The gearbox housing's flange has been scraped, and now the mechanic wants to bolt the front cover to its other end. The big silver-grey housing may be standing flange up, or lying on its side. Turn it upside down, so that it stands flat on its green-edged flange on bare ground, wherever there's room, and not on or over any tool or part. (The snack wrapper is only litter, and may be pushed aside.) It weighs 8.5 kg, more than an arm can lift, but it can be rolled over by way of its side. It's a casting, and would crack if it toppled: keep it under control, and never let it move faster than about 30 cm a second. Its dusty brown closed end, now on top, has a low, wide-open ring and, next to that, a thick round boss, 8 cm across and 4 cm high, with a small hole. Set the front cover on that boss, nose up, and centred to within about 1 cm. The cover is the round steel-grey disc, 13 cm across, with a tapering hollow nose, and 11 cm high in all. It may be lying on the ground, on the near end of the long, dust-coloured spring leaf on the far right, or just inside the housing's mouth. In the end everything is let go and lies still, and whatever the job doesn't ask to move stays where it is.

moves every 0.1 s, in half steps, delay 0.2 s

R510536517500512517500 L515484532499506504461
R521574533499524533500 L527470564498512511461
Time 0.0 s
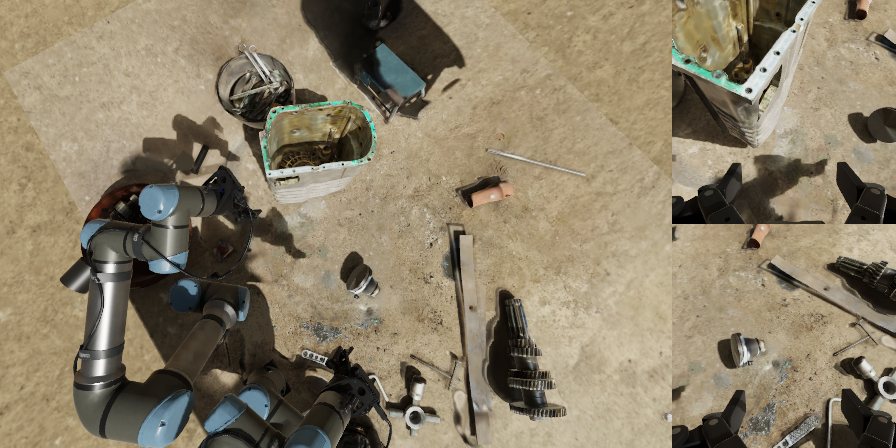C577 R513720206541586530558501419087 L436724318540587527560498420088

R532604546500532546500 L538456589497516515462
R531602547498532545500 L538458589495516514478
R530600545500532546500 L540462587497516512493
R529600546498532545500 L538466589497516512500
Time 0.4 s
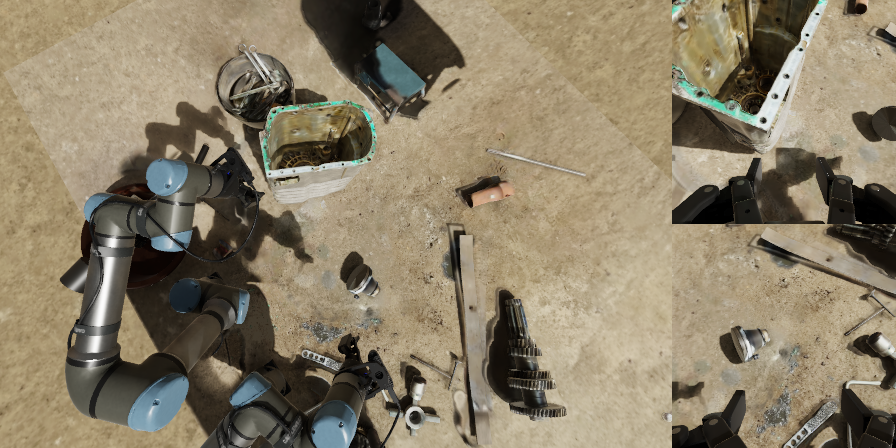C577 R517733211527593525545511411087 L441719329536590524554500416051

R530600545500532546500 L540472587498516513500
R531600547498532545500 L540476590497516515500
R531600547500534546500 L543486590495516514500
R529600546498534545500 L543492590497514512500
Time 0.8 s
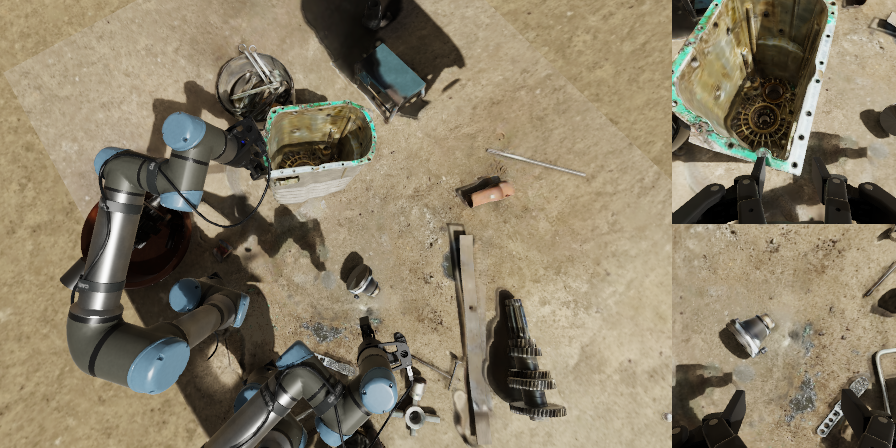C577 R521748219507597522525519405087 L447713343532593519547502412048

R531600547500534546500 L545504591497514512500
R531600547500532546500 L545510591497514512500
R531600547500532546500 L546518592497514512500
R531598547498532545500 L546522592498514511500
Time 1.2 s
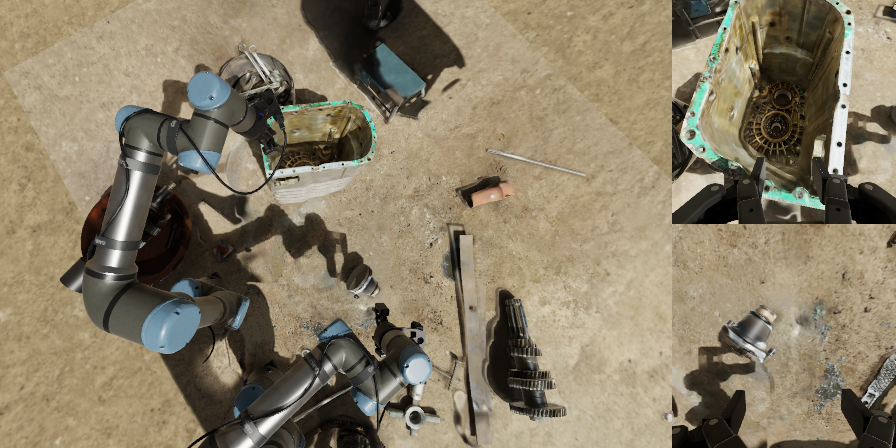C577 R526766227483596522499522403087 L455712359526595515538504408048

R531598547498532545500 L546524592497514512500
R531600547500532546500 L546524592497514512500
R529600546500532546500 L547524590497514512500
R531600547500532546500 L547526590498514511500
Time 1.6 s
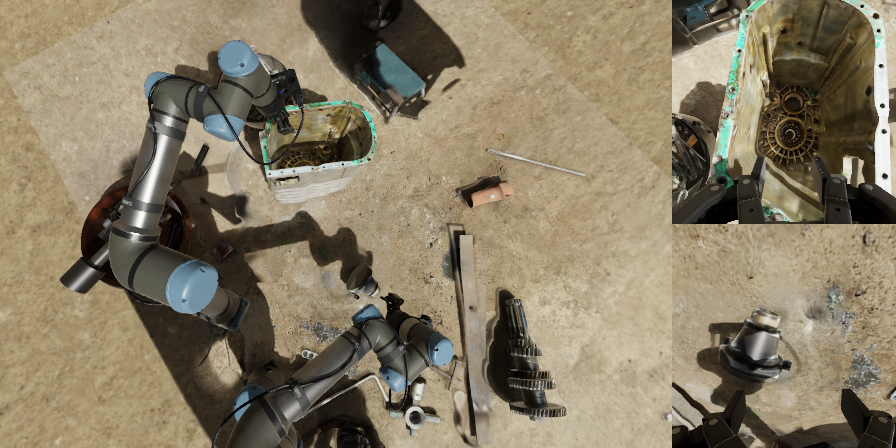C577 R533787237459587529470517406087 L464716378519598510529504404048

R531600547498532545500 L548526593497514512500
R531600547498532545500 L548528593497514512500
R519564530499522530500 L530520559499510509500
R508528513500510514500 L513512523
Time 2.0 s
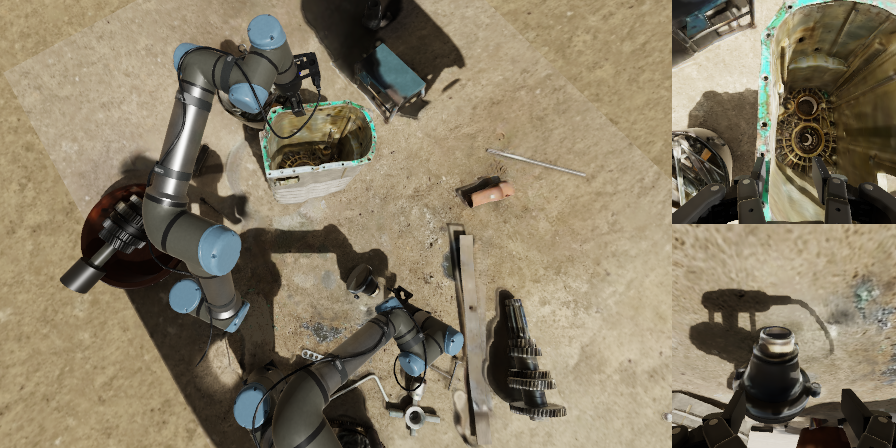C577 R537802245445575537451507413087 L471719392514599507521504402048

hold
L500496500
L500496500
L500496500
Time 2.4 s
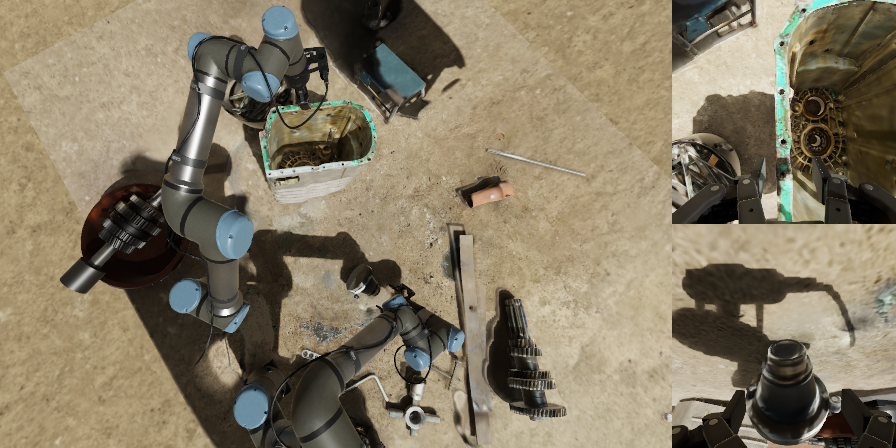C577 R539810248439567542443500418087 L475722399510599506517504402048

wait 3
R485520511
R469538525
R455552537
R455552537
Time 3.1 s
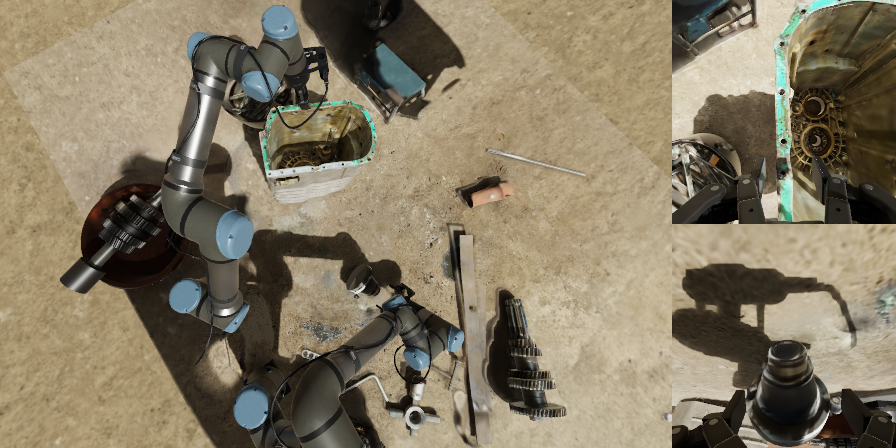C577 R539810249439567542443500418087 L475722399510599506517505402048

R464542528
R469534520
R477524516
R477524516
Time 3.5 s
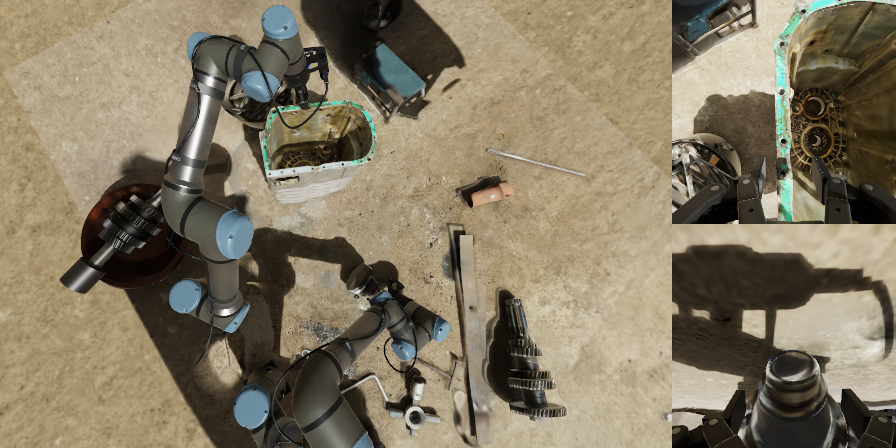C577 R532820255439567542443500418087 L475721399510599506517505402048

R486514510500498500488
R492508504500498500488
R498502499500498500488
hold
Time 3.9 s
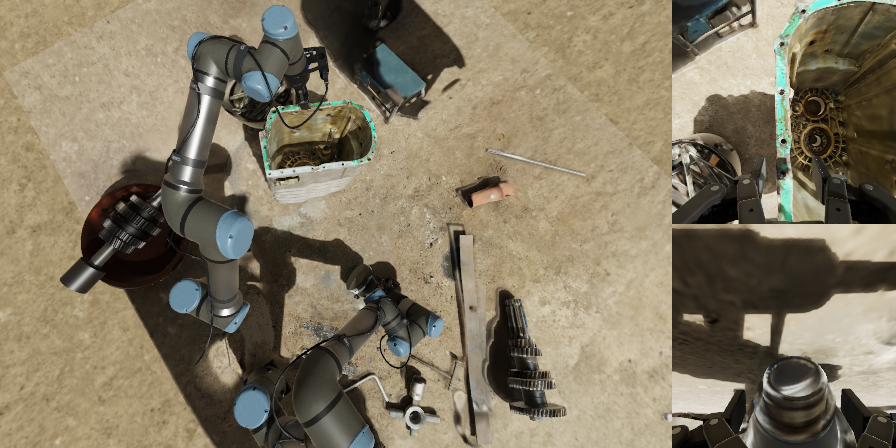C577 R528823257439567542443500418081 L475721399510599506517505402048

hold
hold
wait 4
R500500500500500500460
R500500500500500500460
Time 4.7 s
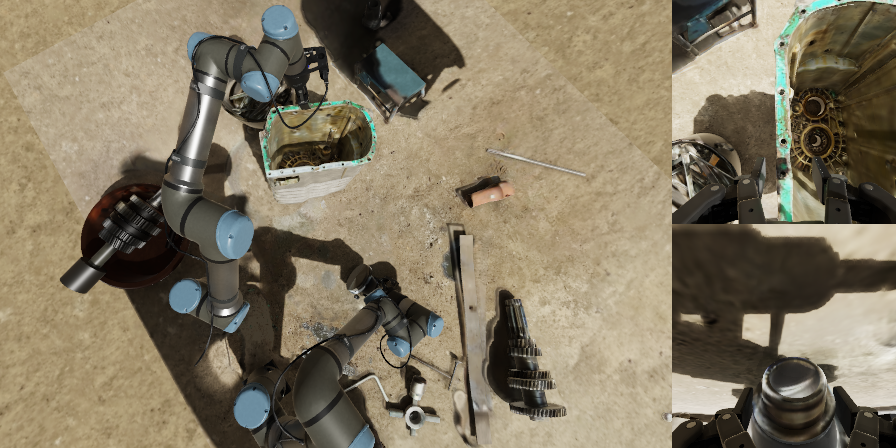C577 R528823257439567542444500417075 L475721399510599506517505402048

R500500500500500500460
R500500500500500500460
R500500500500500500460
R500500500500500500460
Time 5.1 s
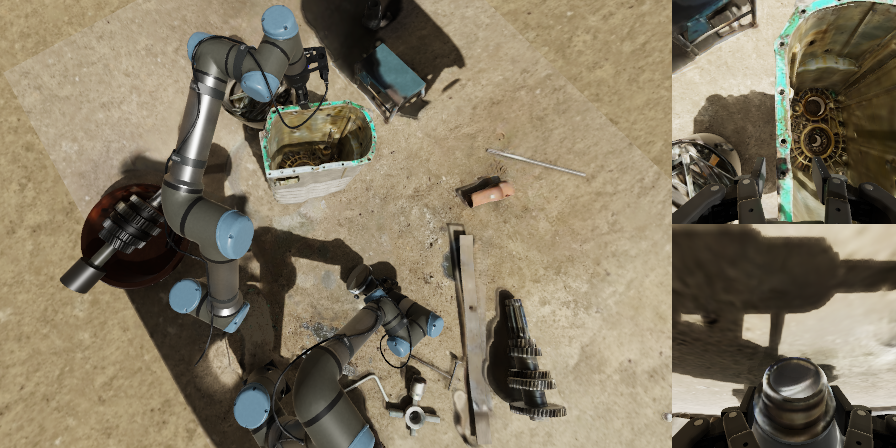C577 R528823257439567542444500417069 L475721399510599506517505402048

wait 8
R499494502
R496490502
R494482505
R493476507
R489470509
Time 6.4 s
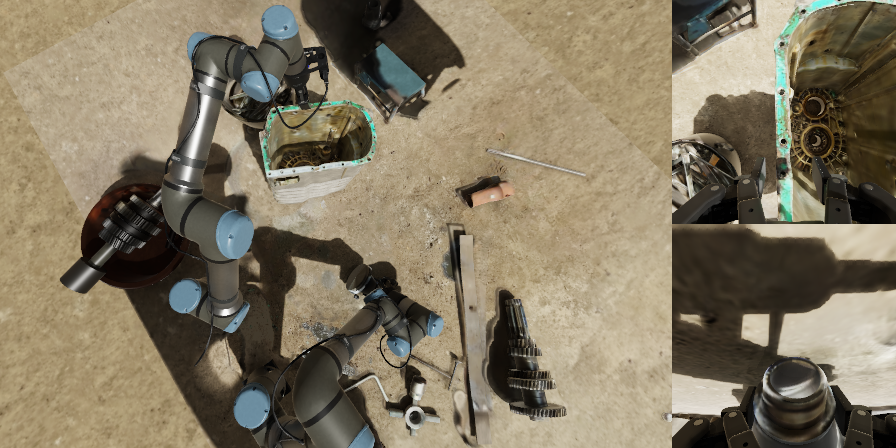C577 R528823257439567542444500417069 L475721399510599506517505402048

R485468511499502497490
R483466515496500492490
R483468515492500487490
R480468515487500479490
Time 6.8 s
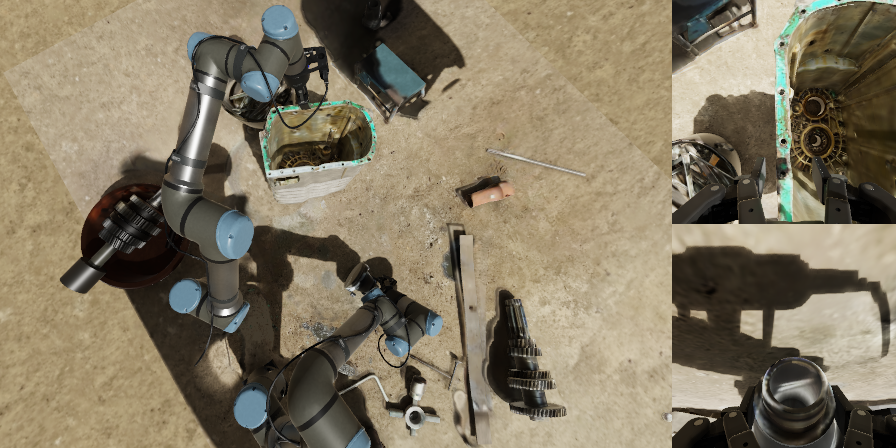C577 R526819259439568541443499418069 L475721399510599506517505402048

R477468516485500475490
R472466520480500469490
R473466522478500465490
R466464525474500460490
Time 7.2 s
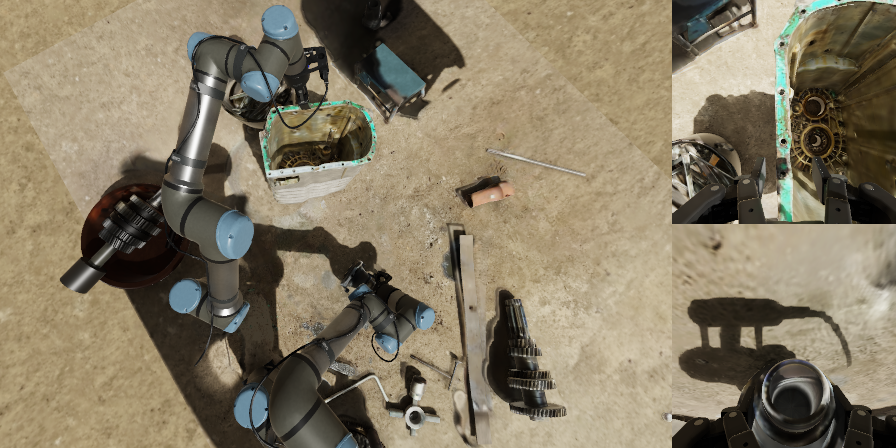C577 R522814261448578535443499418069 L475721399510599506517505402048

R465464527472500456490
R481450514476492454490
R501440498481484453490
R518432488483476454490
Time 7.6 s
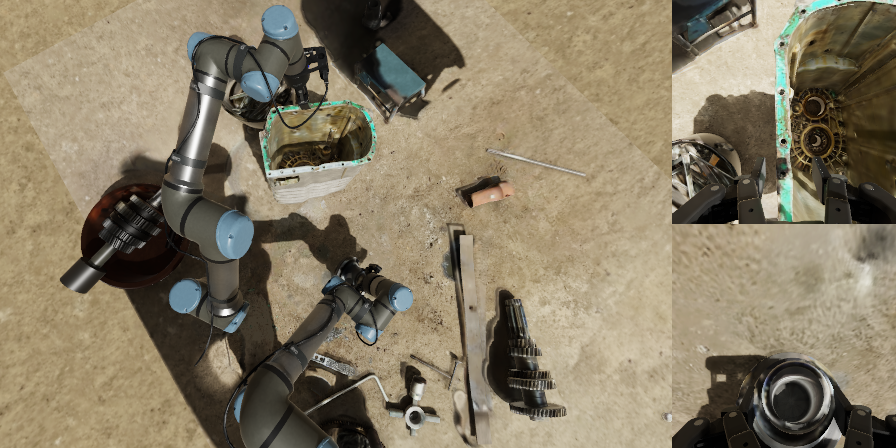C577 R516809265469593520444499417069 L475721399510599506517505402048

R516432491483476454490
R514428493484476455490
R513432487484476455460
R513434487483476454460
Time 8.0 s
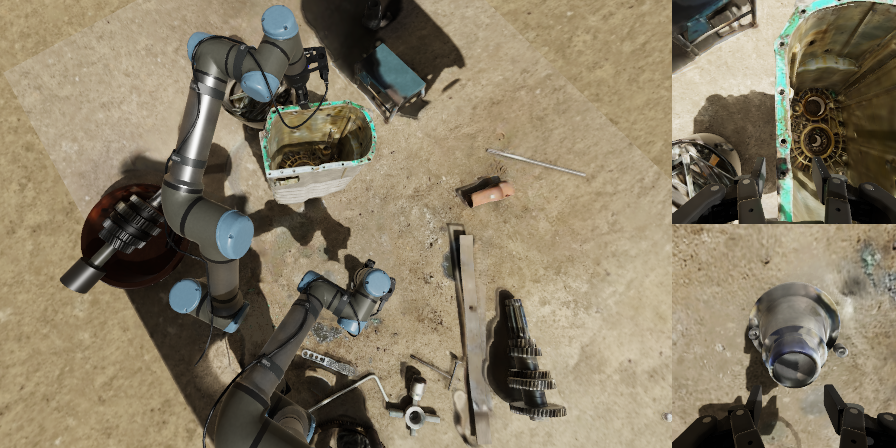C577 R518798264496600506456503410057 L475721399510599506517505402048

R513434487483476454460
R500500500500500500463
R500500500500500500473
R501510503501504506490
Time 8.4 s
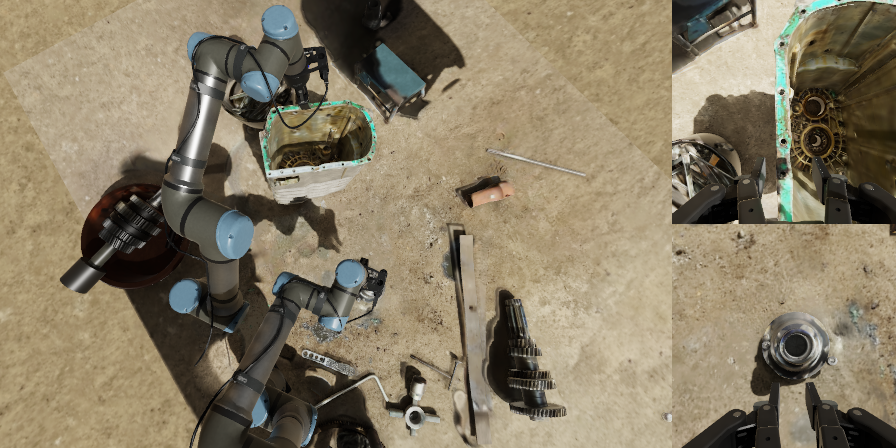C577 R520787262520598497469504405027 L475721399510599506517505402048

R503480499495494487500
hold
hold
hold
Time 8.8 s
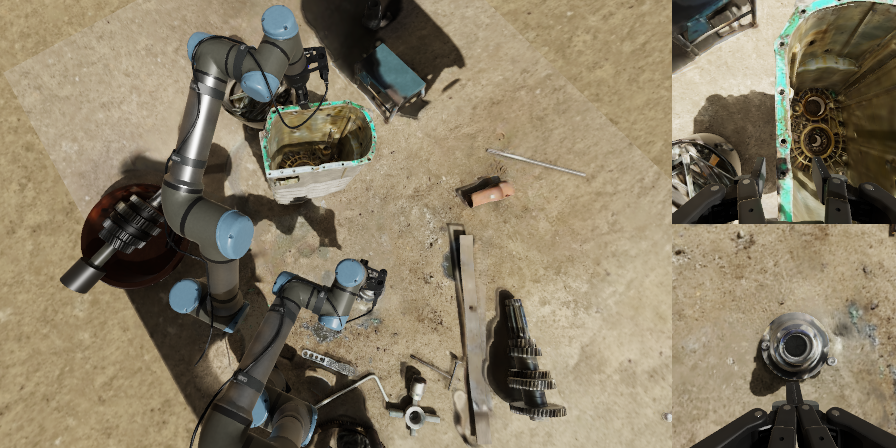C577 R520788262520598497469503405000 L475721399510599506517505402048

R506510495500486486540
R510522490498474472540
R513530485497464459540
R512530486497464459540
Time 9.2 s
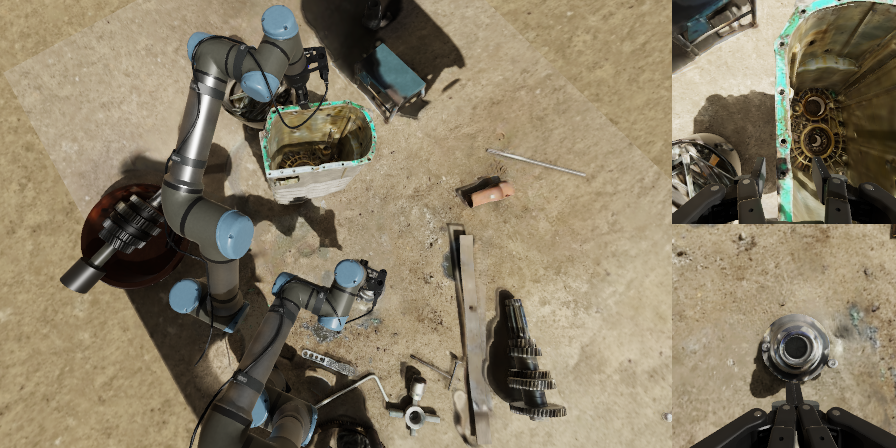C577 R521789261525597497473504404008 L475721399510599506517505402048

R513530485497464459540
R512530486495464461540
R513530485495466461533
R512530486497466462519
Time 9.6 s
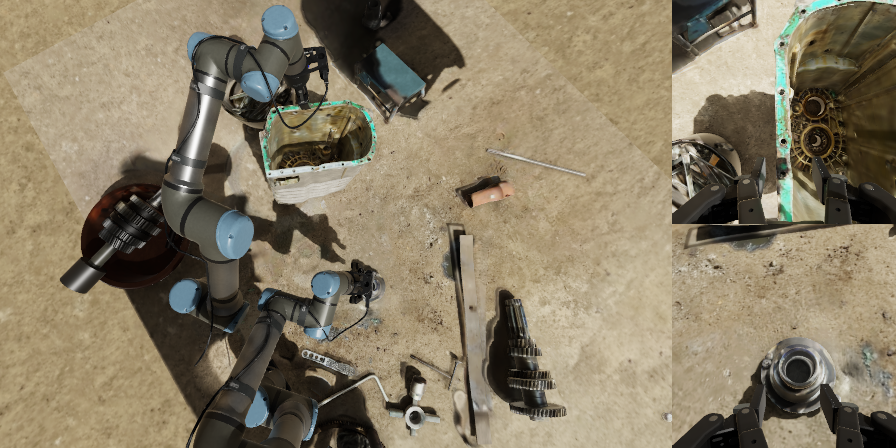C577 R523794259546589502494506400054 L475721399510599506517505402048

R515532489496470466506
R516532491496474473500
R519534496497484483500
R522534500500492490500
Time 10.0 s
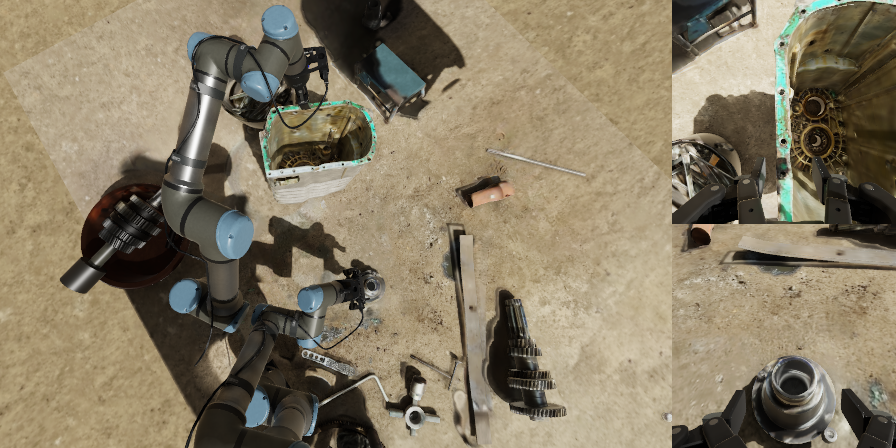C577 R526799257564576512516503401087 L475721399510599506517505402048

R525534505
R527534504
R525534505
R525534505
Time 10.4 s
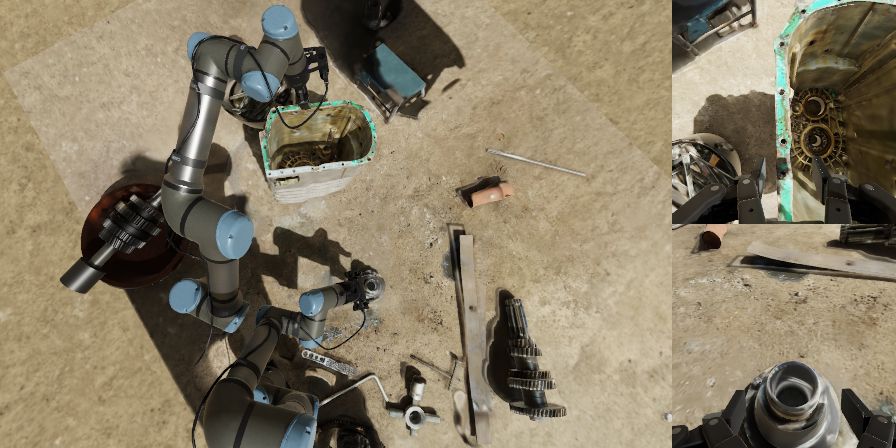C577 R529805257569570517523501403087 L475721399510599506517505402048

R517522504500500500488
R509510501500500500488
R500498500500500500488
hold
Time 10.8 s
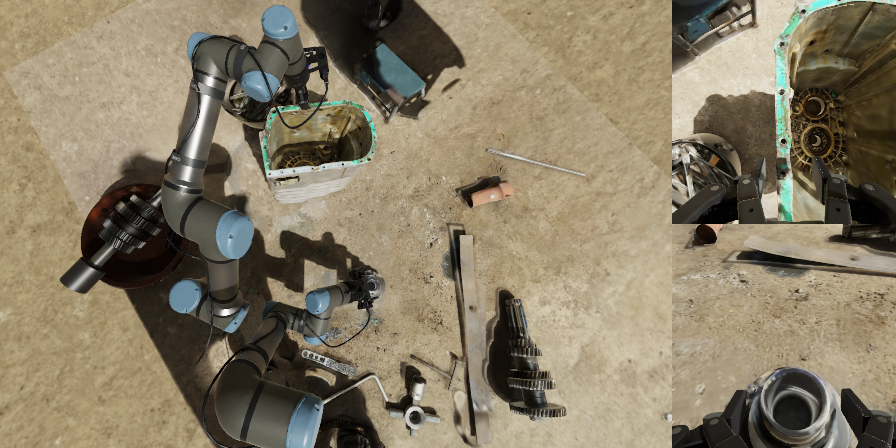C577 R534811257569570516523500403081 L475721399510599506517505402048

hold
hold
hold
hold
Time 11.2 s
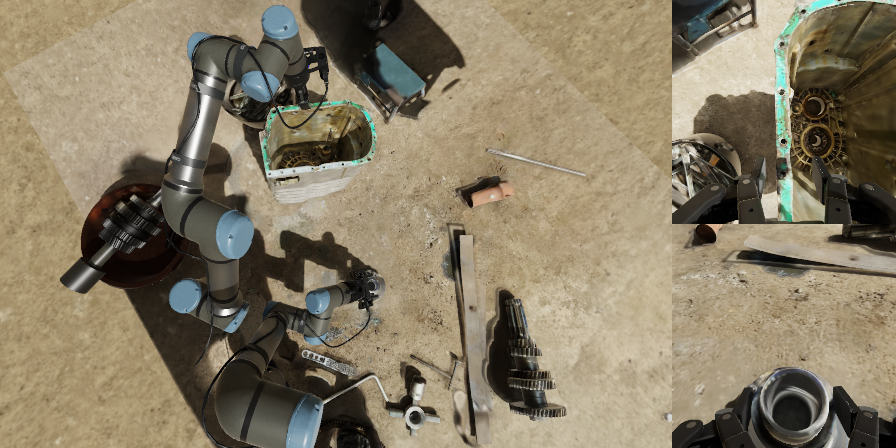C577 R534811257569570516523500403075 L475721399510599506517505402048

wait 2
R500500500500500500460
R500500500500500500460
R500500500500500500460
R500502500500500500460
R500502500500500500460
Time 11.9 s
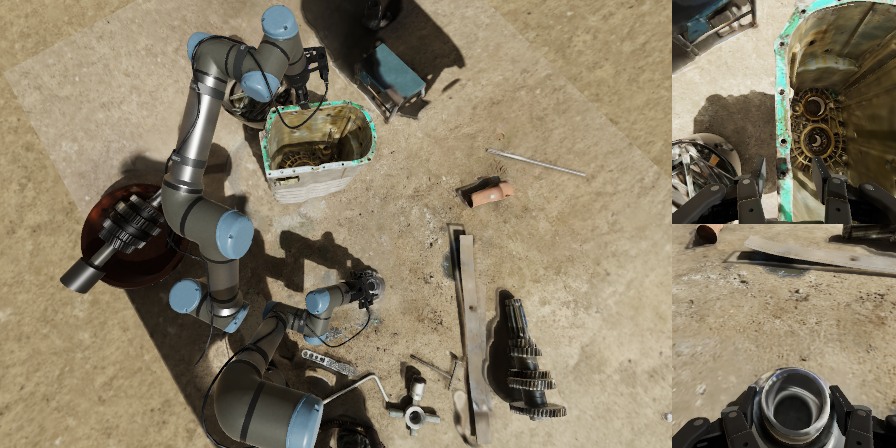C577 R534811257569570517523500403069 L475721399510599506517505402048

R500502500500500500460
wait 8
R500492500
R500484500
R500466500
R502448504
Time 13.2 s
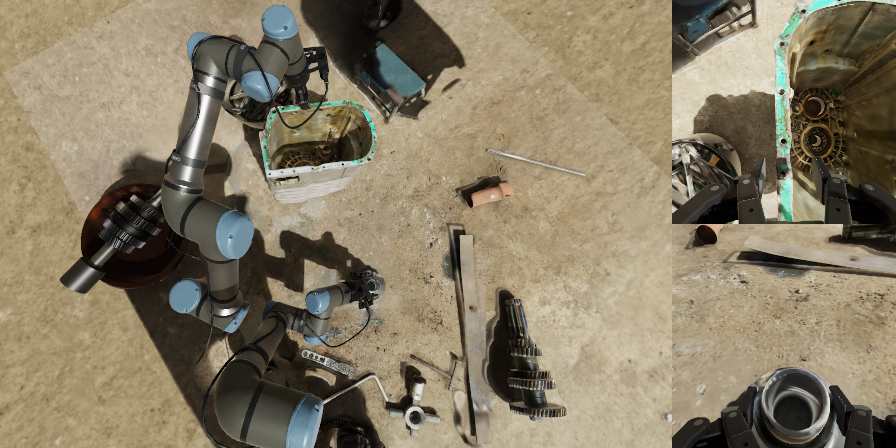C577 R534811257569570516523500403069 L475721399510599506517505402048

R502424504
R502410504
R508400491501496498490
R516400480501492498490
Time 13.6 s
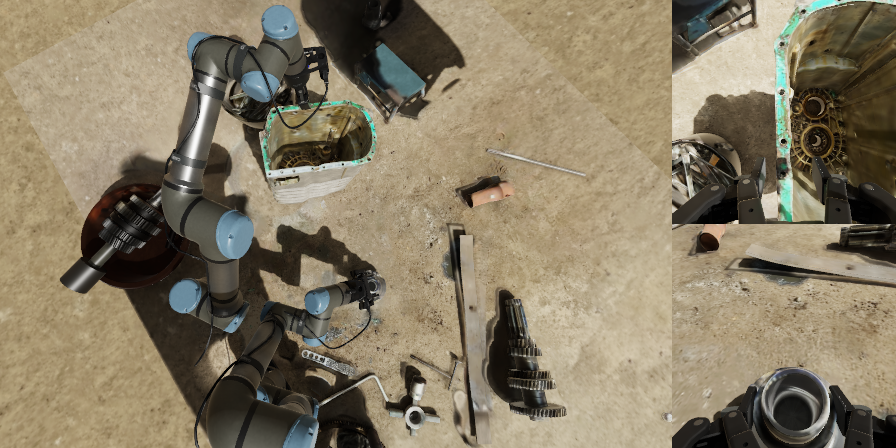C577 R534804257569571516523500403069 L475721399510599506517505402048

R534400450500484500490
R547400435502480501490
R557400416501476498490
R557400416503474499490
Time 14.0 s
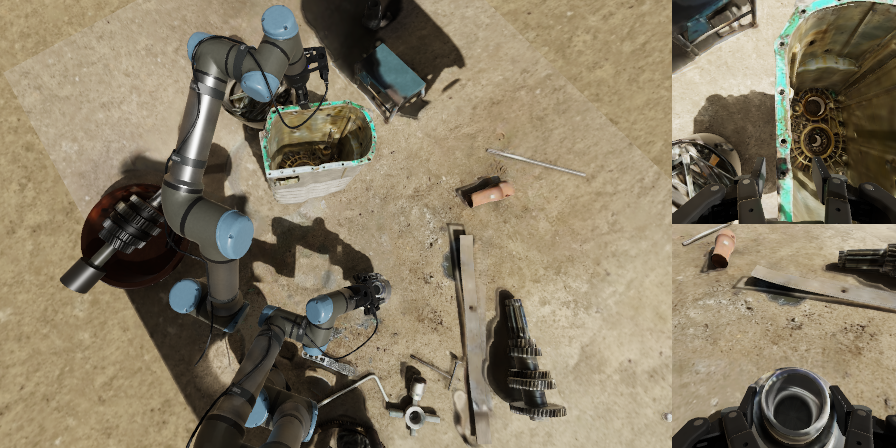C577 R537785252568571520529499404069 L475721399510599506517505402048

R559398414501472498490
R559398414503472499490
R559400414501474498490
R558398411501474498490
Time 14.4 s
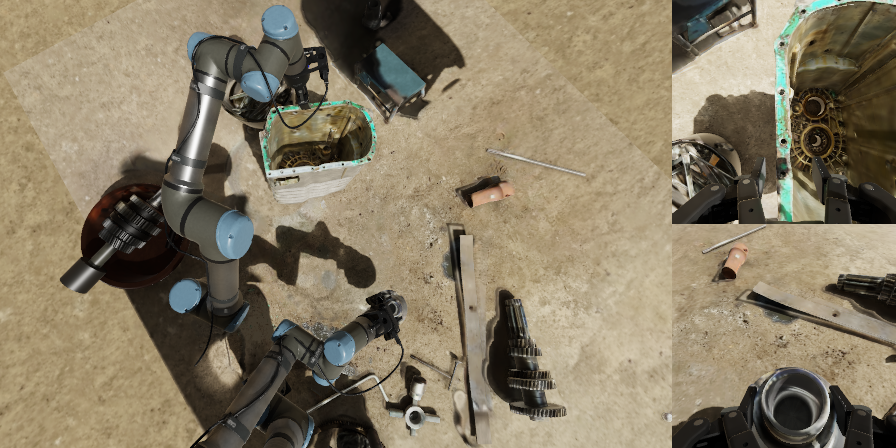C577 R547769236563571531545500410069 L475721399510599506517505402048

R557398413501474498490
R558398411502472497490
R557398413502474497490 L507518505
R558400411501474498490 L514536507
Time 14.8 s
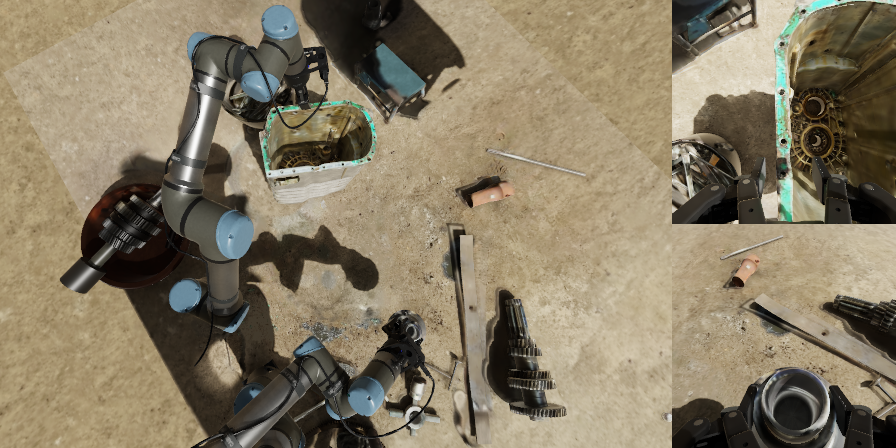C577 R556754222558572540557500418069 L475721399510599506517505402048

R557400413501474498490 L520552509
R558402411501472498490 L520550509
R557402413501472498490 L516544508501498498500
R557402413501472498490 L514538507
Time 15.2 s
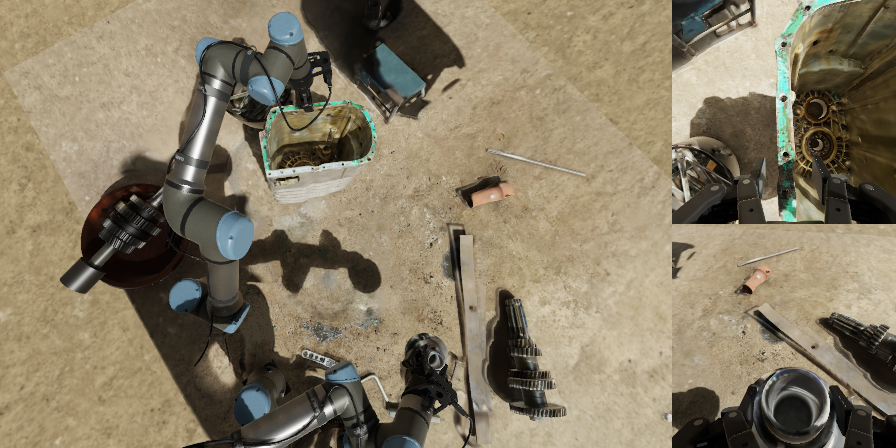C577 R567735205549571550571500430069 L477728401510599506517504401048

R552406420501476498490 L508532503501498498487
R549412425501480498490 L506526502500500500487
R539424439500488500490 L501516498500500500477
R534432450501494498490 L502504501500500500489
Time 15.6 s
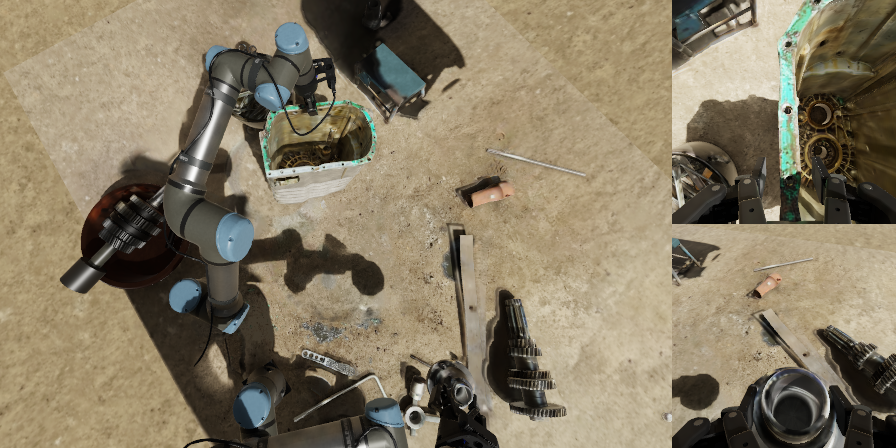C577 R577719189540571558582500443069 L480736402511599507518505402041

R517460475 L500502500500500500490
R508480488 L500496500
R499494502
R499494502
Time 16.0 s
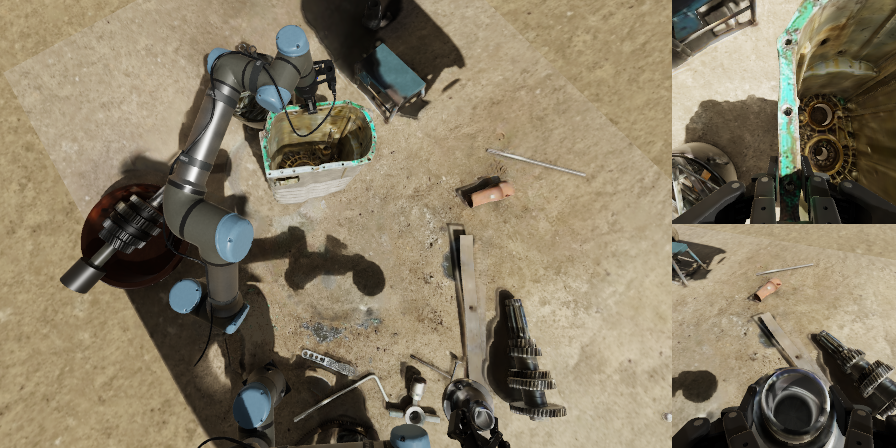C577 R582710181538571559584500446069 L480737402511599507518505402024

R499494502
R499494502
R500494500
R500494500
R500496500
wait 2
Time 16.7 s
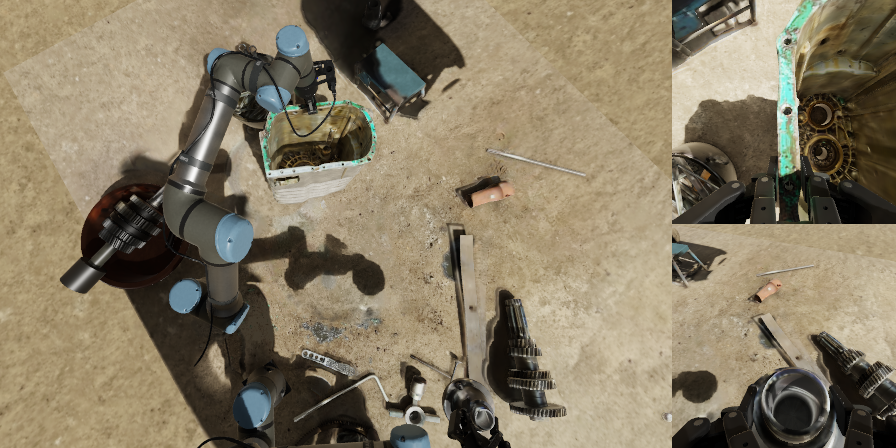C577 R582709182538570560584500446069 L480737402511599507518505402024

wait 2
L505498493502500501500
L506494487504500501500
L504492483506500502500
L500494486
L498494484506500499500
L498494482506500499500
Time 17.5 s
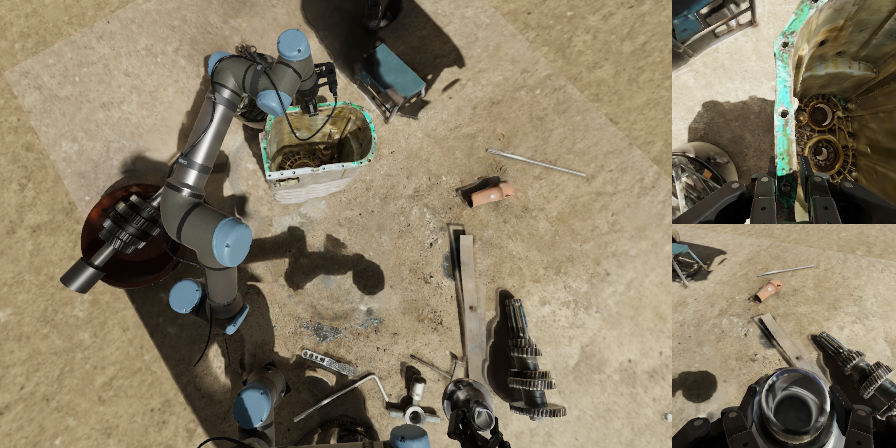C577 R582709182539570560584500446069 L480736400510599509517507402024

L496492473508500498500
L496490473510500500500
L496490466510500500500
L498490464512500501500
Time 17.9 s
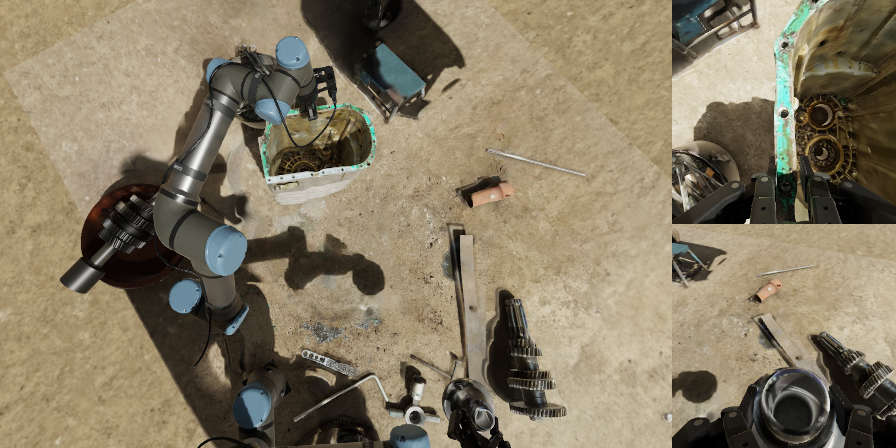C577 R582709182539570560584500446069 L480735397511599513518511402024

L498490460512500501500
L499490458513500499500
L500488457513500499500
L500490454513500499500
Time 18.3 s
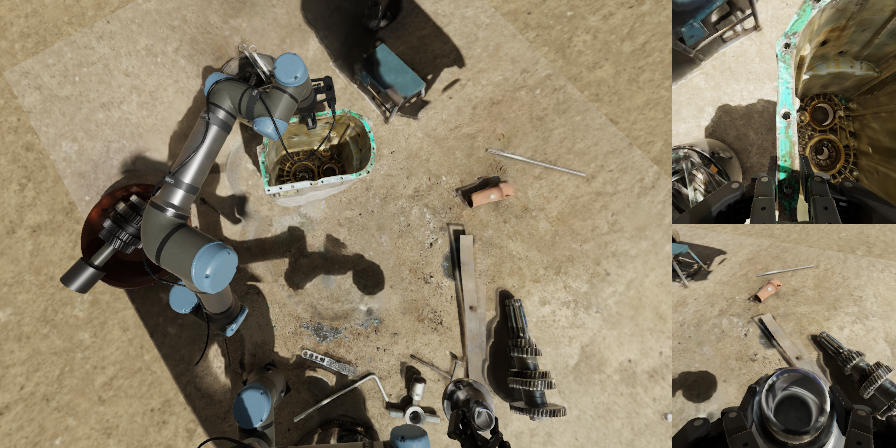C577 R582709182539570560584500446069 L480733390511597520518518403024

L503490453513500502500
L504492455513500502500
L507492454513500502500
L507492454513500502500
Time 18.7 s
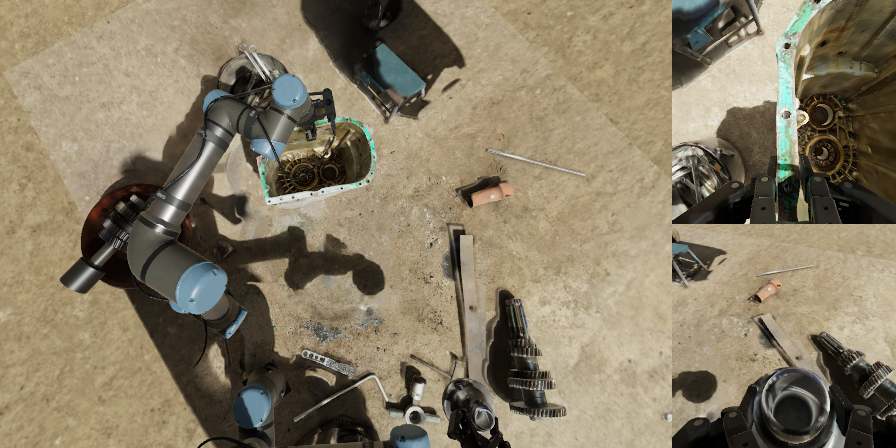C577 R582709182539570560584500446069 L480731383511596527518525405024

L510492454513500502500
L512492455515500503500
L512494455514500505500
L512496455514500505500
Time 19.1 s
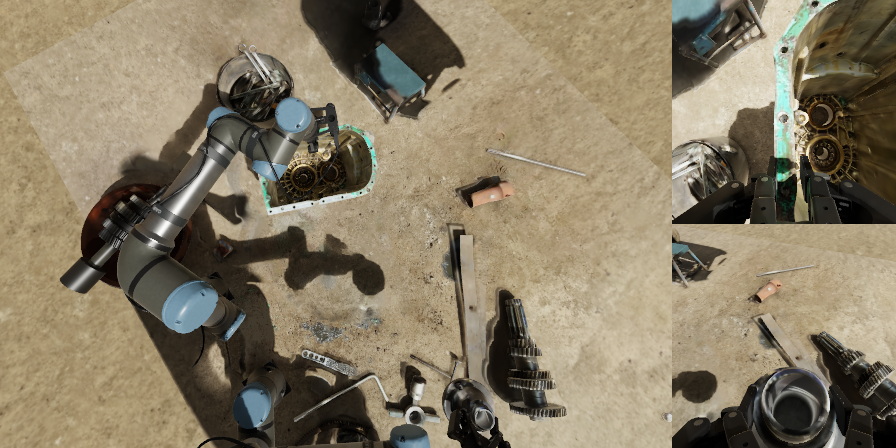C577 R582709182539570560584500446069 L481730374510593536517534408024

L512498455512500503500
L513498453513500502500
L512498455512500503500
L512500455514500505500
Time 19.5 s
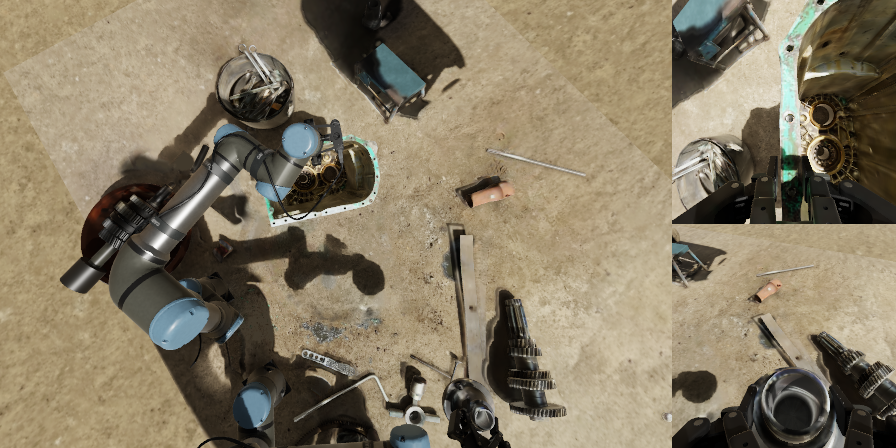C577 R582709182539570560584500446069 L483729365508590544516542411024

L512500455514500505500
L510500454515500503500
L510500456513500502500
L510500456513500502500
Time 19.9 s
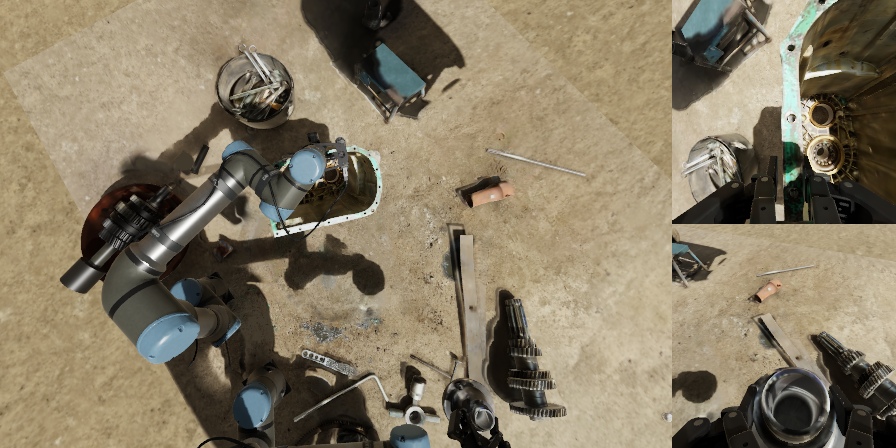C577 R582709182539570560584500446069 L485729357505586551515550415024

L510500456514500505500
L512500455514500505500
L512500457514500505500
L514498459515498503500
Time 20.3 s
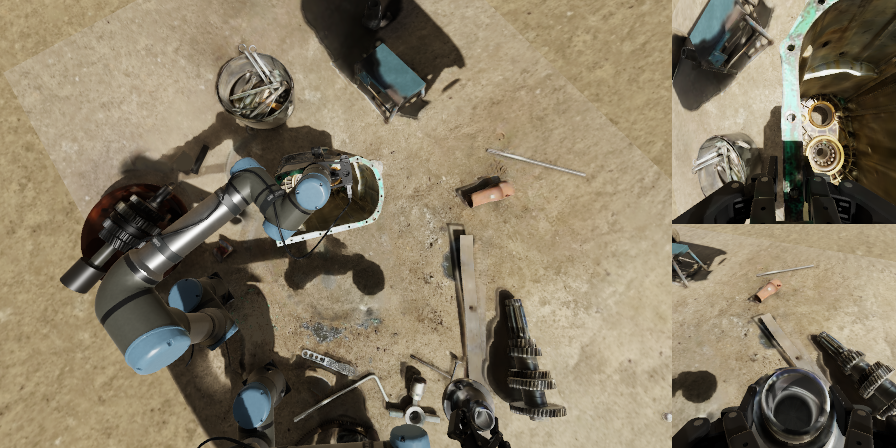C577 R582709182539570560584500446069 L488730348504582558513557419024

L515500460515498503500
L517502458514500505500
L517504458511500505500
L518506456509500504500
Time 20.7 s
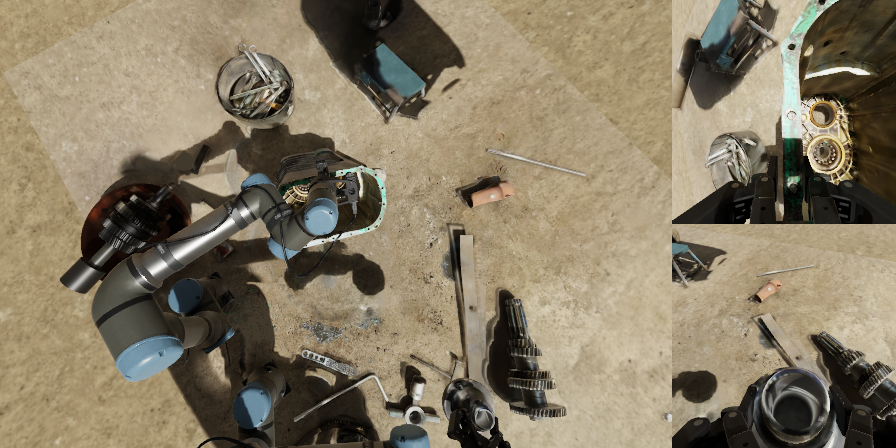C577 R582709182539570560584500446069 L490730341502577564513563424024

L518508459508498503500
L518510459
L517510461503498502505
L517512461503498502505
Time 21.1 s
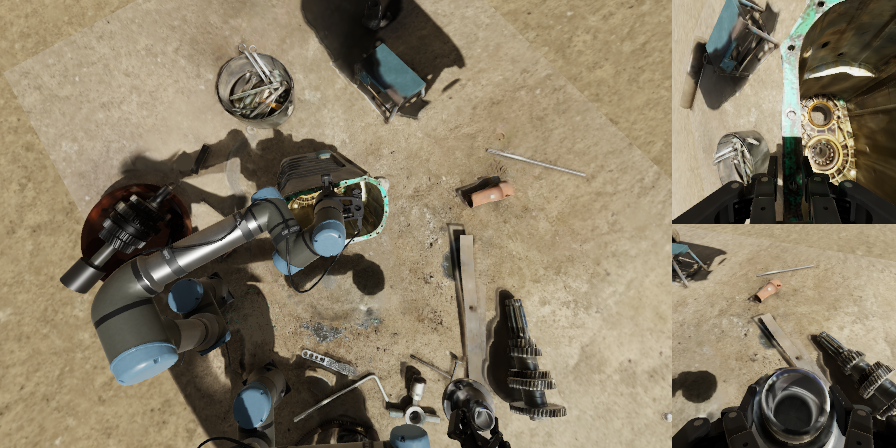C577 R582709182539570560584500446069 L493731332500573569511568428024

L515512464503498502506
L515512467502498504500
L514510473
L511510476
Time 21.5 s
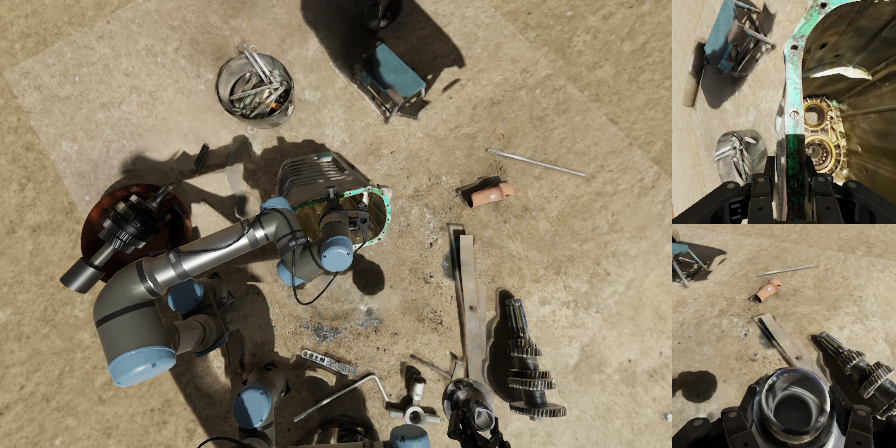C577 R582709182539570560584500446069 L496733325499571570511570429030

L508506484
L506504487502500501500
L503502495
hold
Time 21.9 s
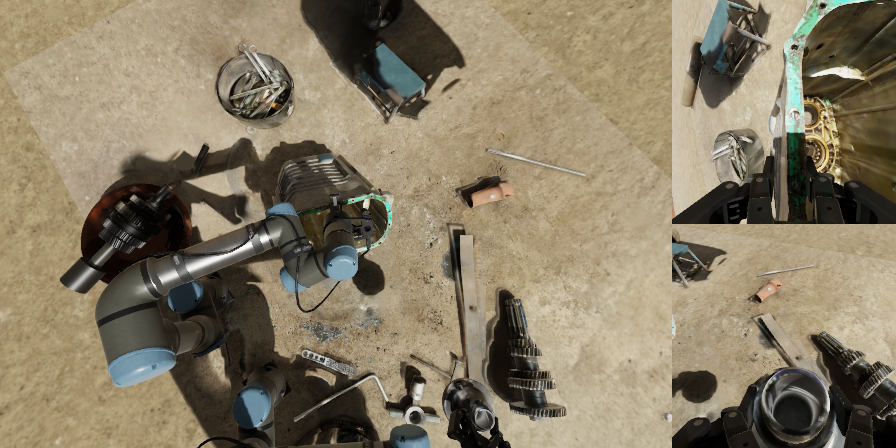C577 R582709182539570560584500446069 L498735321498571570510570429031

L501498503
L499498504
L499498504
L501498503
L501498503
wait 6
L503500499
L503502495
L505504489503498499500
L507506486
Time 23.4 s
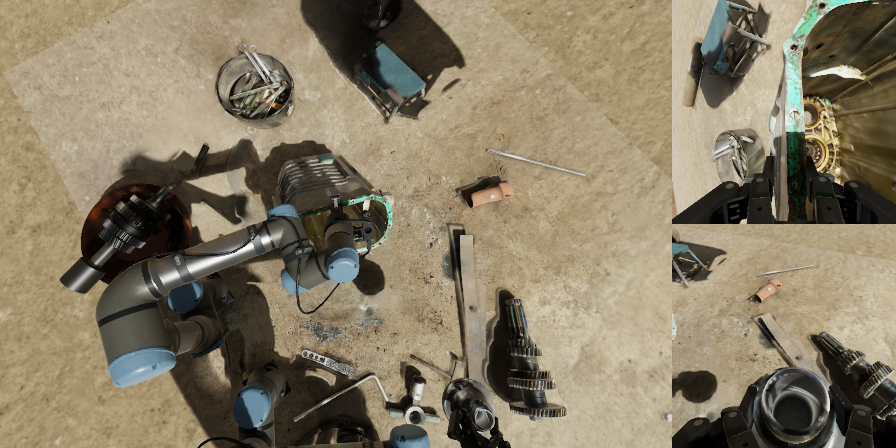C577 R582709182539570560584500446069 L498735320497571570510570430031

L508508481
L509510480502500501500
L510514475502500501505
L510514475503498502505
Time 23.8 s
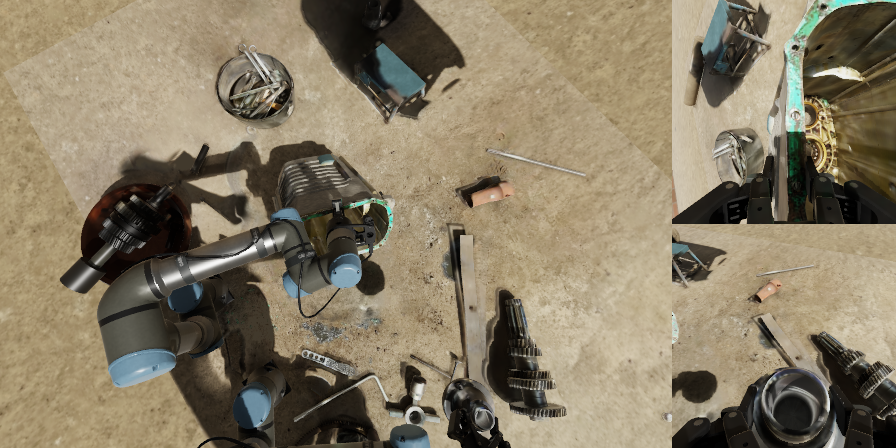C577 R582709182539570560584500446069 L499737317497570571510571430031

L508512481502498501505
L507512483
L508512481501500503500
L508514481
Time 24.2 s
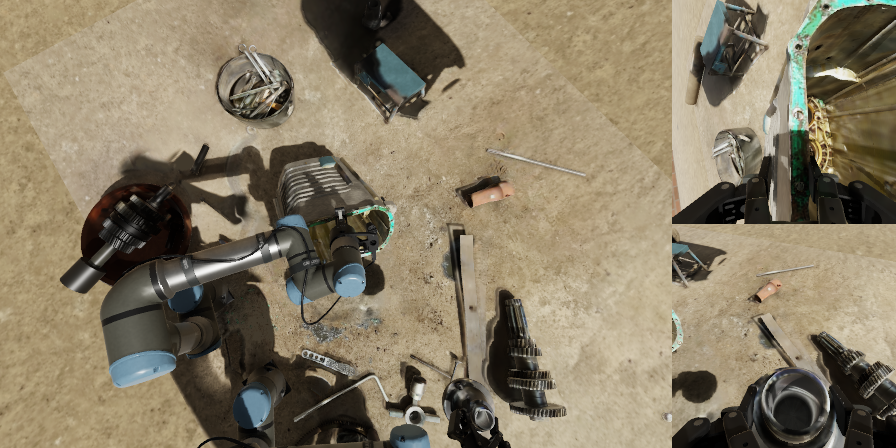C577 R582709182539570560584500446069 L501739313496569572510572431036

L508514481
L506514480502498501500
L507514478
L506514480503498502505
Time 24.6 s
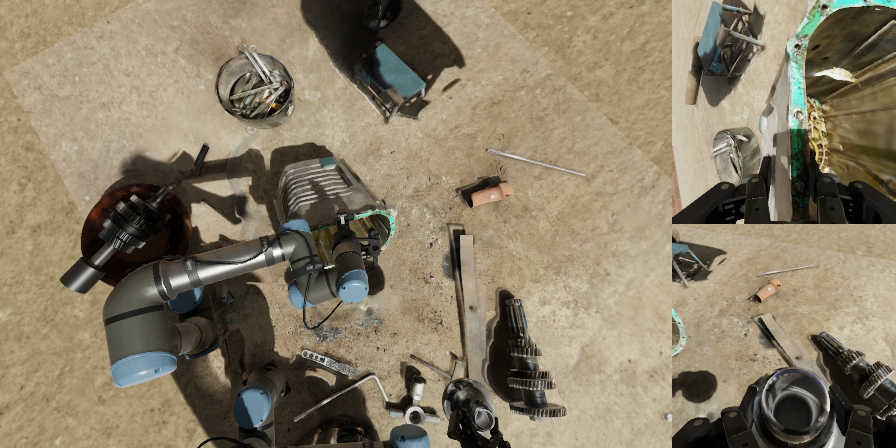C577 R582709182539570560584500446069 L502741309495569572510572432036

L508516481503498502505
L507514483503500502505
L507514483
L507514483502500501500
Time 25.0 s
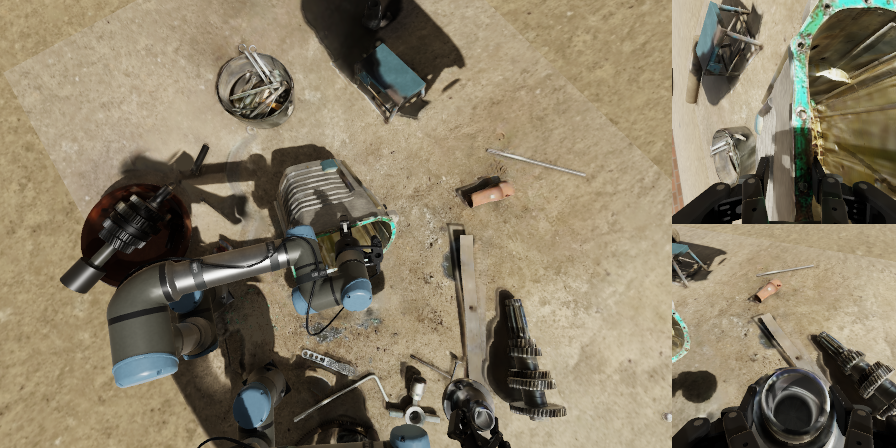C577 R582709182539570560584500446069 L504744305494568573510573433041

L507514483
L506514485502498501500
L507516483
L505514486503498502500
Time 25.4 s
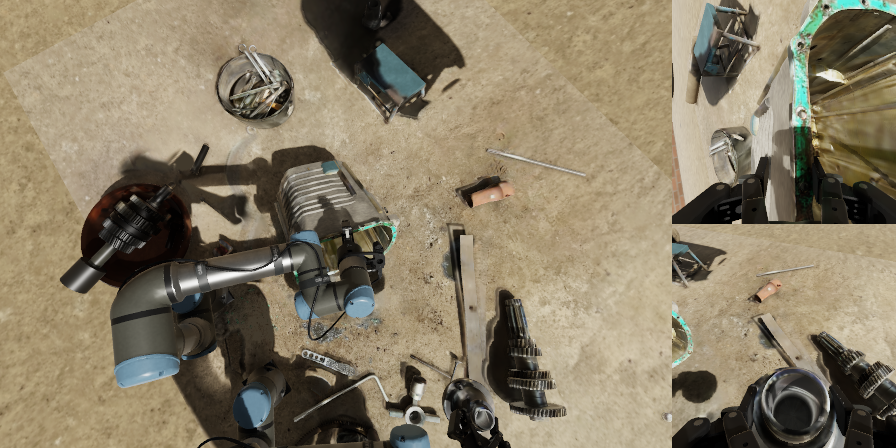C577 R582709182539570560584500446069 L505747302494567574509574433042

L505514486503498502504
L505514486
L509520480502498501506
L508520481
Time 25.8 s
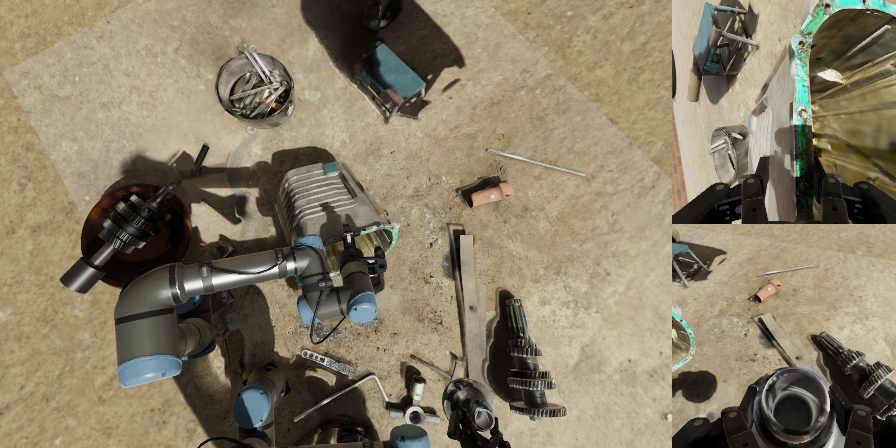C577 R582709182539570560584500446069 L506749299492566575510575434044

L508520481503498502500
L507518483
L507518483
L506518485
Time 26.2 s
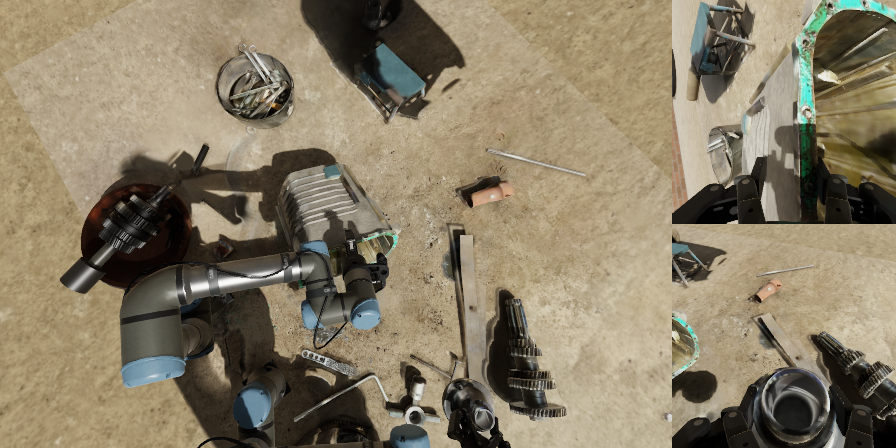C577 R582709182539570560584500446069 L508753295491566575510575435048

L506518485503500502500
L506518485
L506516487
L505516489502498501500
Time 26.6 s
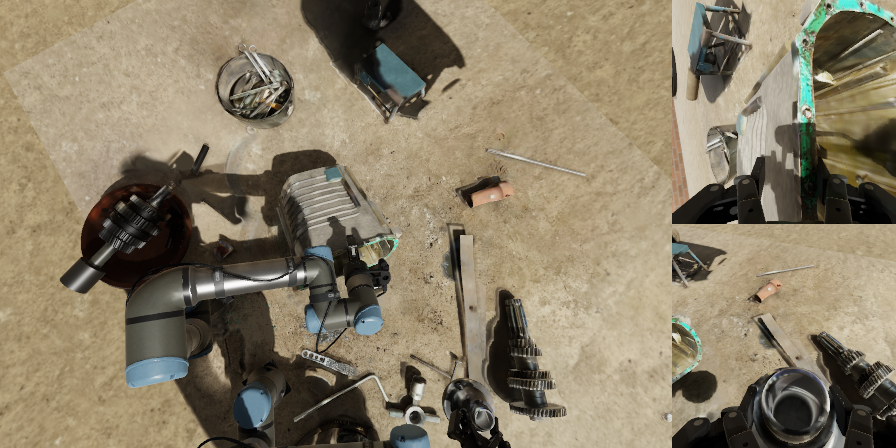C577 R582709182539570560584500446069 L509757291491565576509576436048

L505516489502498501505
L505516489503498502505
L504514491
L504512491506500502500
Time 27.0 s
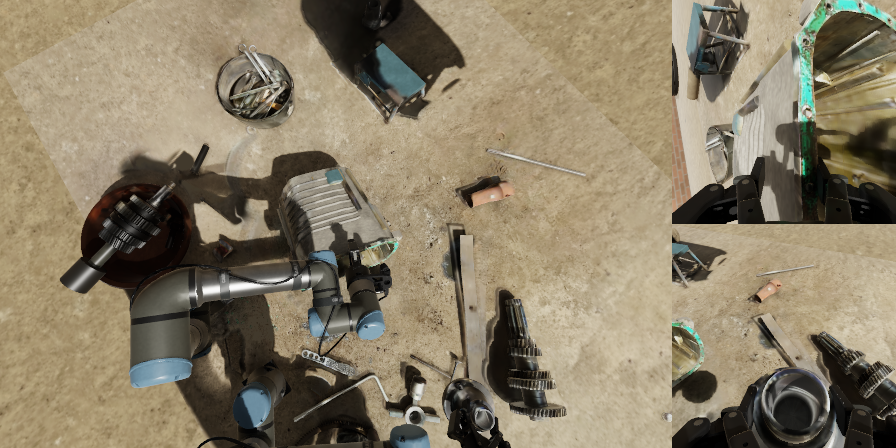C577 R582709182539570560584500446069 L510760289490564576509577436051

L504512491506500502500
L505514489508500503500
L504512491506498502500
L503510492506500502500
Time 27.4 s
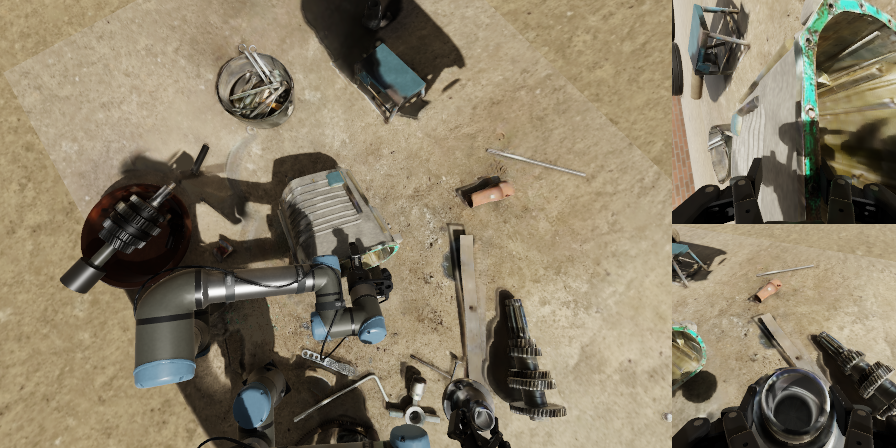C577 R582709182539570560584500446069 L511763286489562578508579439054

L502508494505500503500
L503508495505500503500
L502508494
L502508497504500501500
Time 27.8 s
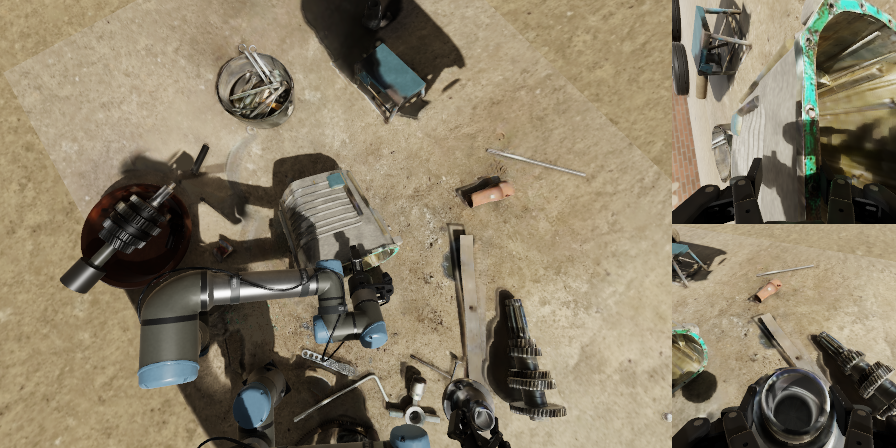C577 R582709182539570560584500446069 L511765284488559580508580441054

L501506498
L502506497506500502500
L501506498
L501506498
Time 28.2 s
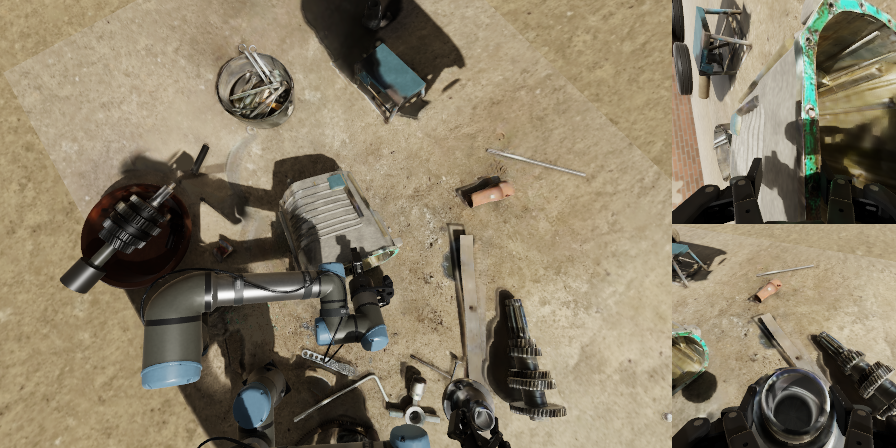C577 R582709182539570560584500446069 L512767283488558581507581442054

hold
L500502500503500502500
L500502500
L501504498
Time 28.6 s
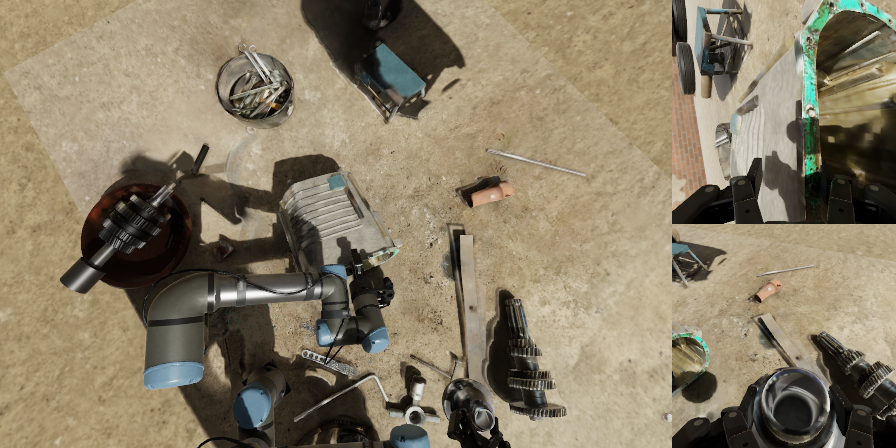C577 R582709182539570560584500446069 L512768282488557581507582444054

L502502501
L502502501504500501500
L502502501
hold
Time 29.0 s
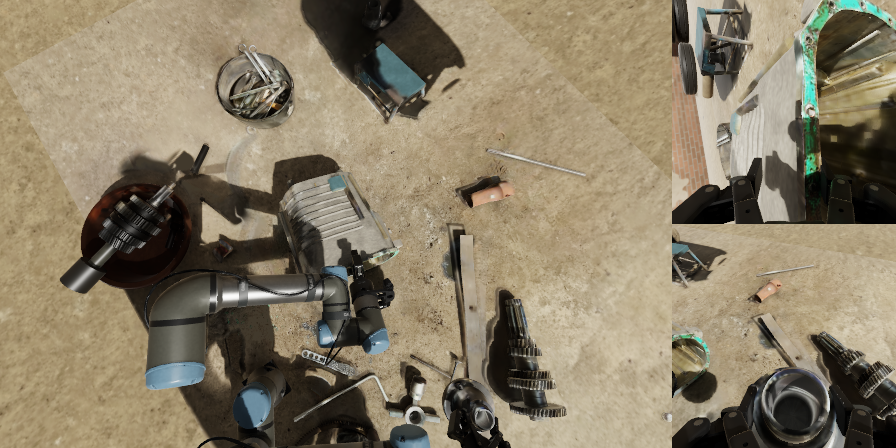C577 R582709182539570560584500446069 L512769282487556582506583444054

L500502500
L501504498
L502506497
L502506497502500501500
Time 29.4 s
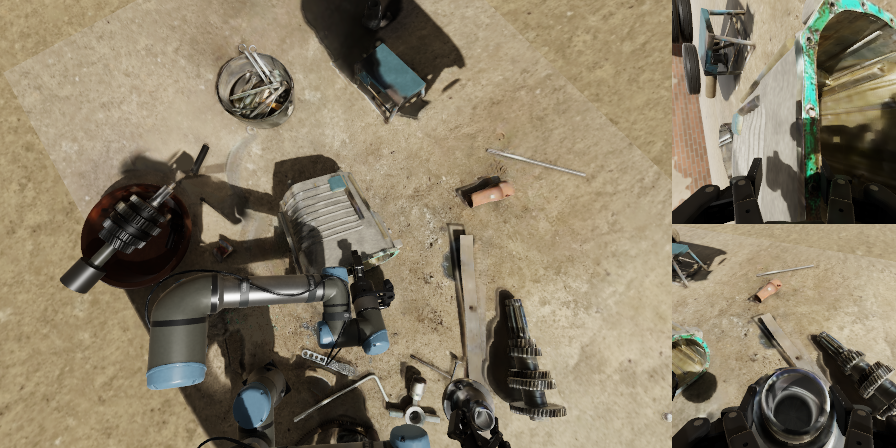C577 R582709182539570560584500446069 L513769282487554583506584446053

L501508496
L501508496
L501508496501500503500
L501508496
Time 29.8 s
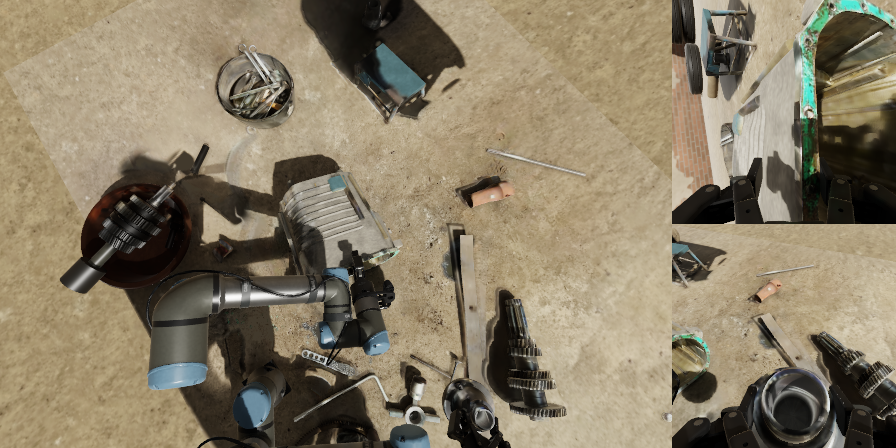C577 R582709182539570560584500446069 L513769281487554584506584447053

L501506496
L499504497
L499504497
L499504497
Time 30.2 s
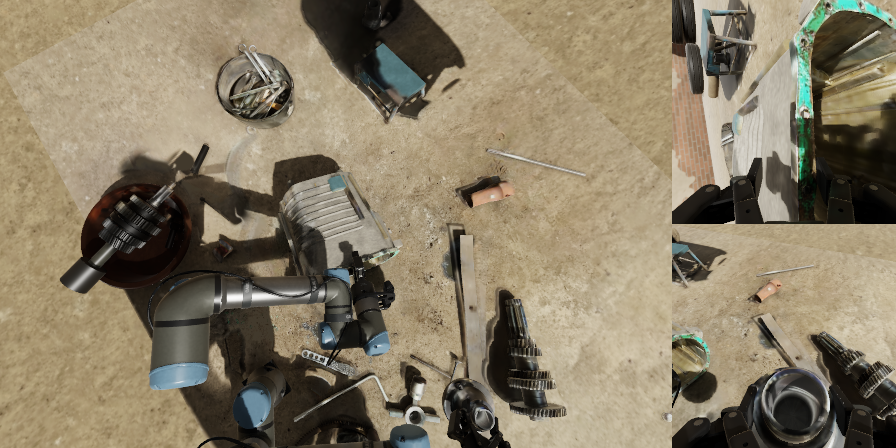C577 R582709182539570560584500446069 L513770281487553584506585447053

L499504497
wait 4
L503486478
L507470454
L509450444498504499500
L508442452494506498500
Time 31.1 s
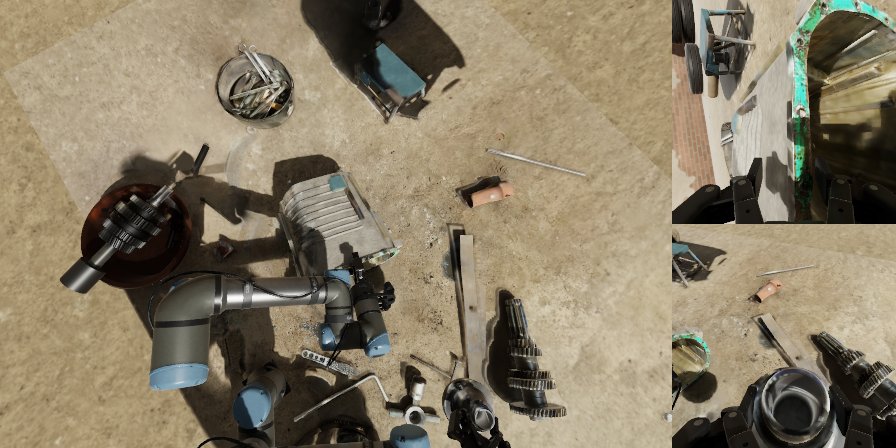C577 R582709182539570560584500446069 L513770280487553584505585447053

L499414497478520493534
L492388533463532487534
L470406586454544483533
L456444608451544483520
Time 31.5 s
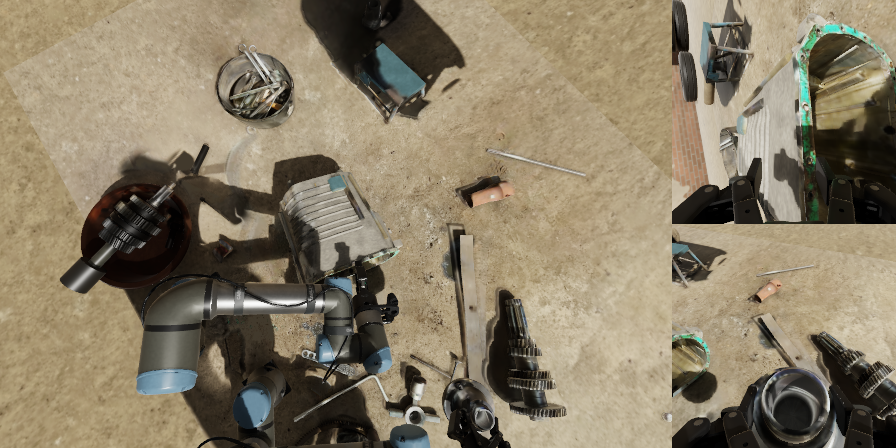C577 R582709182539570560584500446069 L514758273494560580503580440061

L443482630452544485508
L439488633451544483500
L436494636452544482500
L435492637452544482500
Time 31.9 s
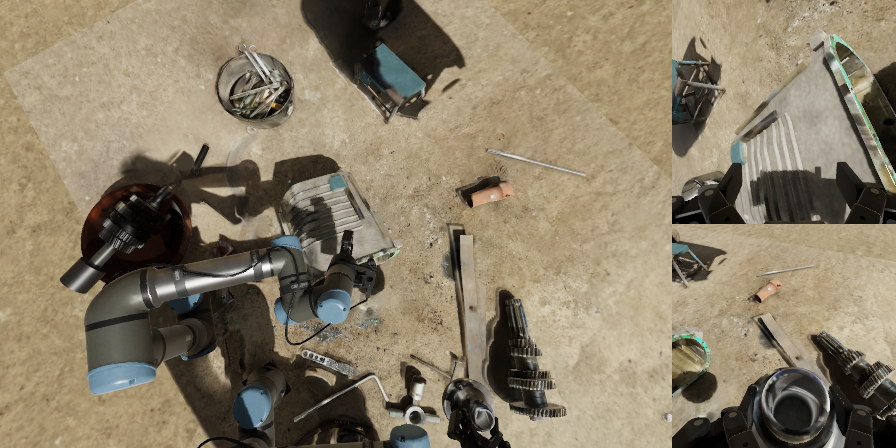C577 R582709182539570560584500446069 L507748292520581556490558419087

L436492636454544483500
L435494635452546485500
L436498633451544483500
L436502633451544483500
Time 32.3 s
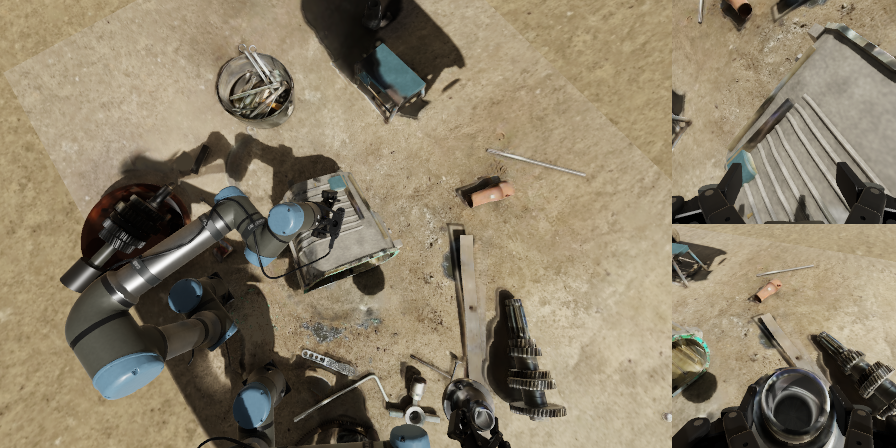C577 R582709182539570560584500446069 L496747316540589520471534410087

L436522626451544483500
L435536620452544482500
L435560613452544482500
L434572607452544482500
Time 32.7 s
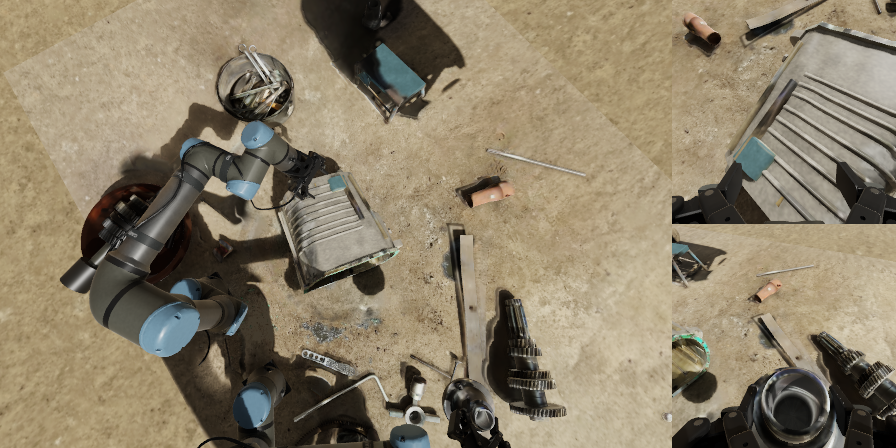C577 R582709182539570560584500446069 L484749339549585480448510415087

L436588601452546485500
L435594599451544483500
L446608579452544485500
L457618560454542486500
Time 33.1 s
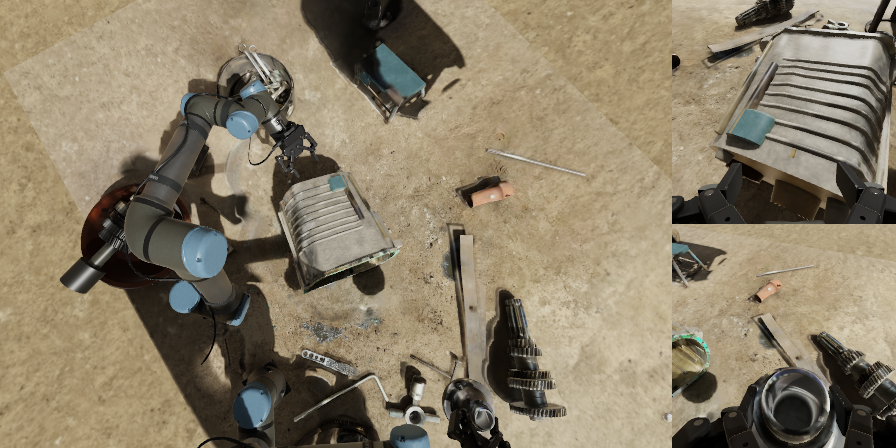C577 R582709182539570560584500446069 L473762358547567442426493433087

L481634524459538486500
L496644502460536487500
L505628486471526490500
L505606489483516493500
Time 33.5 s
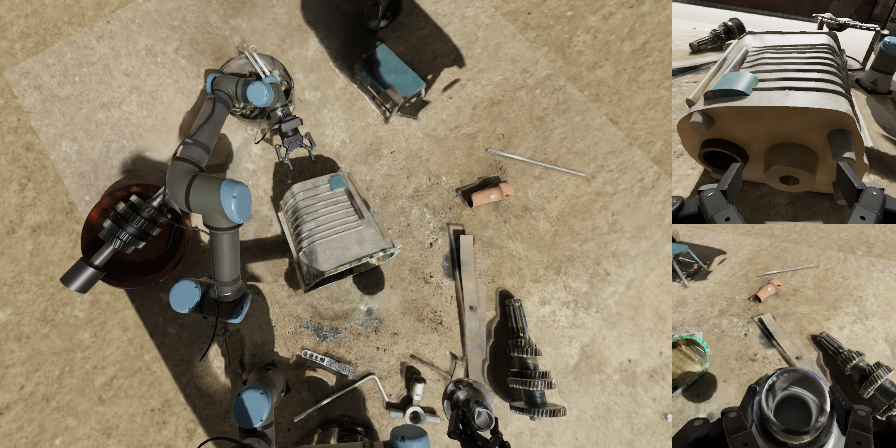C577 R582709182539570560584500446069 L467784367533543416411485457087

L501556496494506498500
L501526498
hold
hold
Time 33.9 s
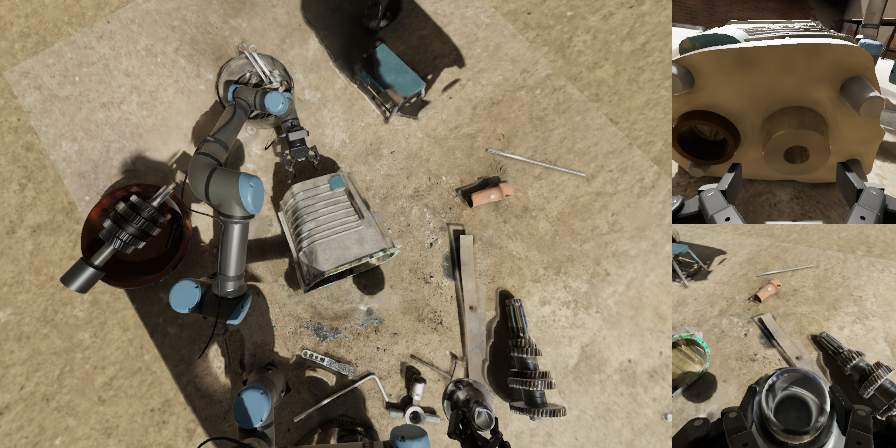C577 R582709182539570560584500446069 L467800366527533409407484467087

hold
L492500483500496500500
L488500468
L494502459
L504504466
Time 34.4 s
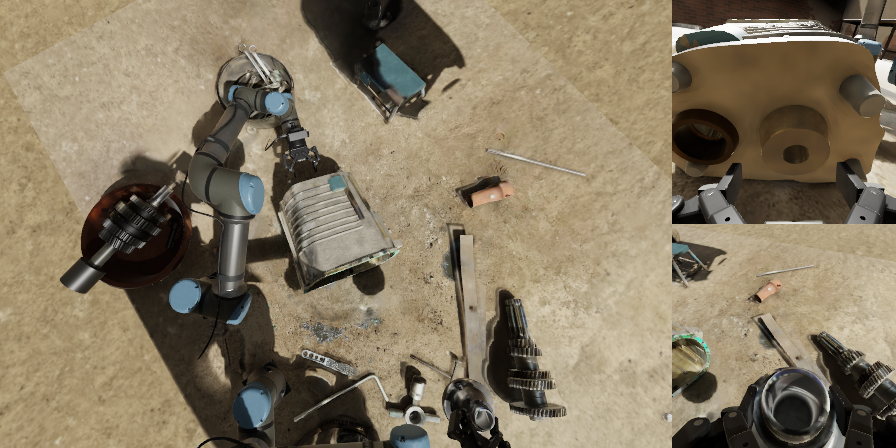C577 R582709182539570560584500446069 L467801364527532409407484467087

L510508468
L510508468
L509506472
L509506477
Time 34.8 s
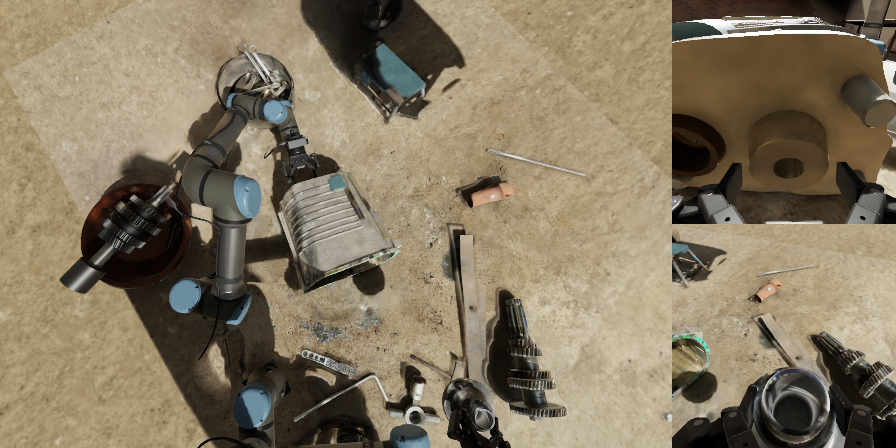C577 R582709182539570560584500446069 L467802357527532409407484466087

L507502483
L505502486
L502498494501498498460
L501498498501498498460
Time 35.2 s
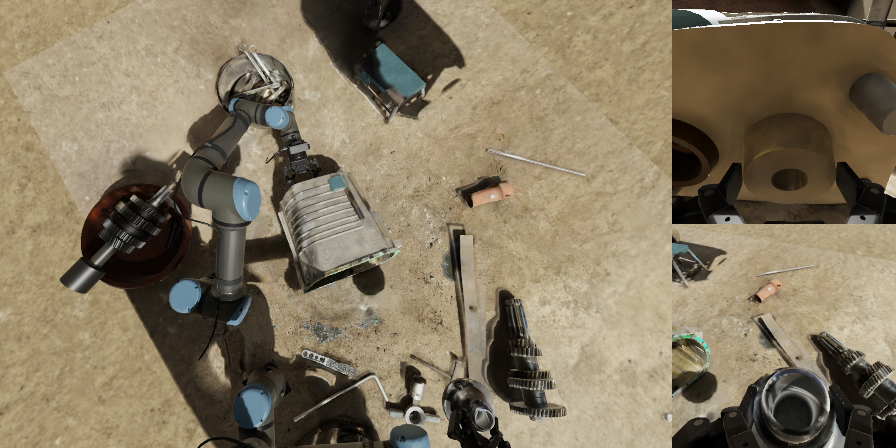C577 R582709182539570560584500446069 L468804353527532409407484466087

L502496501500498500460
L501496503500500500460
L499496502500500500460
L499496502
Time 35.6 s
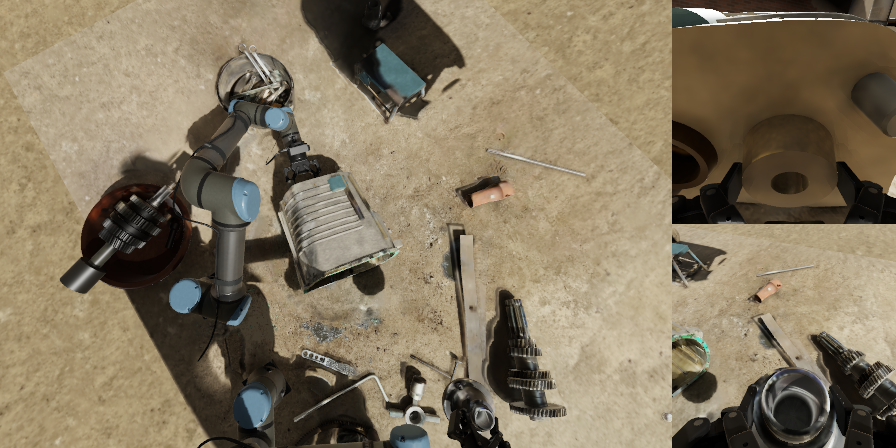C577 R582709182539570560584500446069 L469804353528532410407484466086

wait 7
L500498500
L498498499
L497498498500498500490
L495498497
L493498493500496500490
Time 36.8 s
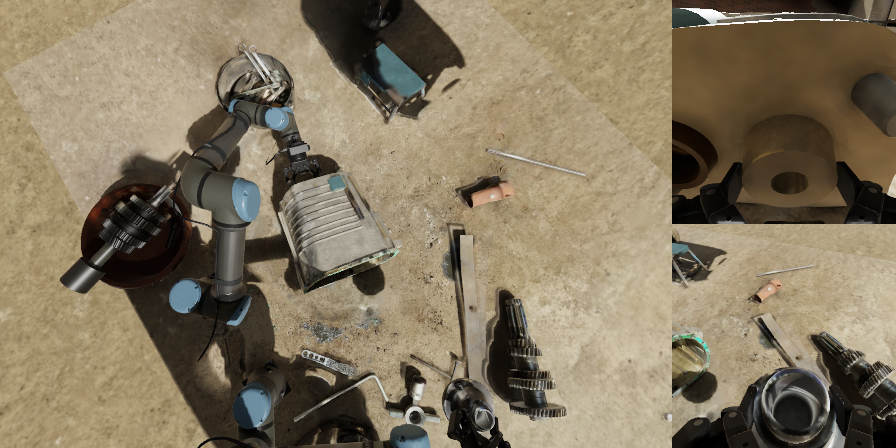C577 R582709182539570560584500446069 L468804353528532410407484466086

L491500492
L486500488500496500490
L486504488499496502490
L480504484499494502490
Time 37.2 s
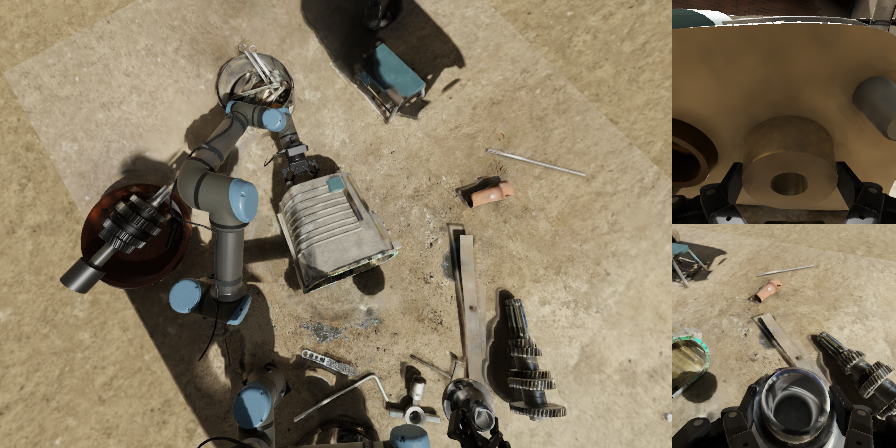C577 R582709182539570560584500446069 L468803352530533410408485464086

L500500500500500500490
L500500500
L507500507
L507500507
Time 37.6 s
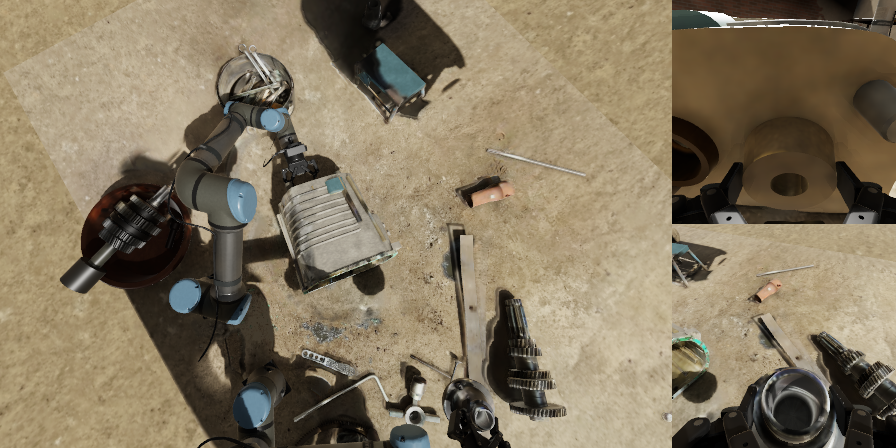C577 R582709182539570560584500446069 L467802351532533411409486462085

L514502515
L517502514
L523502520
L524504519500500500460
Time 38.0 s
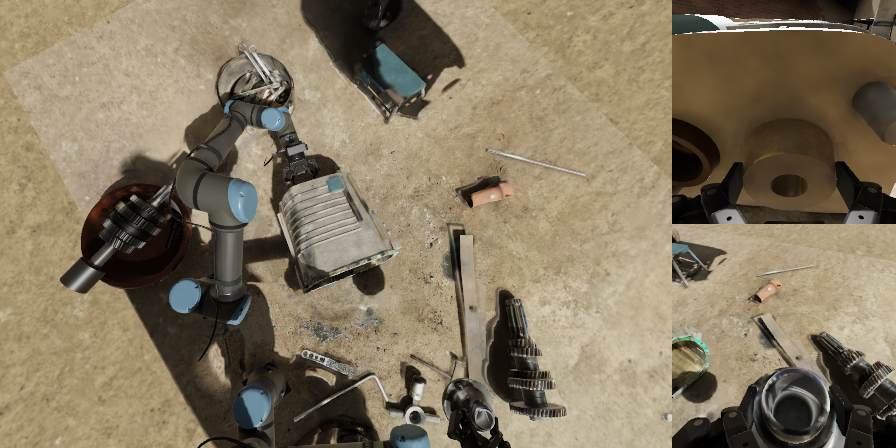C577 R582709182539570560584500446069 L468802352532533411409486462085

L525506520500500500460
L518508512500500500460
L525510520500502500460
L534512528
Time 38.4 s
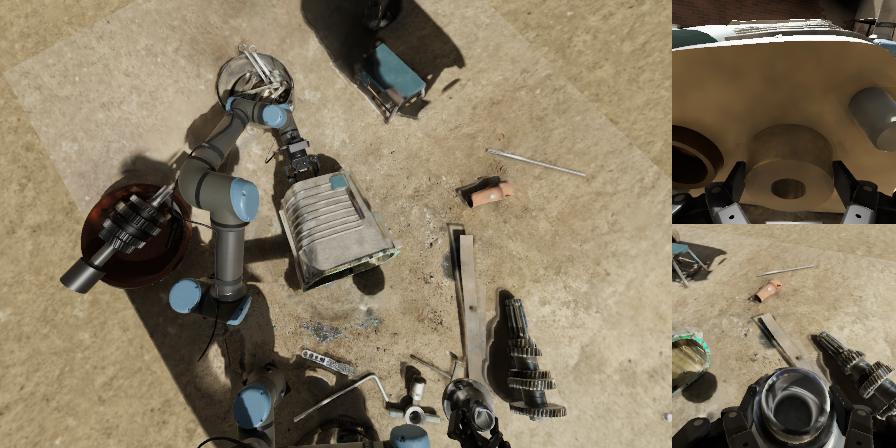C577 R582709182539570560584500446069 L470801355532533411409486461081

L542516534499502502460
L550520541499504502460
L554524542498506503460
L557530548497508505460
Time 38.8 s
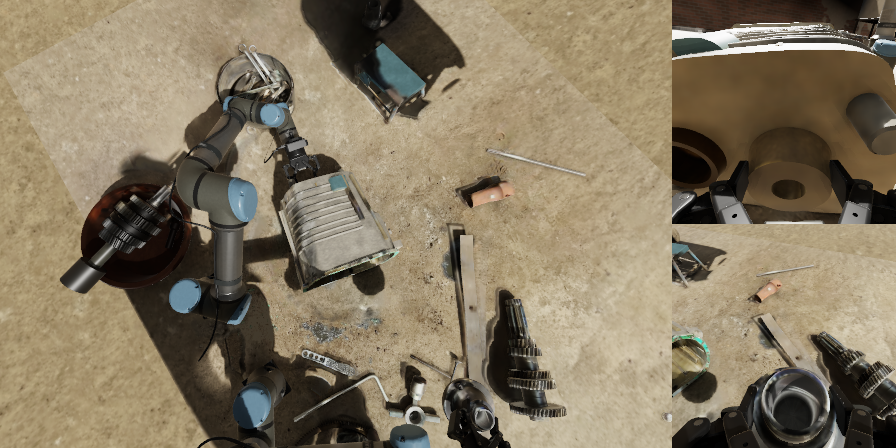C577 R582709182539570560584500446069 L470799355534533412409487460077

L554532542501506503460
L557528541501510503460
L540526520498510506460
L499506494497500501460
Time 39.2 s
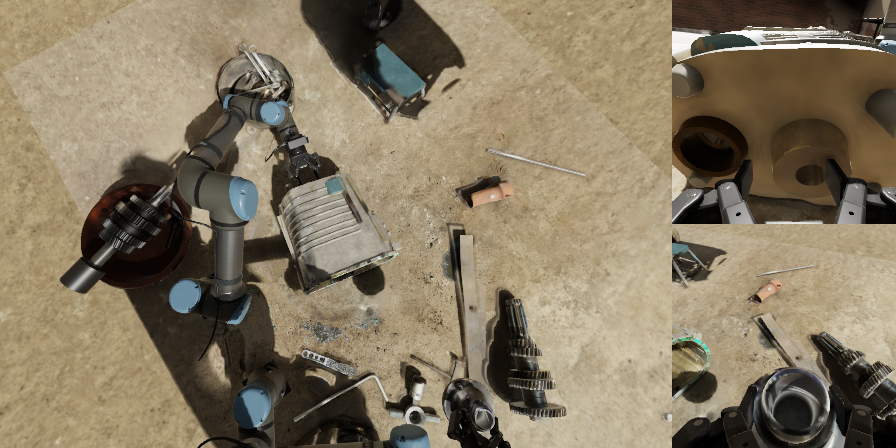C577 R582709182539570560584500446069 L474800360534533412409487460066

L500506500500500500460
L501504498500502500463
L501508498500500500478
L500506500499500502488
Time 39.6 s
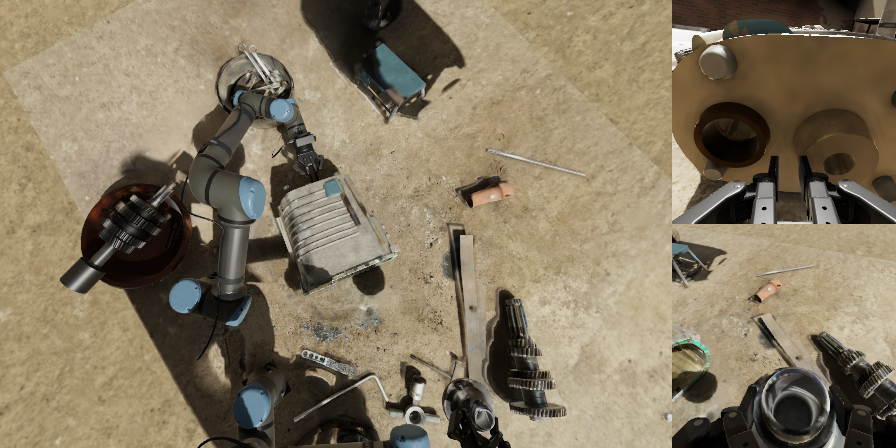C577 R582709182539570560584500446069 L476801361532533411409486462022

L499506497
L499504502
L498508496
L499504502
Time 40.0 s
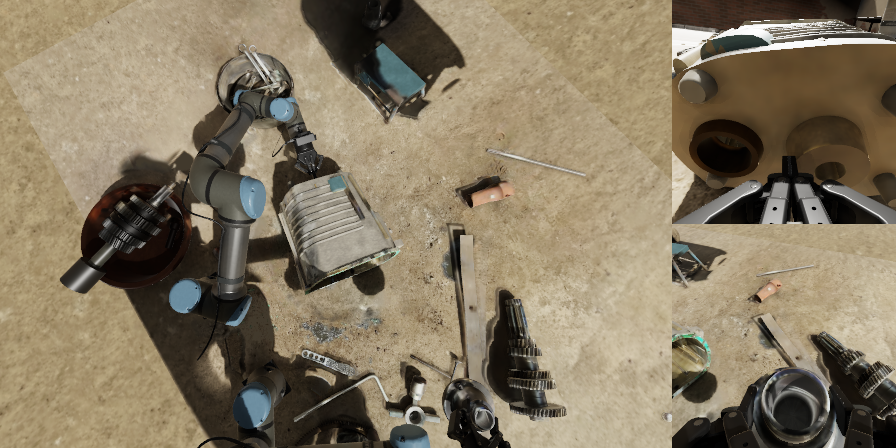C577 R582709182539570560584500446069 L477801362532533411409486461000

L499504497
hold
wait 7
L485498511500502500540
L469494525501502498540
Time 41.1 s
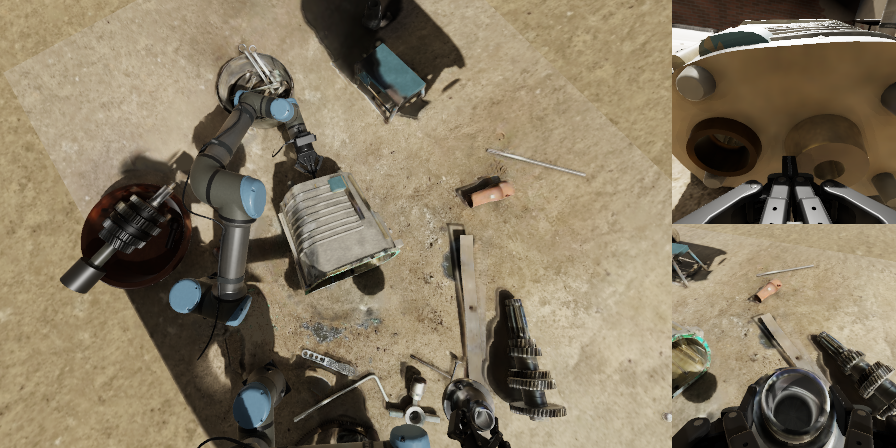C577 R582709182539570560584500446069 L476802362532533411409485462000

L442502514504502498540
L430514493508500496540
L418526468513502495528
L415528461514502493515
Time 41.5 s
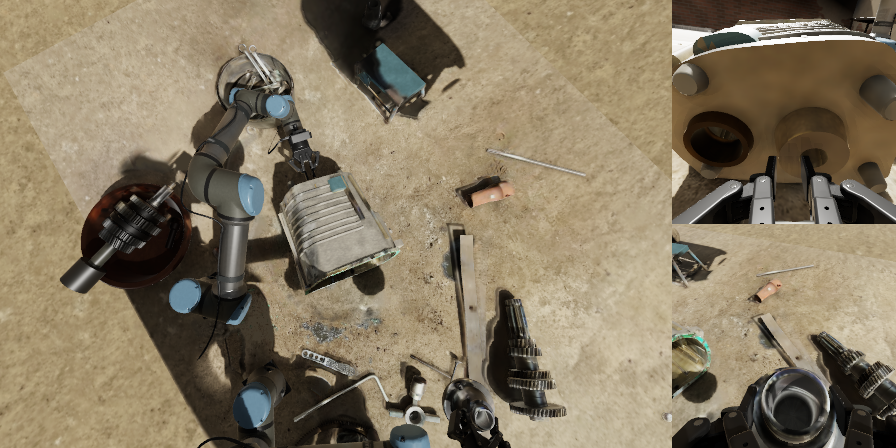C577 R582709182539570560584500446069 L470802364531534411408487463032

L411532456514504493500
L409532455514502493500
L409530455517504492500
L409532455517502492500
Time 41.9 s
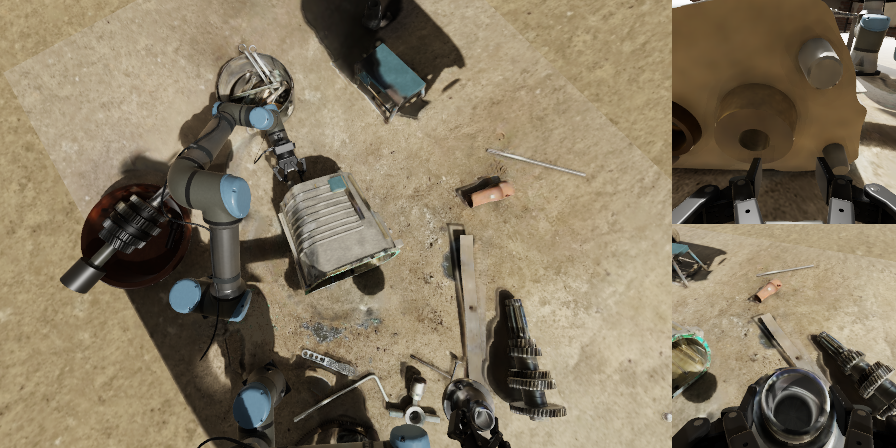C577 R582709182539570560584500446069 L457807358532539413407492463054

L443520473511502495500
L473508489
hold
hold
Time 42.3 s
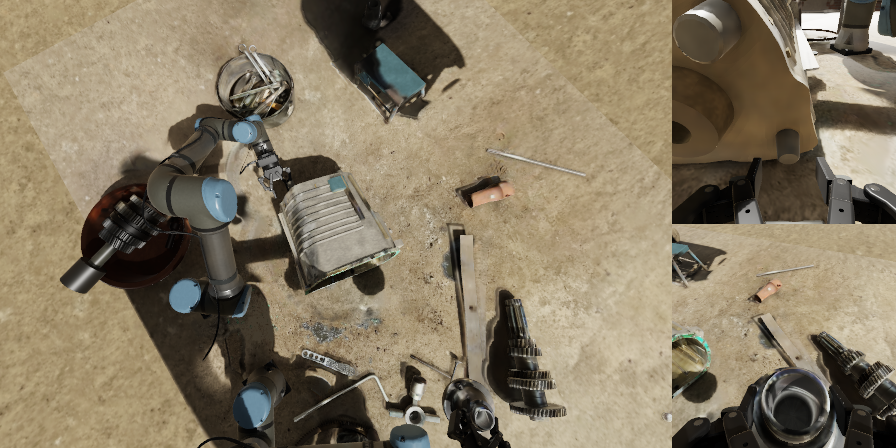C577 R582709182539570560584500446069 L441812350532545417407500464054

hold
L508510481
L513520463
L518526452500500500493
L515522460500500500493
L513516470500500500487
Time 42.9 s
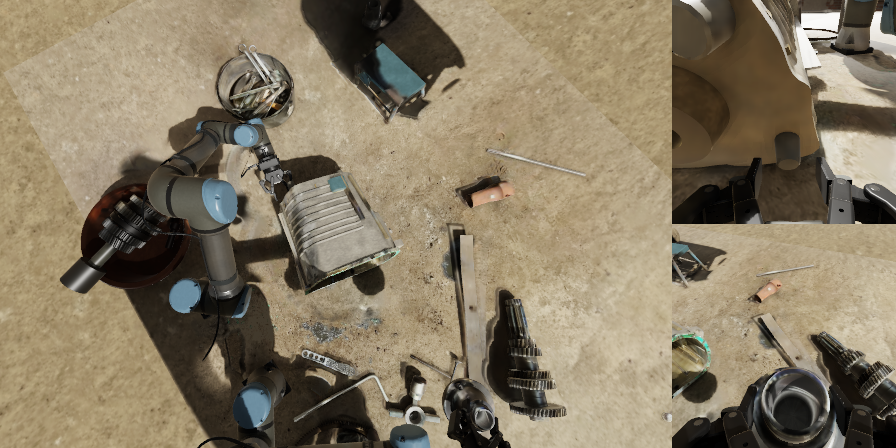C577 R582709182539570560584500446069 L443814346532545417407500464054

L510512478500500500493
L506504487501500498460
L503502495500500500460
L501498498500500500460
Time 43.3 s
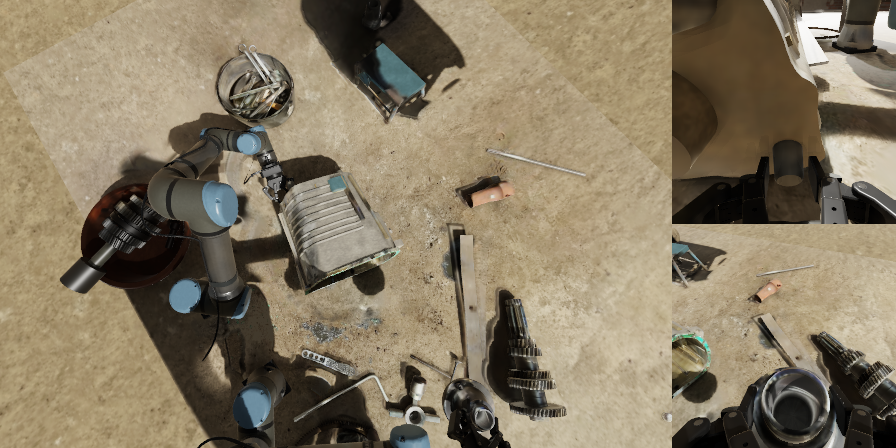C577 R582709182539570560584500446069 L444817341532545417407500464040

L500500500500500500471
L500500500500500500470
L500500500500500500470
hold
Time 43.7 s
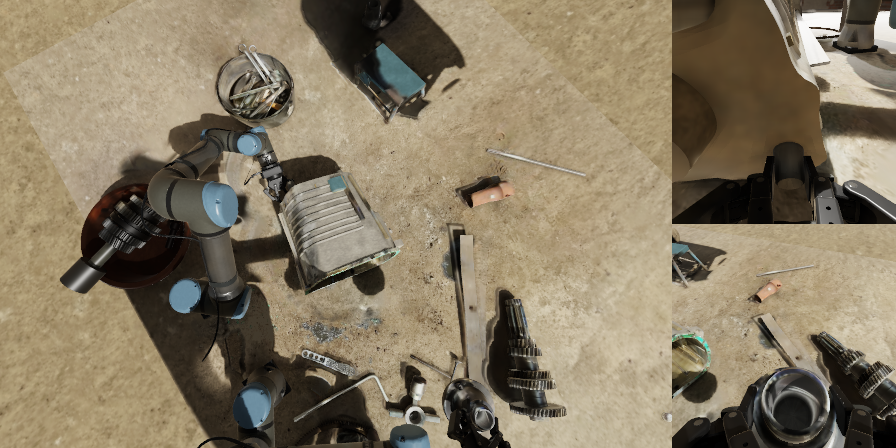C577 R582709182539570560584500446069 L445817340532545417407500464030

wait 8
L498500499
hold
L498500496
L498500496
L498500496
L498500496
L496500495
L496500495
L496500495
L496500495
L496500495
L496500495500498500490
L496500495
L496500495
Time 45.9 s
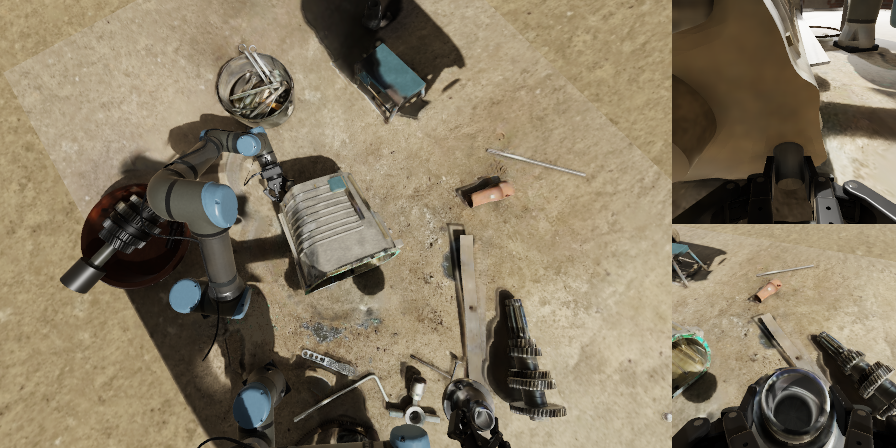C577 R582709182539570560584500446069 L445817340532546417407500464030

L500500500
hold
hold
hold
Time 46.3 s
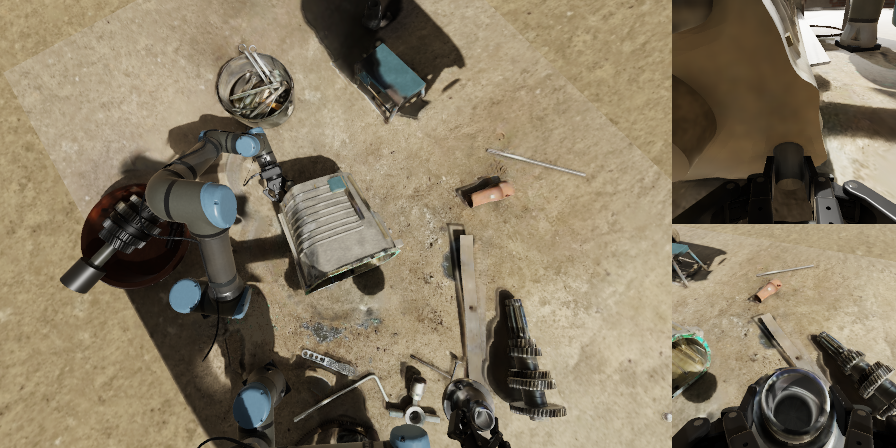C577 R582709182539570560584500446069 L445817340533546418407501463030

hold
L498502499500502500514
L497502501500502500509
L496502499500502500509
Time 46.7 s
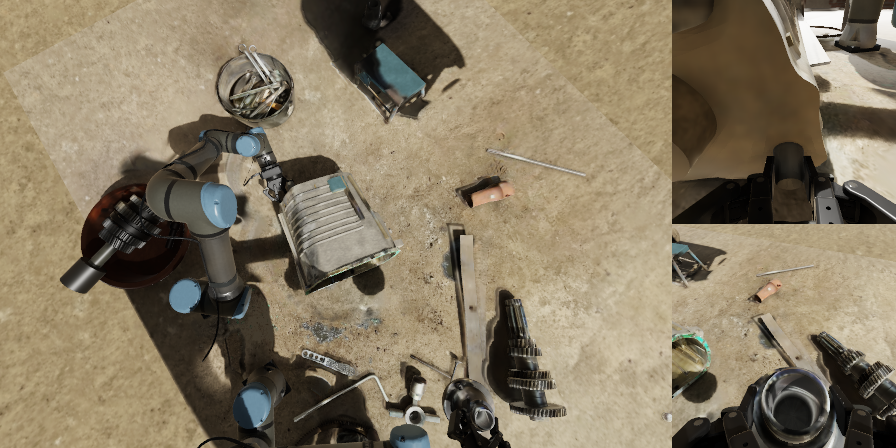C577 R582709182539570560584500446069 L445817340533546417407500463030

L498504499
L497504498
L497504498
L497502498
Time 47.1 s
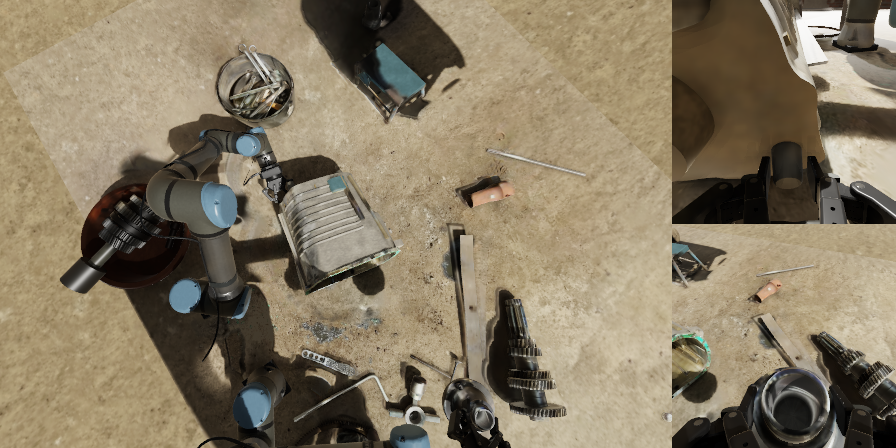C577 R582709182539570560584500446069 L444817340532546417407500464038

L497500498
hold
L498498499
L498496499
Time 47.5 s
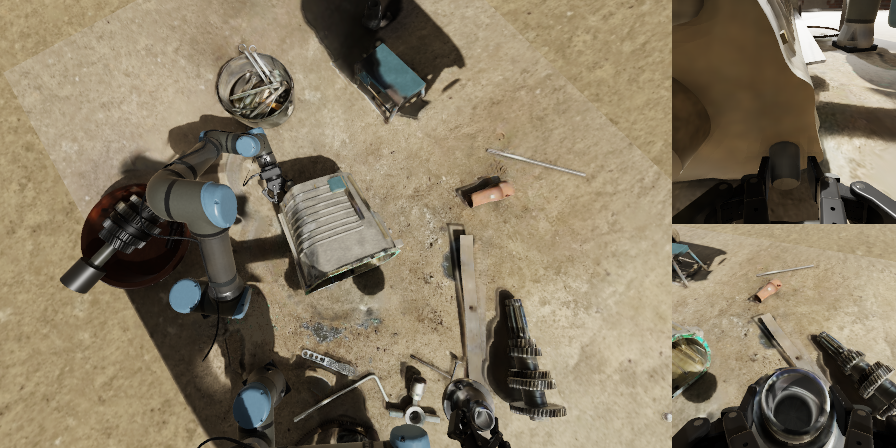C577 R582709182539570560584500446069 L444818339532545417407500464038

L497496498
L497496498500498500500
L495496497
L495496497
L497498498
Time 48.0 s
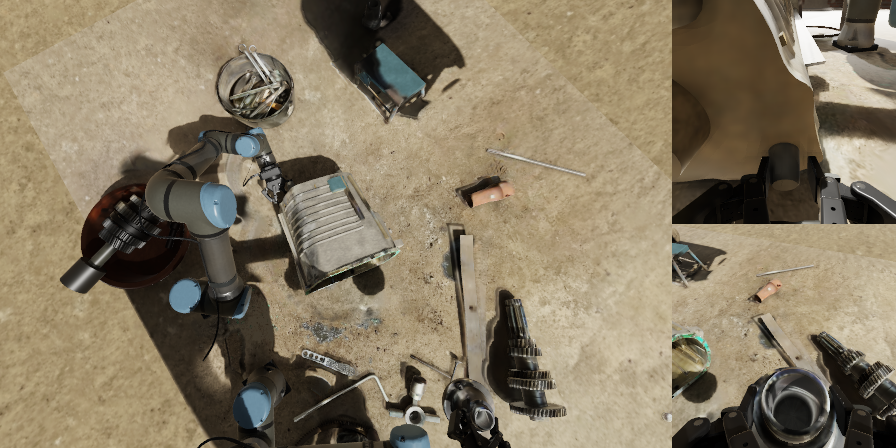C577 R582709182539570560584500446069 L444817339533546417407500463039

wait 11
L497498498
L495496497
L495496497
L495496494
L495496494500498500500
L493496493
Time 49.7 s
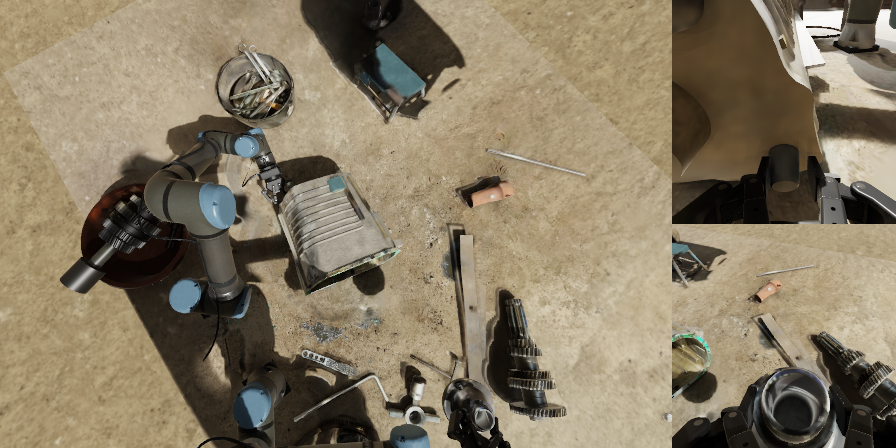C577 R582709182539570560584500446069 L443817339533546417407500463039

L493496493
L493496493499498502500
L491496492
L491498492
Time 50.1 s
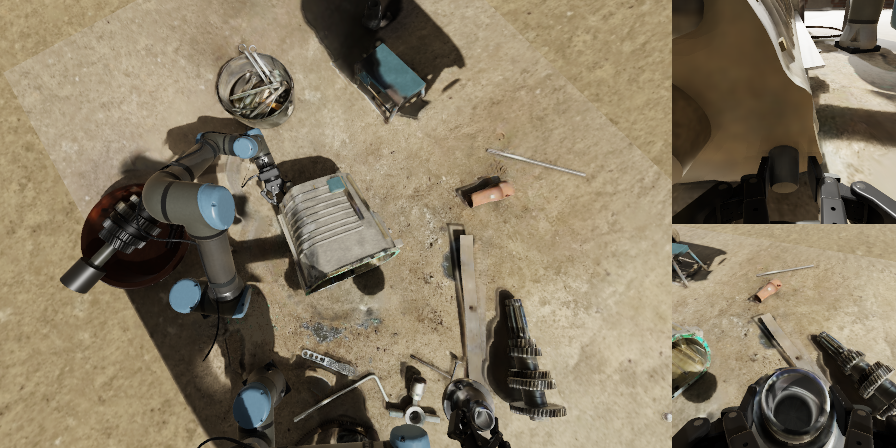C577 R582709182539570560584500446069 L443816338534546418407501462039

L491498489500498500500
L491498489
L490498486500496500500
L489498488
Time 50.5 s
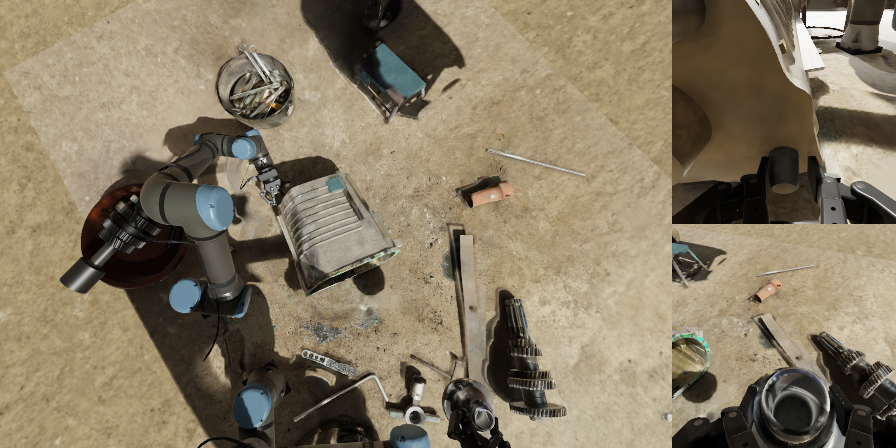C577 R582709182539570560584500446069 L442816337535546418408500461039

L489498485498496499500
L489498485
L488498482499496502500
L486498481
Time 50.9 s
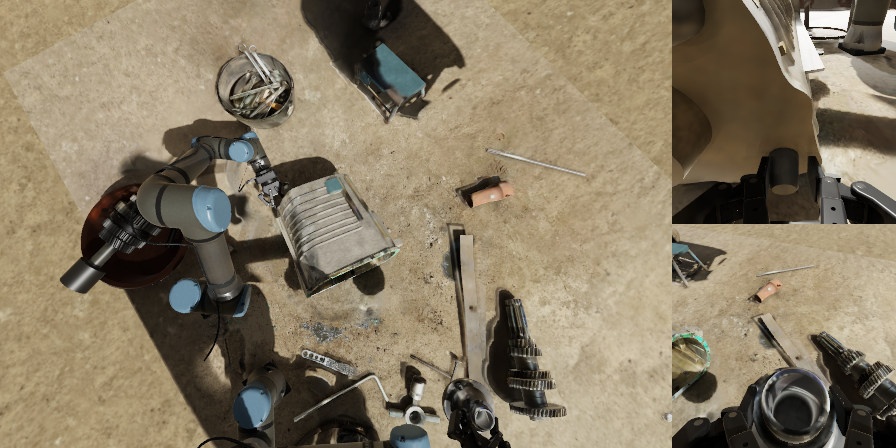C577 R582709182539570560584500446069 L441816335537546419409501458039

L486498481499496502500
L486498481500496500500
L486498481500494500500
L485498480
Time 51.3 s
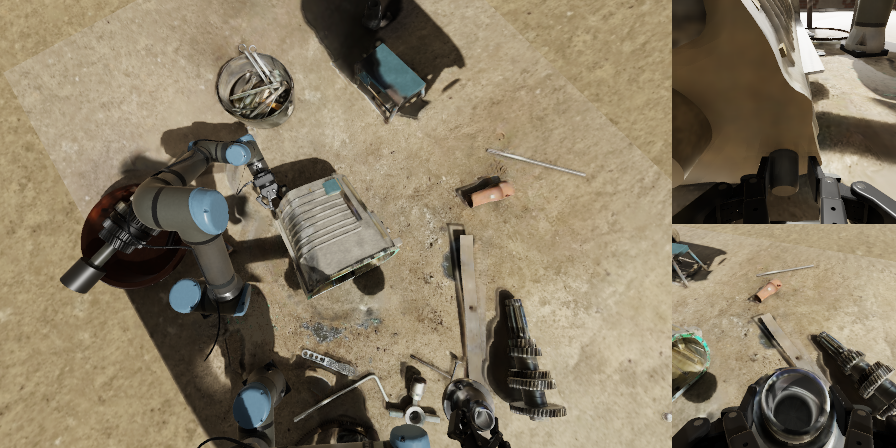C577 R582709182539570560584500446069 L440815333539546420410500457039

L488498482500496500500
L486498481499496502500
L486500478
L487500479497496501500
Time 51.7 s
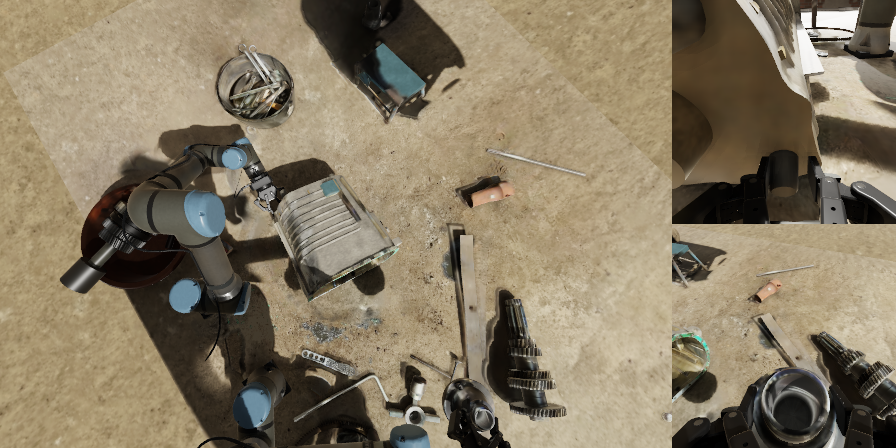C577 R582709182539570560584500446069 L438815330542546422412501453039

L487500479
L500500500500500500500
L500500500
L508502513
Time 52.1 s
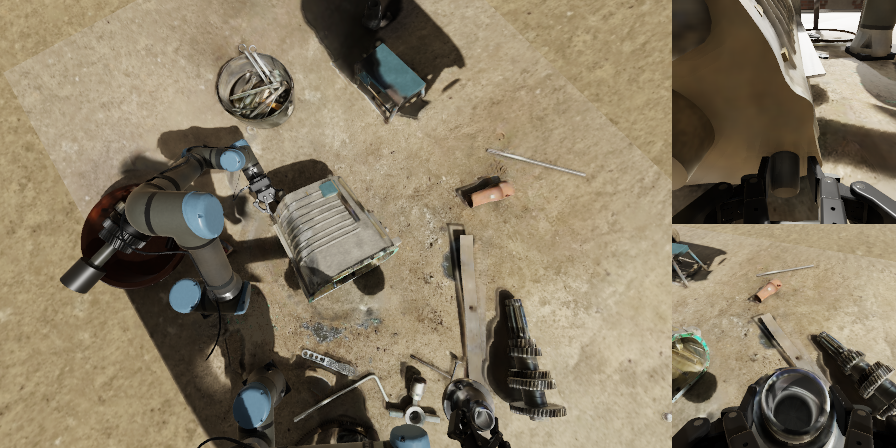C577 R582709182539570560584500446069 L437814328543546422412500452038

L503502507
L503500509
hold
hold
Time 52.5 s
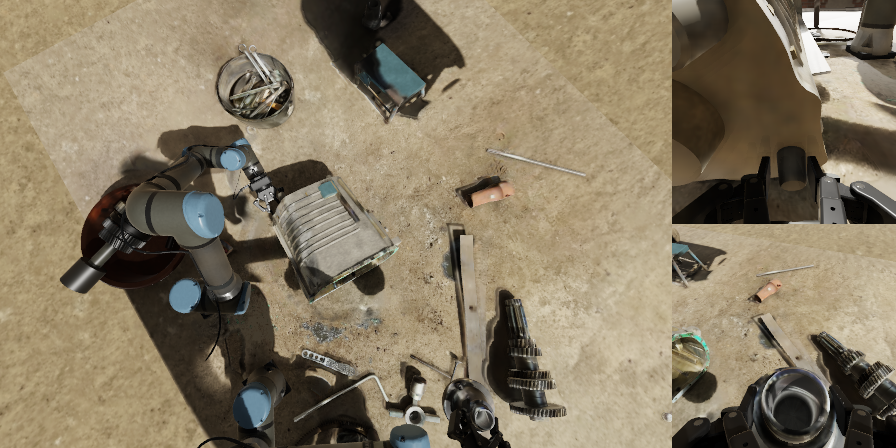C577 R582709182539570560584500446069 L438814330542546422412500452038

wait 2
L489490519500500500516
L479476541500500500516
L482470558497500501527
L496472560496500499514
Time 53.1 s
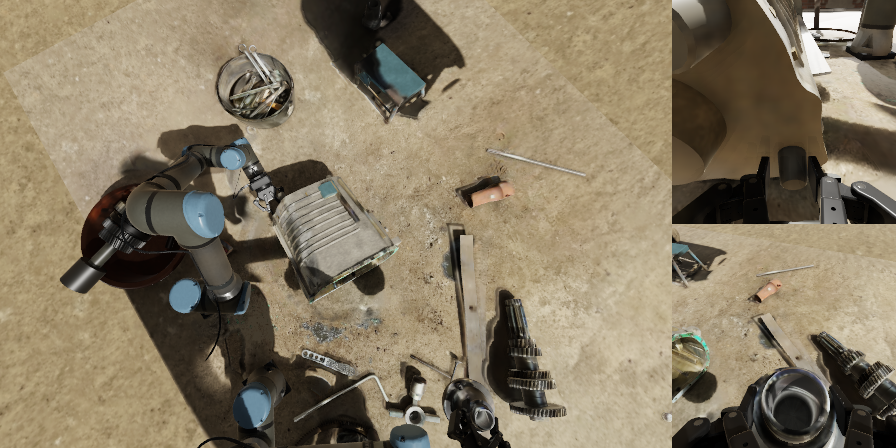C577 R582709182539570560584500446069 L437813331542546422412500452046

L543484561487500498511
L582492561482500498500
L615500562478498497500
L616502560478498497500
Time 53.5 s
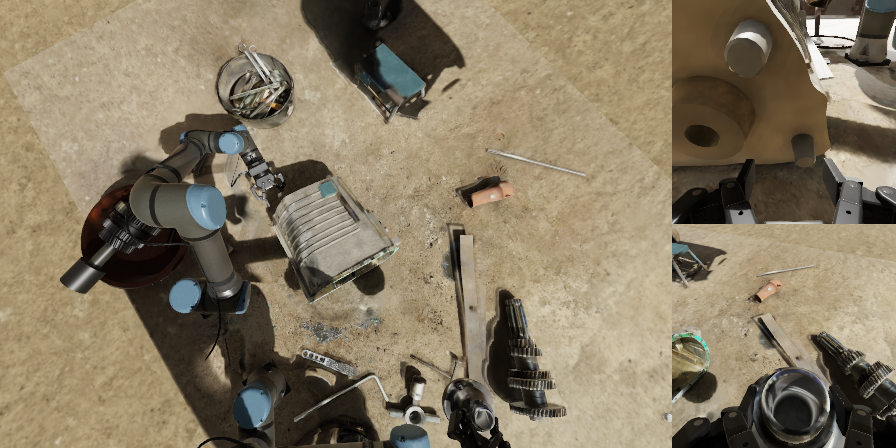C577 R582709182539570560584500446069 L437809341543544421412499452066

L615502562478498497500
L616502560478500497500
L613500558478500497500
L614500553478500497500
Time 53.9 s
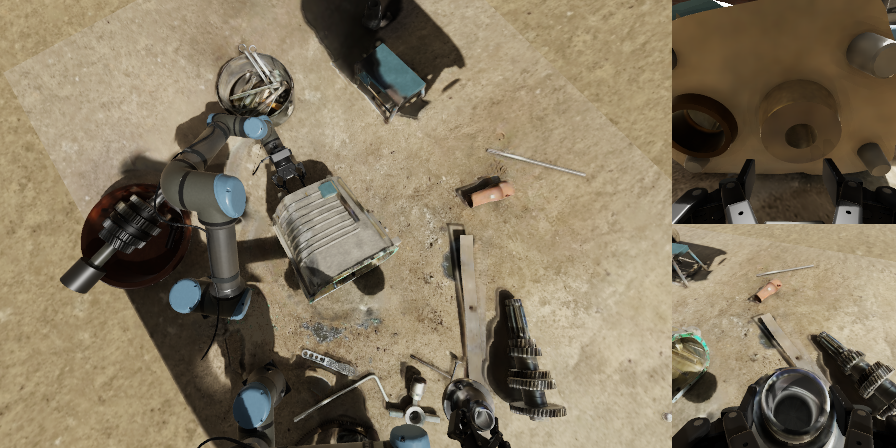C577 R582709182539570560584500446069 L460809354544530415413493452066

L608500544481498496500
L606500536482498498500
L603498529482500498500
L603498527482500498500
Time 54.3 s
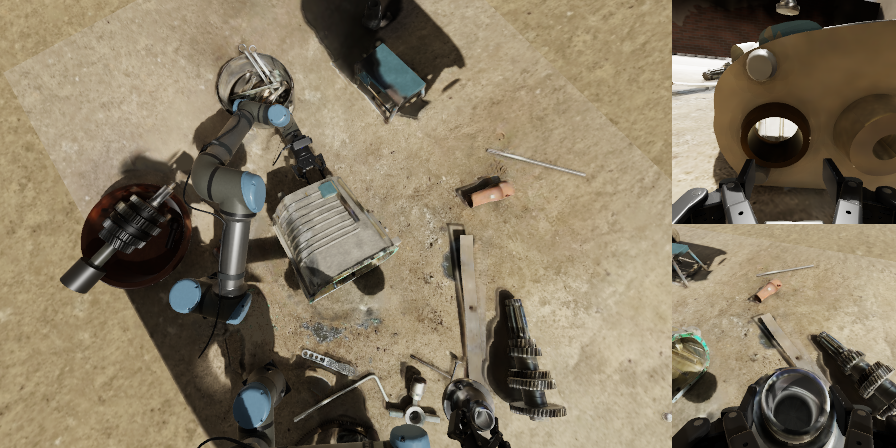C577 R582709182539570560584500446069 L478809362545519413413489453066

L566500516488500497500
L527502506
hold
hold
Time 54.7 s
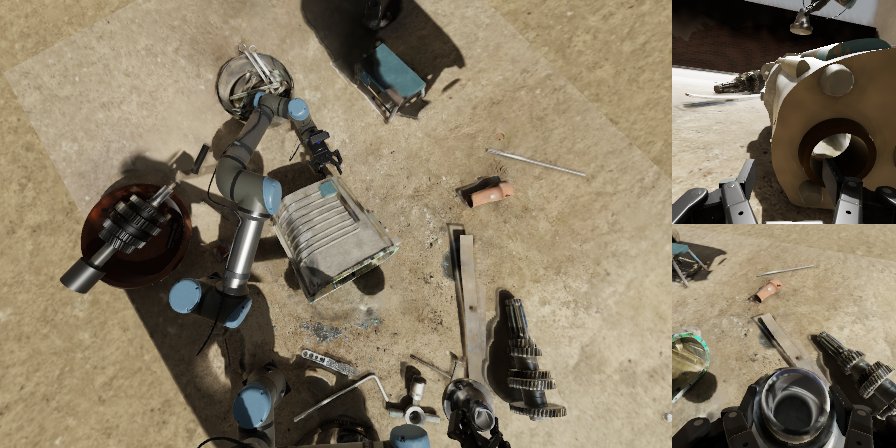C577 R582709182539570560584500446069 L496808367546509411413486453066

hold
L505500479
L509500458501500503500
L518500445
L525498449
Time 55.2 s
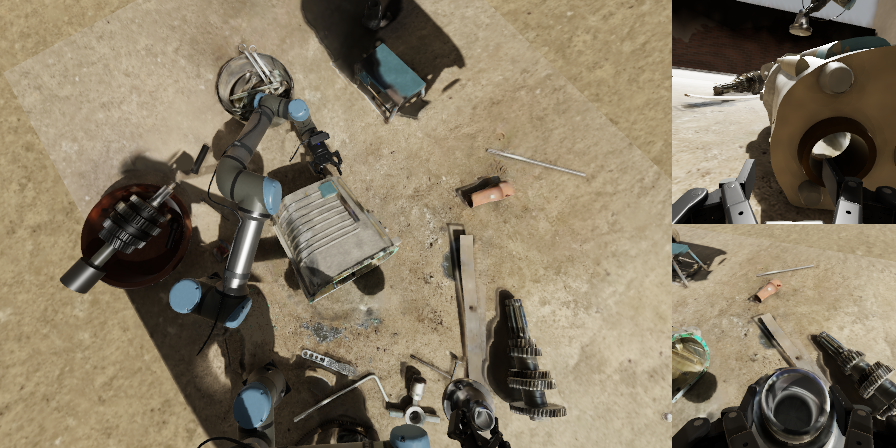C577 R582709182539570560584500446069 L496809367546508411413486454066

L523500460
L520498467
L513498477
L511498483
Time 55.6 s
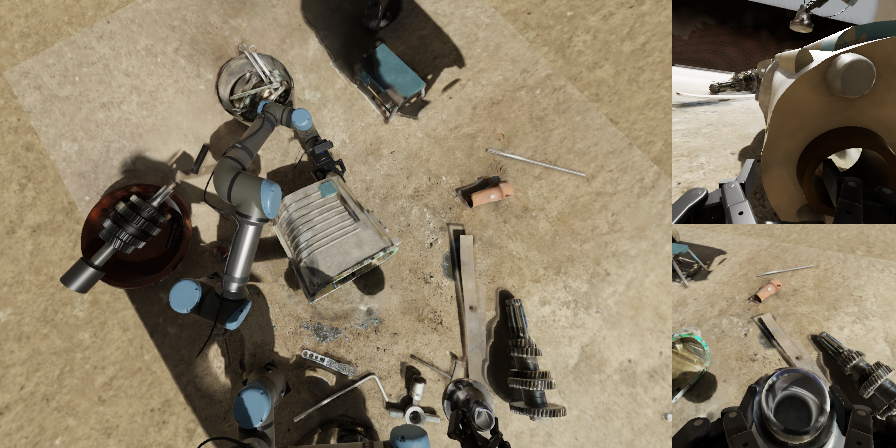C577 R582709182539570560584500446069 L499809357546509411413485454066

L506496492501500498490
L502496497501500498490
L501496498503500499490
L501496498
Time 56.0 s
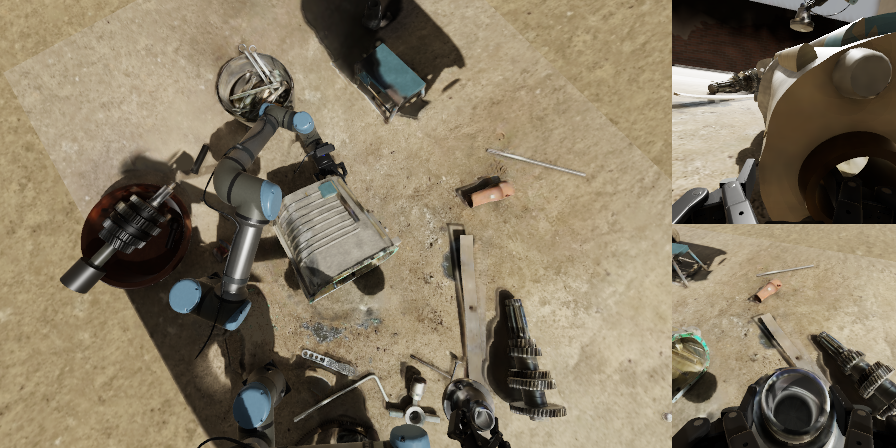C577 R582709182539570560584500446069 L501810354546509411413485454061

L503496499
L502496501
hold
hold
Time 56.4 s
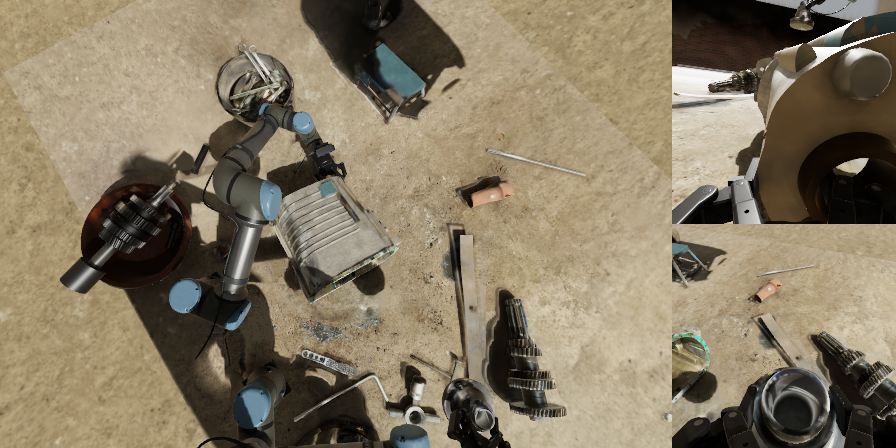C577 R582709182539570560584500446069 L501809354546510412413485453056

hold
hold
L500500500500500500460
L500500500500500500460
L500500500500500500460
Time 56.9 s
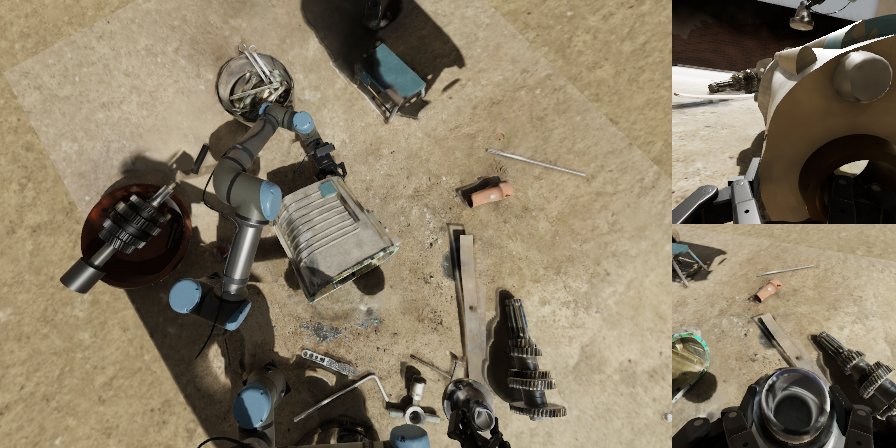C577 R582709182539570560584500446069 L501809354546510412413486453055

L498500499500500500460
L498500499500500500460
L498500499498500499460
hold
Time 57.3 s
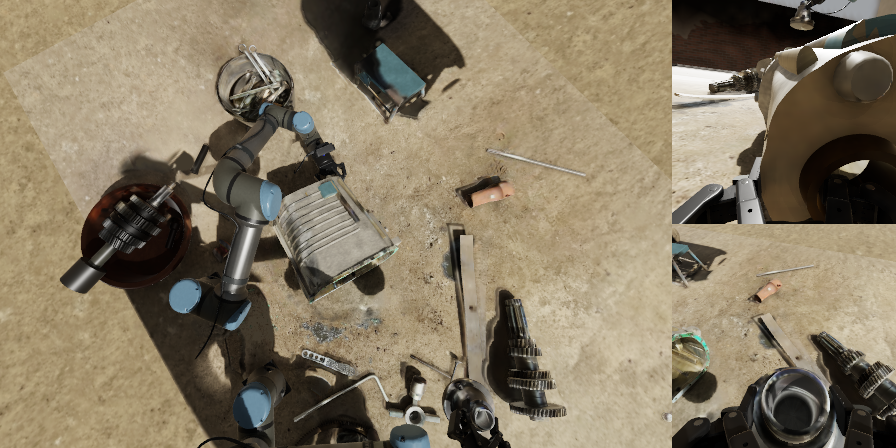C577 R582709182539570560584500446069 L501809354546510412413486453050

hold
hold
hold
hold
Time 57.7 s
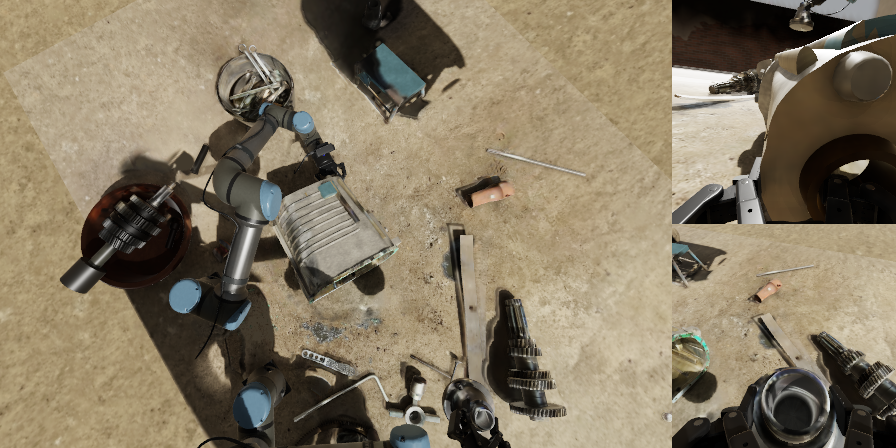C577 R582709182539570560584500446069 L501809354546510412413486453050

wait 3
L498498499502500501490
L497494498
L496488495507500497490
L495484494508500496490
L494480491511500495490
L494480491511500495490
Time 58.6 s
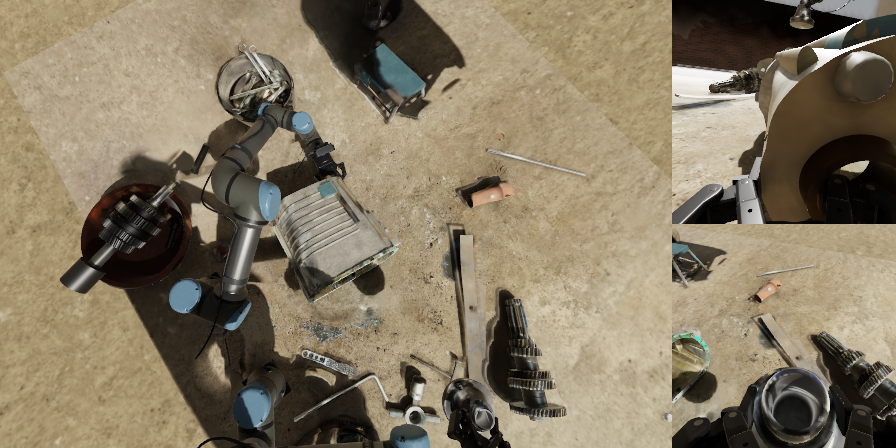C577 R582709182539570560584500446069 L501808354546511412413488453050

L492480490511500495490
L492480490511500495490
L494482491511500495490
L493484493508502496490
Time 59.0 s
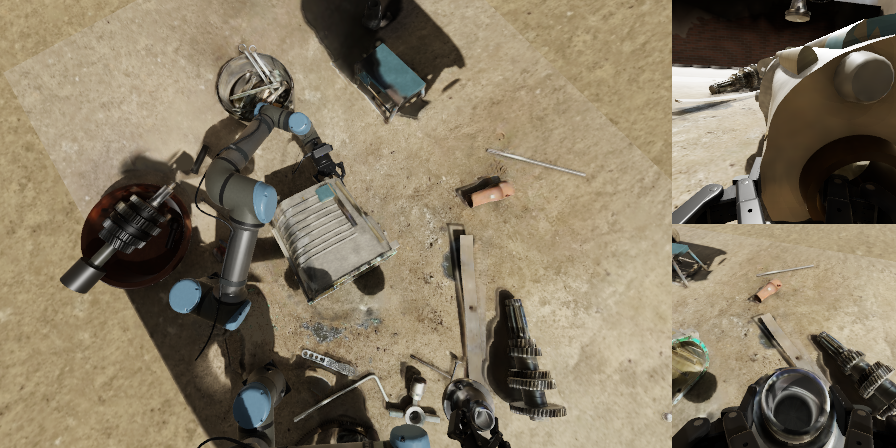C577 R582709182539570560584500446069 L500805352547516413413493452050

L495488494507502497490
L496492495
L497492498
L498494499501500498490
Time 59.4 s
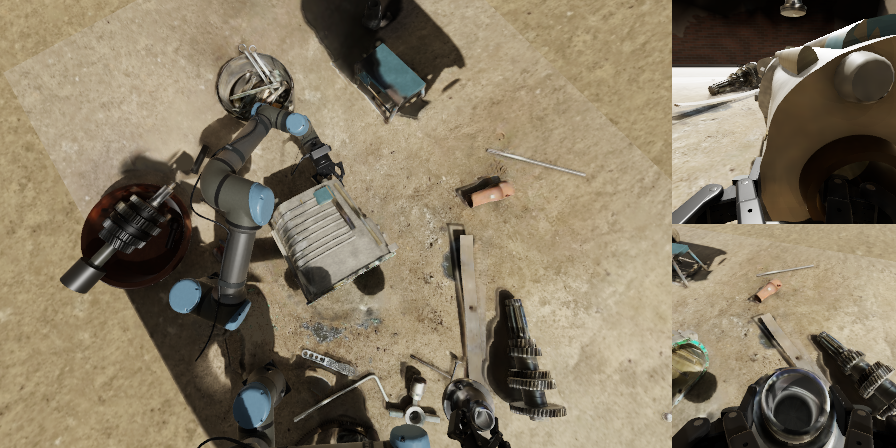C577 R582709182539570560584500446069 L499802351547519414412499452050

L498494499
L498496499
L498496499
L498496499
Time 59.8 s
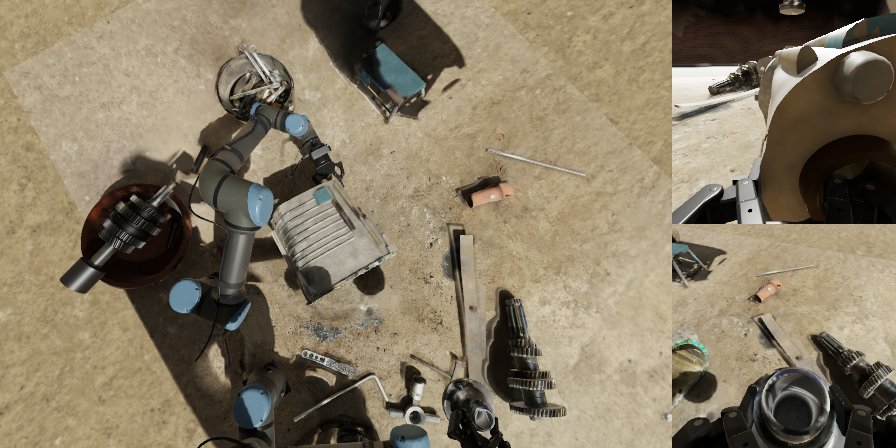C577 R582709182539570560584500446069 L499802351547520414412500452050

L498496499
L498496499
L498496499
L498496499
L498496499
L498496499
L498496499
L498496499
L498496499
L498496499
L498496499
L498496499
L498496499
L498496499
L498496499
L500494500
L501494498
L499494497
L499494497
L499494497502500501490
L499492497
L499492497
L501492498
L501492498
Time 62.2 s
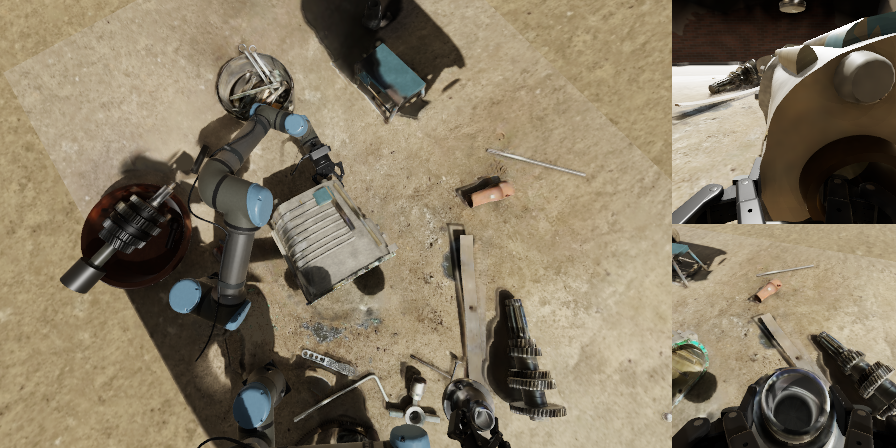C577 R582709182539570560584500446069 L499802351547521414412500452050

L501490498
L501490498
L502490497
L502490497
L502490497
L502490497
L502490497
L502490497
L502490497
L502490497
L502490497
L502490497
L502490497
L502490497
L502490497
L502490497
L502490497
L502490497
L502490497
L502488497
L502488497
L502488497
L502488497
L502486497
L502486497501500503490
L503486495
L502486497
L502488497
L502486497
L502486497
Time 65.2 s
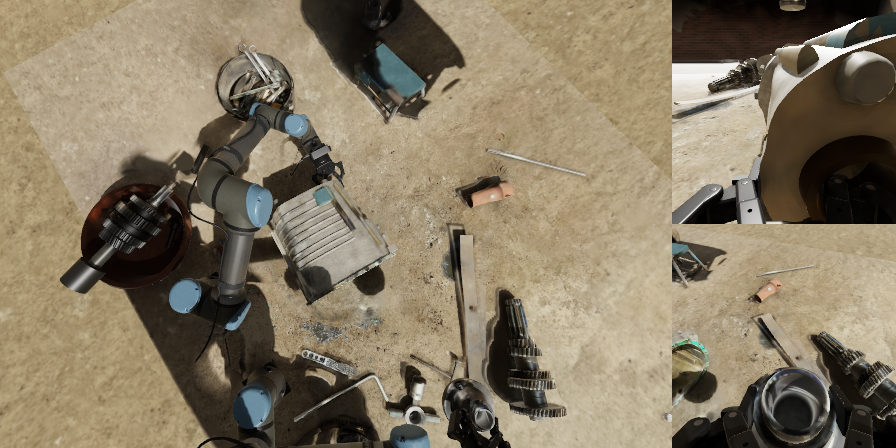C577 R582709182539570560584500446069 L499801350547522414412499452050

L502488497
L502488497
L502488497
L502488497
L502488497
L502488497
L502488497
L502488497
L502488497
L502488497
L502488497
L502488497
L503486495
L503484495
L503482495502500501490
L505482493
L505480493
L505482493502500501490
L505480493
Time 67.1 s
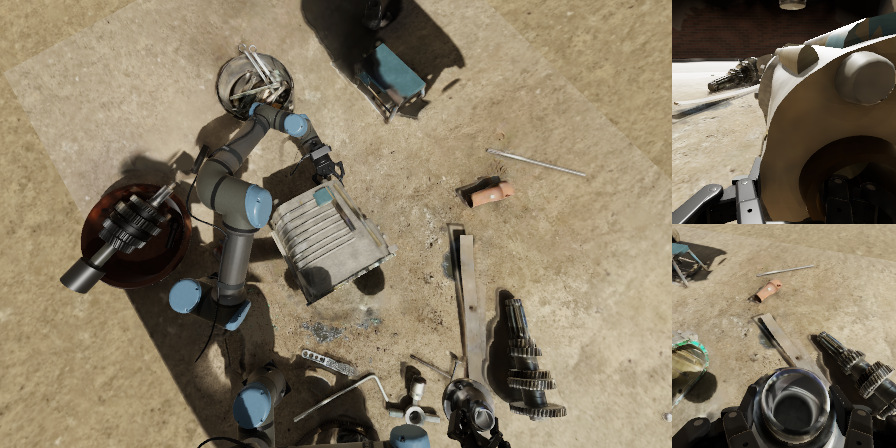C577 R582709182539570560584500446069 L499800350547523415412500452050

L505480493503500502490
L505480493
L505480493
L505482493502500501490
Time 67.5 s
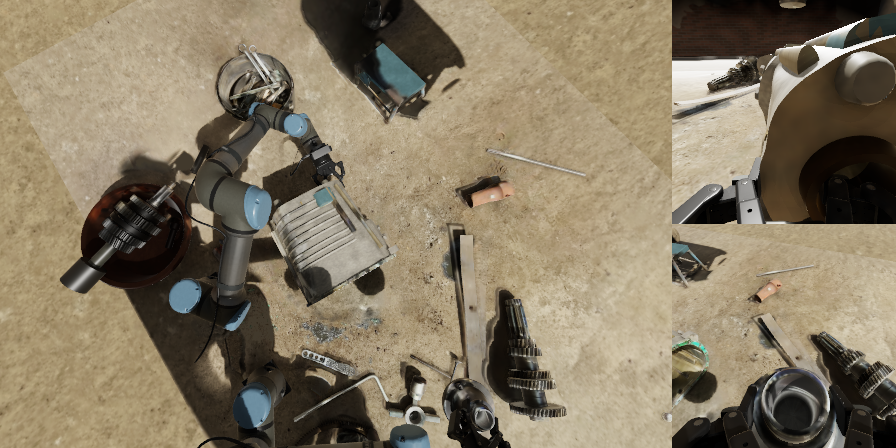C577 R582709182539570560584500446069 L500799350546525415412500452050

L505480493
L505480493503500502490
L505480493
L505478493503500502490
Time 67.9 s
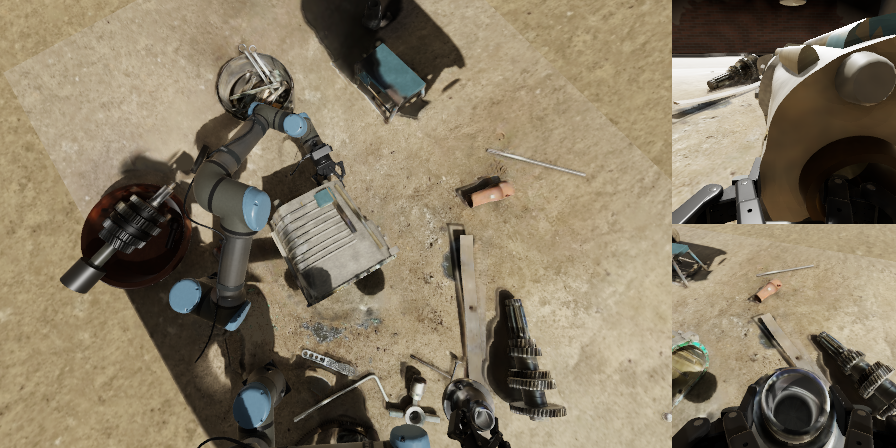C577 R582709182539570560584500446069 L500798349546526415412500452050

L505480493
L505478493503500502490
L505480493
L505478493503500502490
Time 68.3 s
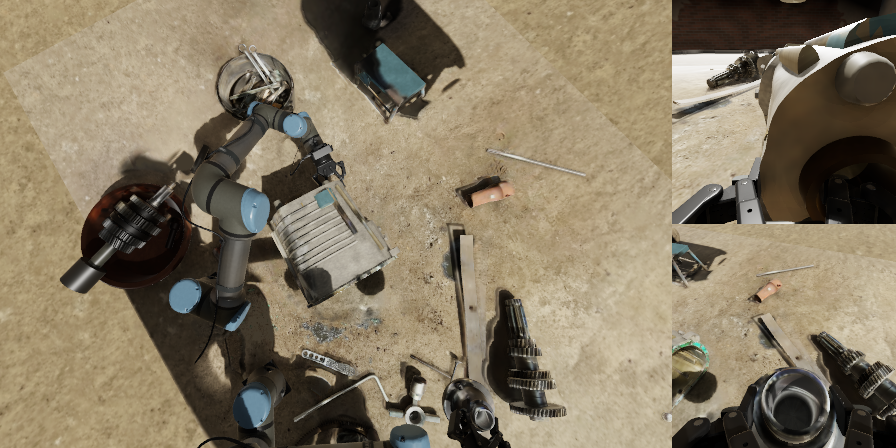C577 R582709182539570560584500446069 L500796348546528416412499452050

L505478493
L506478492504500501490
L506478492
L506476492504500501490
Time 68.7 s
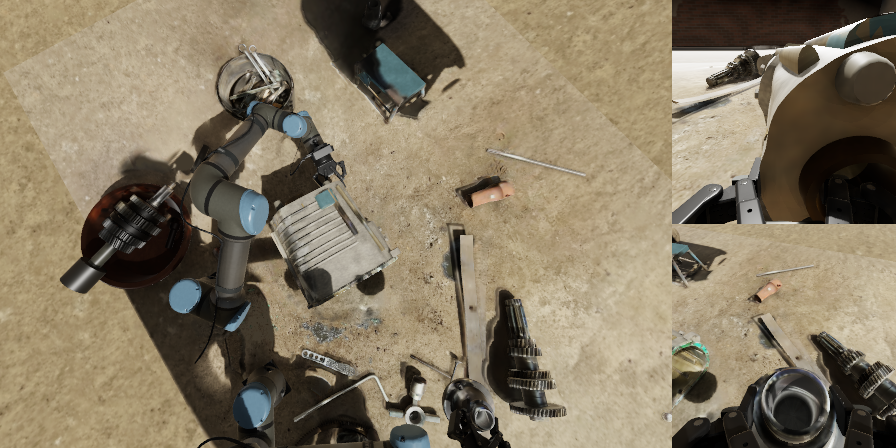C577 R582709182539570560584500446069 L501794348546530416412499452050

L506476492503500502490
L506476492505500503490
L506476492
L506476492503500502490
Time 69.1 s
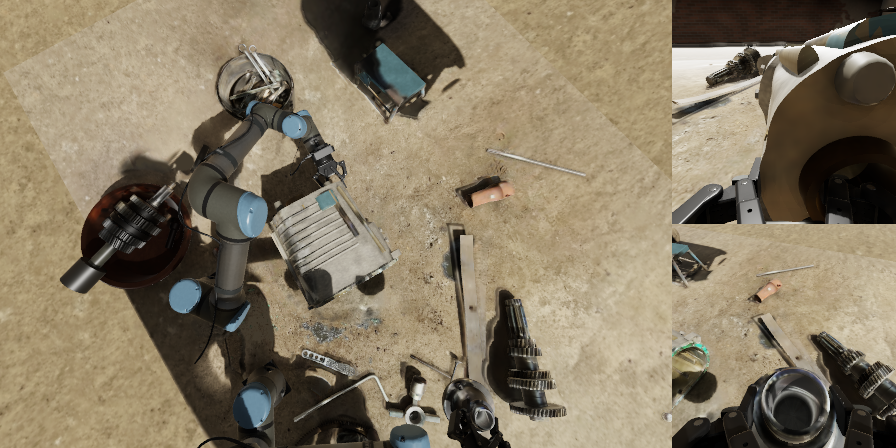C577 R582709182539570560584500446069 L501792347545533417412500452050

L506478492
L505482493
L503486495
L502488497
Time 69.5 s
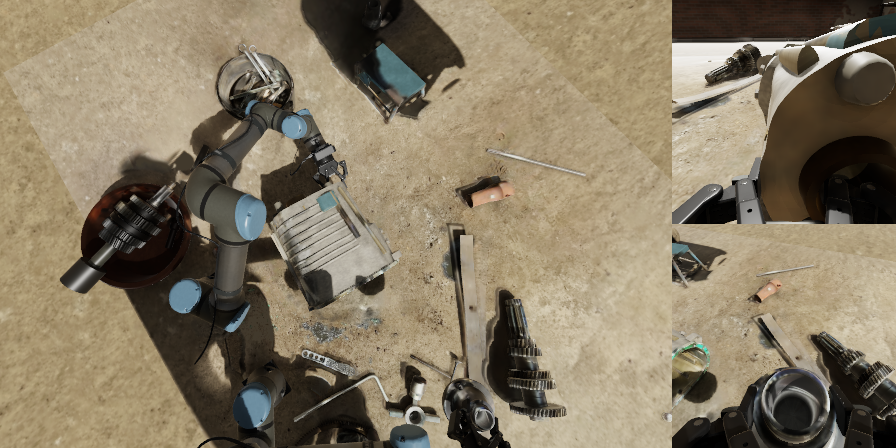C577 R582709182539570560584500446069 L502790346545535418412499452050

L502488497
L502488497
L502488497
L502488497
L502488497
L502488497
L502488497
L502488497
L502488497
L502488497
L503486495502500501490
L505484493
L507478490503500502490
L508476488504500501490
L507474486506500502490
L507476486506500502490
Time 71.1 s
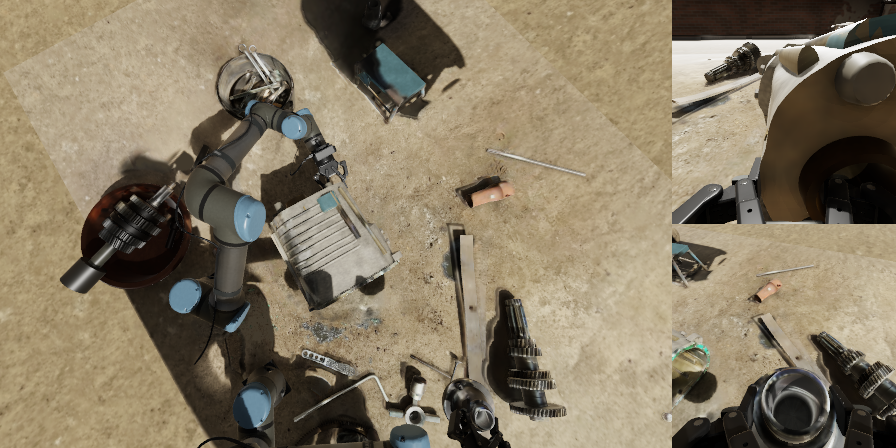C577 R582709182539570560584500446069 L502789345544537418412499452050

L506474487505500503490
L509474487505500503490
L509474487
L509474487505500503490
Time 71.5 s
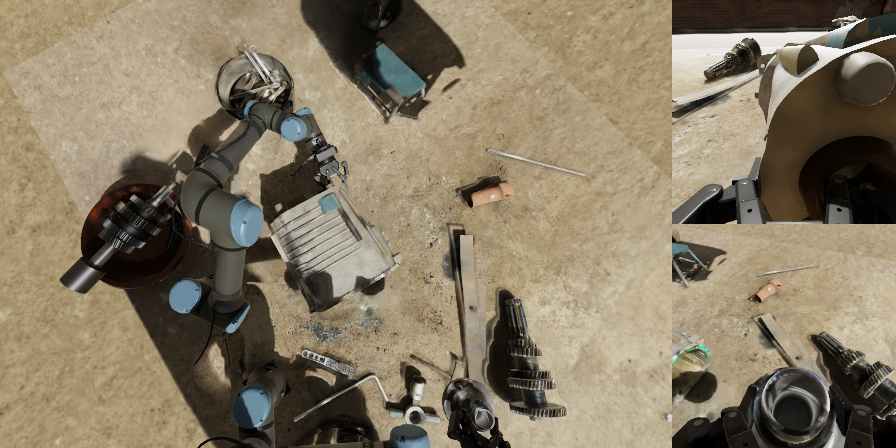C577 R582709182539570560584500446069 L503786344544541420412500452050

L509474487505500503490
L507472486507500505490
L507474486505500503490
L507474486506500502490
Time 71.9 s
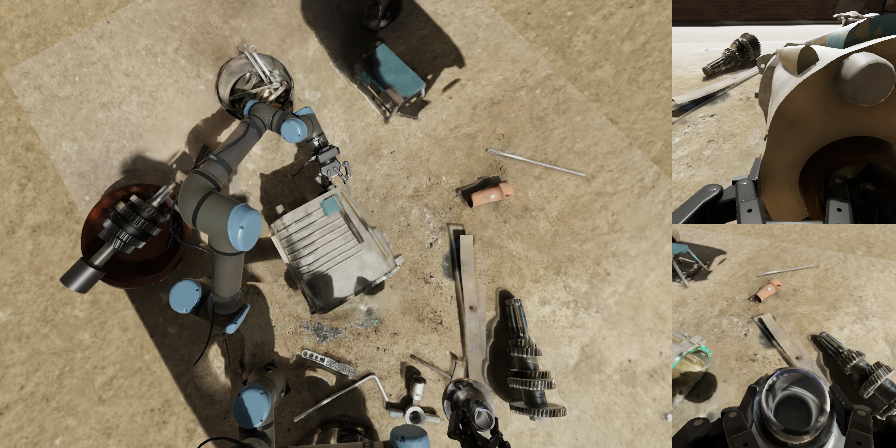C577 R582709182539570560584500446069 L504783342543544421412499452050

L510472485506500502490
L510472482506500502490
L511472483505500503490
L510472482505500503490
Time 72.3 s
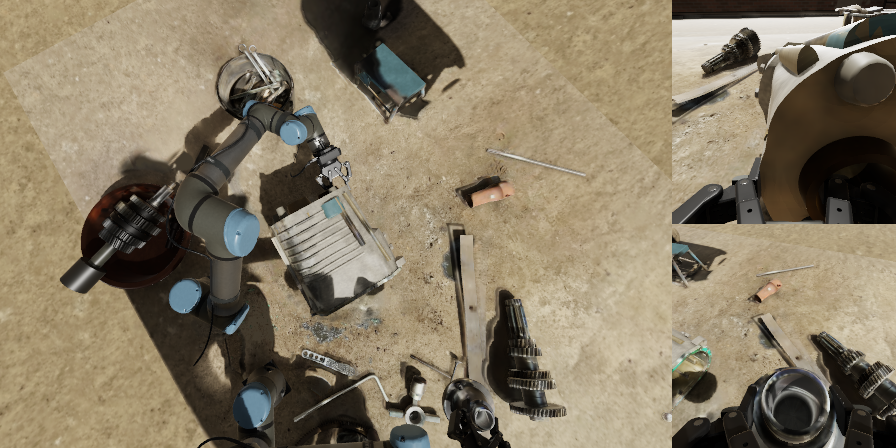C577 R582709182539570560584500446069 L505780341542548423412500452050

L510472482507500505490
L510470482508500503490
L510472482508500503490
L511472481506500502490
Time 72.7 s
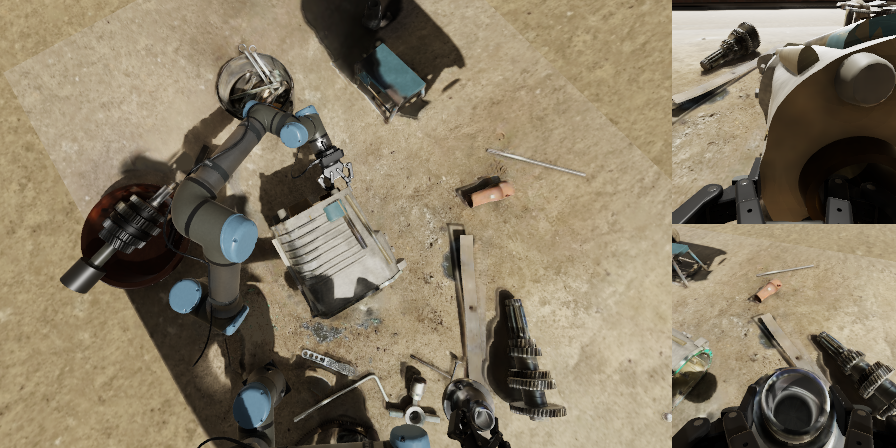C577 R582709182539570560584500446069 L506777338541552425412499452050

L511472481505500503490
L511472481507500505490
L509480487
L507484490
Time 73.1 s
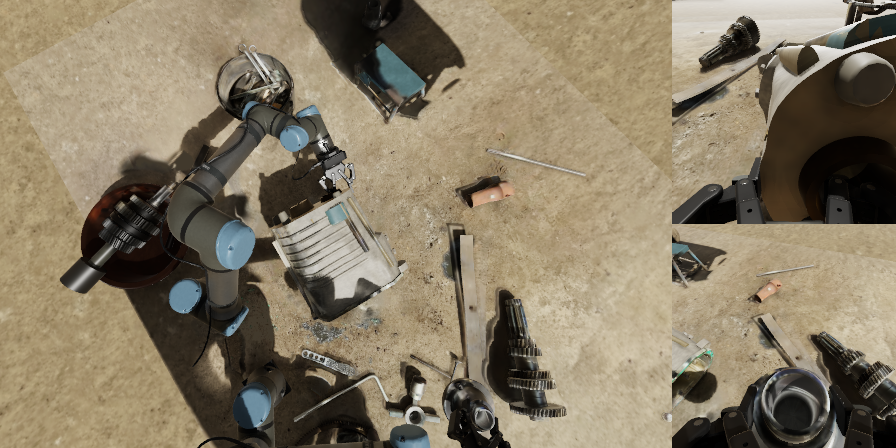C577 R582709182539570560584500446069 L507774336540556427412499452050

L503492495
L503492495
L503492495
L503492495
L503492495
L503492495
L503492495
L503492495
L503492495
L503492495
L503492495
L505490493
L506488492
L509484487503500499490
L508482484504500501490
L511478481506500502490
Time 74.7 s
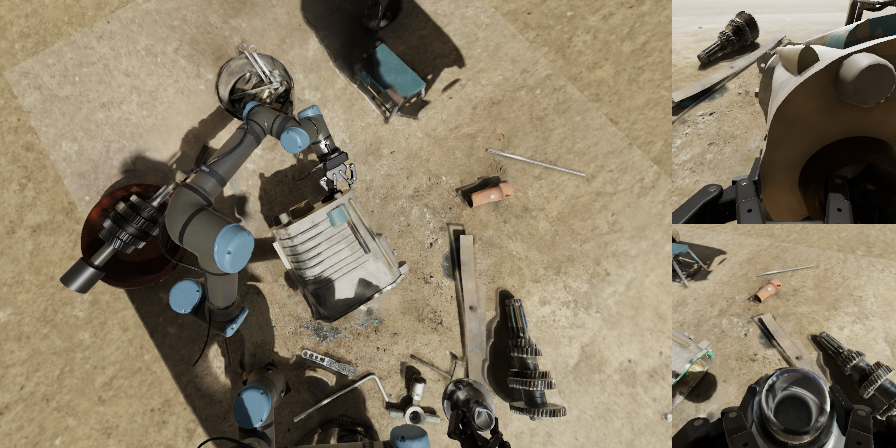C577 R582709182539570560584500446069 L508772335539558428412499452050

L510476478505502503490
L514474476507502505490
L512474475507500505490
L511472476508500503490
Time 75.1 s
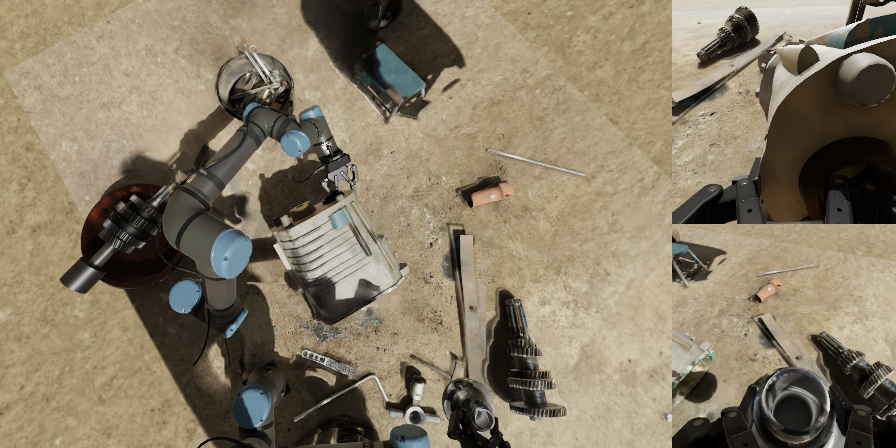C577 R582709182539570560584500446069 L509770333538561430412500452050

L512472475508500503490
L514474476508502503490
L515472474508500506490
L514474473507500505490
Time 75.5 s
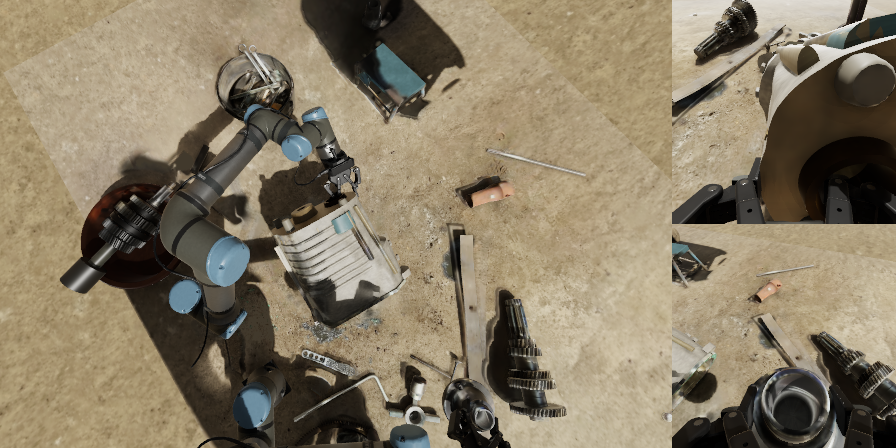C577 R582709182539570560584500446069 L510767330536565433412500452050

L515472471508500506490
L514474473508500503490
L515474471509500504490
L515476471508500503490
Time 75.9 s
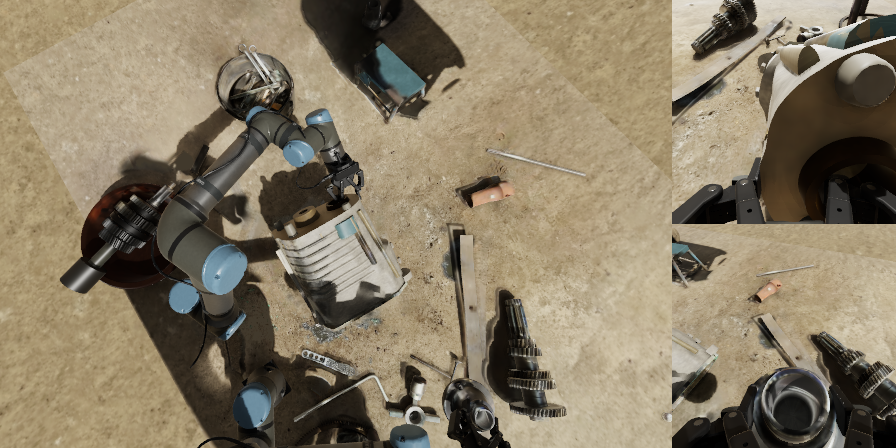C577 R582709182539570560584500446069 L512763327534570437412499452050

L515476471507500505490
L511482476505502503490
L509484480
L505490486
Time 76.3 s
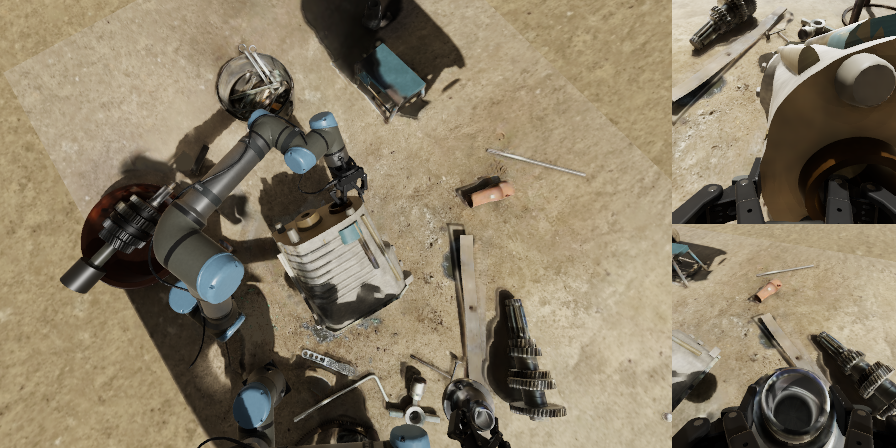C577 R582709182539570560584500446069 L515759322532574441413500452050

L504492491
L503494492
L503494492
L503494492
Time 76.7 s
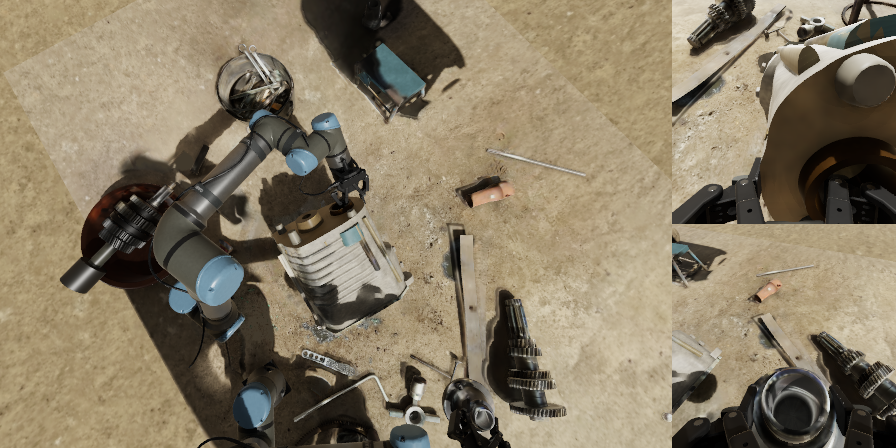C577 R582709182539570560584500446069 L515759321531575442412499452050

L503494492
L503494492
L503494492
L503494492
L503494492
L503494492
L503494492
L503494492
L504494491502500501490
L506492487
L508490484503500502490
L512488482503500502490
L513486477506500502490
L515484474506500502490
L515482471508502503490
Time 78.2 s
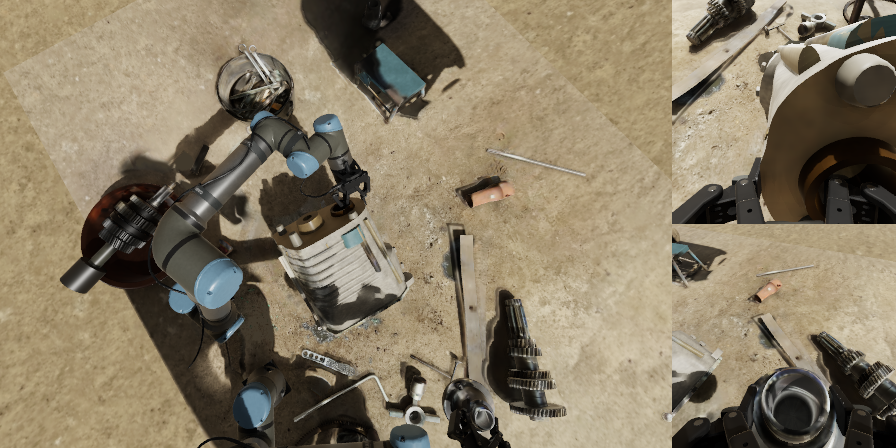C577 R582709182539570560584500446069 L516758320530577444412499452050

L515480467507502505490
L511486473
L510486475505500503490
L511486473507500505490
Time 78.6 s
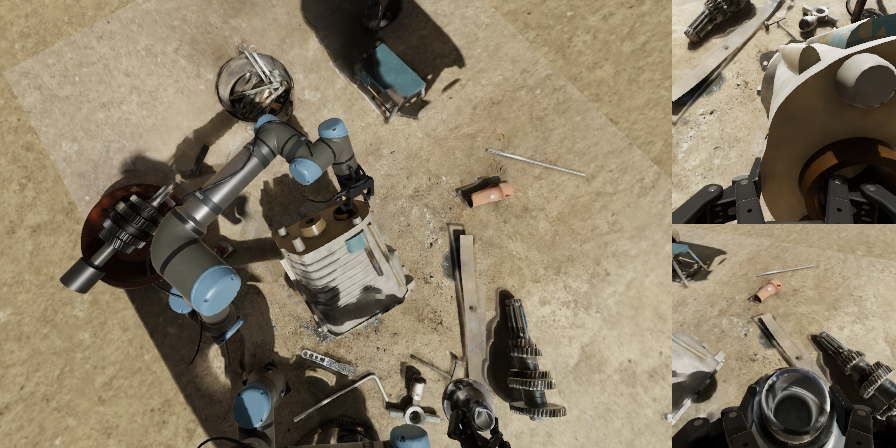C577 R582709182539570560584500446069 L519755316529581448412500452050

L512486472507500505490
L512486472505502503490
L512488472505502503490
L512488472505502503490
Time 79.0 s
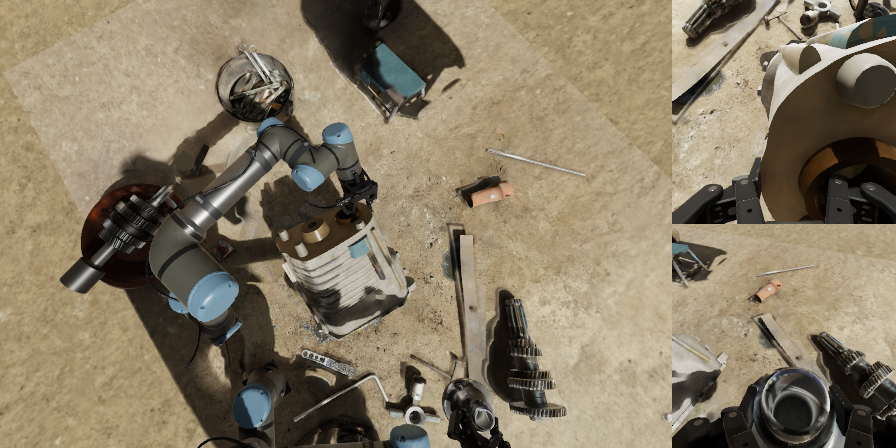C577 R582709182539570560584500446069 L520753313527583452413500452050

L511490473505500503490
L510492475504500505490
L511490473504500505490
L507492478
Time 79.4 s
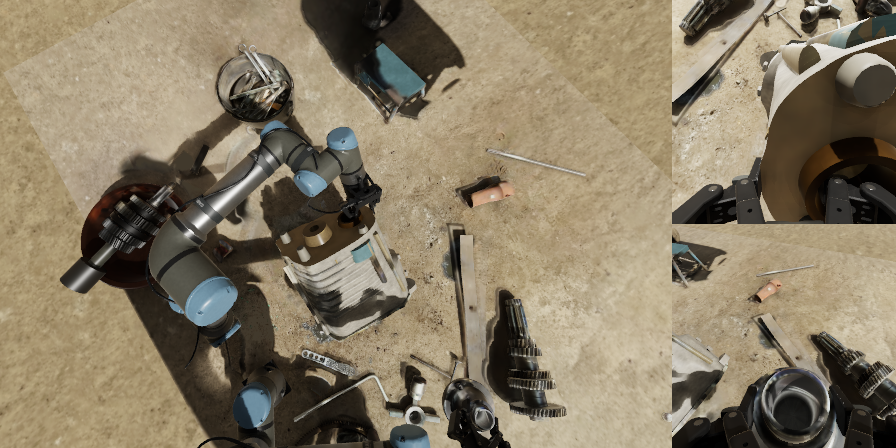C577 R582709182539570560584500446069 L522751310525586455412500452050

L508494481503502502490
L508494481
L509494477505502503490
L507496478
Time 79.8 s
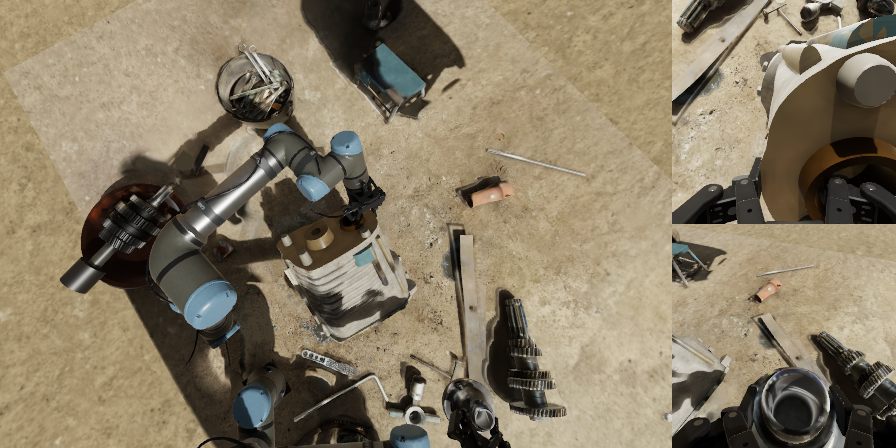C577 R582709182539570560584500446069 L524750308523587457412500452050

L506496480503500502490
L507498483
L507498483502500504490
L506498485
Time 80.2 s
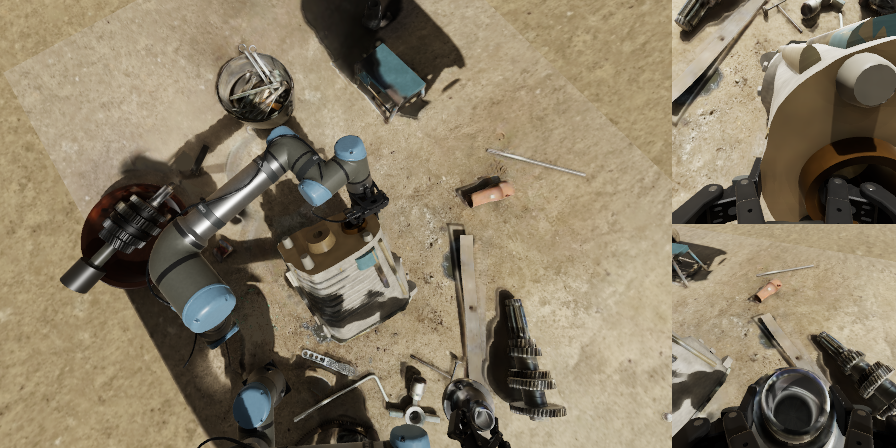C577 R582709182539570560584500446069 L525749306523589460412500452050

L506498485
L503500488501500503490
L503500488
L503500488
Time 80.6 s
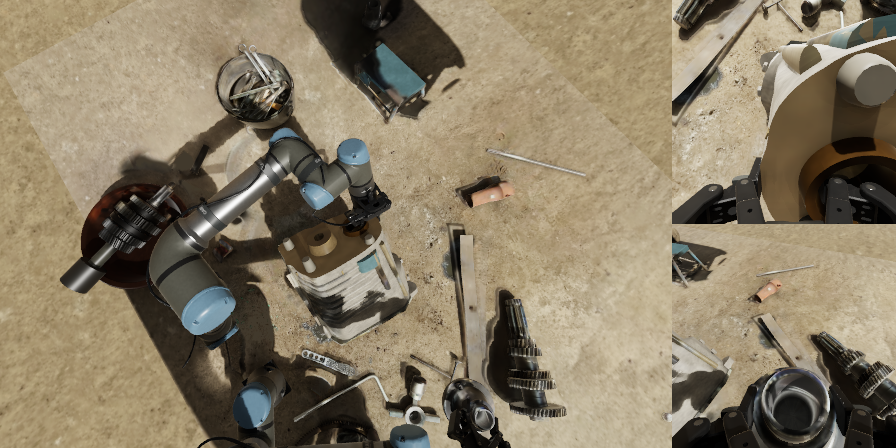C577 R582709182539570560584500446069 L526748304521590461412500452050

L502500489502502501490
L503500488
L503500488
L503500488
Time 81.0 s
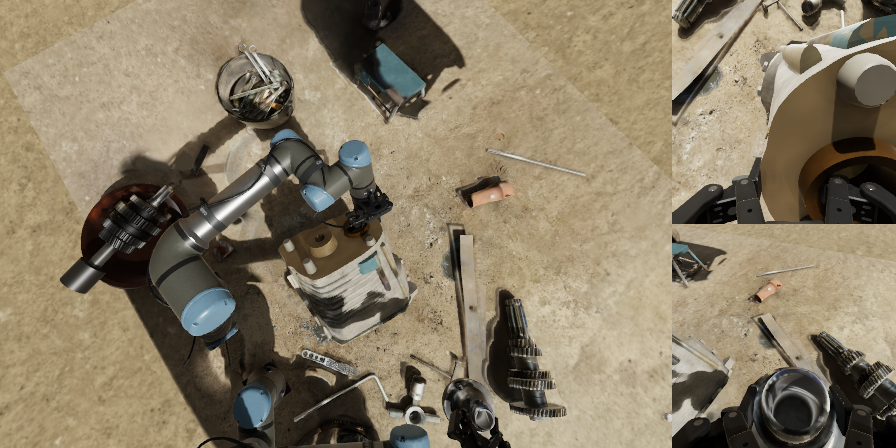C577 R582709182539570560584500446069 L526747303521590463412500452050

L503500488
L503500488501500503490
L503500488
L503500488
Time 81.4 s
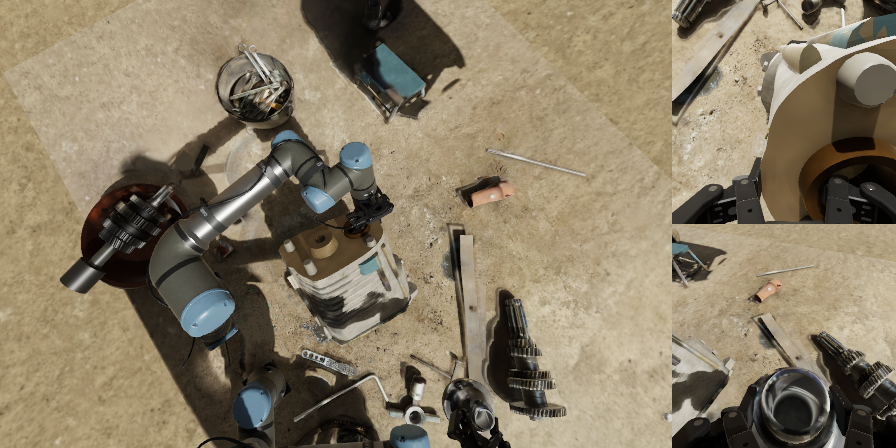C577 R582709182539570560584500446069 L526747302521591463412500452050

L502502489
L502502489
L504502491501502503490
L503502492
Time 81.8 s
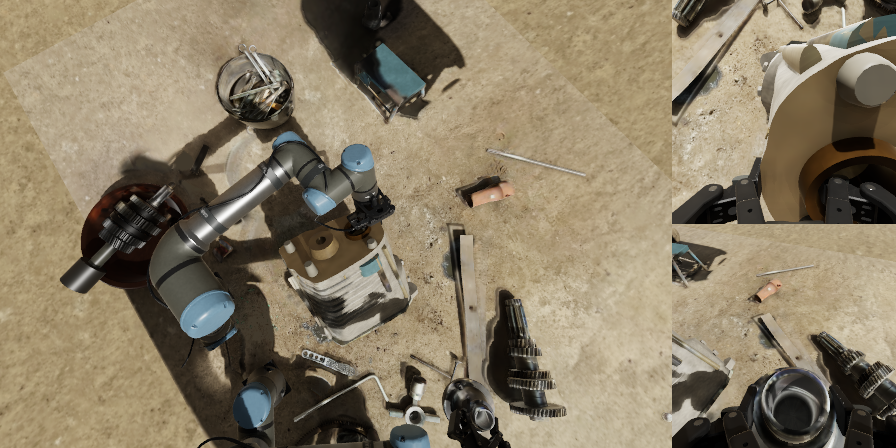C577 R582709182539570560584500446069 L527747301520591464413500452050

L503502492
L502504494
L502504494
L502504494
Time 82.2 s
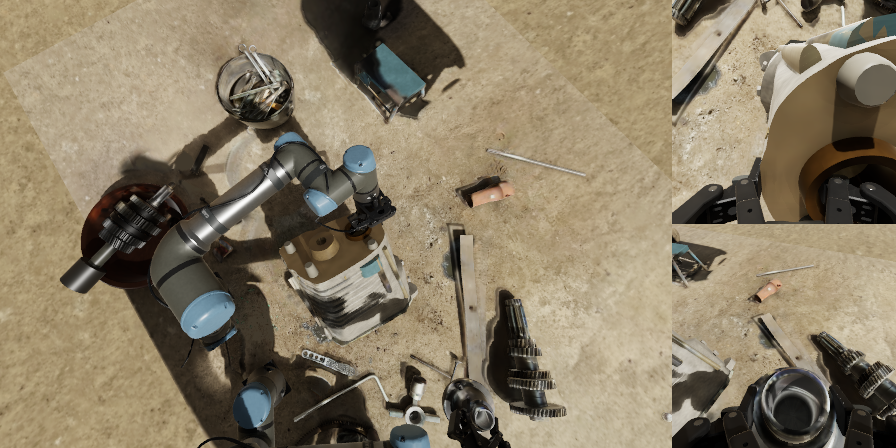C577 R582709182539570560584500446069 L527747301519592465412500452050

L502504494
L502504494
L502504494
L502504494
L501504496
L502504494
L502504494
L502504494
L502504494498500499514
L502504494498500499506
L502504494497500501506
hold
L504500498
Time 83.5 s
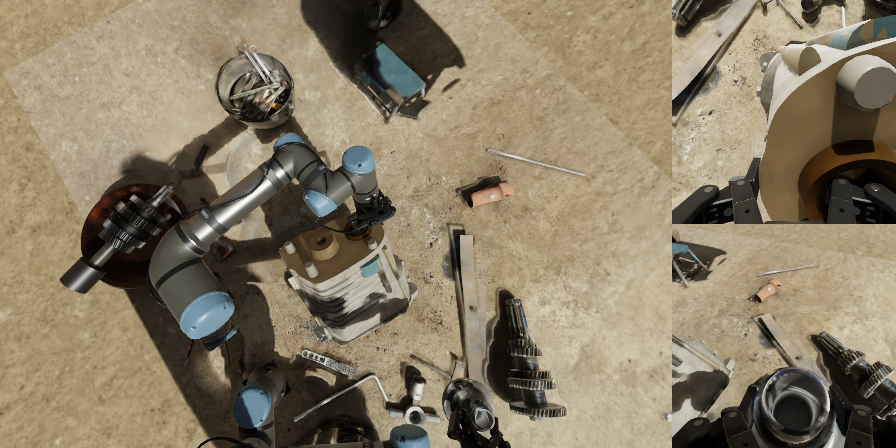C577 R582709182539570560584500446069 L527747300519592465412500452056

L501498498
L503496495
L502498497
L504498498
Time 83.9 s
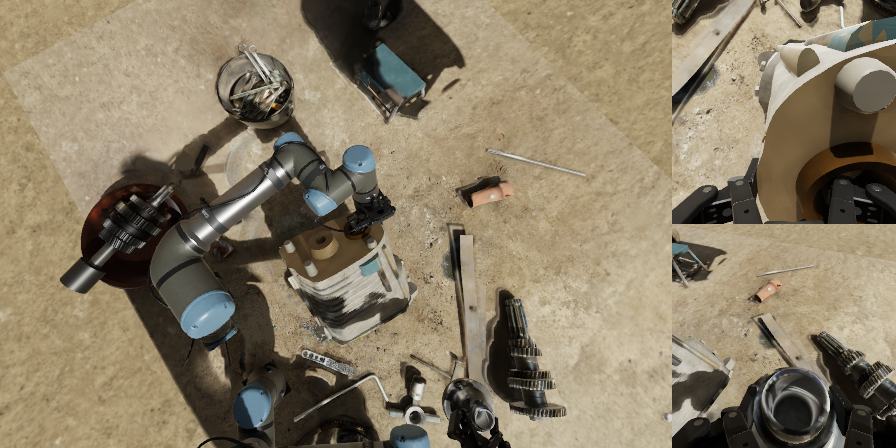C577 R582709182539570560584500446069 L526747301519592464412499452056

L504498498
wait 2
L505496496
L509494494503500499500
L511492488
L514494483506502502500
L516492477
L519492472
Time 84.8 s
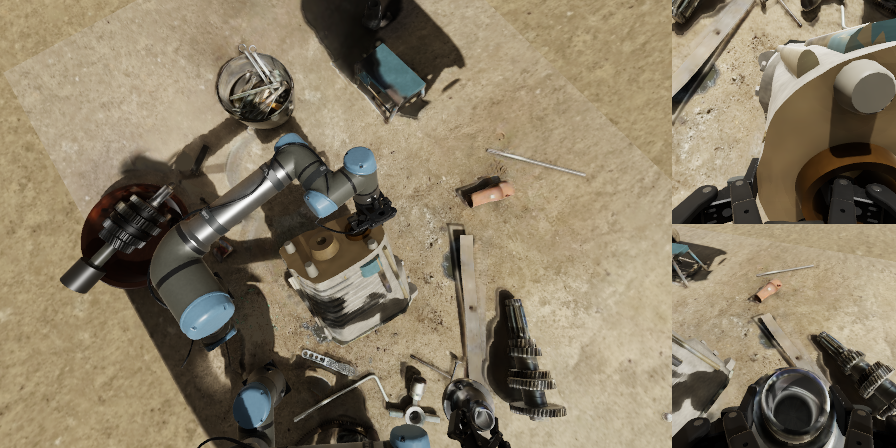C577 R582709182539570560584500446069 L527746300518592466413499452056

L523490467502500501500
L525490464
L526492462504500501500
L523494463
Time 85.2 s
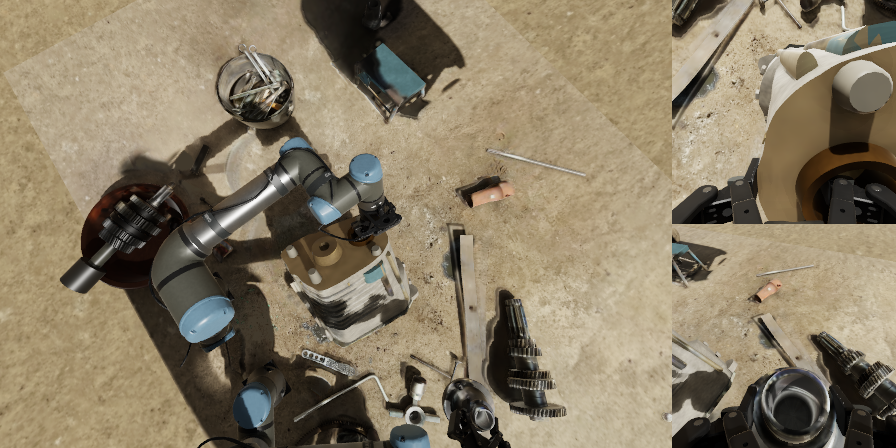C577 R582709182539570560584500446069 L529745296517593467412499452056

L524494461
L524492458502500501500
L528494456
L528496451503500502500
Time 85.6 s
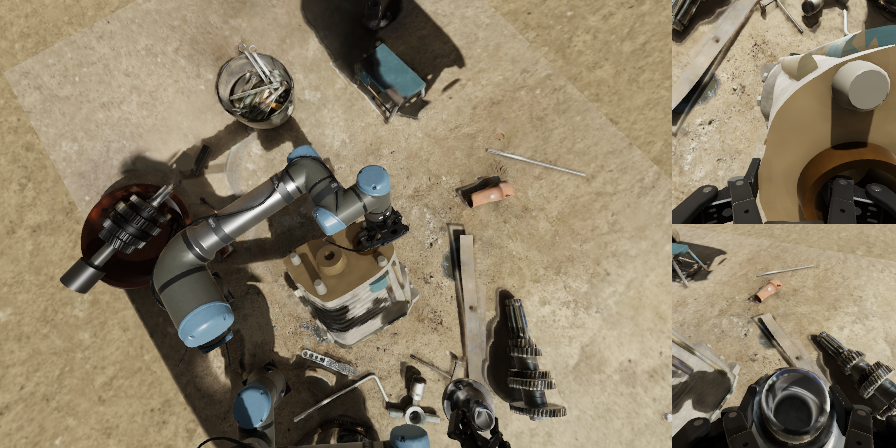C577 R582709182539570560584500446069 L533743289517594469412500452056

L530498448503502502500
L532500447505502503500
L532502447
L532504447503500502500
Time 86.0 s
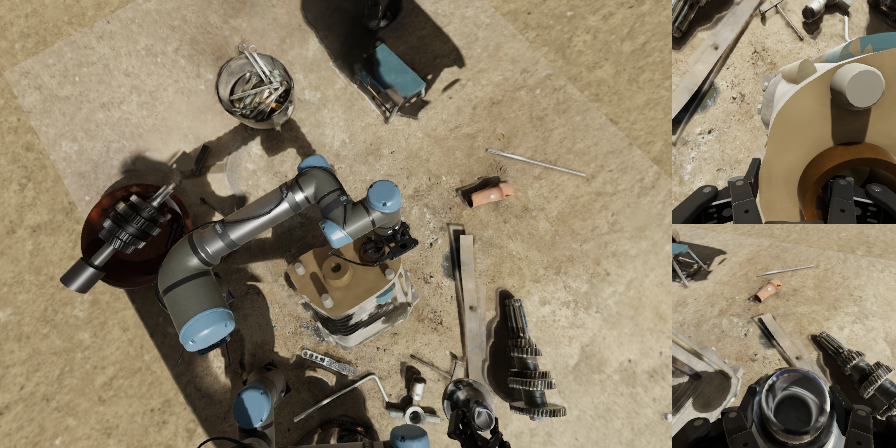C577 R582709182539570560584500446069 L538742280516595472412500452056

L532504447505500503500
L530506453509500504500
L528510459511500505500
L526510462513500506500
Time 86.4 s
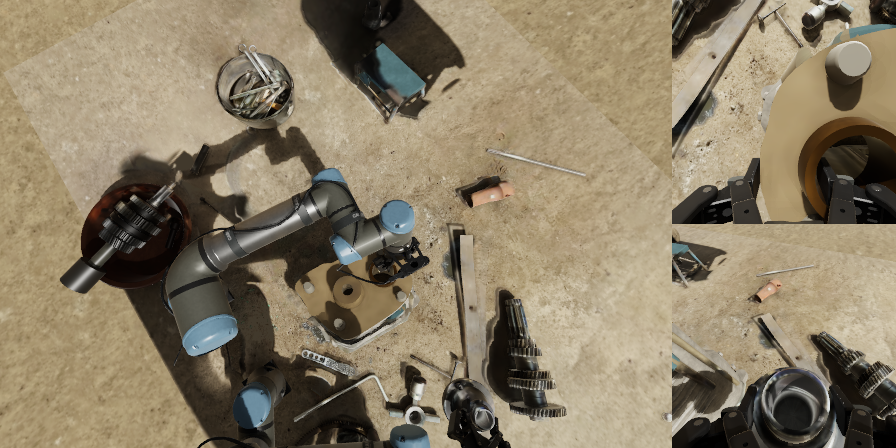C577 R582709182539570560584500446069 L543742269514596474412500452056

L523512467514500507500
L522512471513500506500
L519512476511500505500
L516512480510500507500
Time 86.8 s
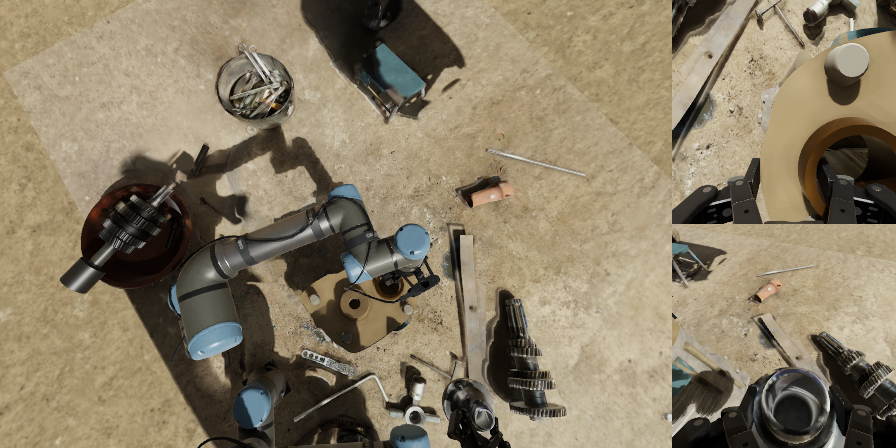C577 R582709182539570560584500446069 L548743261511598481412500452056

L515512486508500506500
L512512489508500506500
L511510495505500503500
L508510498505500503500
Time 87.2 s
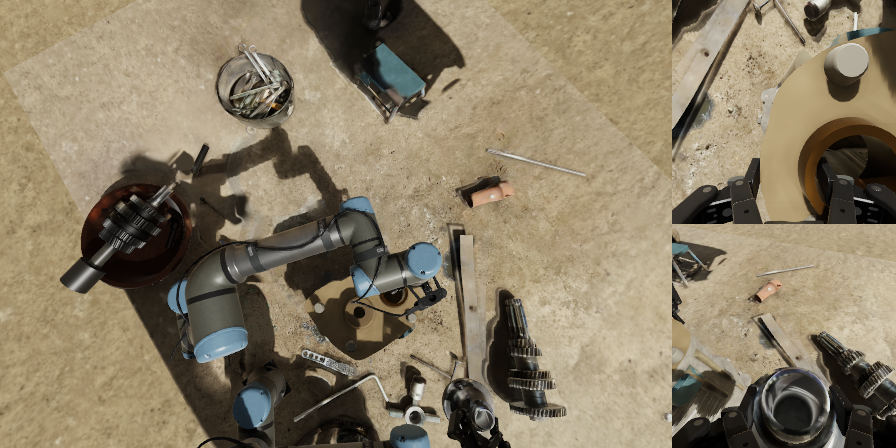C577 R582709182539570560584500446069 L550744257508599486412500452056

L507508500505500503500
L507506500506500502500
L507506500506500502500
L509504501
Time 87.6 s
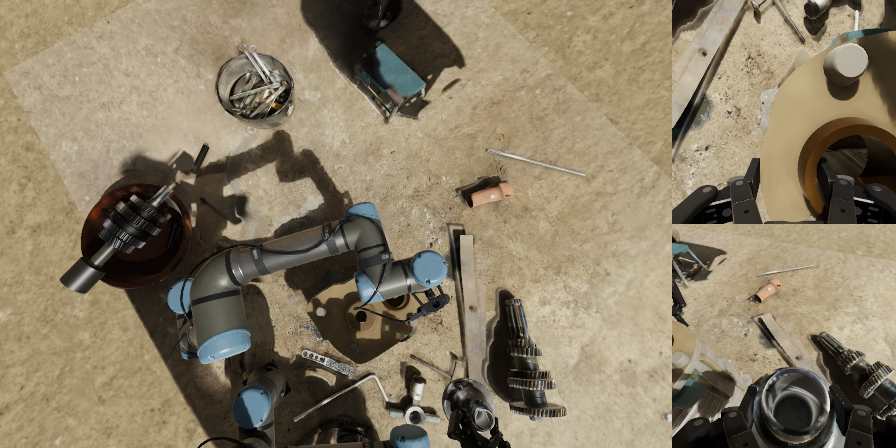C577 R582709182539570560584500446069 L551745254506599489412500452056

L508504498505500503500
L507502500
L507502505
L504500508
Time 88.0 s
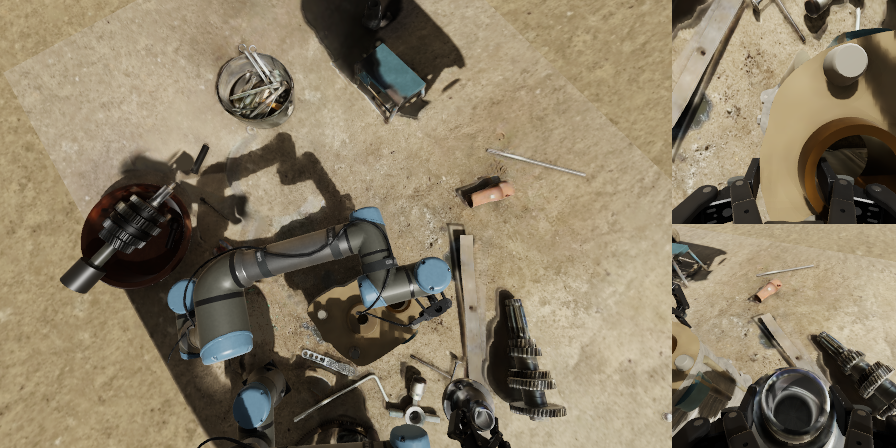C577 R582709182539570560584500446069 L552745252505599490412500452056

L503500509
L503500509
L503500509
L503500509
L503500509
L503500509
L503500509
L503500509
L503500509
L503500509
L503500509
L503498509503500499515
L503498509503500499515
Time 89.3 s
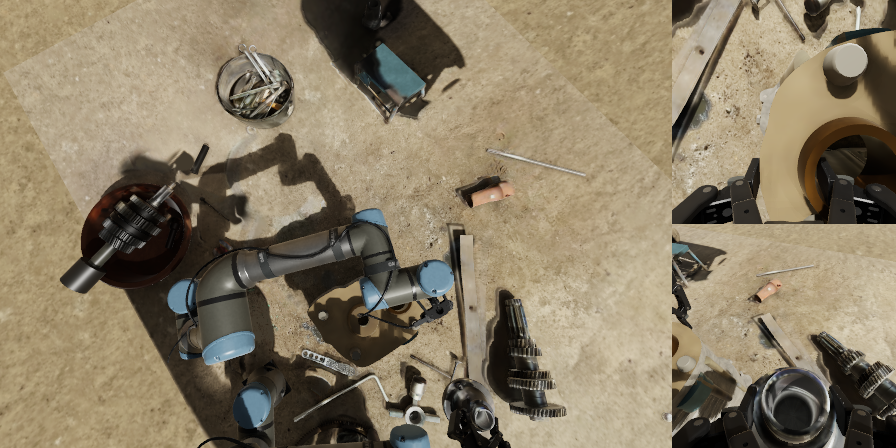C577 R582709182539570560584500446069 L553745252504600491412499452056

L502474511503500499515
L500454507
R491498506 L495438507498500499500
R479496513 L490442508
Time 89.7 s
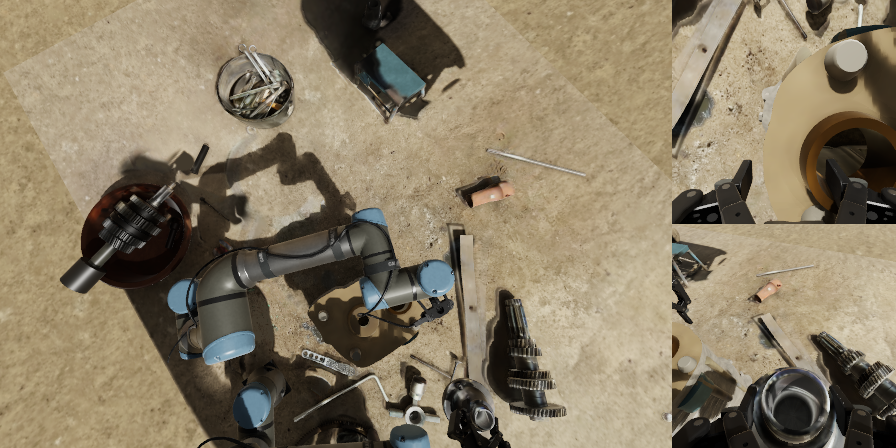C577 R582709182539570560584500446069 L553743253504600493412500452071

R459494528500496500490 L458446512486496495515
R446490536 L427446515477494491515
R427488550500492500490 L396448521467492487515
R417488555500494500490 L394444520467492485500
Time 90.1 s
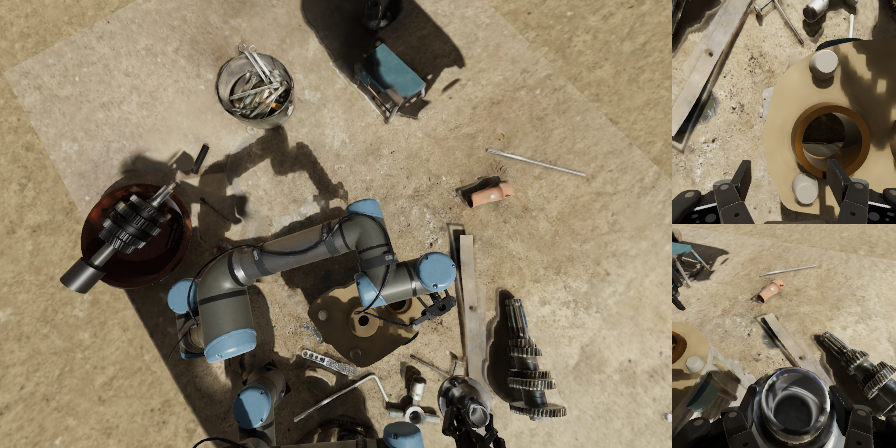C577 R579709183538570560584500446069 L551733254505599491412500452073

R407486562500492500490 L390446522466492486500
R404486563500492500490 L392448521466492486500
R402484566500490500490 L389446521466494486500
R400486565500492500490 L390448522467492485500
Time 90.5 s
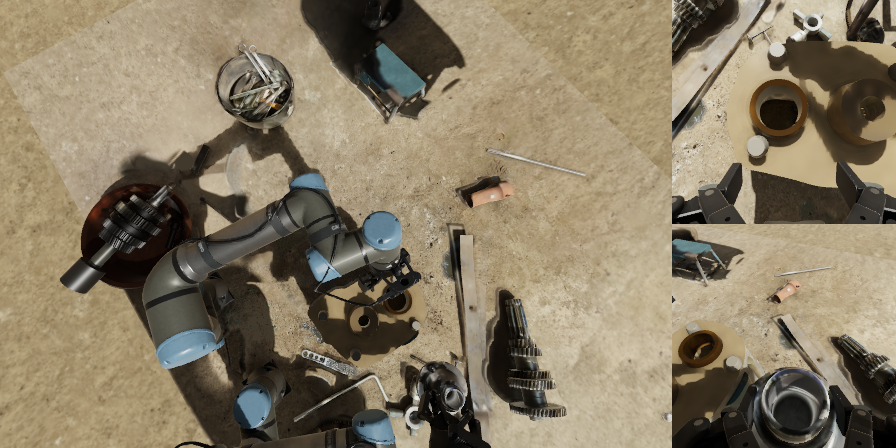C577 R565707193535570561586500450069 L532724258514595471415497447087

R408488561500492500490 L390446522467492485500
R414488555501494498490 L392448521466492486500
R432490546501494498490 L392446521464492485500
R441492540502496501490 L390446522466492486500
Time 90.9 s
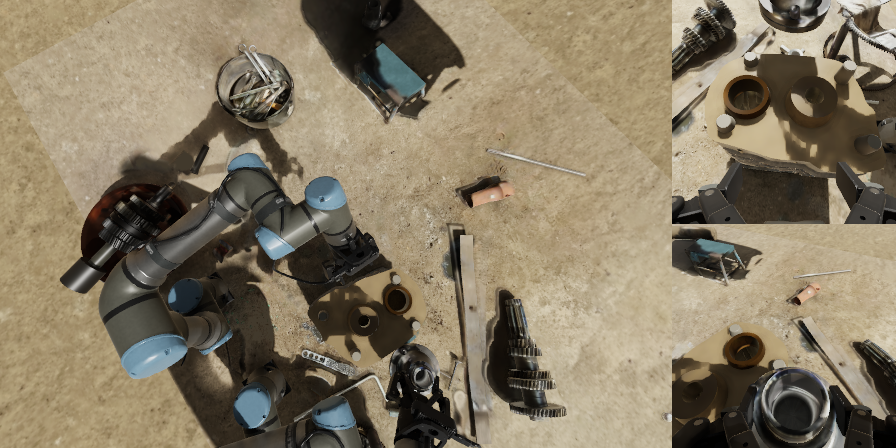C577 R546704206532570564589500455069 L509713262525583451417492444087

R462494527 L429466515478494490500
R469496520500498500490 L471484507491498496500
R486498507
R493498503
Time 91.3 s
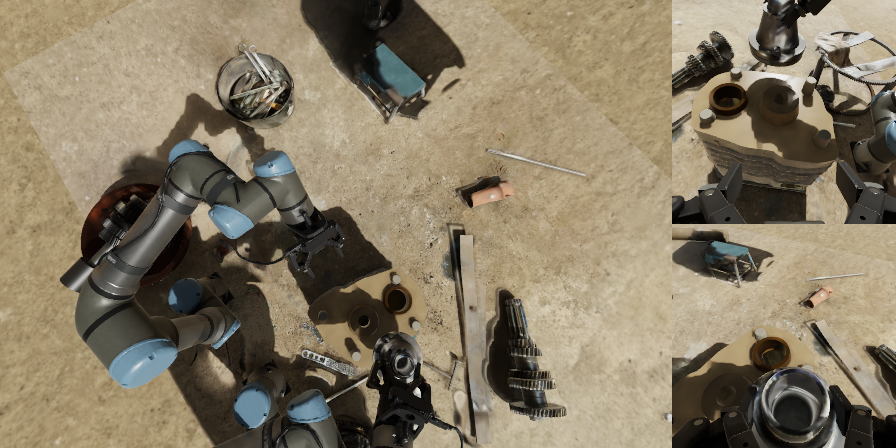C577 R537703212530570565590501457069 L493705265533572439419488442087

hold
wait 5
R490502510
R484504520
R471506536
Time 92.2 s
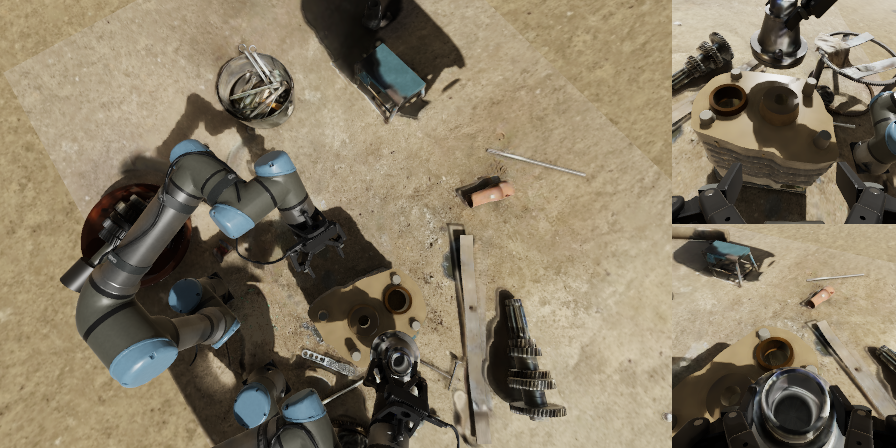C577 R535702213530570565591500458069 L493705265533571438419487443087

R467506538
R454510553
R446512562
R440514570
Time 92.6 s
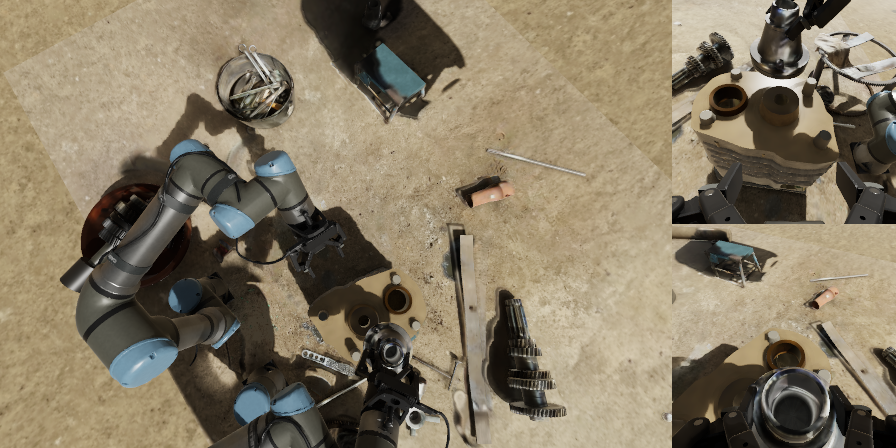C577 R530704219530570565591500458069 L493705265533571438419487443087

R442512567
R459520550
R473526532
R490530510
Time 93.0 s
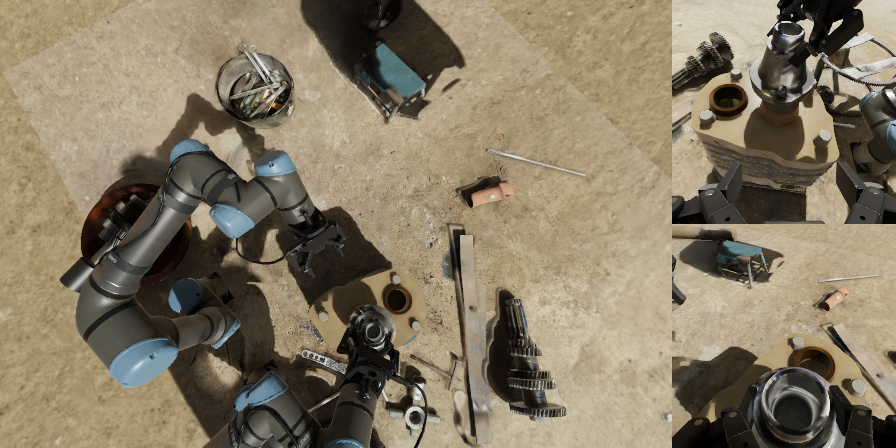C577 R521706229530570565591500458069 L493705265533571438419487443087

R494528505
R500522500
R500518500
R502508501
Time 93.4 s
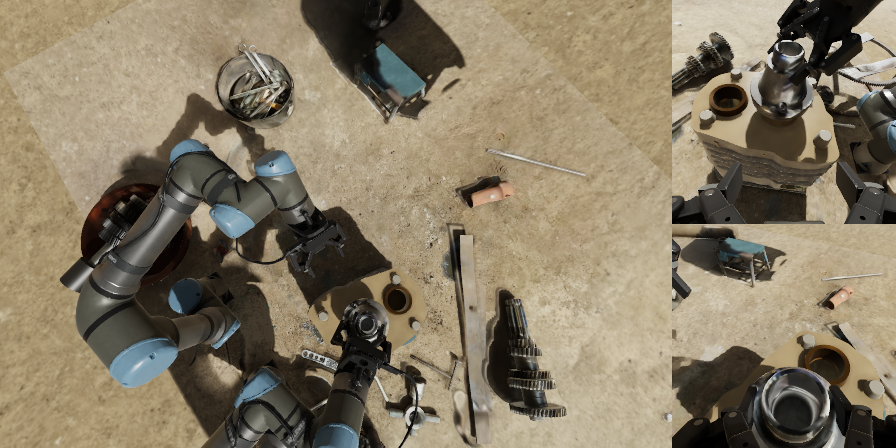C577 R517711233530570565591500458069 L493705265533571438419487443087

R500504500
hold
hold
R500502500499500502519
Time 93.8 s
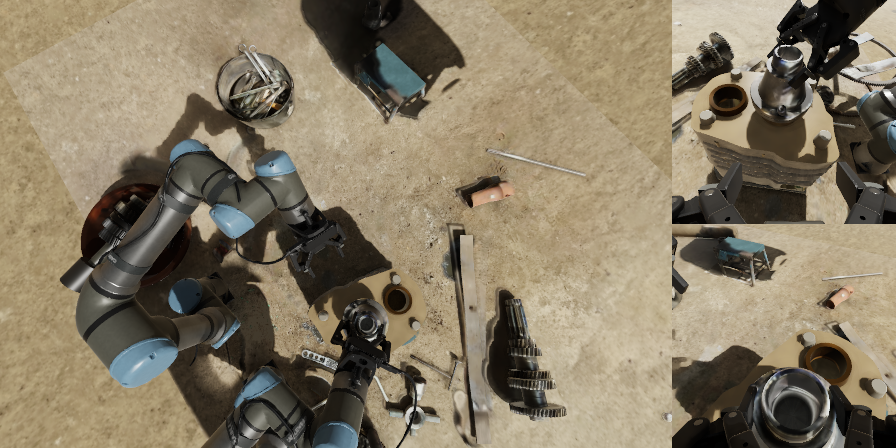C577 R517712234530570565591500458069 L493705265533571438419487443087

R500502500499500502519
R500502500500500500519
R502504501500500500513
R502506501
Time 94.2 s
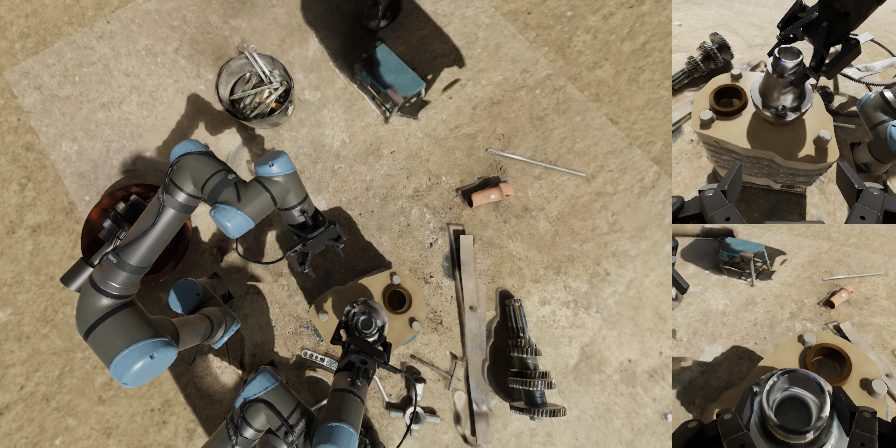C577 R517712234530570565591500458074 L493705265533571438419487443087

hold
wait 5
R491480482
R484462463
R475436444
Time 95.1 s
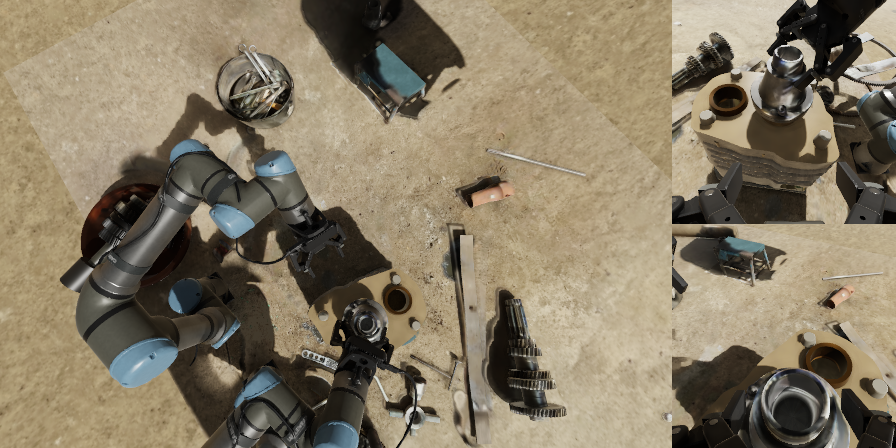C577 R517713233530570565591500458087 L493705265533571438419487443087

R473430440
R466412429
R463404419
R473432443
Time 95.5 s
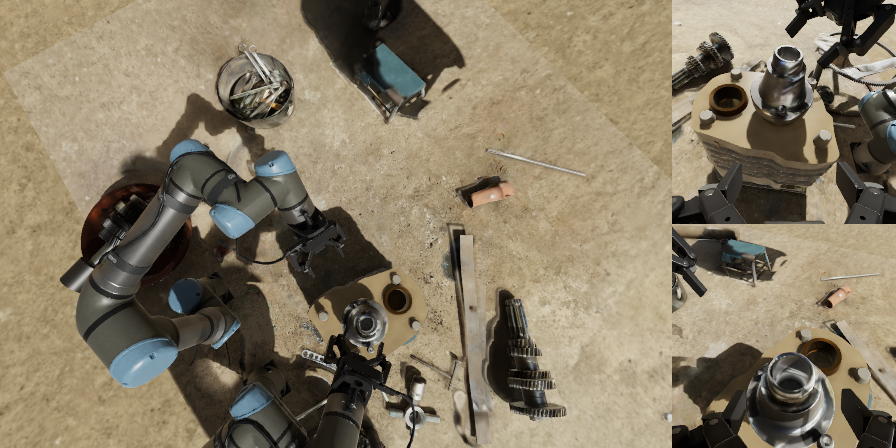C577 R514704226530570565591501458087 L493705265533571438419487443087

R488470475
hold
hold
hold
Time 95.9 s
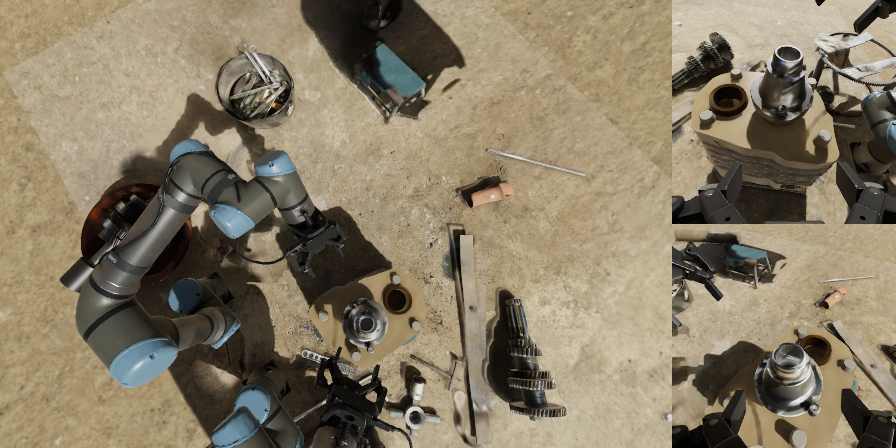C577 R509692216530570565591500458087 L493705265533571438419487443087

hold
hold
hold
hold
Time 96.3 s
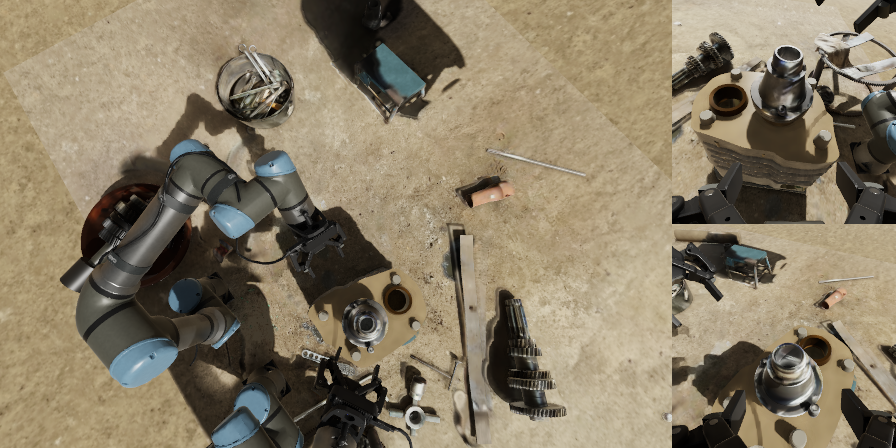C577 R509692216530570565591500458087 L493705265533571438419487443087

hold
hold
hold
hold
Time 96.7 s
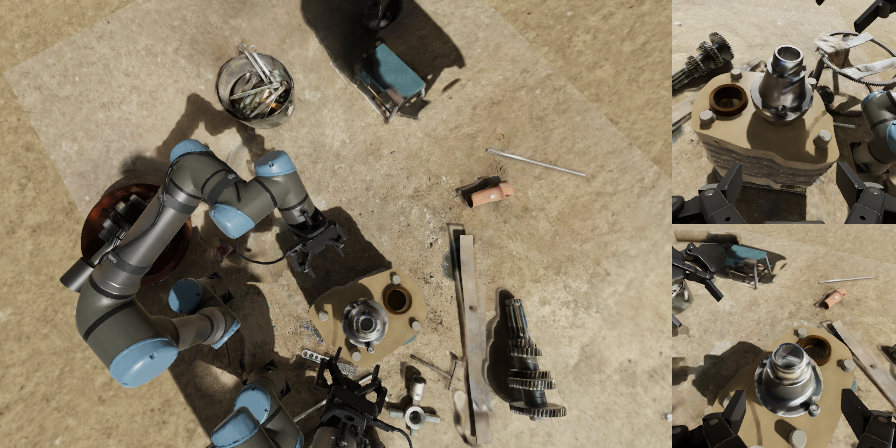C577 R509692216530570565591500458087 L493705265533571438419487443087

hold
hold
hold
hold
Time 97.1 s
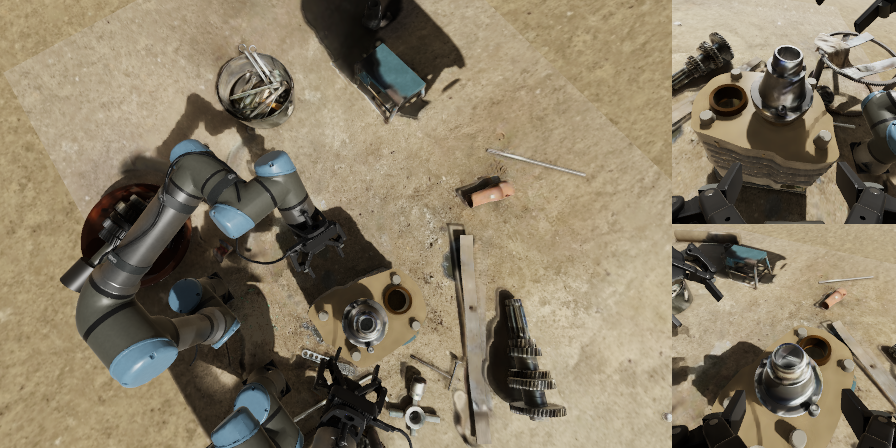C577 R509692216530570565591500458087 L493705265533571438419487443087

done
